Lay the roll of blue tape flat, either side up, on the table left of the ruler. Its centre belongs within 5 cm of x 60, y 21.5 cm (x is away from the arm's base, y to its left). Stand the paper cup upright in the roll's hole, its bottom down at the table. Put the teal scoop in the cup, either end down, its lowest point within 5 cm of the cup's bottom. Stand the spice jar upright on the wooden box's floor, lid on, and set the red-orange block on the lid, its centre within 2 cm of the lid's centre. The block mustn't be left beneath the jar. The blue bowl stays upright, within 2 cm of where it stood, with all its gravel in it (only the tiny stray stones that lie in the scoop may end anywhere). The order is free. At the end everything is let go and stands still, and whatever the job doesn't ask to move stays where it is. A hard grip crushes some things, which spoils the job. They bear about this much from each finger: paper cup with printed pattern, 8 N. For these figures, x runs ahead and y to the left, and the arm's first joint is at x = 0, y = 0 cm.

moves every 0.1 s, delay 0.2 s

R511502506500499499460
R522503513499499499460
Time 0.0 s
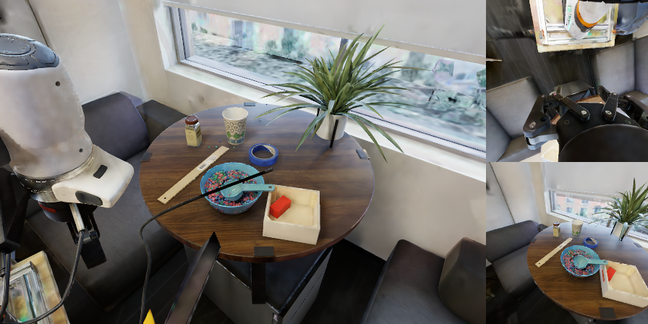C539 R431610323484598508445484582088e329540279

R534505520499498498460
R543505525499498498468
R548505527499498499478
R550505529499498499488
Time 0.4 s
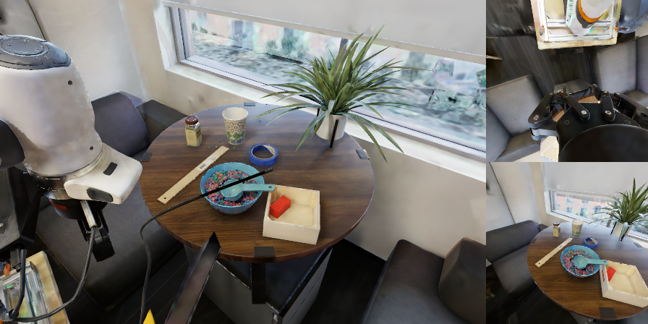C539 R436612326486599507444486582055e333538281

R551506530499497499500
R551507531500497499500
R539505524
R539506523500497500500
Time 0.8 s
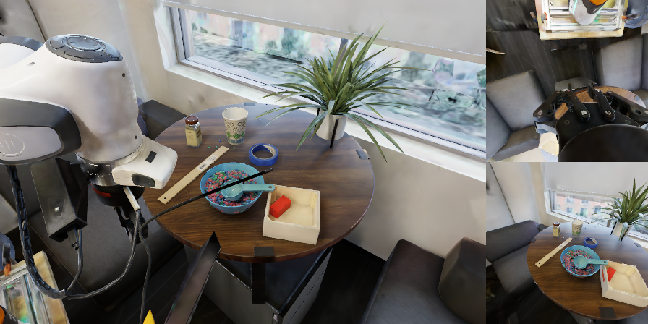C539 R449614334488599505442489581042e345533287

R541506524500497499500
R545507527501497498500
R537505522501497499500
R539506523501497499500
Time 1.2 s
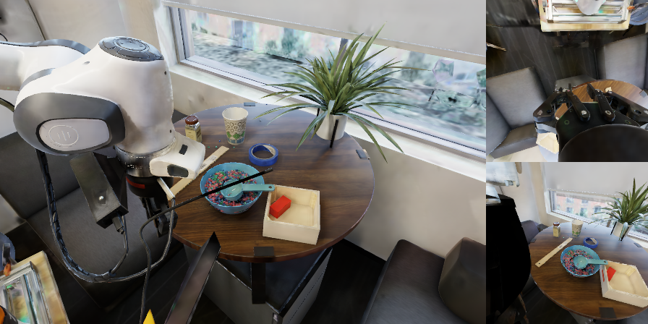C539 R458617340489599503440491580042e355531294

R542506524501497499500
R547507527501497498500
R538505522501498498500
R540505523501497498500
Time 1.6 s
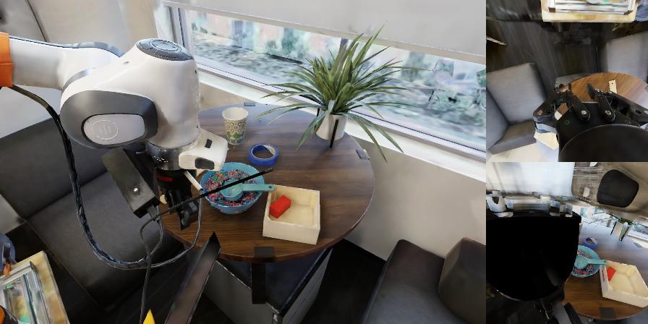C539 R467619346490599502439492579042e364530300

R543505524501497498500
R548504526501497498500
R540503521501497498500
R542504522500497498500
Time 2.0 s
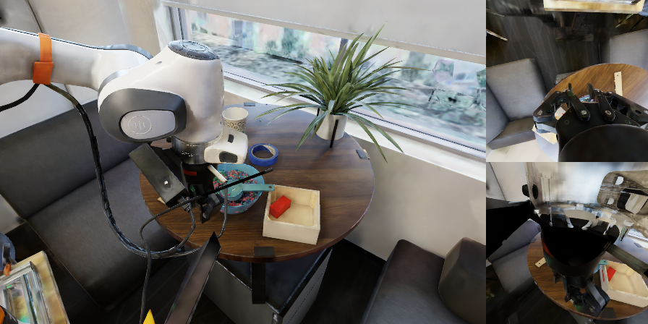C539 R477622351492600502437493578042e372531307

R544503523500497498500
R549502526501497498500
R541501522501497498500
R543502522501497498500
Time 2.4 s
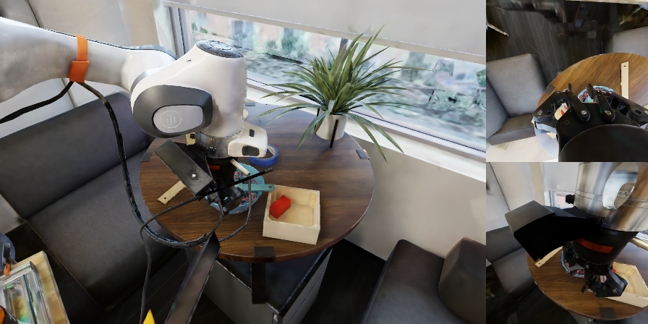C539 R487623357493600501436495576042e381533313

R545501522500497498500
R549500524500496498500
R540499519500497499500
R541499519500497499500
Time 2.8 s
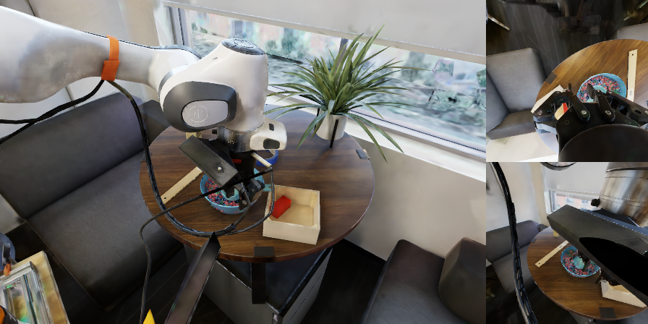C539 R497624363496600500434497575042e389536320

R543499519500497500500
R545497519500497499500
R539497516500497500500
R535498515500497500500
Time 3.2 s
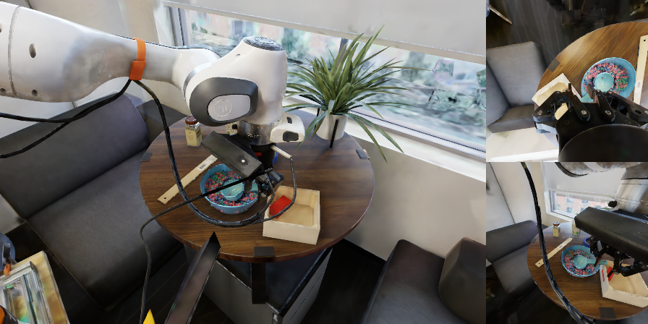C539 R508625368498600500432499574042e397541326

R531498513501497501500
R528497512
R525497511501497500500
R522496510
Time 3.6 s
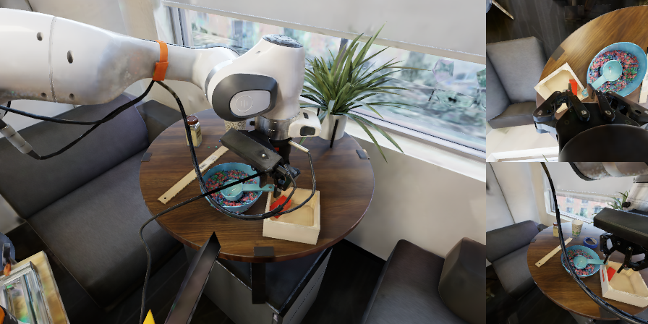C539 R516626372499600499431500573042e404547330

R518496509
R515496508
R514496507
R513497507
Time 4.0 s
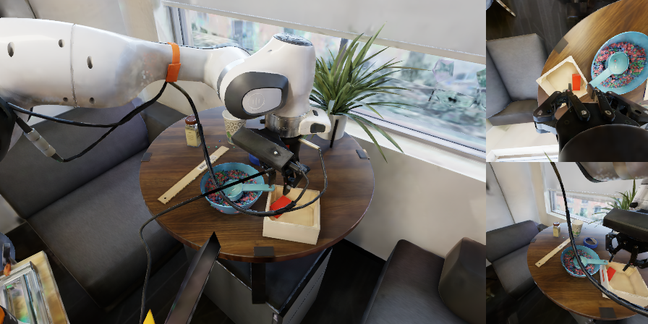C539 R521626374500600499431501572042e408551333

R513497507
R510497506
R507497505
R504496504
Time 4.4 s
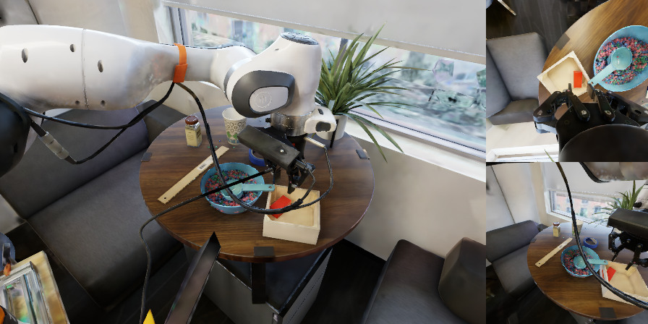C539 R524626375500600498431501572042e411554334

R503496503
R502495503
R502495502
R502496501
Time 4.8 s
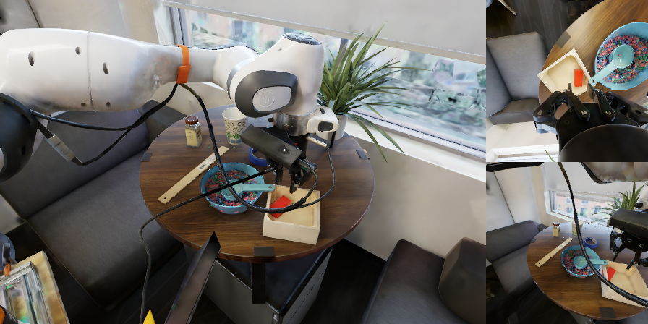C539 R525626375500600499430501572042e412555334

R502498501
hold
hold
hold
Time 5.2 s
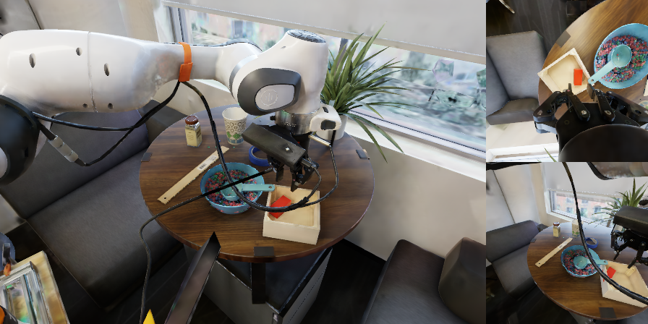C539 R525625376499600500430499571042e413556334

hold
hold
hold
hold
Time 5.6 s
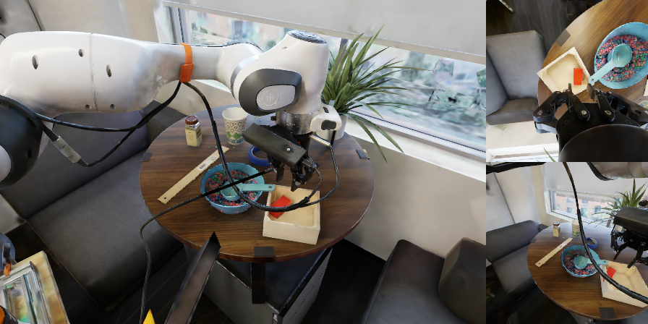C539 R525626376499600500430499571042e414557334

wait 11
R504506501500499500500
R510512502
R512519503
R515526503500498499500
R514529504
R512529505
R507526507
R501523509
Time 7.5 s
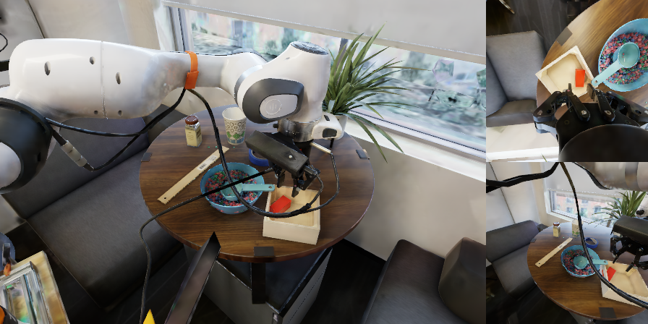C539 R527633376498600499429500571042e415559335

R496520510
R493518510
R493517509
R494515507
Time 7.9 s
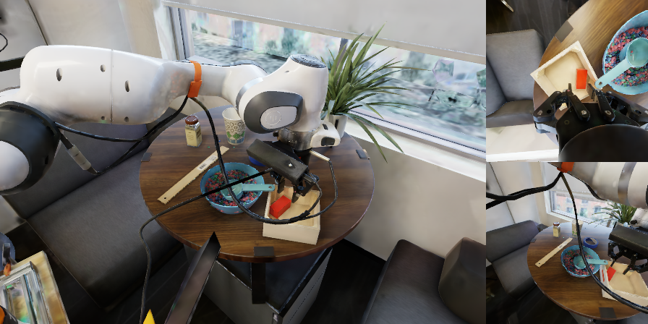C539 R526638378498600499429500570042e415559336

R495511505
R496510504
R497509503
R497508503
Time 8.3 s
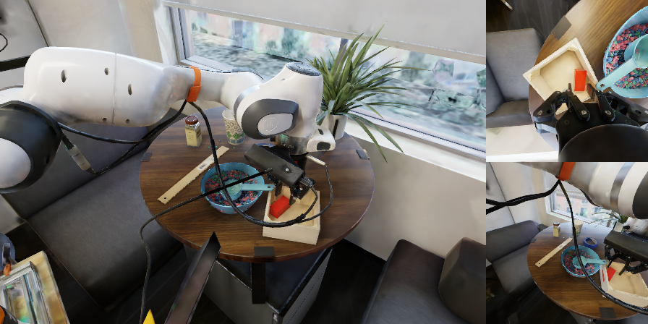C539 R526641378499600499428500570042e415559337

R497508504
R497508504
R497508504
R498508504
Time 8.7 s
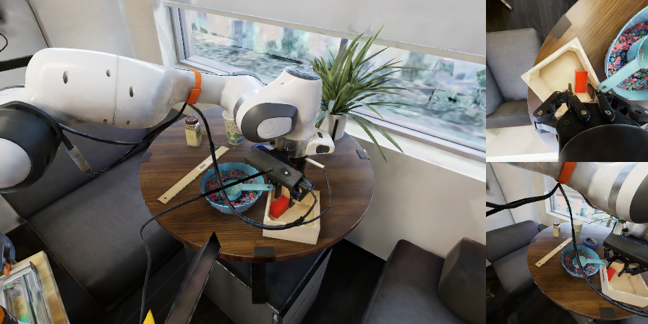C539 R526643378499600499428500570042e415559337

R498506504
R498504504
R498503504
R498503505
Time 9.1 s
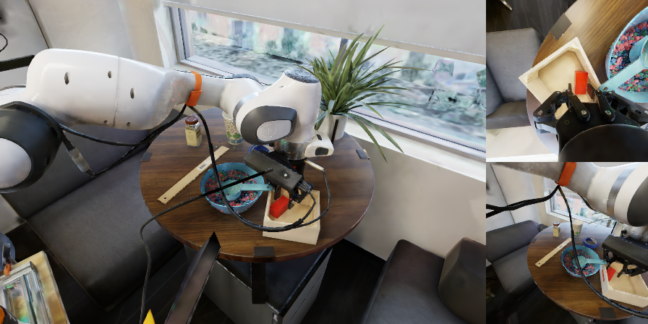C539 R525644378498600499428500570042e415559337

R498503505501500499460
R498502503501500499460
R498501502501500500460
R499499500501500500470
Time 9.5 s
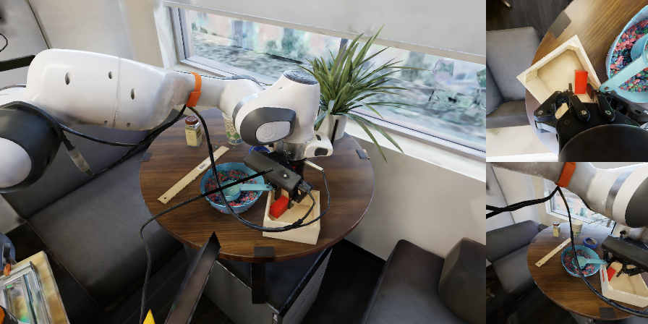C539 R525645379499600499428500570030e415559337

R499500499500500500471
R500500499500500500471
R500500500500500500472
hold
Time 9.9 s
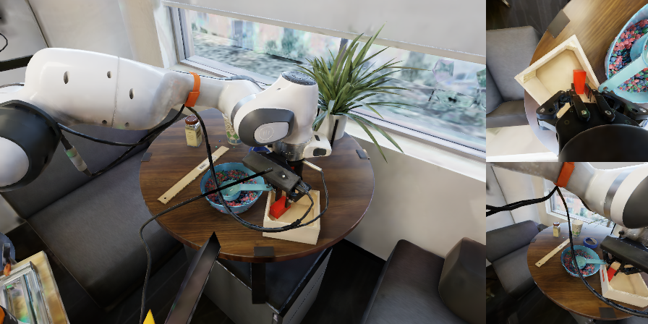C539 R525645379500600500428500570028e414559337

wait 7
R501487499
R502475499
R503454497
R503437496
R499426496
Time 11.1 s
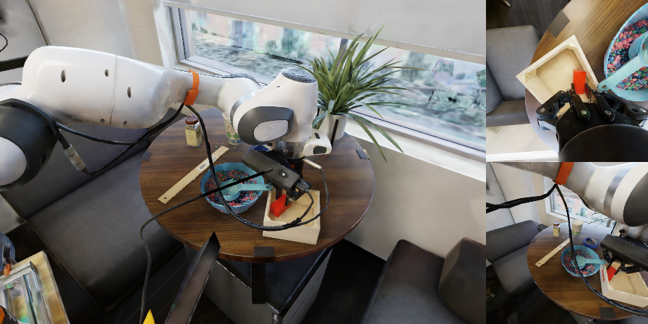C539 R525641380500600501428500570028e414558336

R495422498
R482432510
R471442521497502501490
R465461529496502501490
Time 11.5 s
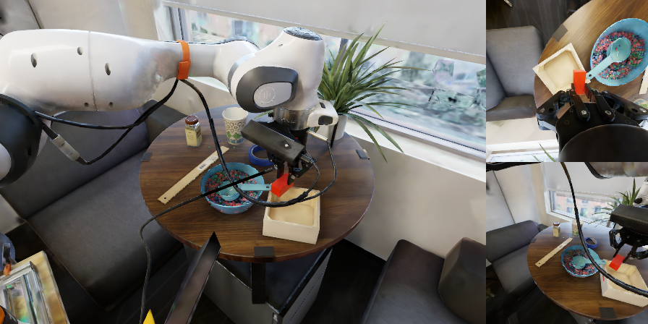C539 R524619381500600503428498569028e411555334

R464475532496502501490
R465484531495502501490
R477492517495502501490
R477495515495502500490
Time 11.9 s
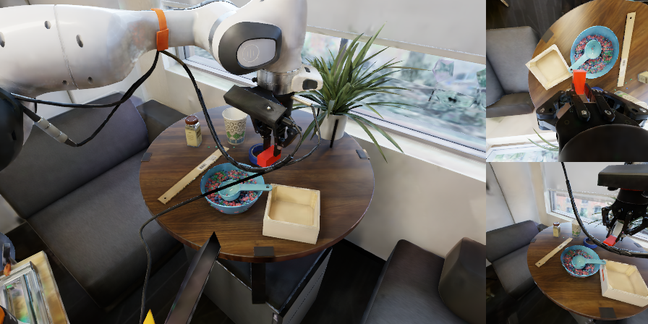C539 R513608394500600504428497569028e407552336

R476496516495502500490
R470496522495502500490
R476496516495502500490
R474497518495502500490
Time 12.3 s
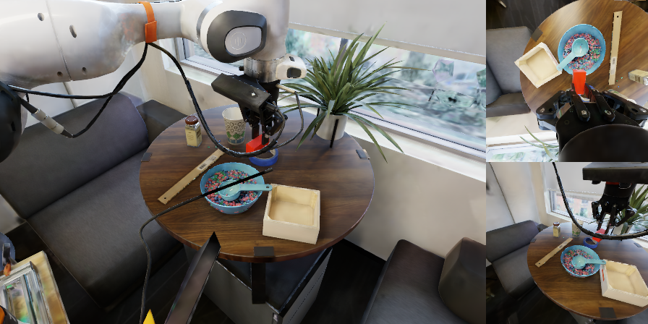C539 R507607401500600504428497569028e405551338

R474498519496502500490
R471499523496503500490
R478500516496502500490
R478501518495502500490
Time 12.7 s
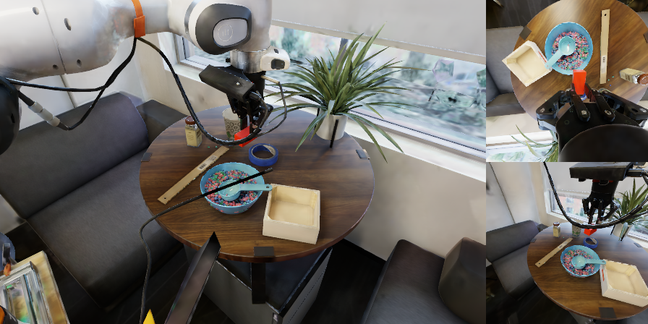C539 R500606410499600504428497570028e402550340

R477502520495502499490
R474503525496503499490
R481503517496502499490
R481504519496502499490
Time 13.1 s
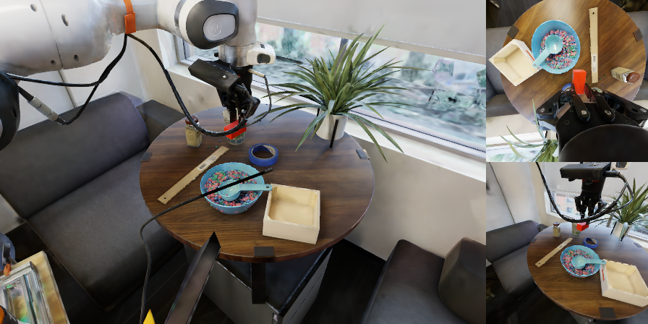C539 R492606419499600504429497570028e400550342

R482505521496502499490
R479506527496503499490
R485506521496502498490
R486508524495502498490
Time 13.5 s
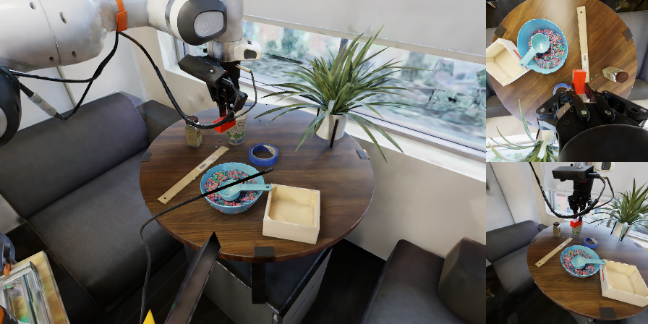C539 R485606427498600504429496570028e397550344

R487509526496502498490
R487510530496503498490
R492509525496503497490
R494508523496502497490
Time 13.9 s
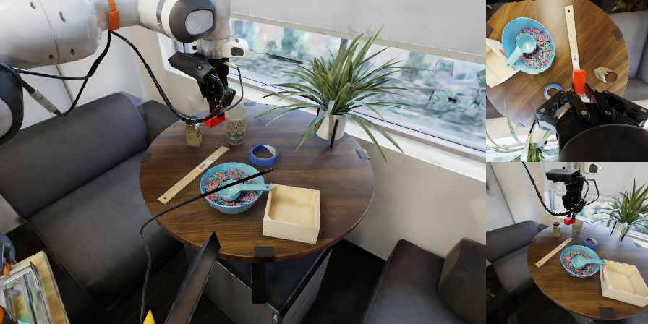C539 R477608435497600503429496570028e396551347

R497508520496502497490
R499507518496502497490
R500507516496502497490
R501506513496502497490
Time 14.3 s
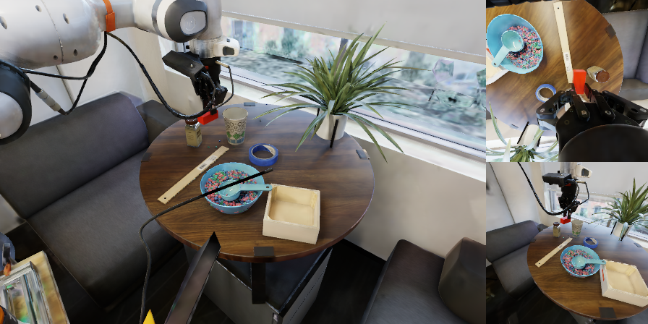C539 R472610442497600503429496571028e395553350

R502506510496502497490
R503505508496502497490
R503504507497502497490
R503504508497502497490
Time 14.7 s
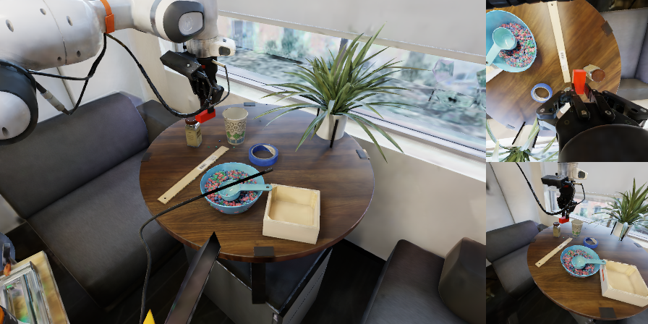C539 R470611445497600503429496571028e395554352

R503504508497502497490
R505504506497502497490
R507504505497502497490
R508504503497502497490
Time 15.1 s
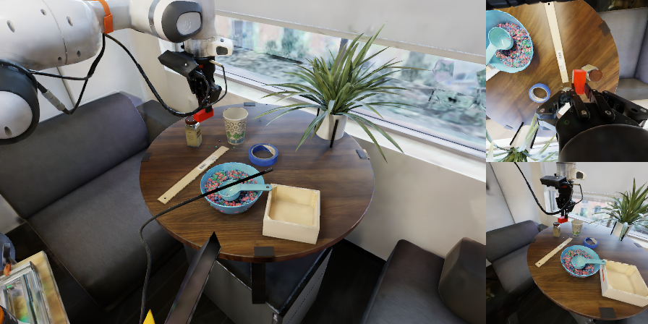C539 R469611447497600503430496571028e395554352

R509503502497502497490
R509503502497502497490
R509503502497502497490
R507503502497501498490
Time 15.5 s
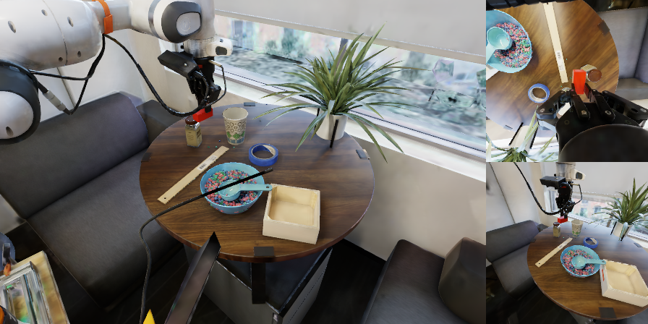C539 R469612448498600502430497572028e395555353

R504501501
R502499500
R500497499
R500497498
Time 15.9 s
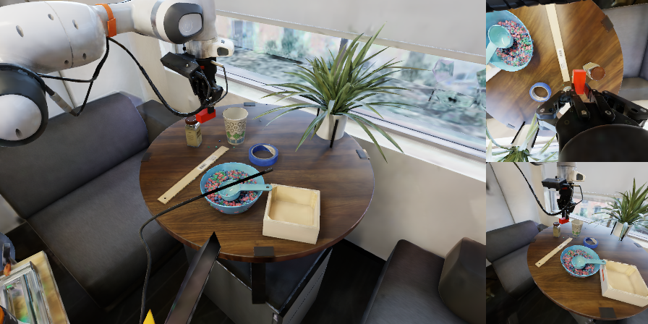C539 R471613448500600500431500572028e396557355

R499498497
R500499497
R500500497
R500500498
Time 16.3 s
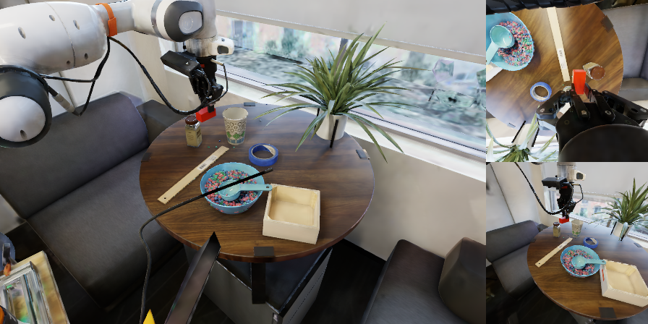C539 R471612448500600500431500572028e396558355

hold
hold
hold
hold
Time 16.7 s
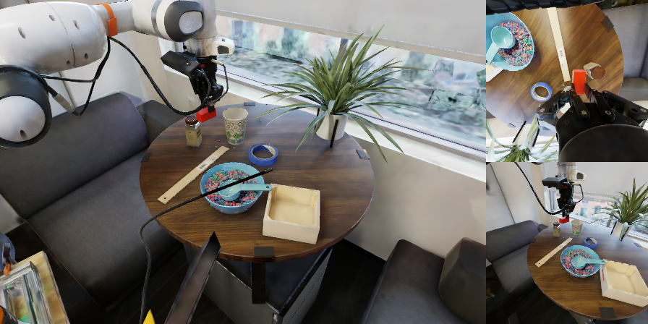C539 R471612448500600500431500572028e396558356

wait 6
R490501506
R481501514
R473502520
R469503524
R478503518
R481506516
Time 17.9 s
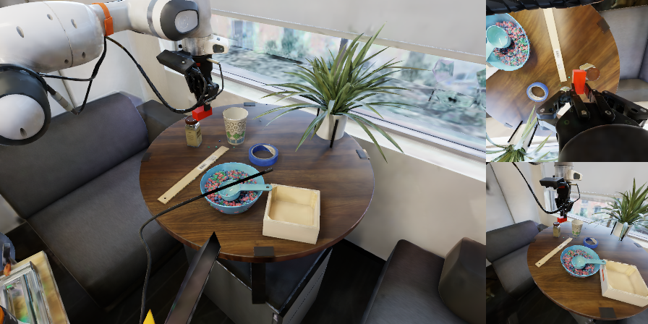C539 R465612453500600500430500571028e394558356

R485508514
R489509511
R491512511
R494513511
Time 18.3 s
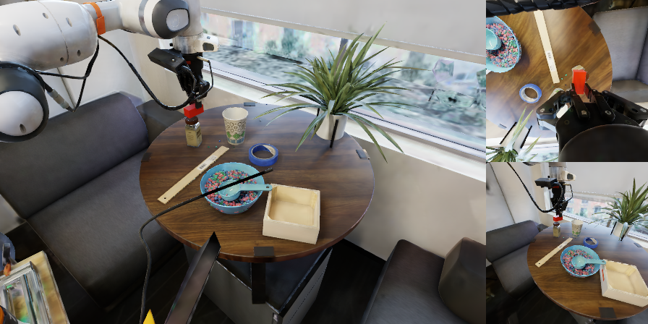C539 R459613456499600499429500571028e392558358

R496514511
R499511511
R500511510502502499490
R502512509502502499490
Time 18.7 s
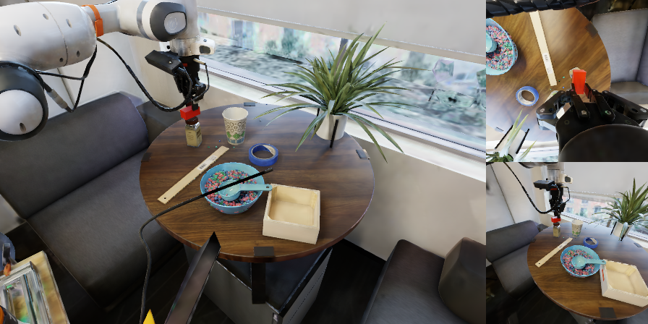C539 R457616457498600498430500571028e392558358

R502513509502502499490
R502511509502502498490
R502510509502502498490
R502510509502501498490
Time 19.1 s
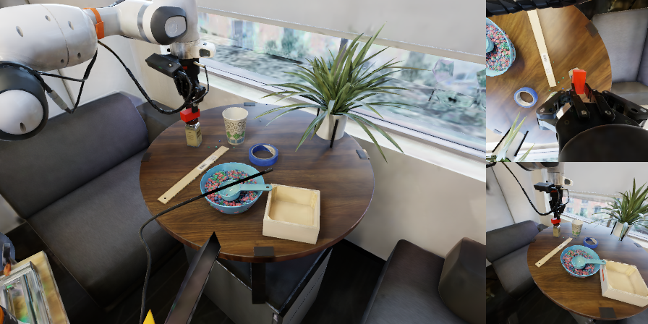C539 R456618457498600498430500571028e391558359

R502508508502501498490
R503506507502501499490
R502506506
R502506506
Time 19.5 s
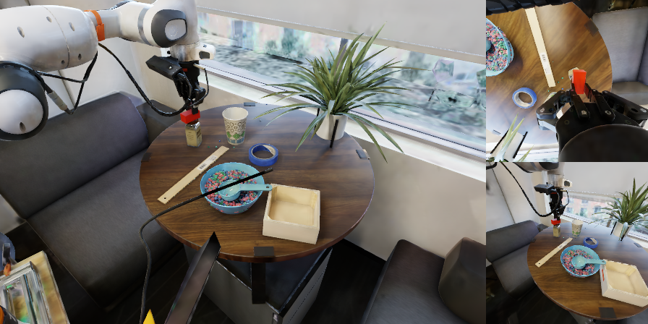C539 R456619458498600498430500571028e391558359

R502506506
R502506506
R502506506502501499534
R502506504501501499534
R501506502501501500534
R502503501500501500525
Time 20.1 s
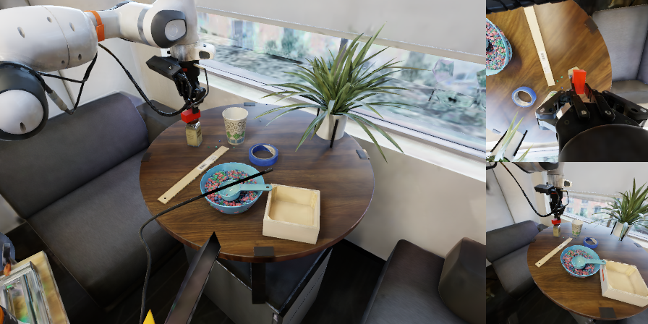C539 R456620459499600499430500572041e391558359

R502498500501501500516
R502496500501500499507
R501496500
R500496500
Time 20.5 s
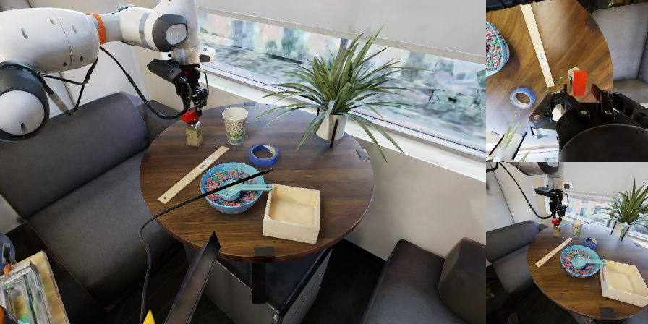C539 R457621459499600500431500572062e391558359

R499497499
R499497499
R499497499
R499498499
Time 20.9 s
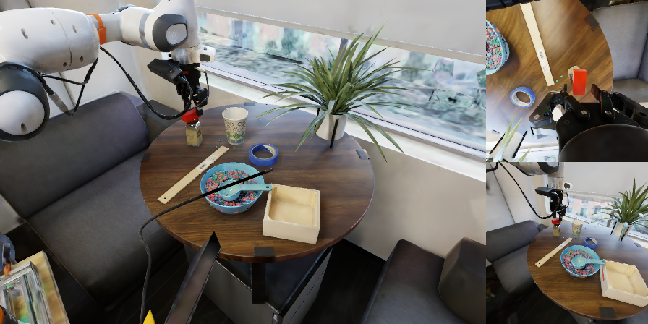C539 R457621460500600500431500572062e391558359

R499499498
hold
R499501498
R499501498
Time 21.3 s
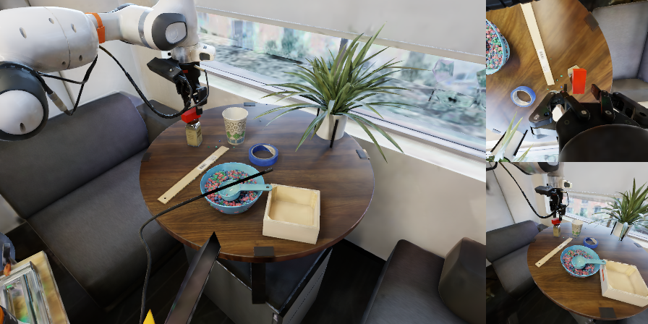C539 R457620460500600500431500572062e391558358

R499501499
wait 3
R497506497
R495510495
R495511495
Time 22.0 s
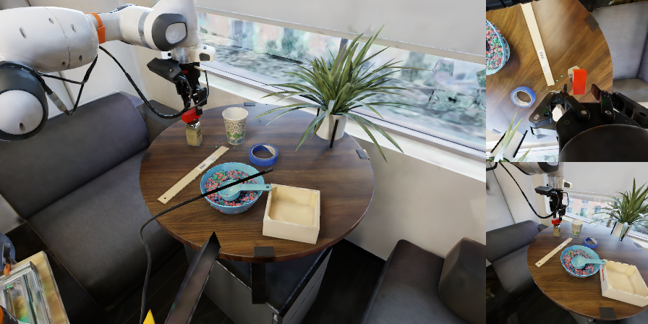C539 R457621459500600500431500572062e391557358

R495511496
R496511497
R497510498
R498507499
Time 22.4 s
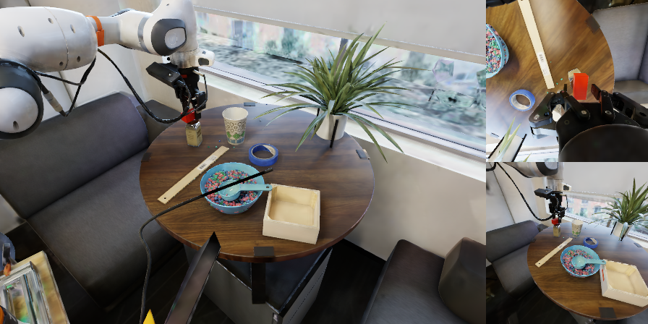C539 R456624458499600499431500572062e390556357

R499507500
R500507501
R500506501
R501506502
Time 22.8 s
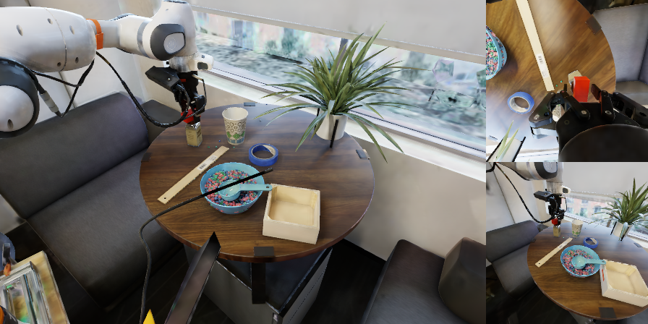C539 R455627457499600499431500572062e390555356

R501505502
R501503502
R501502502
R501500502
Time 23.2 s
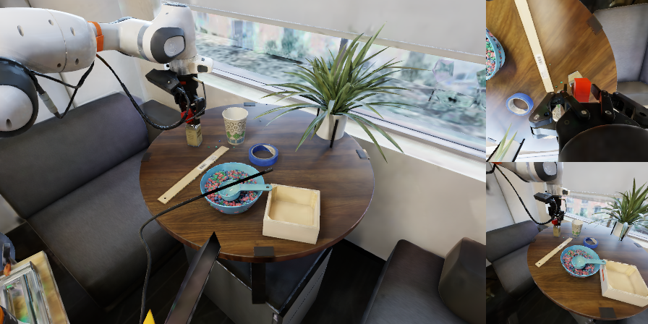C539 R455628457499600499431500572062e390554356

R502500503
R502500503
R502500503
R501500502500500500460
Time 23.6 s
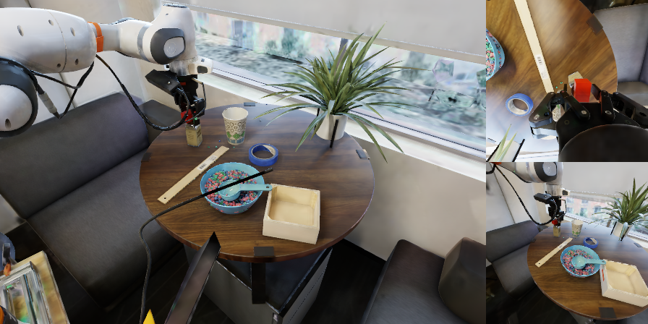C539 R455629457499600500430500572062e389554356

R501500501500500500460
R501500501500500500460
R501500501500500500460
R501500501500500500460
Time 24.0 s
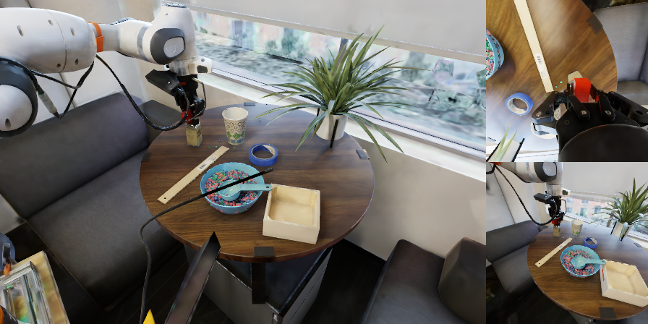C539 R455629457499600500430500572043e389554356

R501500501500500500460
R501500501500500500460
hold
hold
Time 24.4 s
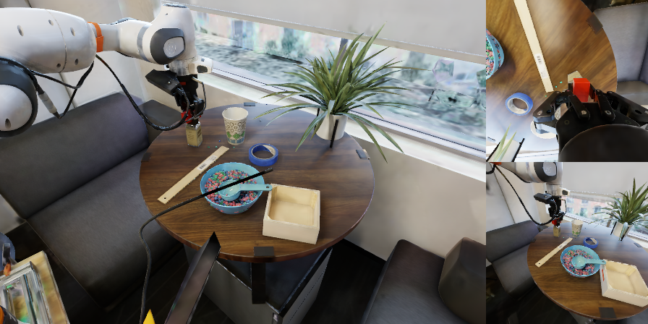C539 R455629457500600500430500572043e389554356

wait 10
R501488501
R500477501
R500457500
R499441497
R505431490
R510428484499499501490
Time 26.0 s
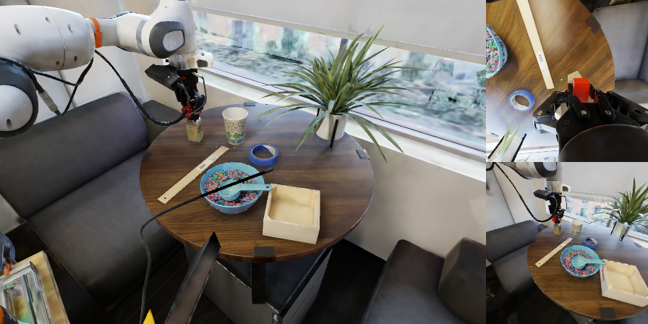C539 R455620458500600500430500572043e390554356

R521436472
R530445463499497501490
R535463459499497501490
R535476458500497502490
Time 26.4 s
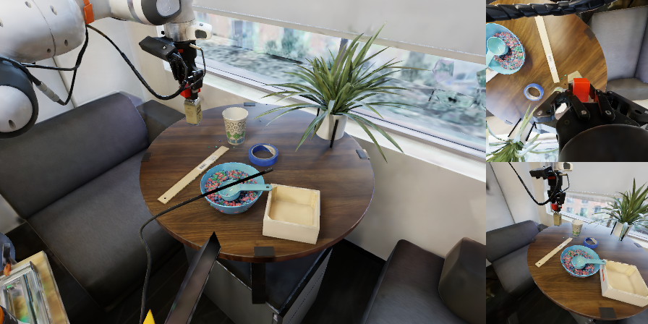C539 R459600452501600500430501572043e392554355

R531484459500497502490
R527489459500497502490
R524491458500497503490
R522492457500497503490
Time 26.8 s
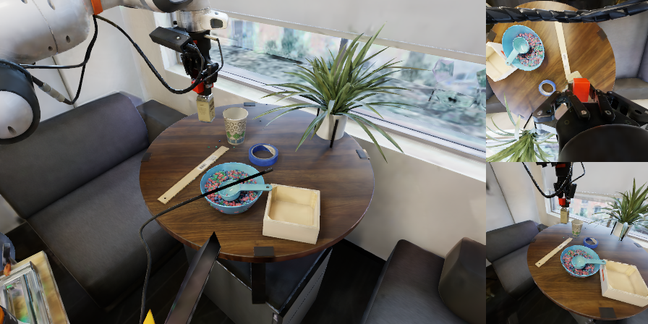C539 R472595441502600500429502571043e395554352

R521495455500497503490
R520498454500497503490
R519500454501497503490
R519502455501496503490
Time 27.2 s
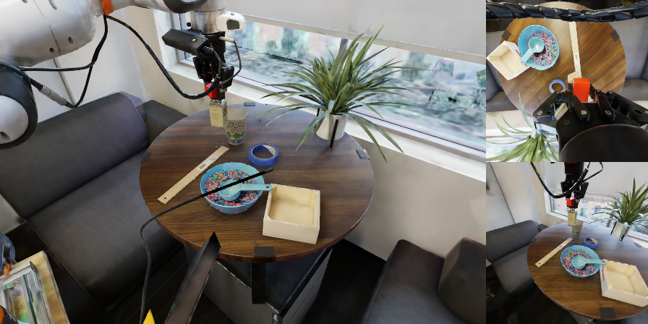C539 R482594430502600499428503570043e398553348

R521503457502496503490
R521504459502497502490
R522506460503497502490
R522507461503497502490
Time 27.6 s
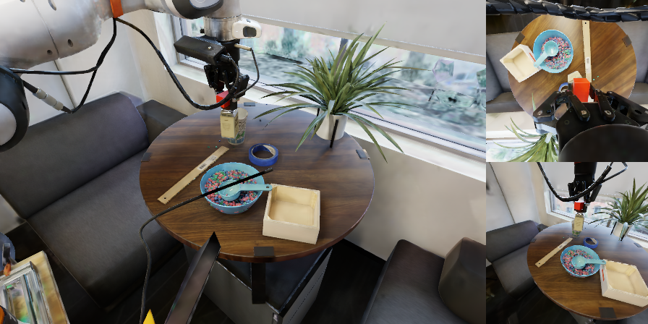C539 R491595416501600497427503568043e400551343

R522507462504497502490
R522507462504497502490
R522507463504497502490
R522507464504497502490
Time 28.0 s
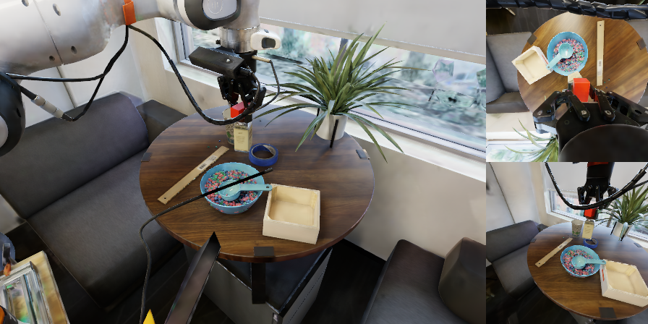C539 R500598406501600496426503567043e403551340

R523508465504497502490
R524509466504497502490
R526510468504497502490
R528511469504497501490
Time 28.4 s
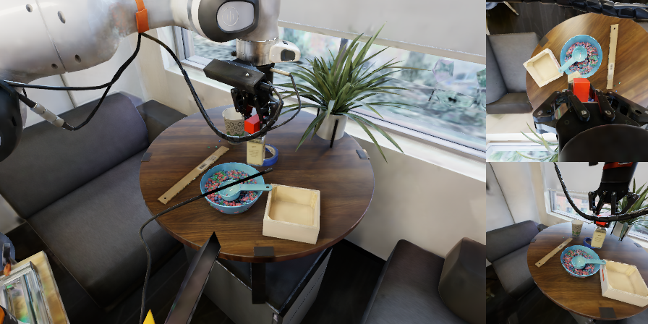C539 R509601392500600496425503566043e406551337

R530512470504497501490
R530510472504498501490
R523507481504498501490
R521505485504498500490
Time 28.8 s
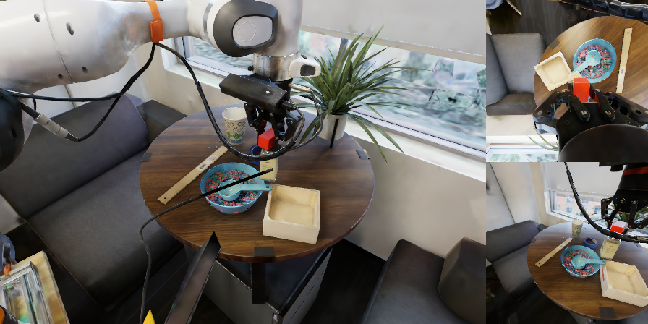C539 R516604383499600496424502565043e409553335

R518503489504498500490
R517502491504498500490
R516501492504498500490
R514501493504498500490
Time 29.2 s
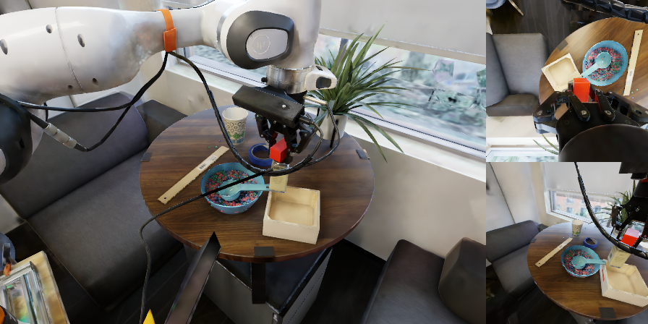C539 R521606377499600496424502564043e412555333

R512501494504498500490
R510500495504499501490
R510500495504499501490
R509500495504499501490
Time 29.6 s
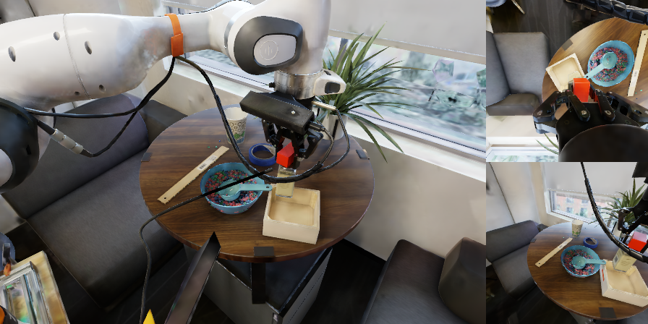C539 R524607374500600496423502564043e414557333

R508500495504499501490
R505499497504499501490
R503498499503499501490
R501497500503499501490
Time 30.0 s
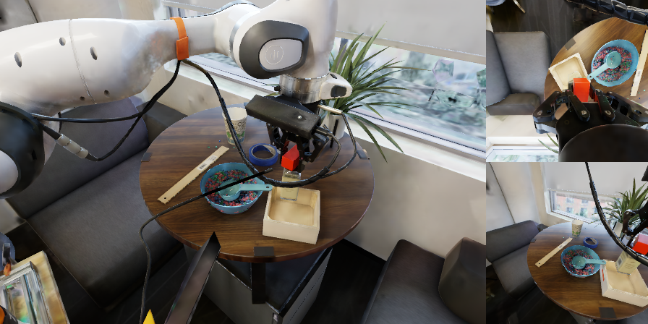C539 R527608372500600497423502564043e416558332

R501497501503498501490
R500497501503499501490
R500498501503499501490
R499498500503499501490
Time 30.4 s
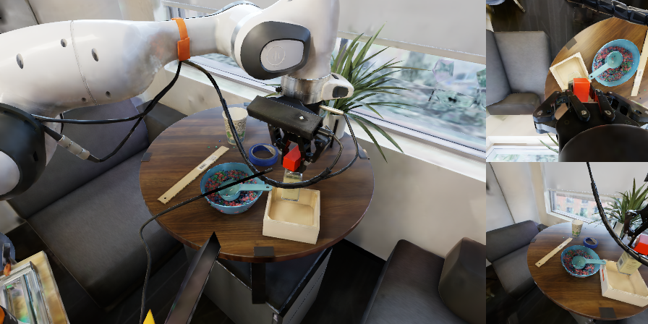C539 R527608373501600497423502564043e416558332

hold
hold
hold
R498499501
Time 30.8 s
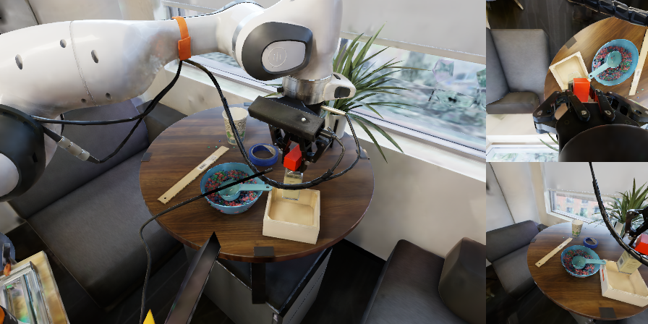C539 R527607372500600500422500563043e416558332

R498499501
R498499501
R503507497
R508514492
R509524491
R509533492
R507537496
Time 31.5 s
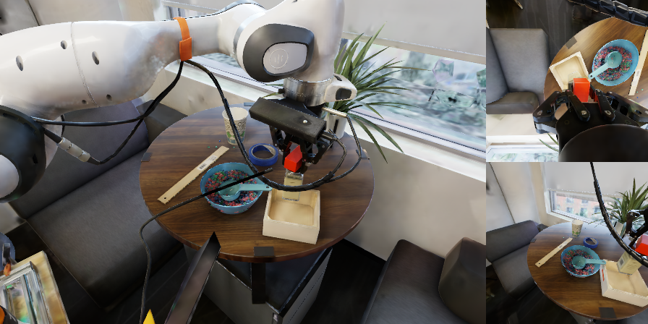C539 R528609371499600500422500563043e417559331

R505535499
R503526501
R501521501
R501517501
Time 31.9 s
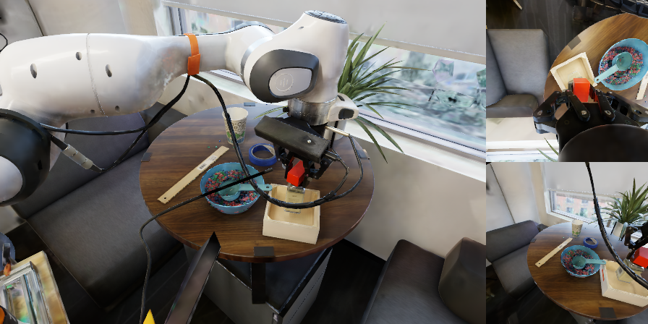C539 R530618370498600499422499563043e418559331

R501516501
R500514501
R499513501
R499512501
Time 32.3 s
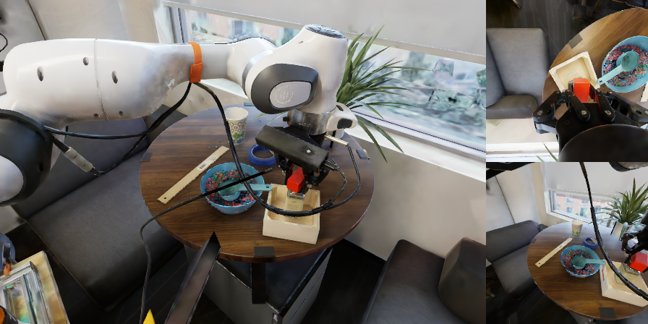C539 R530623370498600499422499563043e418559331

R499512500
R499511500
R499508500
R498505501
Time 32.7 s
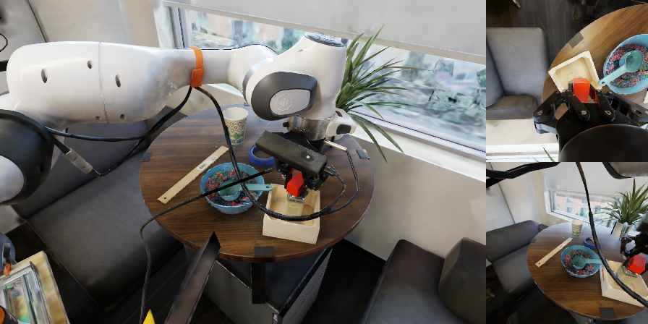C539 R530626370498600500422499563043e418559331

R498503501
R498502501
R498502501
R498502501
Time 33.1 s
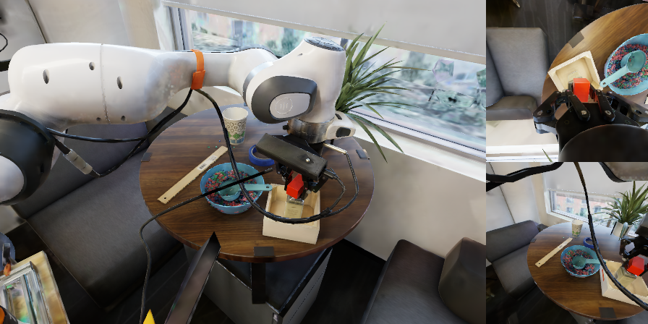C539 R530626370498600500422499563043e417559331

R497502500
R496501499
R496501498500500500525
R498500497499500500525
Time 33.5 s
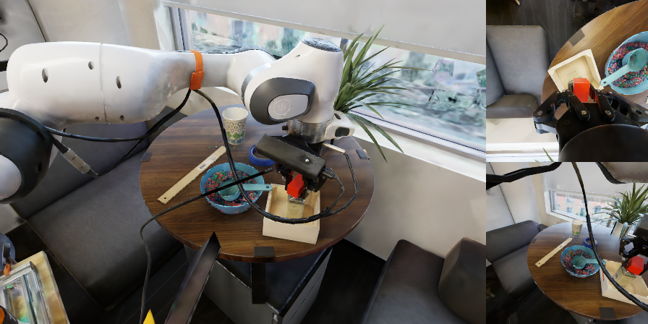C539 R530627371500600500422500563043e417558331

R500500498499500500525
R501501498499500500518
R501503498499500501509
R501504498
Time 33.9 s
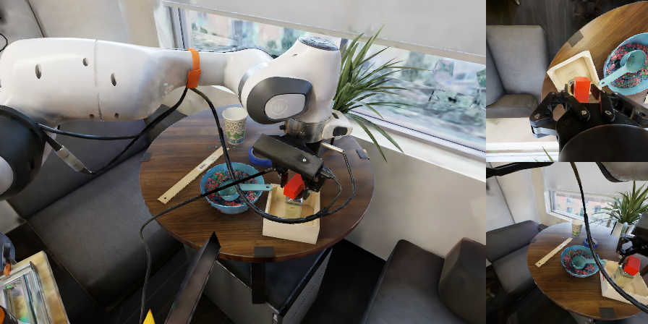C539 R529626370500600501422499563068e416557331

R502504499
R502503499
R502503499
R502502500
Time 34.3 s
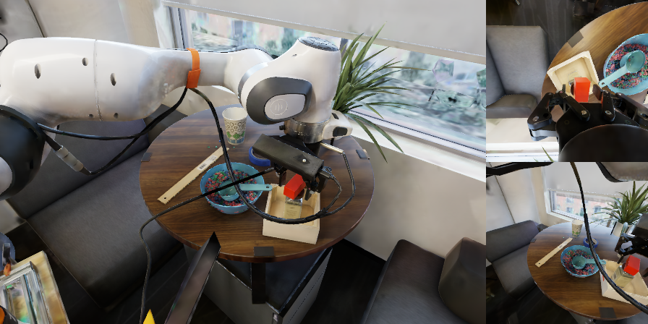C539 R529626370500600501422499563068e416557331

R502502500
hold
R502499501
R502498501
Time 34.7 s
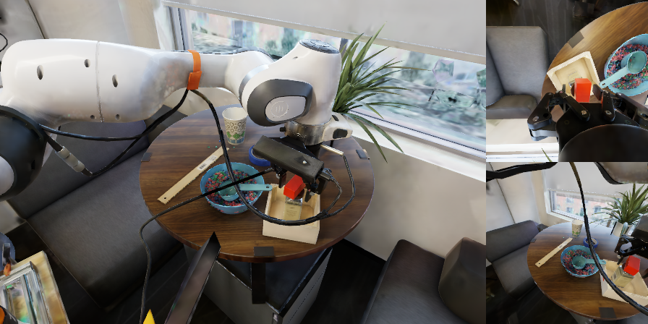C539 R529627370499600500422499563068e416557331

R501498501
hold
hold
hold
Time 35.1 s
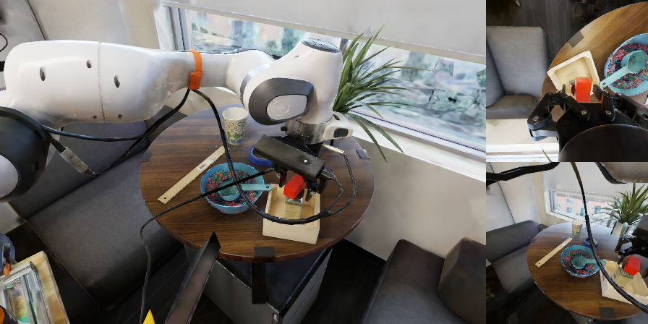C539 R530627370499600500422499563068e417558331

hold
R500487499
R500474499
R500453503501501499500
R500437507502502498500
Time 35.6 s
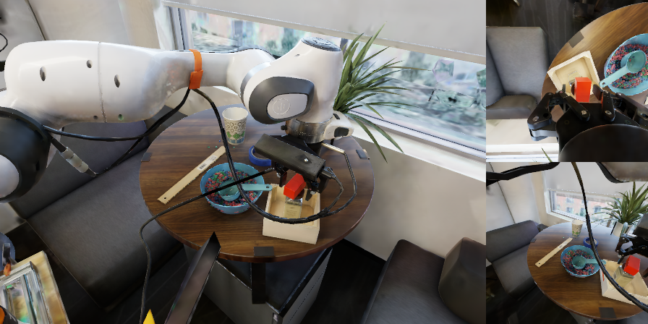C539 R529623370499600500422499563068e417558331

R497437526504504496500
R495442543506506495500
R493463554507506495500
R492481559507506496500
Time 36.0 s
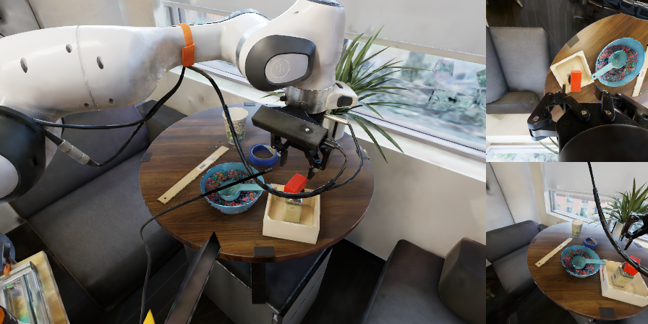C539 R529606374502600501423501563068e416558332

R493494557507506497500
R497501542506506498500
R499508540507506497500
R500512541507506496500
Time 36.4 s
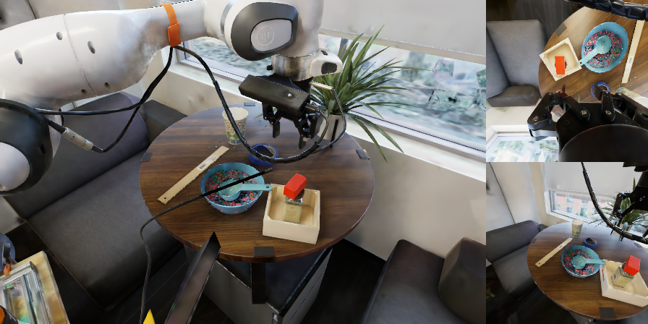C539 R525601390506600505425501566068e415559336

R498517546508506495500
R496515538507505497500
R493520537507505497500
R492524535507506497500
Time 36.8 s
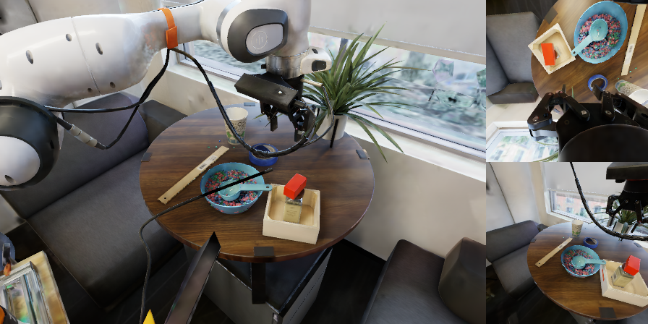C539 R525605401510599508427502568068e414560339

R491529537508506496500
R489524530507505497500
R486526528507505498476
R485527526507505497476
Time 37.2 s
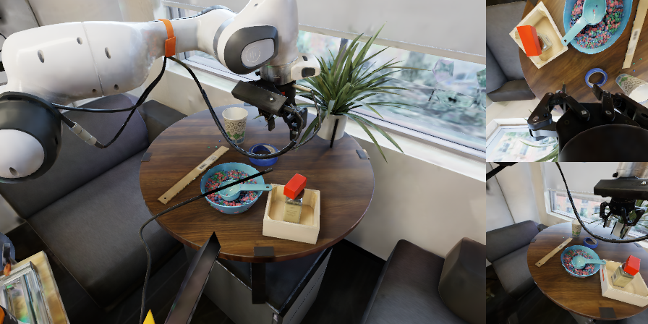C539 R525613411515598511429503570068e412560342

R484529527507506497478
R483524522506505498489
R483522518506505498500
R485518514506504498500
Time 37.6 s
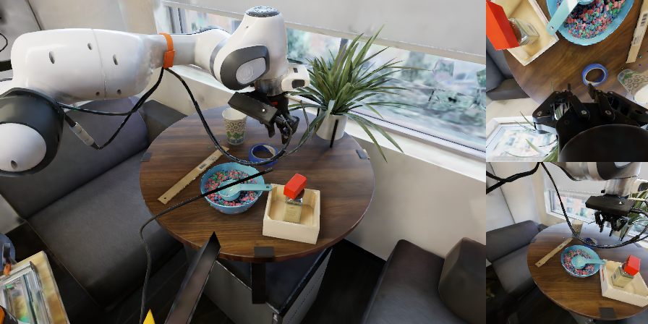C539 R523623420518597514431502572043e410560345

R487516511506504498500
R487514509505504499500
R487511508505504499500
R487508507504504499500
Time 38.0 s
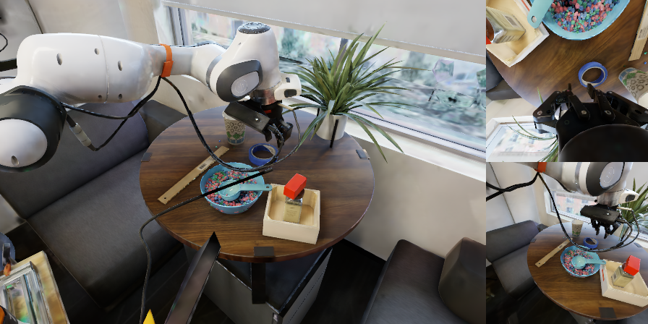C539 R522628423521597516432502573043e409560346

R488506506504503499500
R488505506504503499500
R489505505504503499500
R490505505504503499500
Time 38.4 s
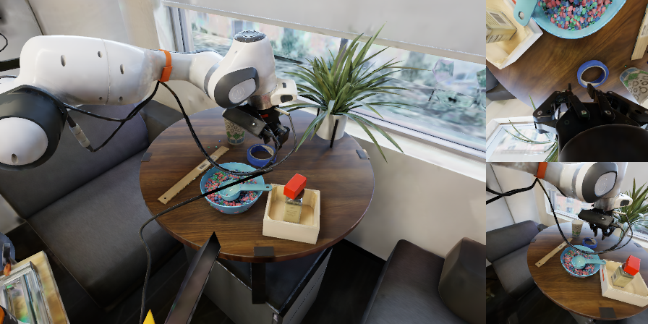C539 R522631426522596517433502574043e408560347

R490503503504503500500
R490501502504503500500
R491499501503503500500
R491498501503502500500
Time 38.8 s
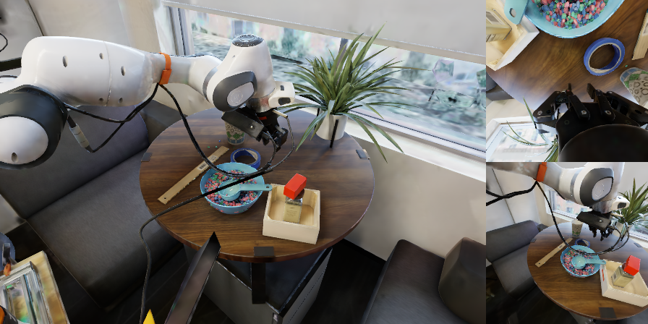C539 R521633426522596517434502575043e408560347

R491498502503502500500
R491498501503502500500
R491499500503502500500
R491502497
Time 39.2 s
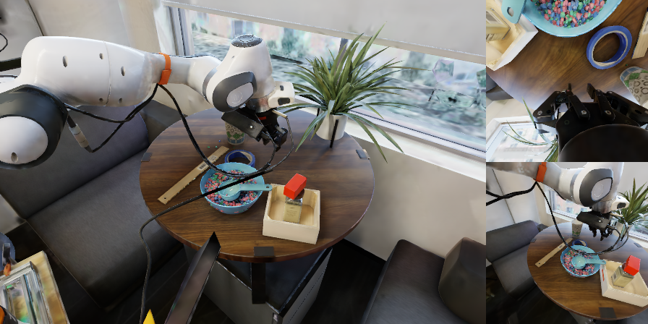C539 R521632428524595519434501575043e407559347

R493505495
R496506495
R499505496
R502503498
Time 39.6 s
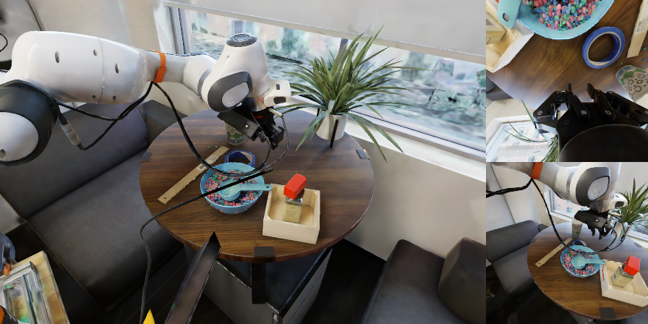C539 R518632427523595520435500576043e406557345

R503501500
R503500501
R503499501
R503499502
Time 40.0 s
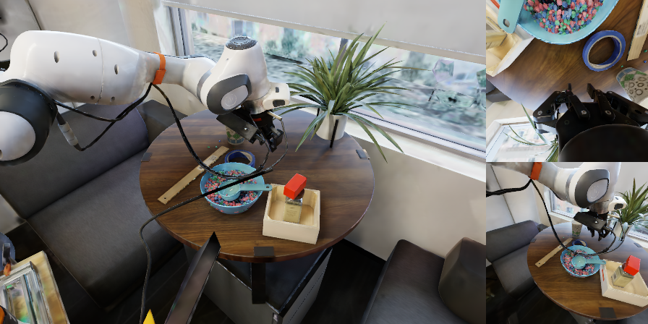C539 R518633426523595520435500576043e406556345

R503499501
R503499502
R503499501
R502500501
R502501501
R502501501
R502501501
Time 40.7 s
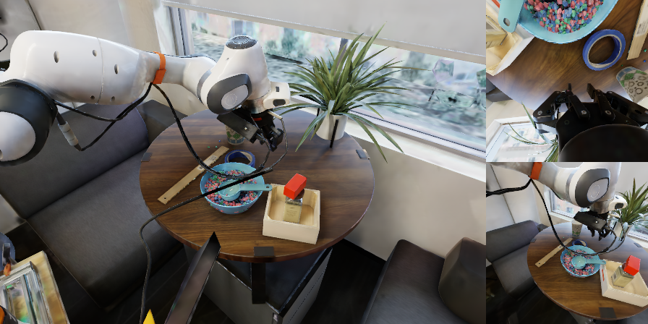C539 R519632427523595520435500576043e406556345

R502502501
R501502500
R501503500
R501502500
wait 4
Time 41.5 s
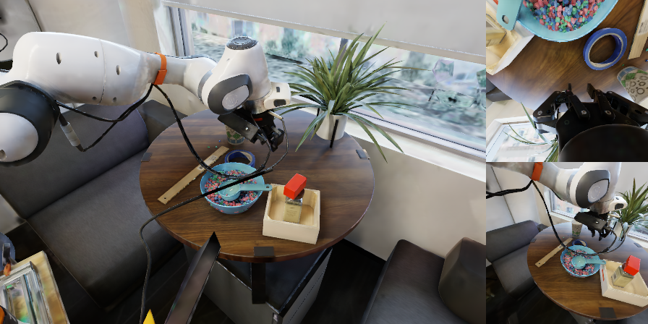C539 R519633427524595520435500576043e406557345

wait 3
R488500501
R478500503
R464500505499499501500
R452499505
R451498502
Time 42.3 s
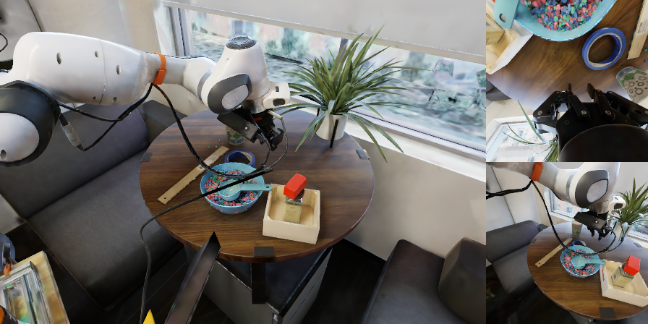C539 R517633429523595520434500575043e405556346

R447497501501501500500
R448498499
R450499498502501499500
R460499496
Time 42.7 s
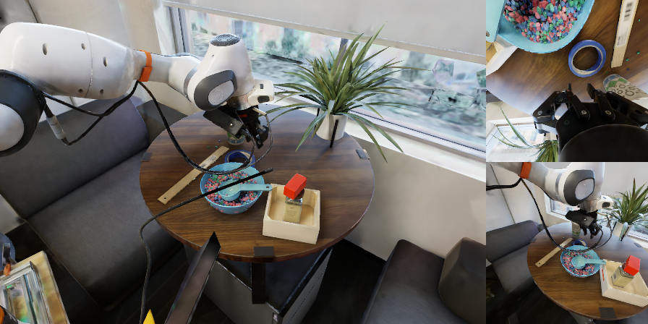C539 R505634432521596519433500574043e400552345

R464499495
R469499494
R471499495
R474498496
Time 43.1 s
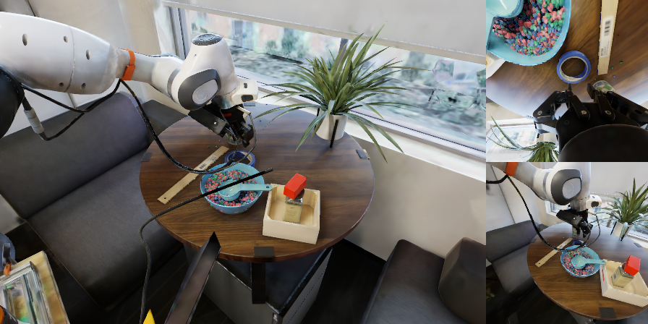C539 R496634434521596519432500574043e395547343

R476498496
R479498496502501499500
R481498495
R482498495
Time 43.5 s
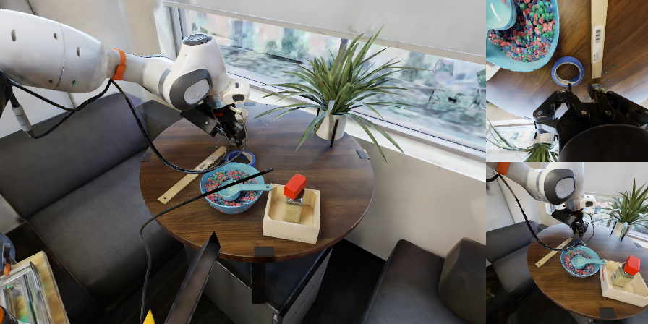C539 R491634434521596519432500573043e392545342

R482498496
R484498496502502499500
R487498496502502499500
R490498495502502499500
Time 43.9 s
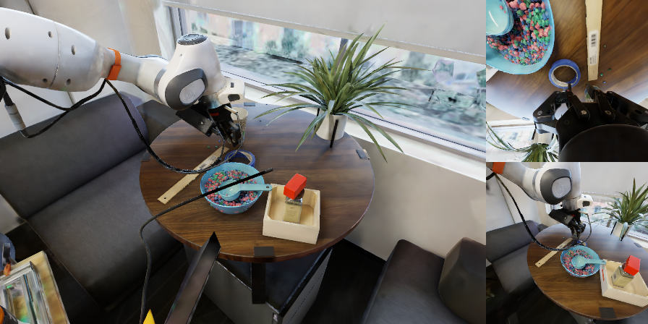C539 R488634435521596519432500573043e391544341

R492498494502502499500
R493498494502502499500
R493498495502502498500
R492499494
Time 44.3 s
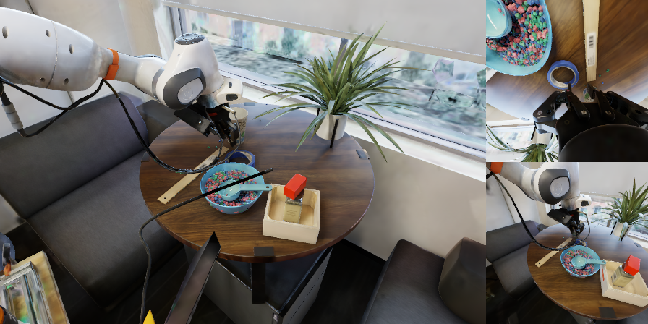C539 R487634435521596520432500573043e390544340

R493501494
R495503495
R499503496
R502502498
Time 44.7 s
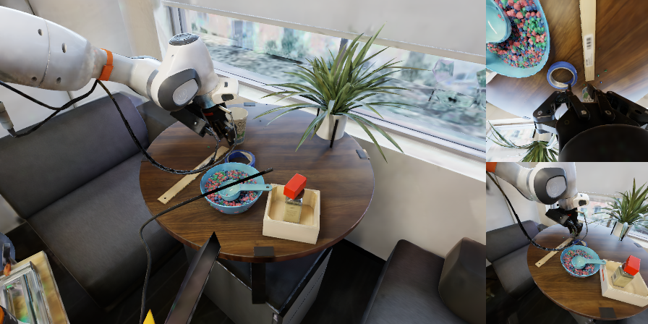C539 R485633434523595521433500574043e389542339

R503501500
R503500502
R502500503
R502500503
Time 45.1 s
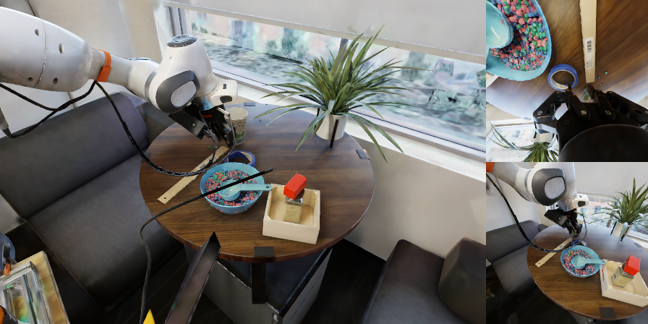C539 R485633433523595520433500574043e388542338

R502500503
R503500502
R503500502
R503500502
R503500502
R502501502
R502502502
R502502501
R501502501
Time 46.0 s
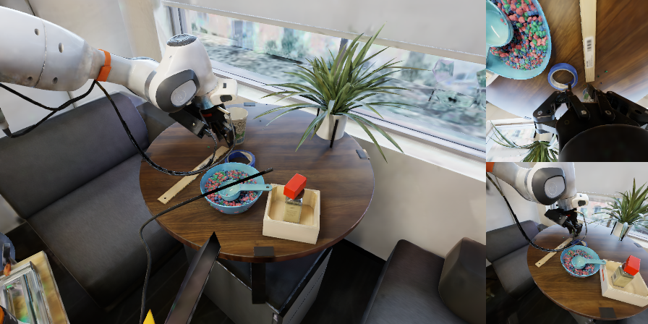C539 R485633433523595521433500574043e388542338

hold
hold
hold
hold
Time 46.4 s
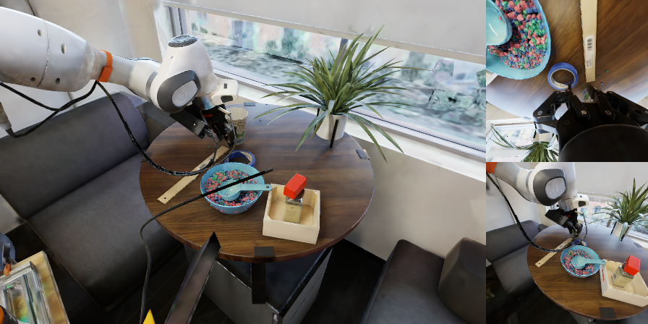C539 R486634434523595520433500574043e389542339

hold
R501510501
R503520504
R504520504
R506523506
R507521507
R507519507
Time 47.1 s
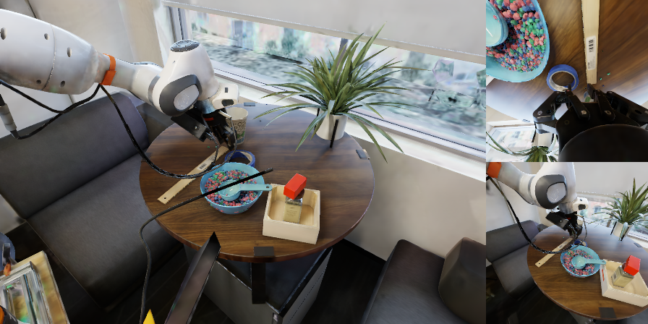C539 R486639434522596519433501574043e390544341

R506513506
R505511506
R504509506
R504508506
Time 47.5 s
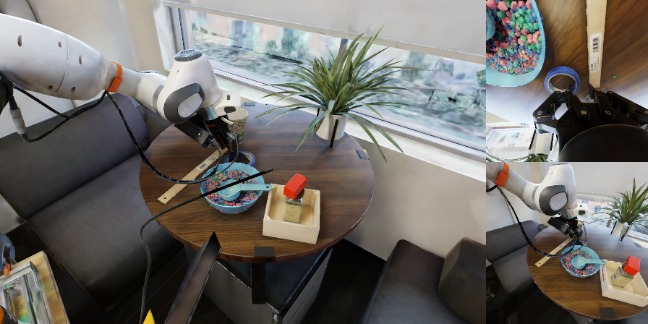C539 R487644435523596518433502574043e391546343

R504509505
R504509505
R504510506
R503507505
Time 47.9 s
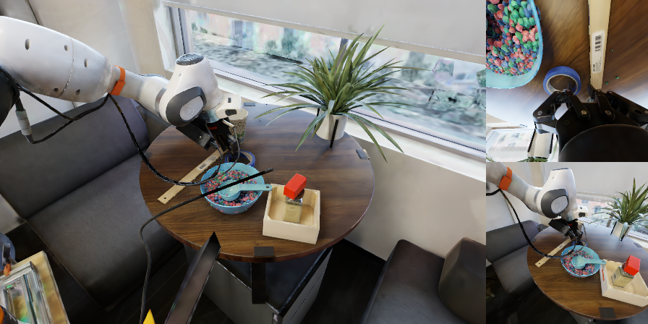C539 R488646435523596518433502574043e392547345

R502505505
R501502505503500501500
R501500504503500501500
R501500504503500501500
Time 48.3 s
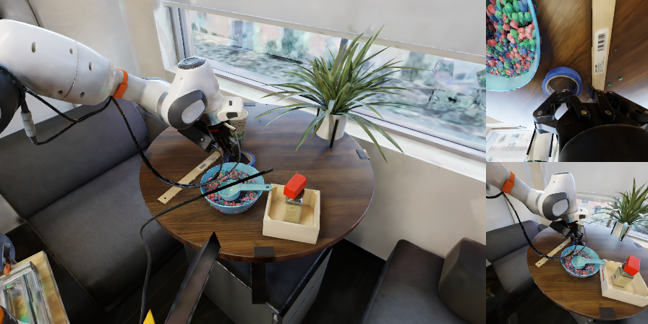C539 R488648436523596518433503574043e393548345

R500500504503500501460
R499500504503500501460
R499501503502500501460
R498501502501499501469
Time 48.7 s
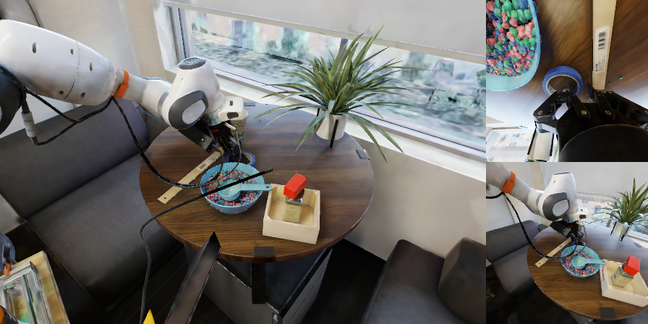C539 R489648436523595520433501575026e393548345

R499501501500499501479
R499500500500499500487
R499500500500499500487
R499500500500499500487
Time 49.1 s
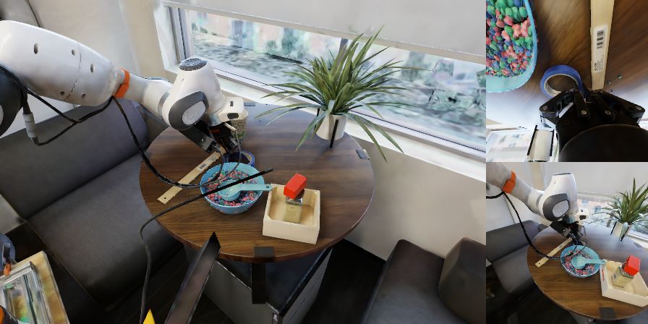C539 R489648437523595520433500574013e394548345

hold
hold
hold
hold
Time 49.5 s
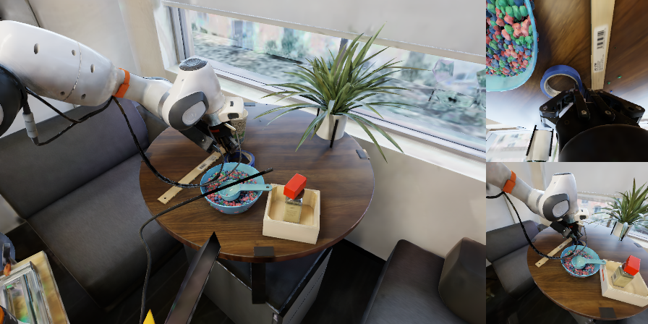C539 R489648437522595521433500574013e394548345

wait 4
R499489500
R498478500
R484474503
R470472504
R460475503
R451480501498502501490
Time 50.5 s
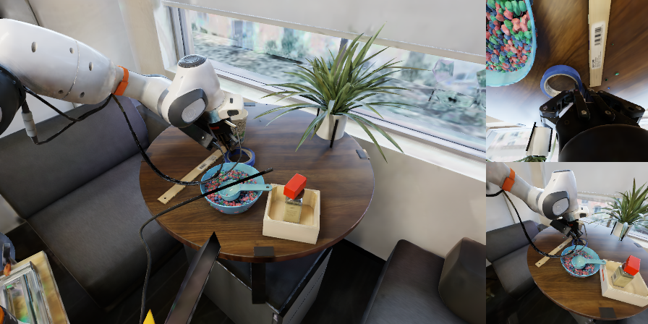C539 R486643440523595523431499573013e392547344

R446485498497502501490
R447489495496503500490
R446492494496503500490
R447494494497503500490
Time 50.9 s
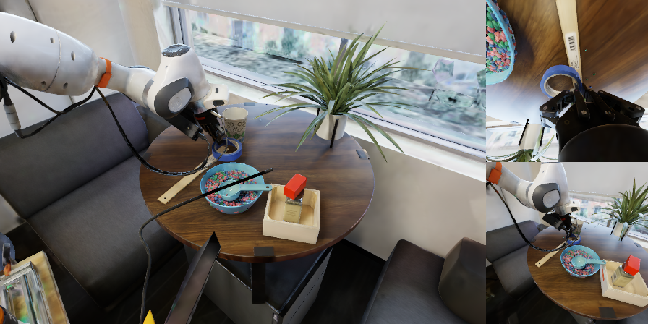C539 R475640445522595524431498572013e387544343

R449495493497503499490
R450497494497502499490
R451499495498502498490
R454500495498502498490
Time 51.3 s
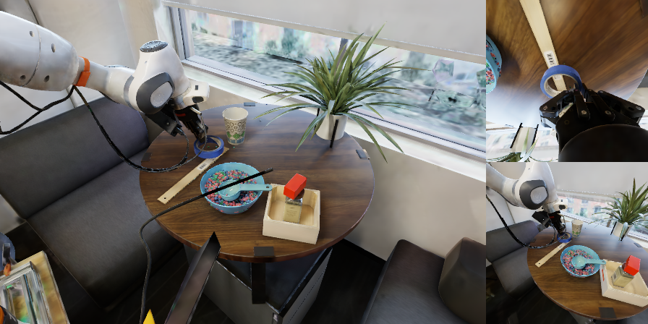C539 R458640447520595522431498572013e381541340

R466499493499503498490
R473499493499503498490
R478498493500503498490
R481498494500503497490
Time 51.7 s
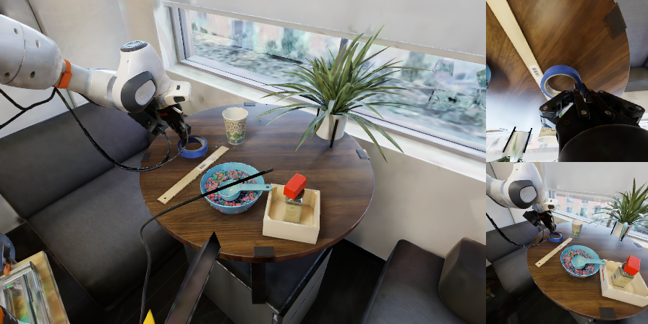C539 R448641449520596521431498572013e378539339

R482498494499502497490
R484497494499502497490
R487496493499502497490
R489496493500503497490
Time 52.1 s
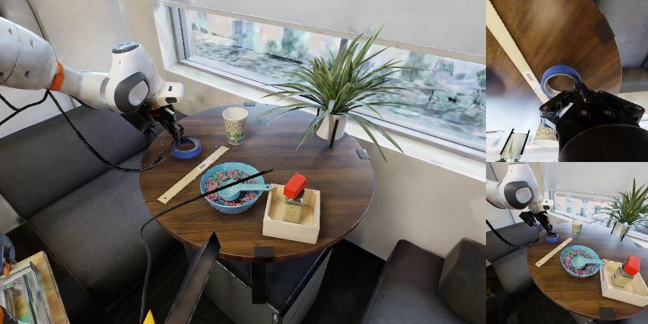C539 R442643450520596521431498572013e377539339

R490496493500503498490
R490496493500502498490
R491496493500502498490
R493495492500502497490
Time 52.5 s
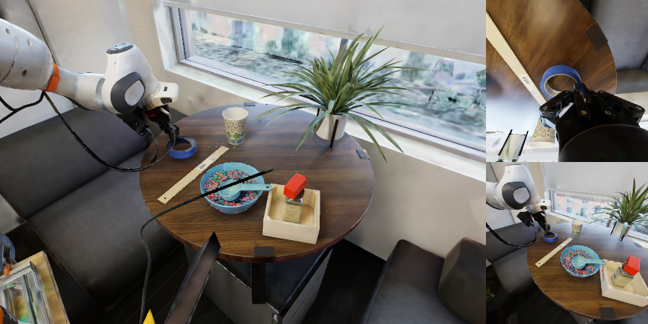C539 R439643451520596521431498572013e376538339

R496495492500503497490
R497494491499503497490
R498494491499502497490
R499494491499502498490
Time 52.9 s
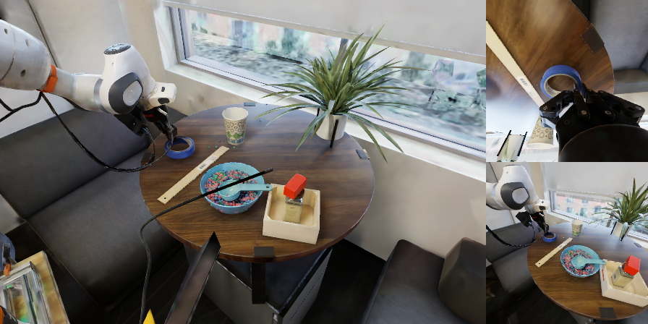C539 R438643451520596521431498572013e376538338

R499494491499502498490
R499495491
R499496493
R500498495
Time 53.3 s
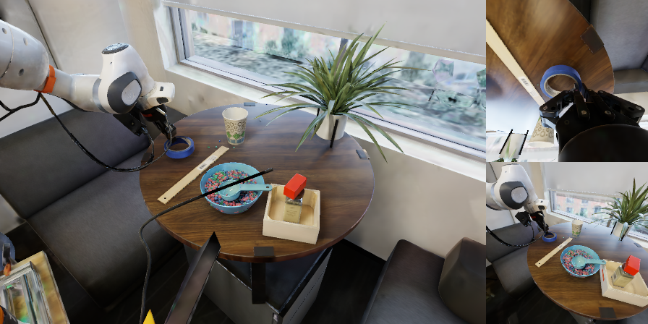C539 R437642450522595521432499573013e375538338

R501500497
R502501498
R502501500
hold
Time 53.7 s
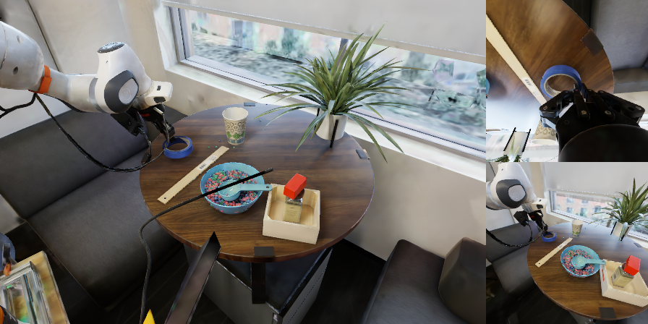C539 R437642449522595521432500574013e375537336

hold
hold
hold
R501500502
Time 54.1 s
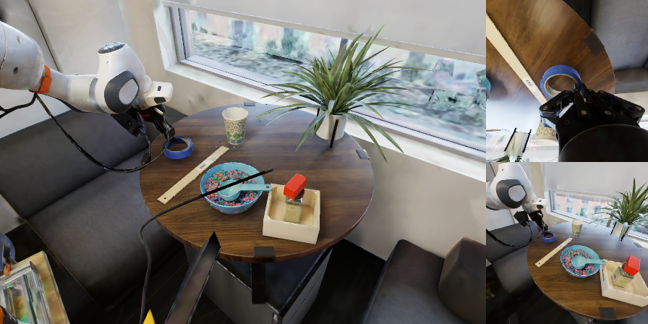C539 R437642448522595520432500574013e375537336

R501500502
R501500502
R501500502
R501500502
R501501502
R501501502
R501502502
R500502501
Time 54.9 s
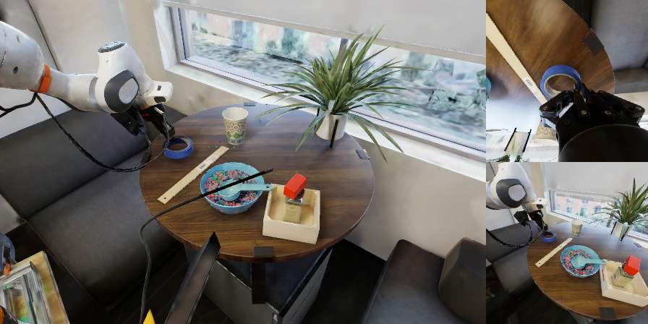C539 R437642449522595520433500574013e375537336

R499507502
R497510503
R497511504
R497509504
R499508504
R500507504
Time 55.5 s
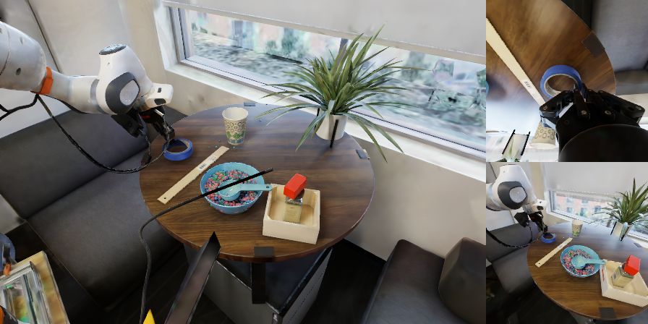C539 R436645449522596519432501573013e375538338

R501508504
R501508505503501499490
R501508505503501499490
R501506504503501499490
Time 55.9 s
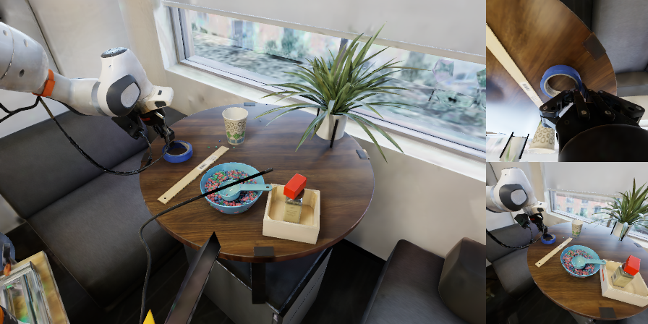C539 R436647449521596518432501573013e375538339

R501503504503501499490
R501501503503501499490
R501501503503501499490
R501501503503501499529
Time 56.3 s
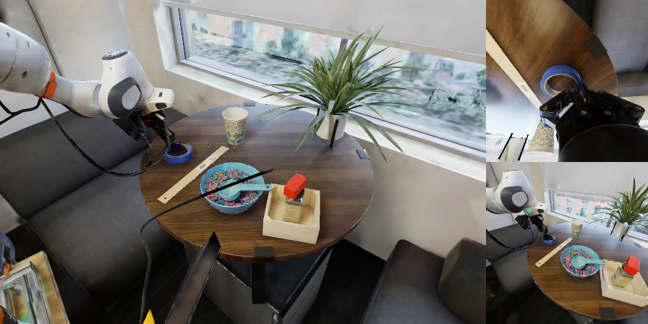C539 R436648449521596518432501573013e376539339

R500502502503501499529
R500502500502500499529
R499501498501500500520
R499501497500500500511
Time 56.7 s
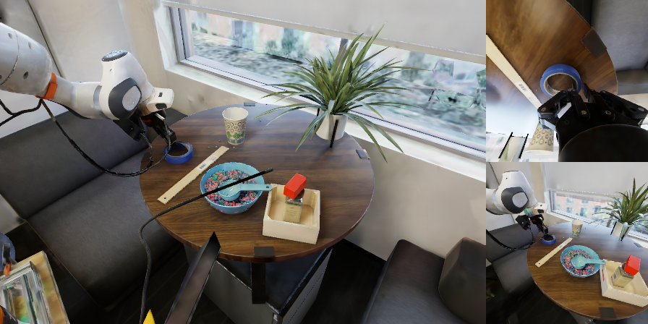C539 R437648450522595521432500574031e376539340

R499500497
R500499497
R500498498
R500498498
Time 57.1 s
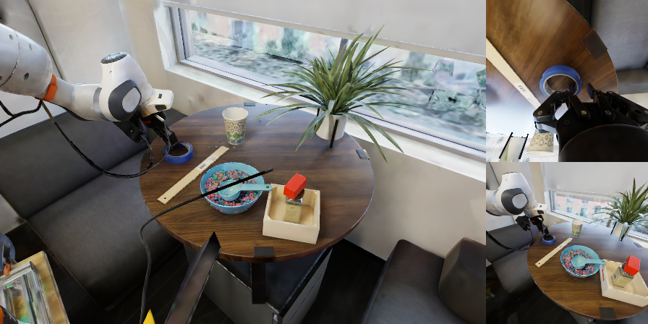C539 R437648450523595521432500574042e376539340

R500498498
R500498498
R500498498
R500498498
R500498498
R500499499
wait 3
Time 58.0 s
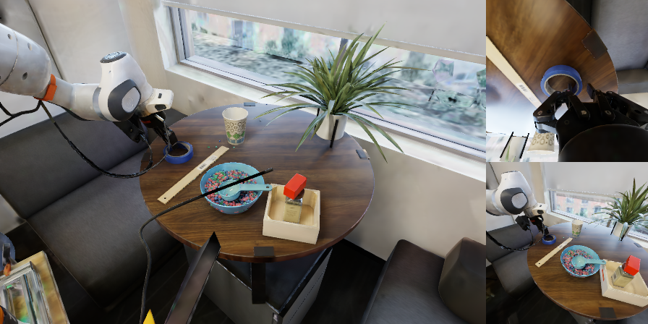C539 R437648450523595521433500574042e375538339

R499490500
R499480499
R507465500502502497500
R515453500504505495500
R531451502507509491500
R543453503508512489500
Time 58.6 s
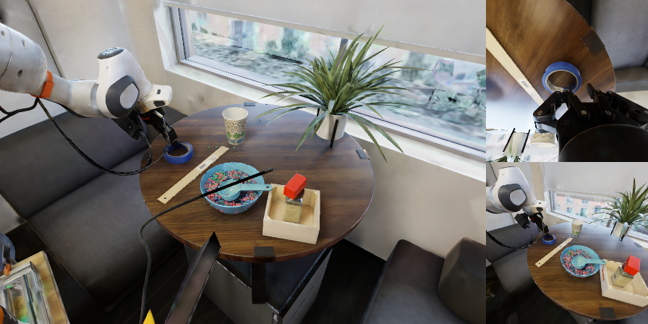C539 R438641450525594524433499574042e375537336

R548464506509512488540
R549473510509511488540
R544482513508509489540
R544486516508509490533
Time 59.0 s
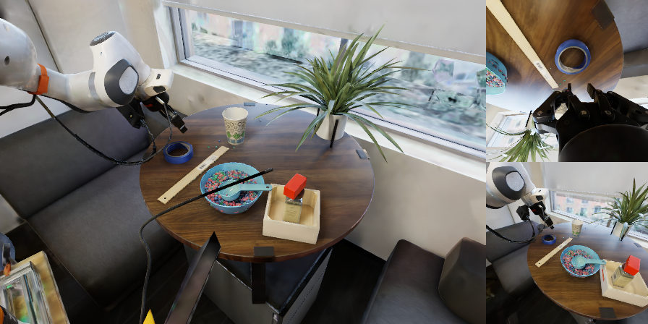C539 R453627449541587528443501582058e375535332

R544488518508509490524
R543491520507509490515
R533495520505506492505
R528497520504505493500
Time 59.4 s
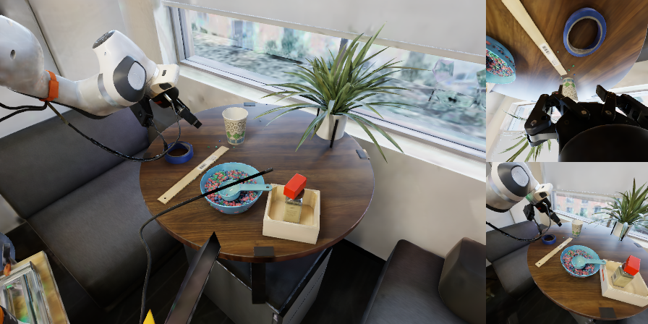C539 R463623449551581530449500586088e376536333

R525497520504504493500
R524497519503504494500
R522497518503504494500
R520498518503503495500
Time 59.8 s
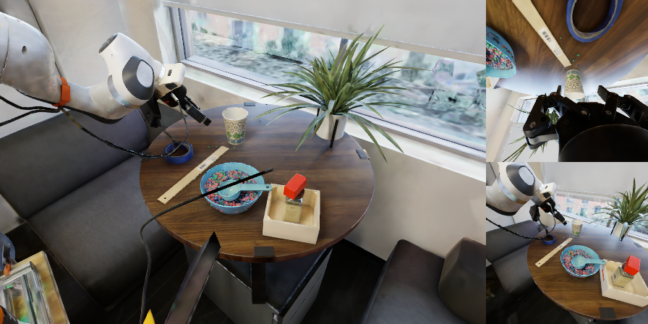C539 R470621450557577530454500589088e377537336

R517498517503503495500
R516499517502502496500
R515499516502502496500
R515499516502502496500
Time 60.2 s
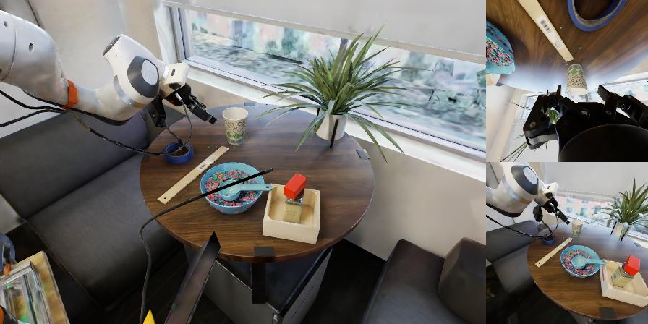C539 R474620451560574529456500590088e378538338

R513499515502502496500
R510500515501501497500
R507500515
R505501514
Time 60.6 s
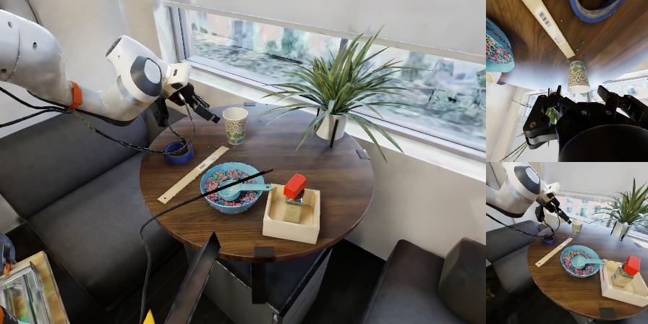C539 R477620452563572529458500591087e379539339

R505501514
R505501513
R504501512
R504502509
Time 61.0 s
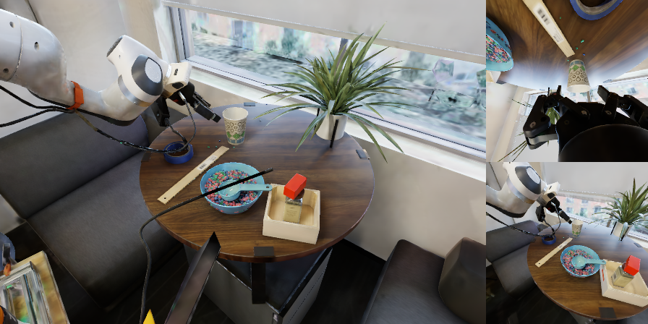C539 R477619453563572529458500591087e379540340

R502501505
hold
hold
R499499498
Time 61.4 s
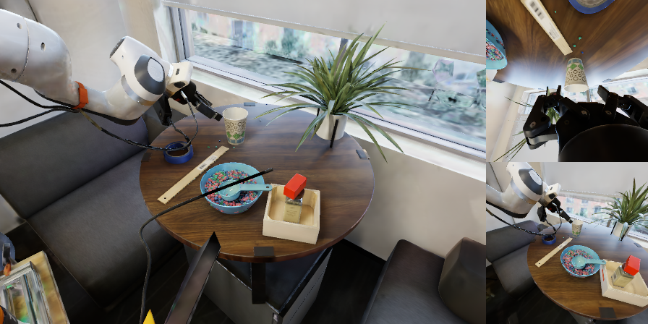C539 R478620456564571529458501591087e379541343

R499499497
R498499497
R498500498
R498500498
R498500498
R498500498
R498500498
R498500498
R498500498
R498500498
R498500498
R498500498
R498501498
R498501499
hold
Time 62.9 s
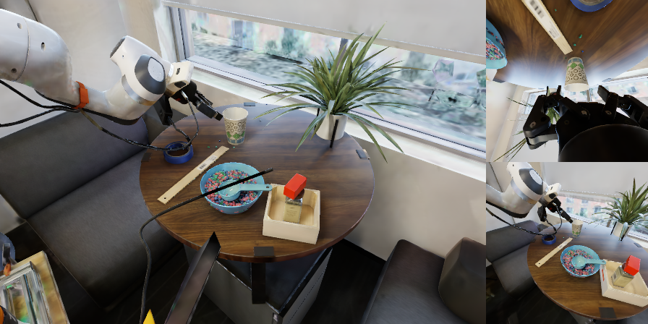C539 R478620455564571529458500591087e379541342

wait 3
R501511503
R504521505
R509531509
R516537514
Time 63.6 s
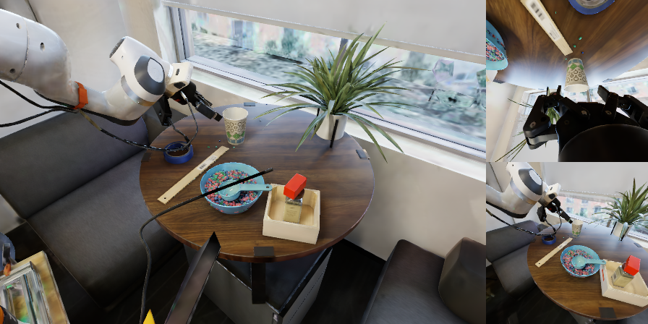C539 R477622455563572529458500591087e380542343

R524536517
R531530520
R529519519501501497500
R529512520501501497500
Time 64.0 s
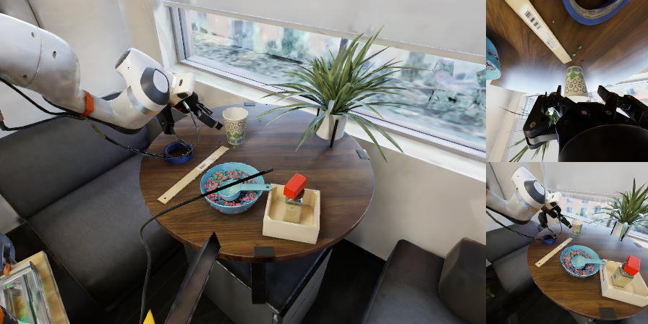C539 R480631457562573529457500591087e382545347

R527508519
R524506518
R523506516
R521506515
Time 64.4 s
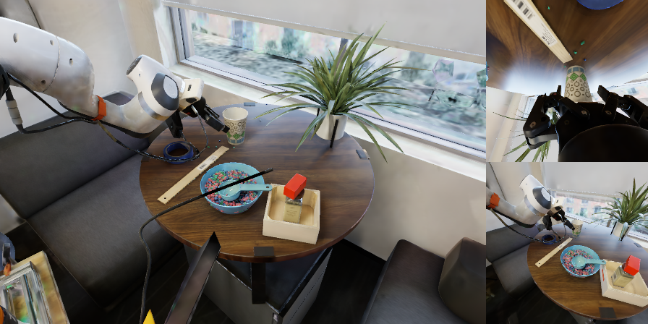C539 R485633459563572529459499591087e384548351

R520506514
R517505513
R517505512
R517505512
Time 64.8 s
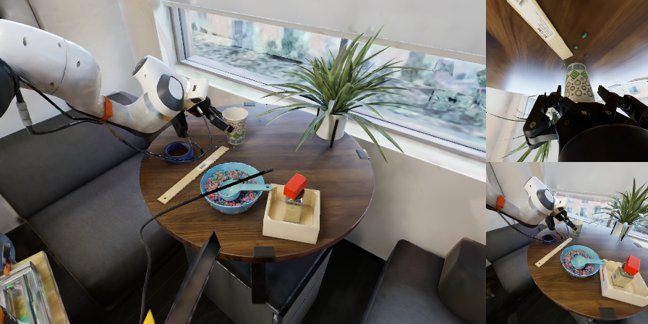C539 R488634460563572529459499591087e385550353

R517504510
R516504508
R514504507
R512504508
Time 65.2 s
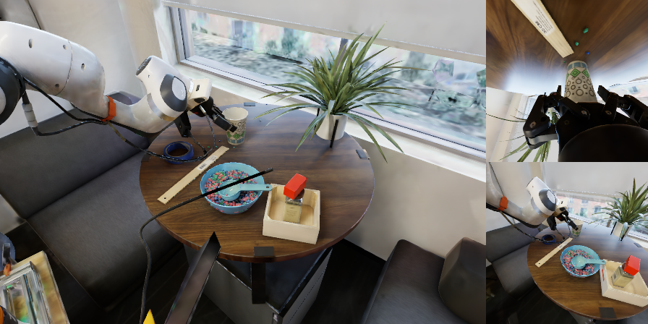C539 R490634461563572529459499591087e387551354

R510504508
R509504509
R508504509
R509504508
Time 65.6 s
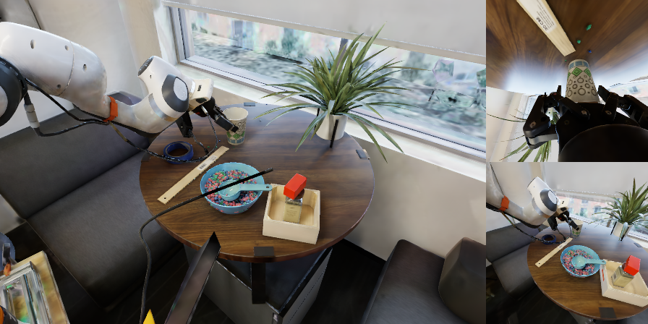C539 R490634461564572529459499591087e387551354

R508504507
R506504505
R504502504
R501500502
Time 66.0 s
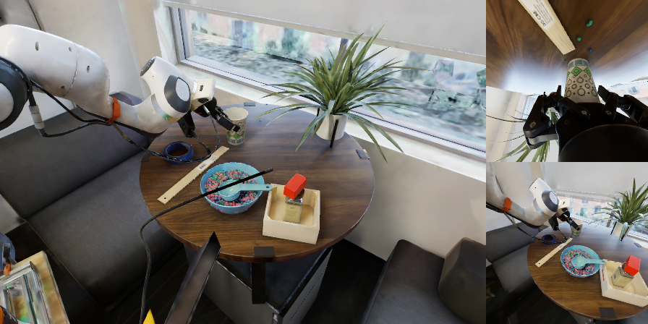C539 R492635462564571529458500591087e388553355

hold
R498498499
R498498498
R498499498
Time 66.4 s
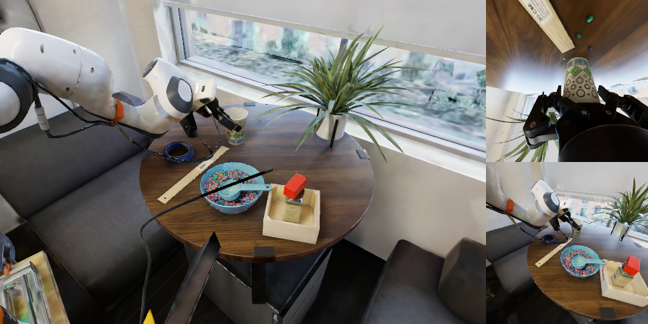C539 R493635463564571529458500591087e389554356

R498499498
R498499498500500501495
R498499498500500501495
R498499497
R499499497
R499499497
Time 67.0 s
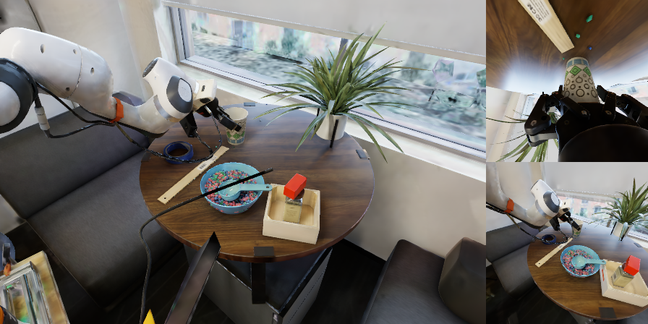C539 R493635464564571530458500591082e389554356

R499499497
R498500497
R498500498
R498501498
R498501498
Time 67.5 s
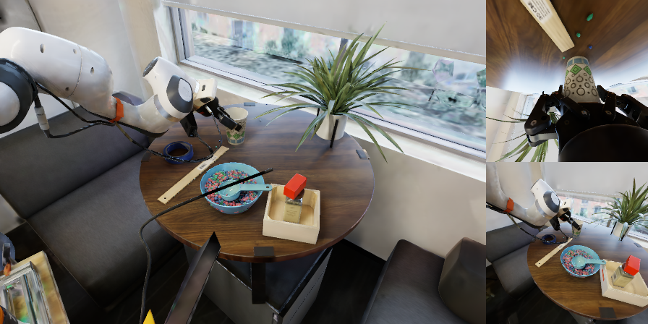C539 R493635463564571530458500591082e389554356

R499501498
hold
hold
hold
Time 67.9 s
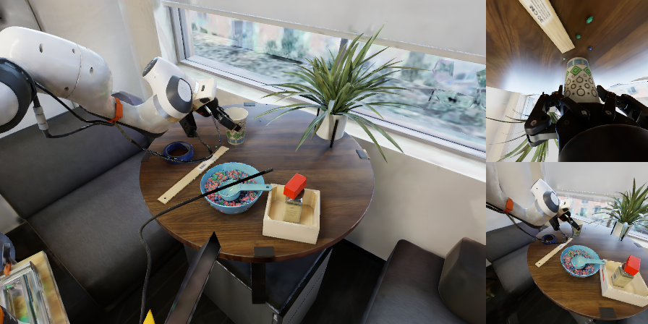C539 R493635463563571530458500591082e389553355

hold
R500492500
R500485500
R500472500
R501463499
R501470499
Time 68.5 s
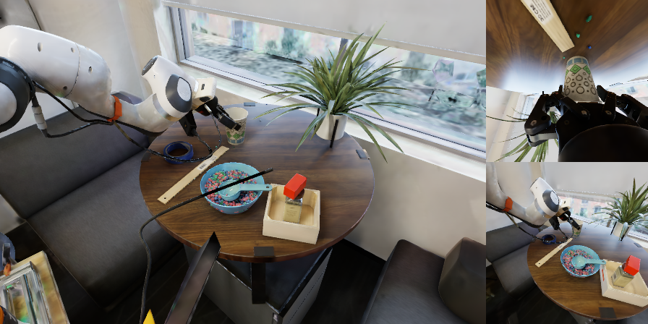C539 R492632463563571530457499590082e388552354

R501480499
R502492500
R503500501
R503503501
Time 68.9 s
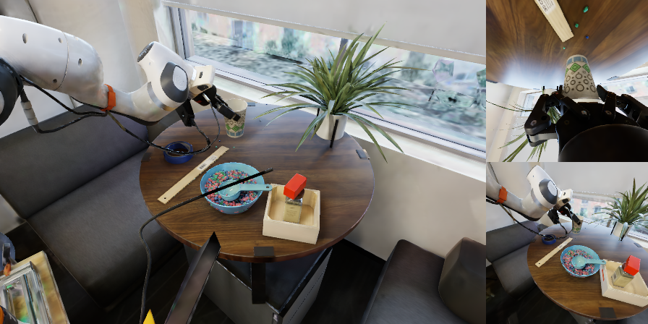C539 R492624463563571531457499590082e387549351

R503503501
R503502502
R503501502
R503500503
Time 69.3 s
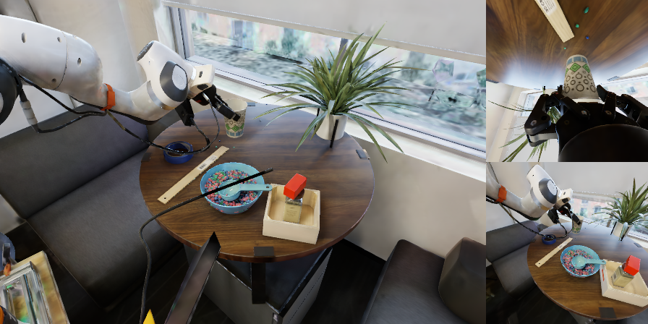C539 R492625462563572530458500591082e387549351

R503500503
R503500504
R503500503
R502500503
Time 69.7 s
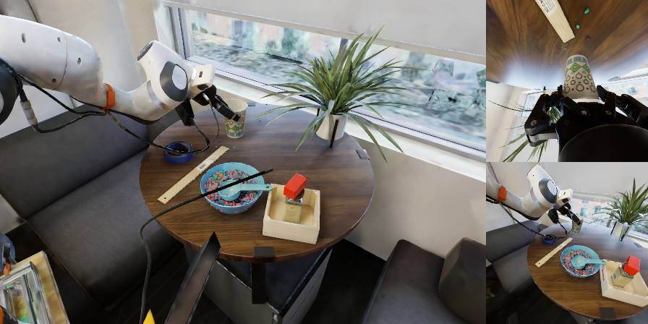C539 R492625462563572529458500591082e388550351

R502500502
hold
hold
hold
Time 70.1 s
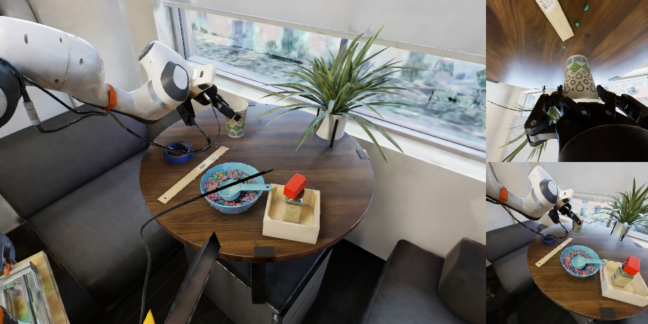C539 R493625463564571529458500591082e388550352

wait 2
R487499494500499500500
R475499488500498500500
R462496482500497500500
R451492476500496500500
R446487471501496499500
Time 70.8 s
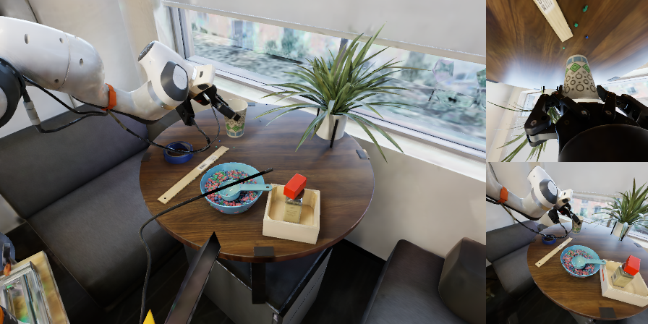C539 R490625463563572530457501590082e386549351

R456488472502497500500
R455491470502496500500
R454494469502496500500
R449495468502496500500
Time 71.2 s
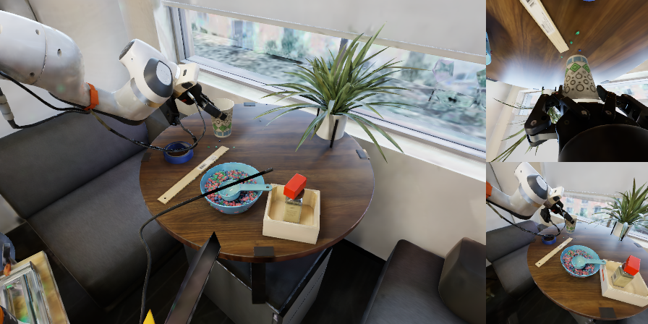C539 R479622460562572531454502589082e381543345

R456497472502496501500
R454498472503496501500
R453499470503496501500
R450501469503496501500
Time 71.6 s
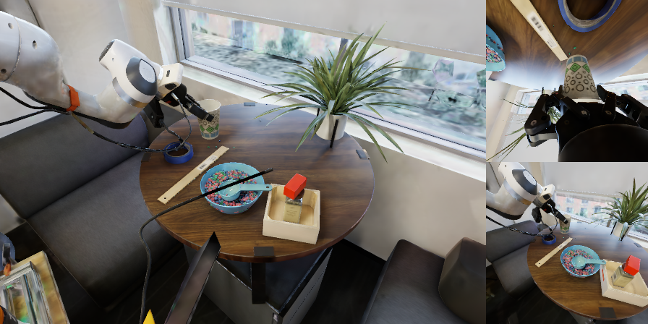C539 R468621455562572533451502587082e377538338

R455501472502496502500
R459502473502496502500
R464504475502497501500
R468505477502497501500
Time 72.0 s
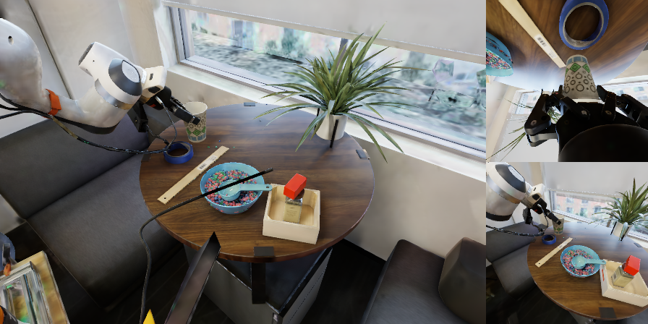C539 R456621450560572535448502585082e373534330

R470506479502498501500
R473505482502498501500
R476504484502498501500
R478503485
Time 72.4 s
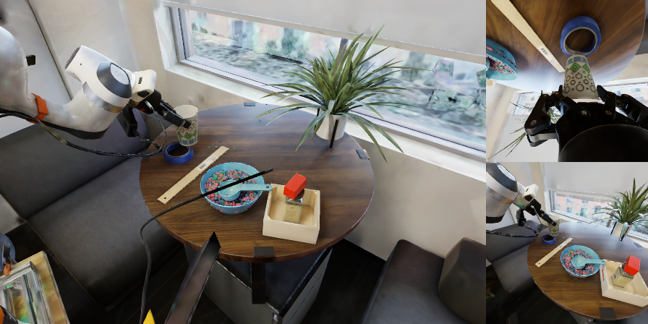C539 R451622447559572536446502584082e372533326

R480503486
R480503486
R480503487
R482502488
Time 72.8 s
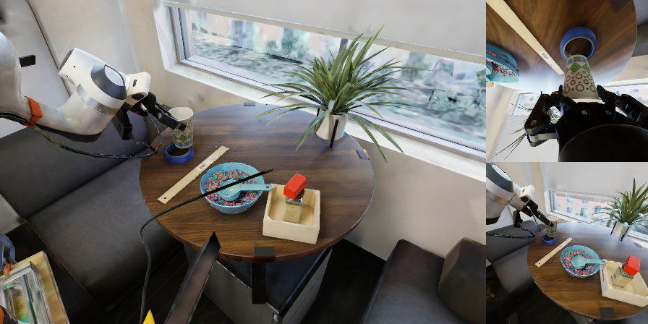C539 R448623445559572537446502584082e371532324

R485501489
R488501489
R490501490
R491501490
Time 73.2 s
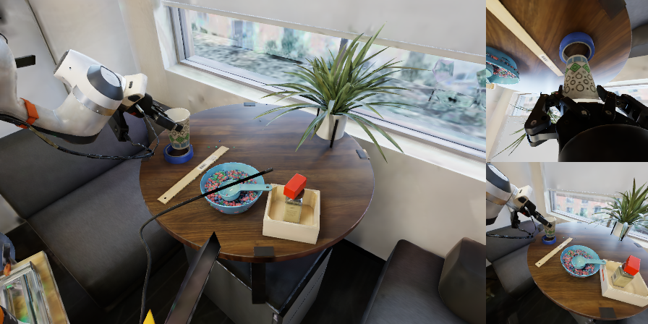C539 R446623444558572537445501584082e371532322

R492500491
R494500493
R498499496
R500500498
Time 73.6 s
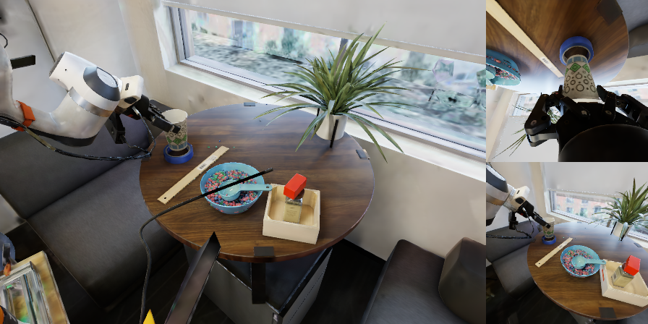C539 R443624442558572538445500584082e370531320

R502500500
R502501501
R502501502
R501501502
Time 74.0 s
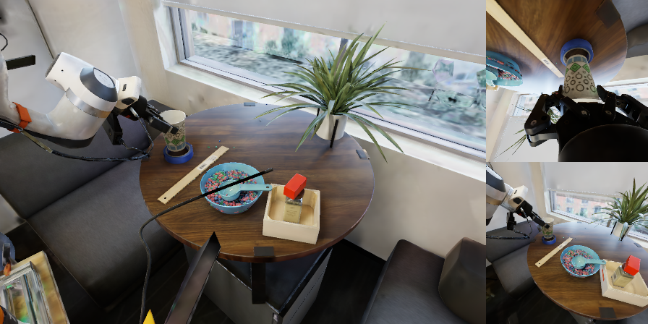C539 R443623441558572538445500584082e370531319

R501501502
R501501502
R501501502
R501501502
R501501502
R501501502
R501501502
R501501502
R501500502
R501499502
R501499502
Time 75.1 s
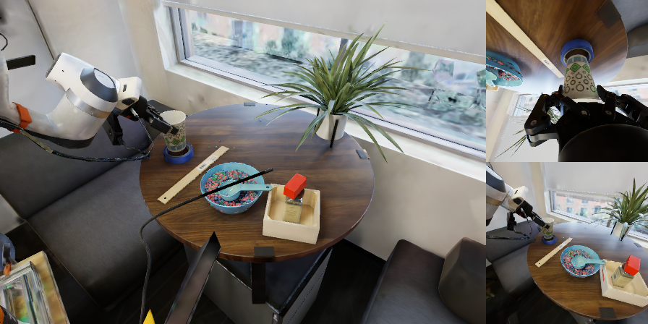C539 R443624441558572538445500584082e370531319

R501499502
R501499502
hold
hold
hold
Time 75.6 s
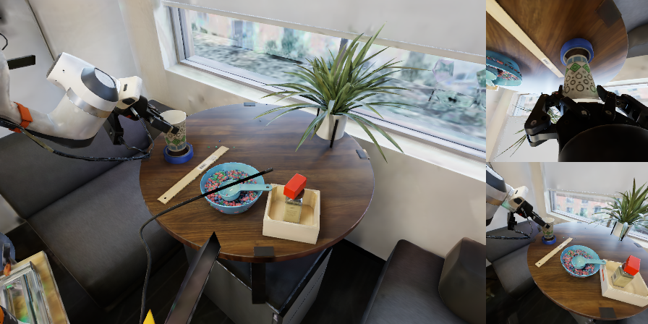C539 R444624442558572538445500584082e370531319

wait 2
R500503499
R500505499
R500507499
R500508500
R500508500
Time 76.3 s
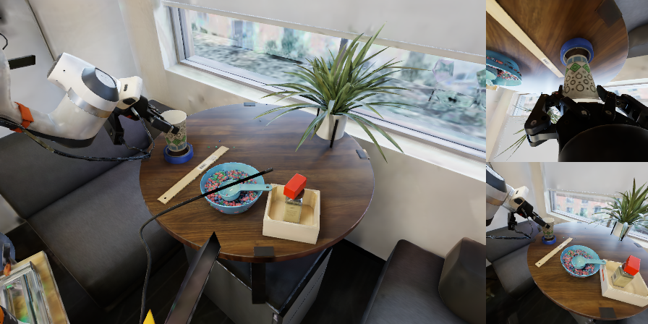C539 R444624442559572538445501584082e370531320

R500508500
R500509500
R500509500
R500510500
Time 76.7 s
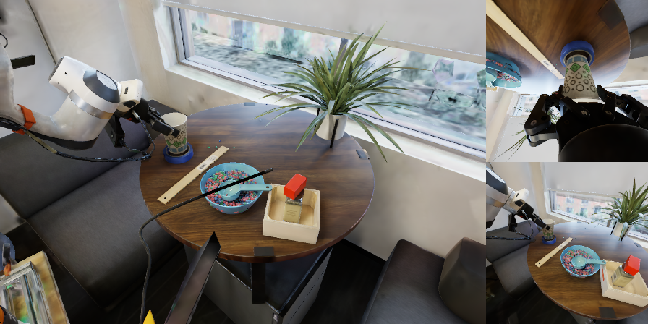C539 R444627442559572537446501584082e371532321

R499511501
R499512501
R499512501502498501500
R500510501502498501500
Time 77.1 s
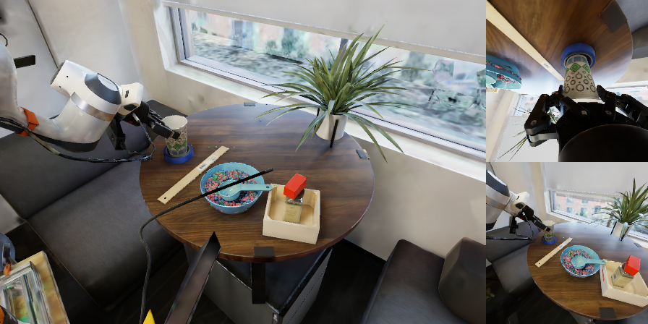C539 R444629442560572536446502584082e371532323

R500509501502498502500
R500509500502499502500
R500508500502499502500
R500508500502499501500
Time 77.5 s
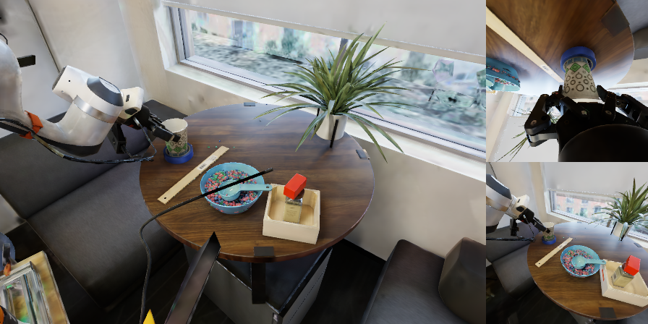C539 R444632442560571537445502584082e371532324

R500506500502499502500
R501505501502499502500
R501503501502499502500
R501502501502499502500
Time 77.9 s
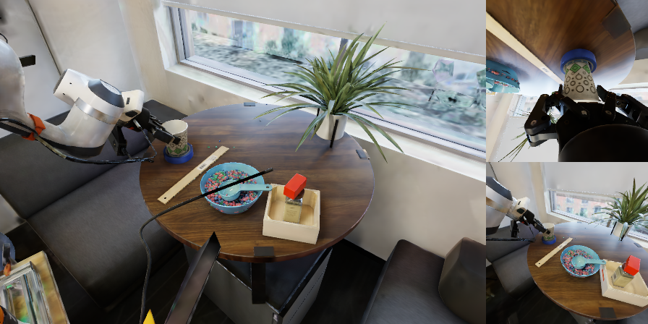C539 R444634442560571537446502584082e371533325

R500502501502498502500
R500502501502498502500
R501502500502499501505
R500501499501500501505
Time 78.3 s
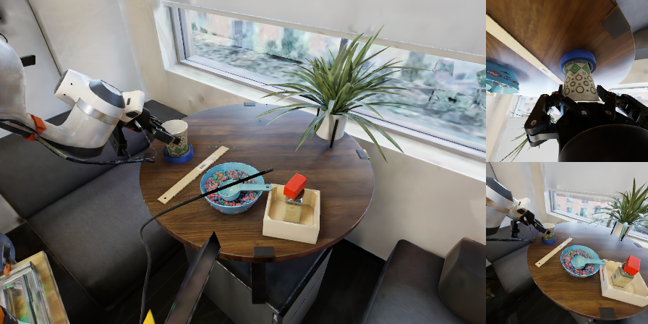C539 R444634442559571538445501583082e372533325

hold
hold
hold
hold
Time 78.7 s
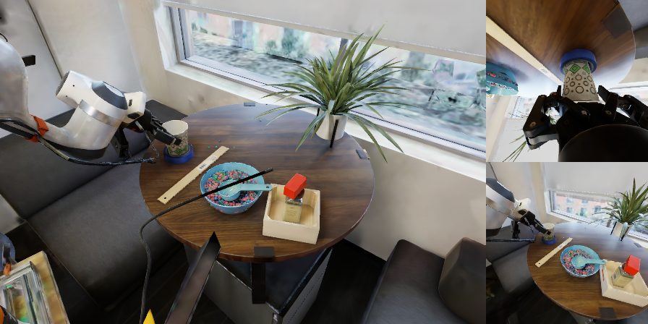C539 R444634442558572539445500583088e372532324

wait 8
R492497490
R484494481
R476491469499501501500
R471486459498502502500
R470484454497503503500
R472483448495505505500
R476484444493506508500
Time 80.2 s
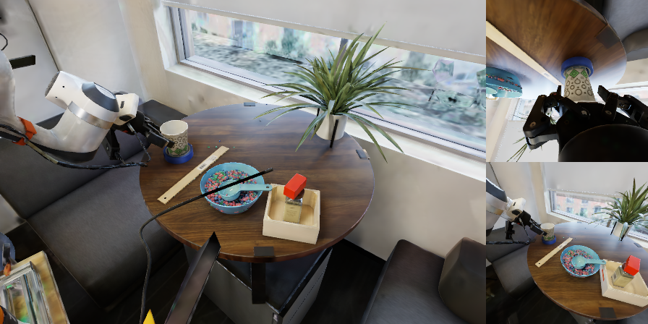C539 R437633436556573538446498584088e370531317

R478485441491507509500
R484489455493504507500
R494491455493504508500
R504494453492504509500
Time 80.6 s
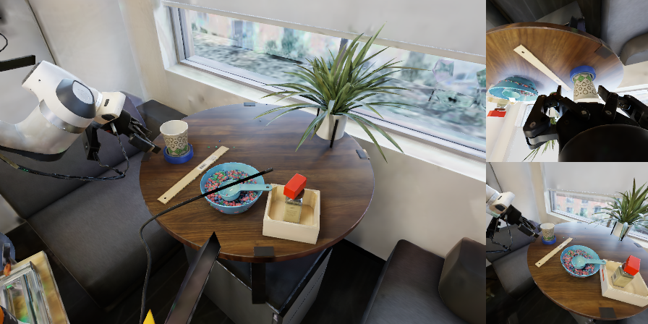C539 R431628423552580530453498588088e367530303

R512495449491506511500
R521496452492506512500
R527497456493506513500
R531498460493506513500
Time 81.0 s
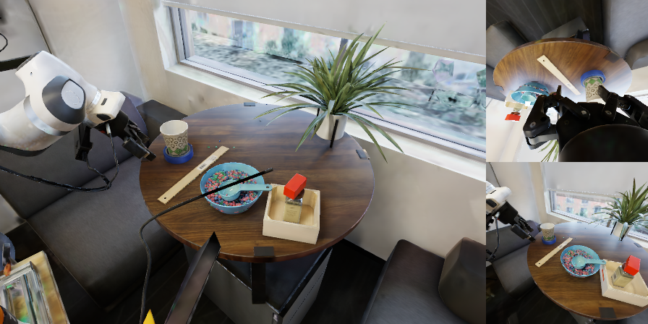C539 R435627411546586521460499591088e366530294

R523498473494503509500
R527497479494503509500
R531498482494504511500
R540498480493506513500
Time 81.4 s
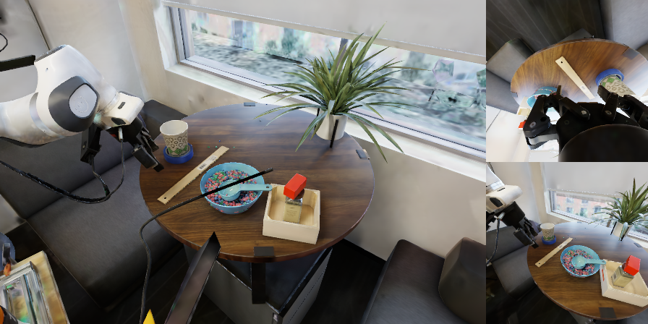C539 R443627400536592515466498594088e368531290

R534498487494504509500
R538499489494504509460
R540501491493504510460
R546501489493505512460
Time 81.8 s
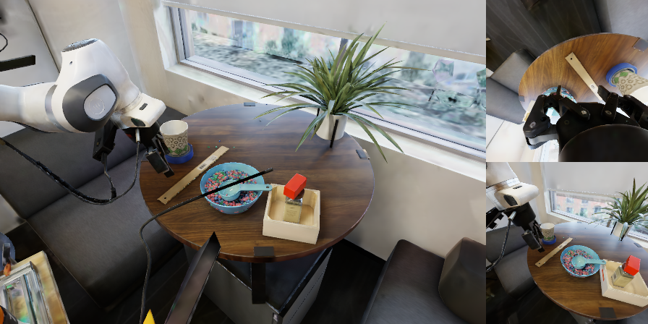C539 R452626394526596511472497596080e370531293

R539500493493504509461
R542499494493504509470
R543499495493505510480
R549499493493506512490
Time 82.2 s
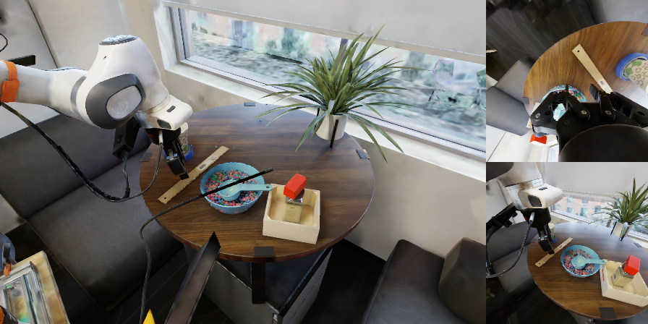C539 R461627391517598507478496597045e373531300

R542499495494504508500
R545498495493504508500
R546498496493504509500
R552496493493505512500
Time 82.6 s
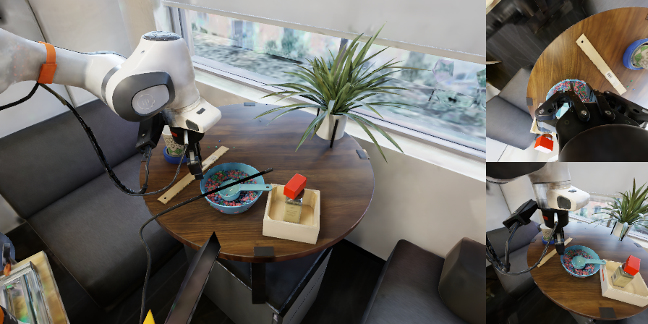C539 R472627388506600505485496599034e377532313

R545497494494503508500
R548497495494503509500
R548497496494504510500
R550495496494505511500
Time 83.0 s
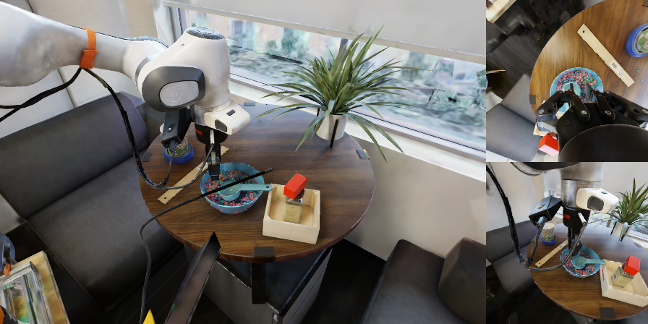C539 R483625386494600504492496600034e383537329

R545497497494503509500
R540499499495502508500
R534500501495501508500
R530498501496501507500
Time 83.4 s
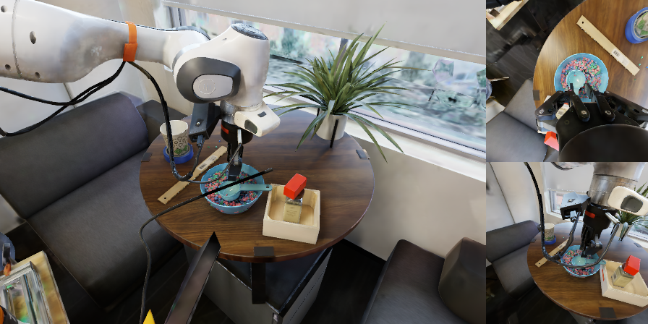C539 R494624384484599503499497600034e392545339

R527497500497501506500
R524498500497500505500
R519498500497500505500
R517498500497499504500
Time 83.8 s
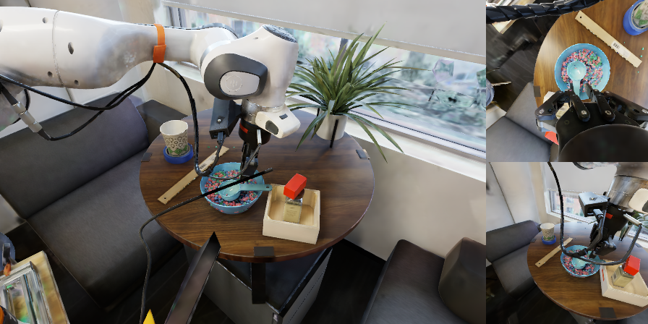C539 R500624384479598503501498600034e400551343

R515498500498500504500
R515498500498500504500
R514498500498500504500
R511499500498500503500
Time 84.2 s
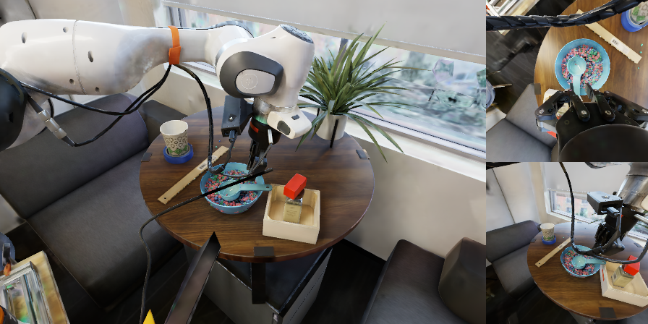C539 R504623384475597503503498600034e407557344

R508500500497500502500
R504500501
R502500501
hold
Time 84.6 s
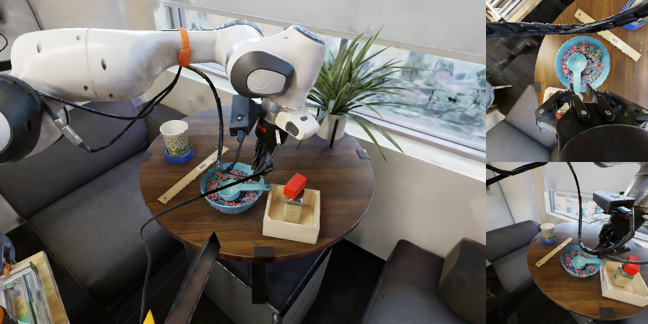C539 R506623383474597502502499600034e410560344

hold
hold
hold
hold
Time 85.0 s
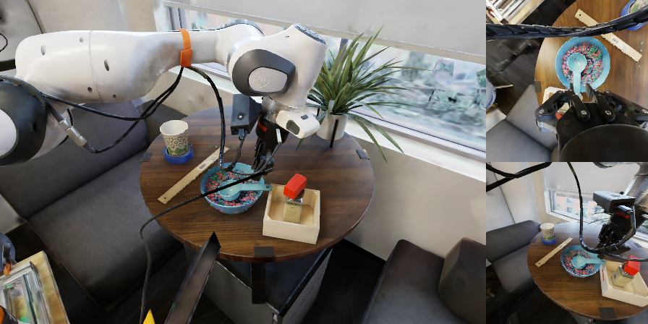C539 R506623384473596501502500600034e411561345

hold
hold
hold
hold
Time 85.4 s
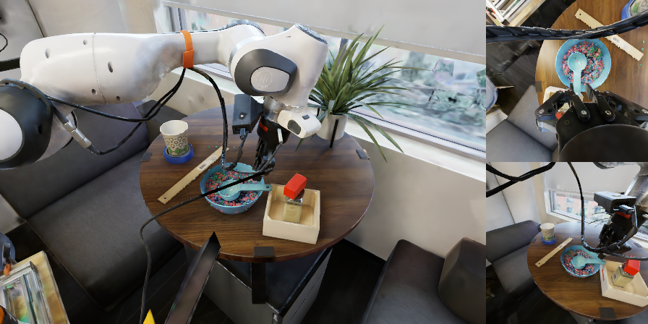C539 R507623384473596500503501600034e412562345

hold
R496507501
R493516501
R491523501
R491526501501499499500
R492521501
R492517500
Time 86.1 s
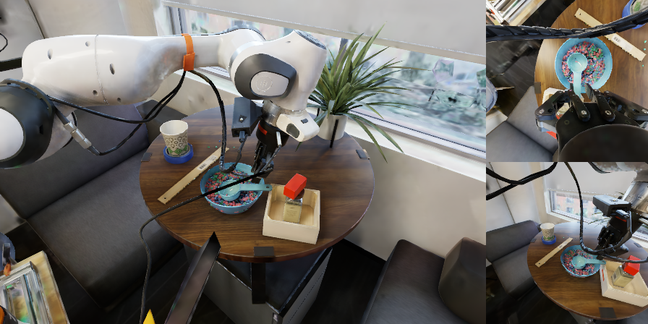C539 R506628384472596500503501600034e412563346

R492513499
R492510498
R493506497502498498500
R493506497502498498500
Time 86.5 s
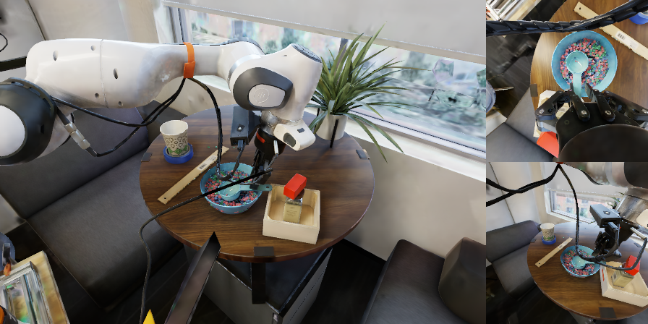C539 R505633385472596499504502600034e411562347

R493506497501498498500
R493506497501498498500
R493507497501497498500
R493506496501497498500
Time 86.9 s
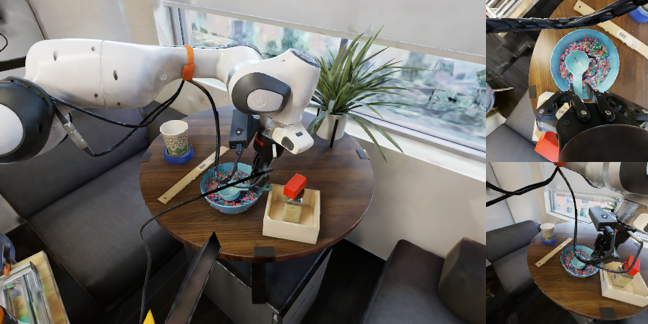C539 R504635385472596500504501600034e410562347

R493504496501497498500
R494502496501497498500
R495500496501497498500
R495500496501497498500
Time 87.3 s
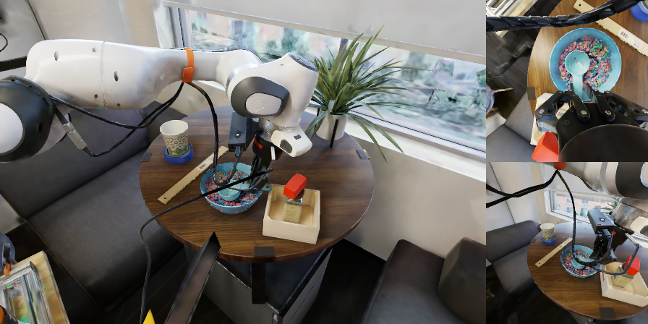C539 R504636385472596500504501600034e409562348

R495500496501497498500
R495500496501497498500
R494500495501498499465
R494502493500499500465
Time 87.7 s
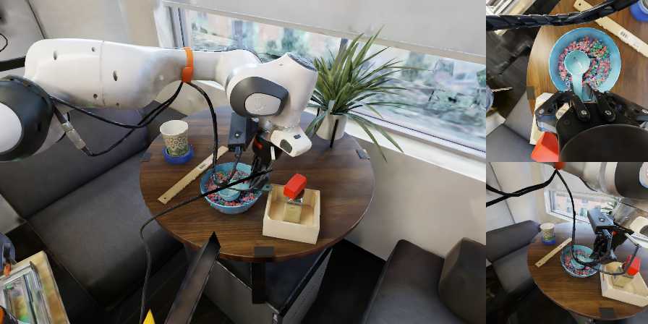C539 R504636386473596501503500600034e409561347

R495505492499500501468
R497506493499500501477
R499506495499500500477
R500506497499500500477
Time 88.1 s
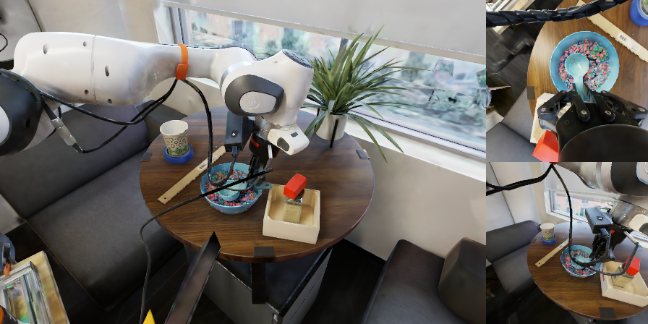C539 R502635385474597501502499600023e407558347

R501506497
R501506498
R501506498
R501506498
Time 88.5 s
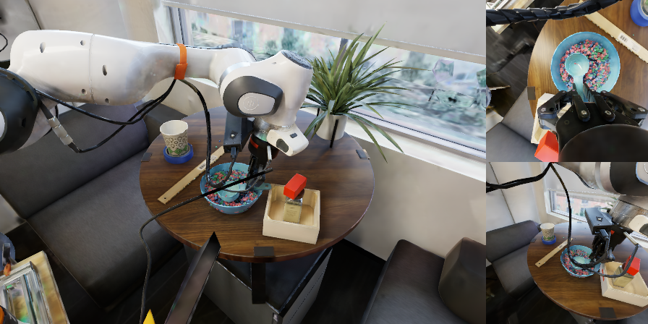C539 R502635385474597502502499600023e406557346

R501506498
R501506498
R501506498
R501506498
R501506498
R501506498
R501506498
R501506498
R501494498
R501482498
R494466504498500496490
R488451512499501491490
R476443524499501484490
R467442534500502479490
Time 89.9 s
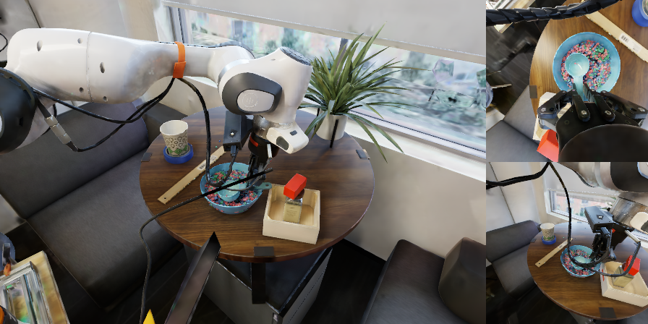C539 R502630384477597499500501600023e402554345

R457449539501503477490
R452456540503503477490
R454466536504504479490
R458472531504504481490
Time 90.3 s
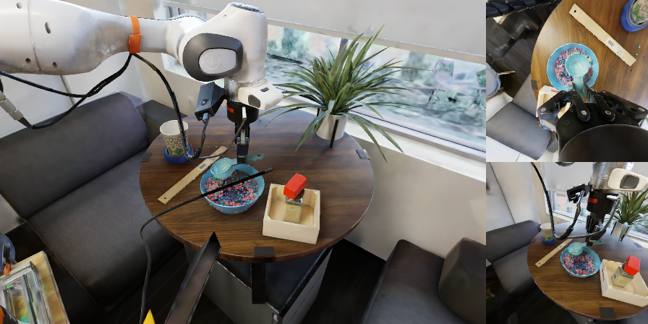C539 R494615396502600496498504600023e388543340

R466476524504504484490
R470478523504504484490
R472477524504505483490
R475478524505505484490
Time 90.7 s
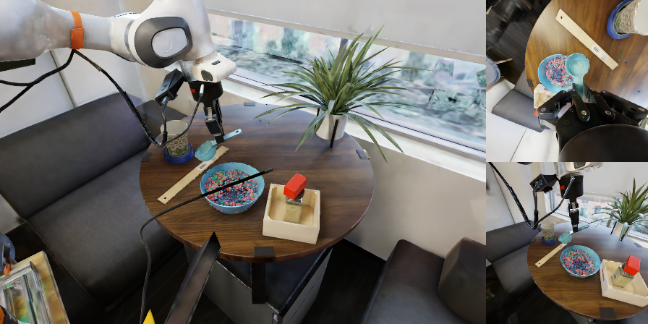C539 R481609406521598497498504600023e377535329

R473478527505505483490
R474478528505505483490
R477479525504505484490
R477481526504506483490
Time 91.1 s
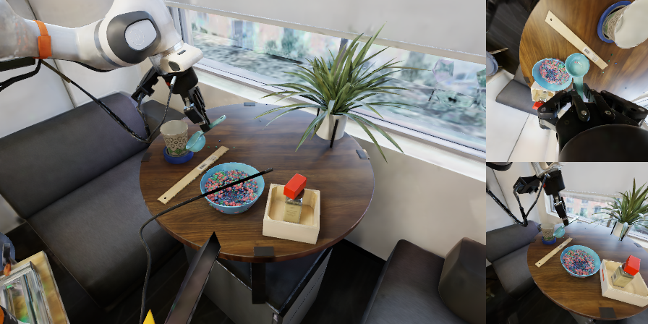C539 R471606415538592498497504600023e374532322

R479482527504506483490
R481483526504506483490
R481485527504506483490
R483486527504507483490
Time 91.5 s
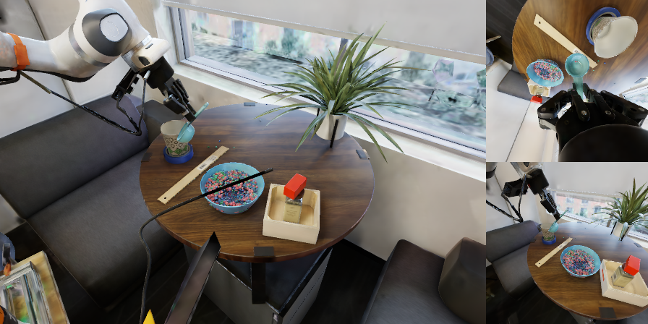C539 R461603425553585499496503600023e371531319

R486487525504507484490
R495488516503507488490
R500489513502508489490
R504490510502509490490
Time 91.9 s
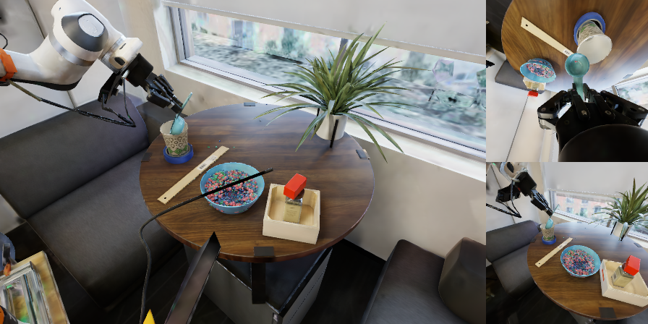C539 R451603434565576502495501600023e369531321

R504491509502509490490
R504492509501509491490
R506492507501509492490
R508491506501509492490
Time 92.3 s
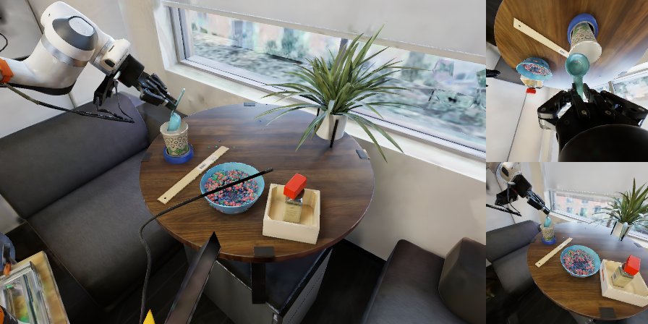C539 R447603438571570503494501600023e368532323

R510489505502509493490
R510489505502509493490
R510489505502509493490
R511489504501509494490
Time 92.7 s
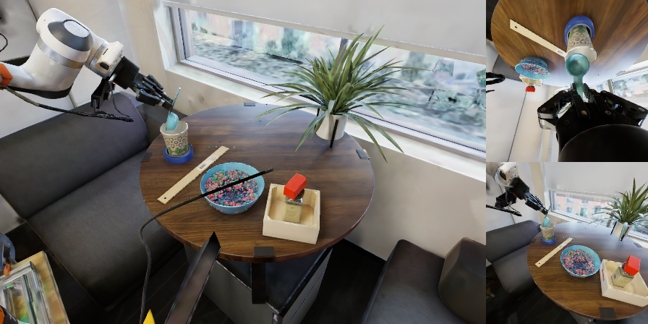C539 R445604440574567503494501600023e367532324

R513489502501509495490
R515488501501509496490
R516486500502509496490
R517486500502509496490
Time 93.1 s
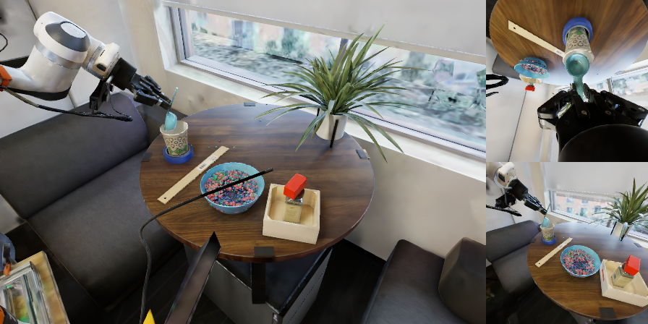C539 R443604441575566503494502600023e366532325

R517486500502509496490
R515487502502508497490
R512488504502505497490
R509491505501503498490
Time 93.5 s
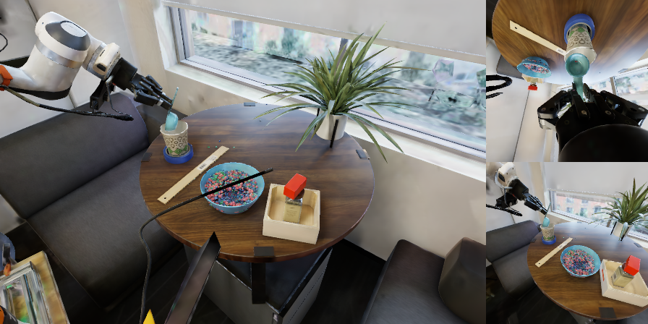C539 R445603440577564499500501600023e366533327

R505495503
R502498501
hold
R499501498
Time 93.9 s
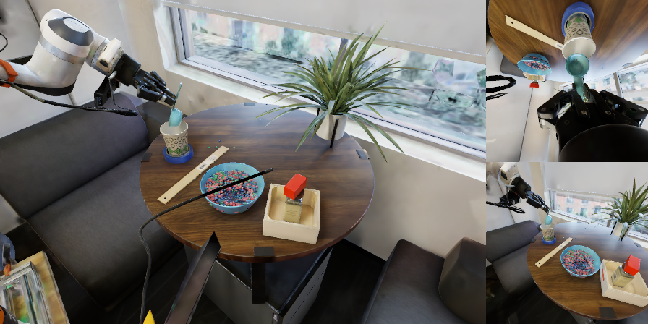C539 R448601441578562498503500600023e366533329

R498501498
R498501498
R495510500500500499490
R493520502500500496490
R493532502500500494490
R493540503500499492490
R494542503500498494490
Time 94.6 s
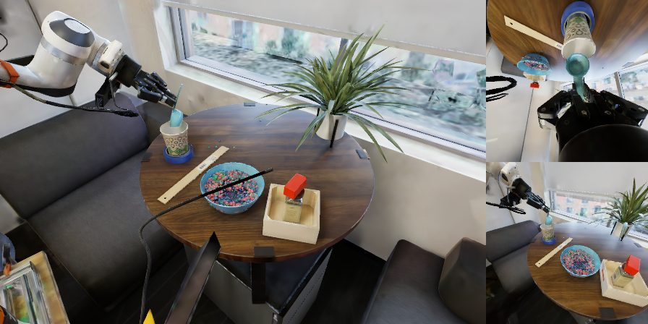C539 R447605441580560496504501600023e365534332

R495539504501498496490
R496528504501497498490
R497522504501497499490
R497519504502497500490
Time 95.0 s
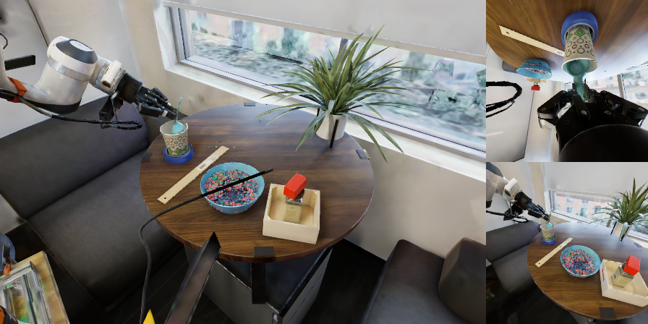C539 R447615441583556495505501600023e364535335

R497518503502497501490
R498514503502497501490
R499513502501497500490
R499512502501497500490
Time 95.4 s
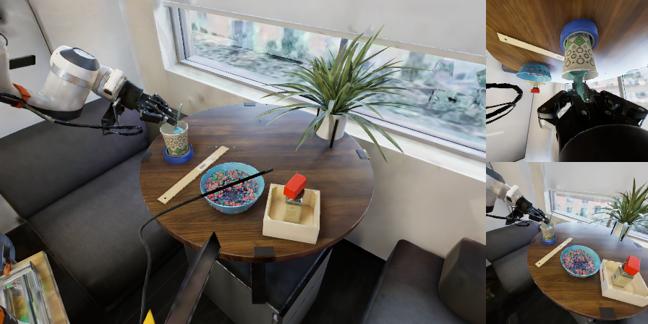C539 R446619441583556495505501600023e364536337

R499514502501497500490
R499513503501497501490
R499513503501497501490
R500513503501497501490
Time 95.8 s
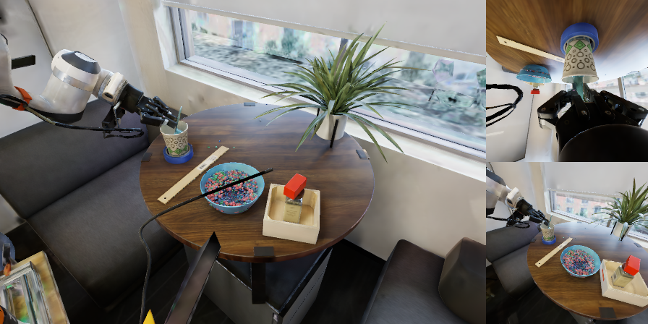C539 R446621441583556495505501600023e364536338

R499511503502497501490
R499509502502497501490
R499507502502497500490
R499505502501497500490
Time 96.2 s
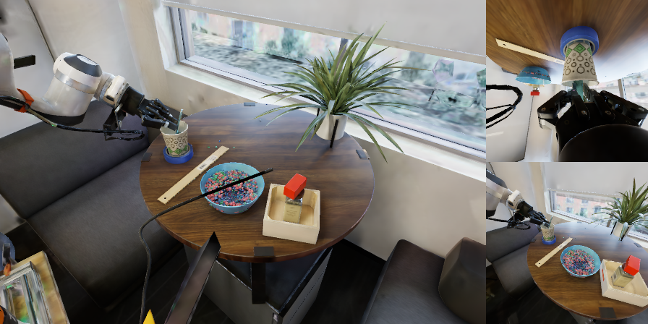C539 R446623441583556495505501600023e364537339

R499505502501497501514
R499505502501497501510
R499504501501497501510
R499503500
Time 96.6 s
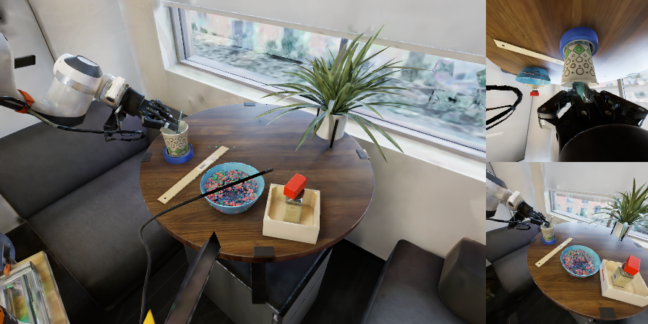C539 R446624442583556496504501600029e364537339

R498501499
R498499499
R498498499
R499497499
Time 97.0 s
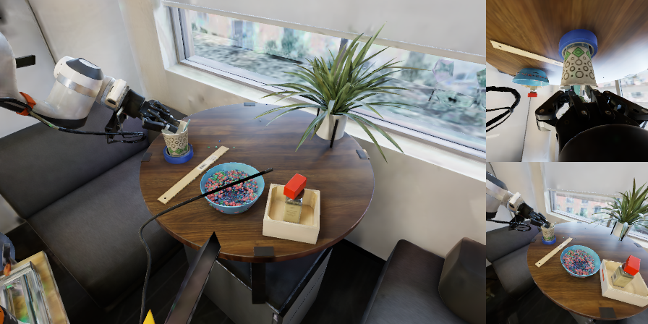C539 R446625442583556498502500600033e364537339

R499498499
R499498498
hold
hold
hold
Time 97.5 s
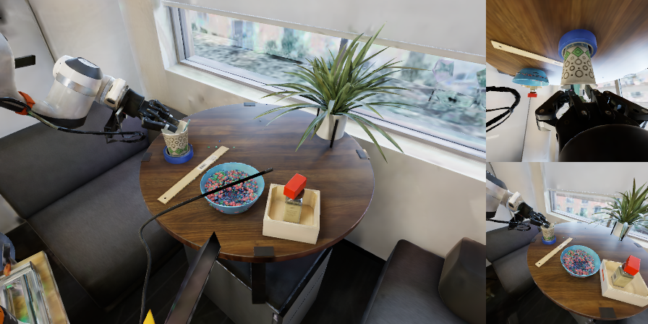C539 R446624442582557499502500600033e364536338

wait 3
R496491501
R492481501
R482466501
R473453499
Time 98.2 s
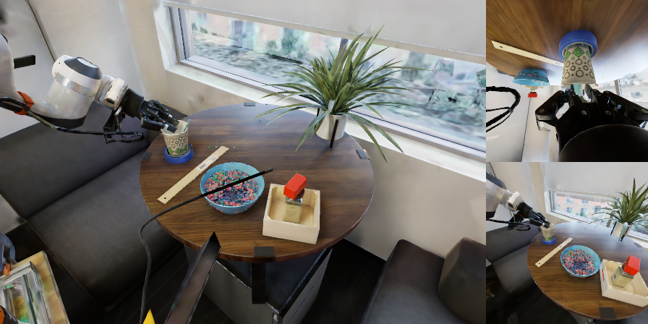C539 R445623442582557499502499600033e364536336

R463445499
R456443498
R465461497497502501500
R478480497497502502500
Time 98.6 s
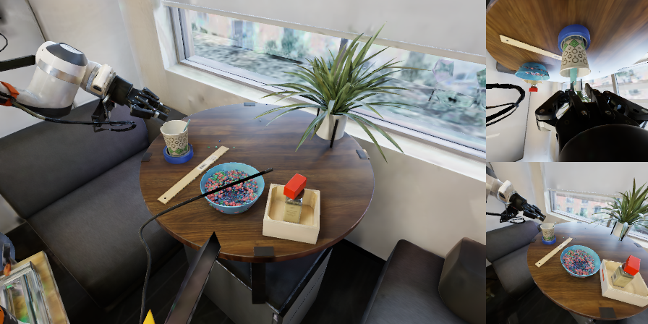C539 R437609443584555501501497600033e364534331

R490495497497502503500
R497503497496503503500
R498505497496503503500
R498504498496503502500
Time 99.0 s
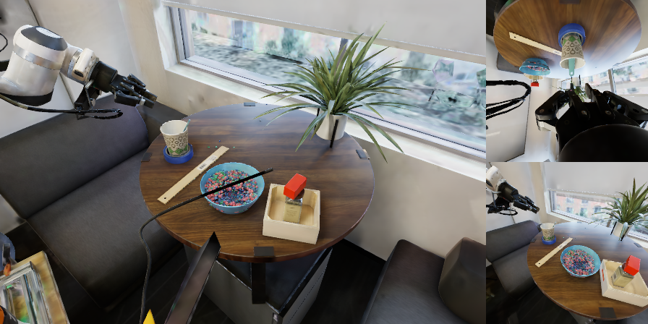C539 R432603443584554502500497600033e363532327

R498503500497502502500
R499501503
R499501504
R500500503
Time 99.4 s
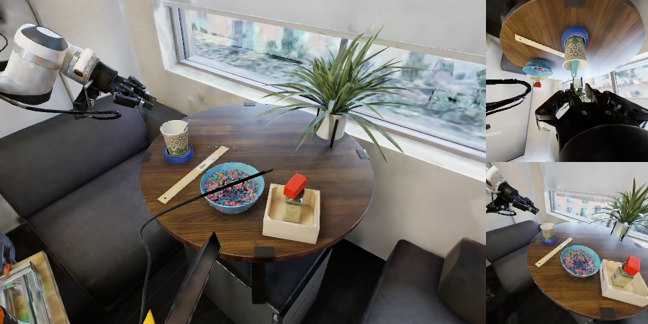C539 R431604442582557498502500600033e363533328

R501500502
hold
hold
hold
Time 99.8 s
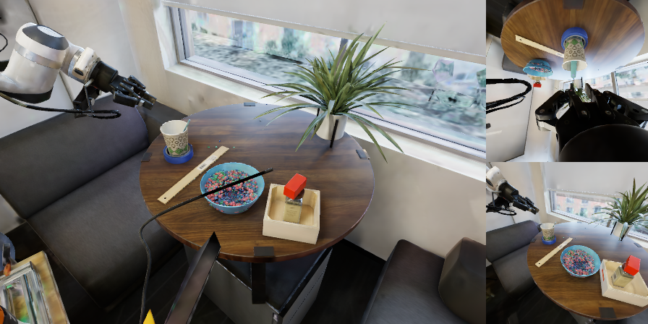C539 R431604443583556498503500600033e363533329

hold
hold
hold
hold
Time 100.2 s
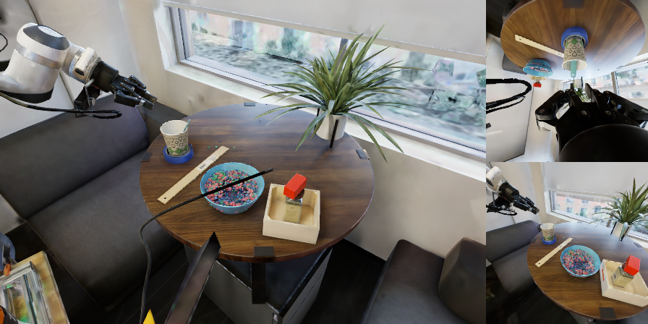C539 R432604443583556497503500600033e363533329

hold
hold
hold
hold
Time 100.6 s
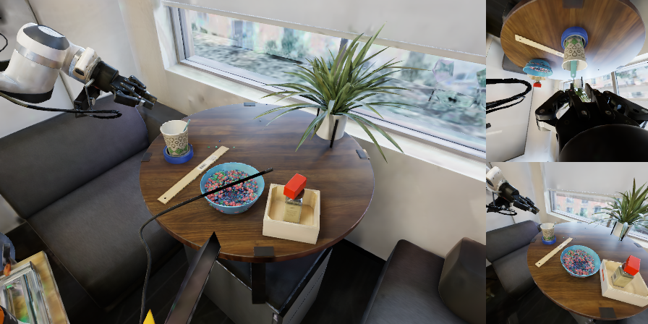C539 R432604443583556497503500600033e363533329

hold
hold
hold
hold
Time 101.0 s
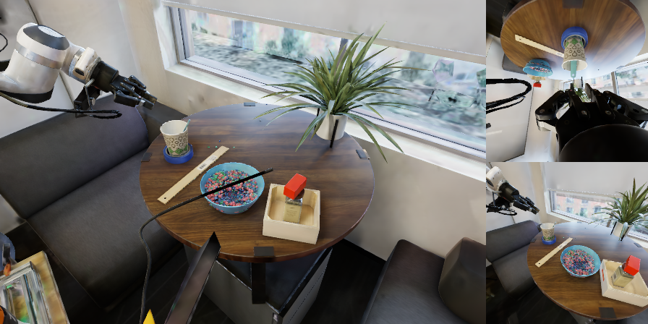C539 R432604443583556497503500600033e363533329

done
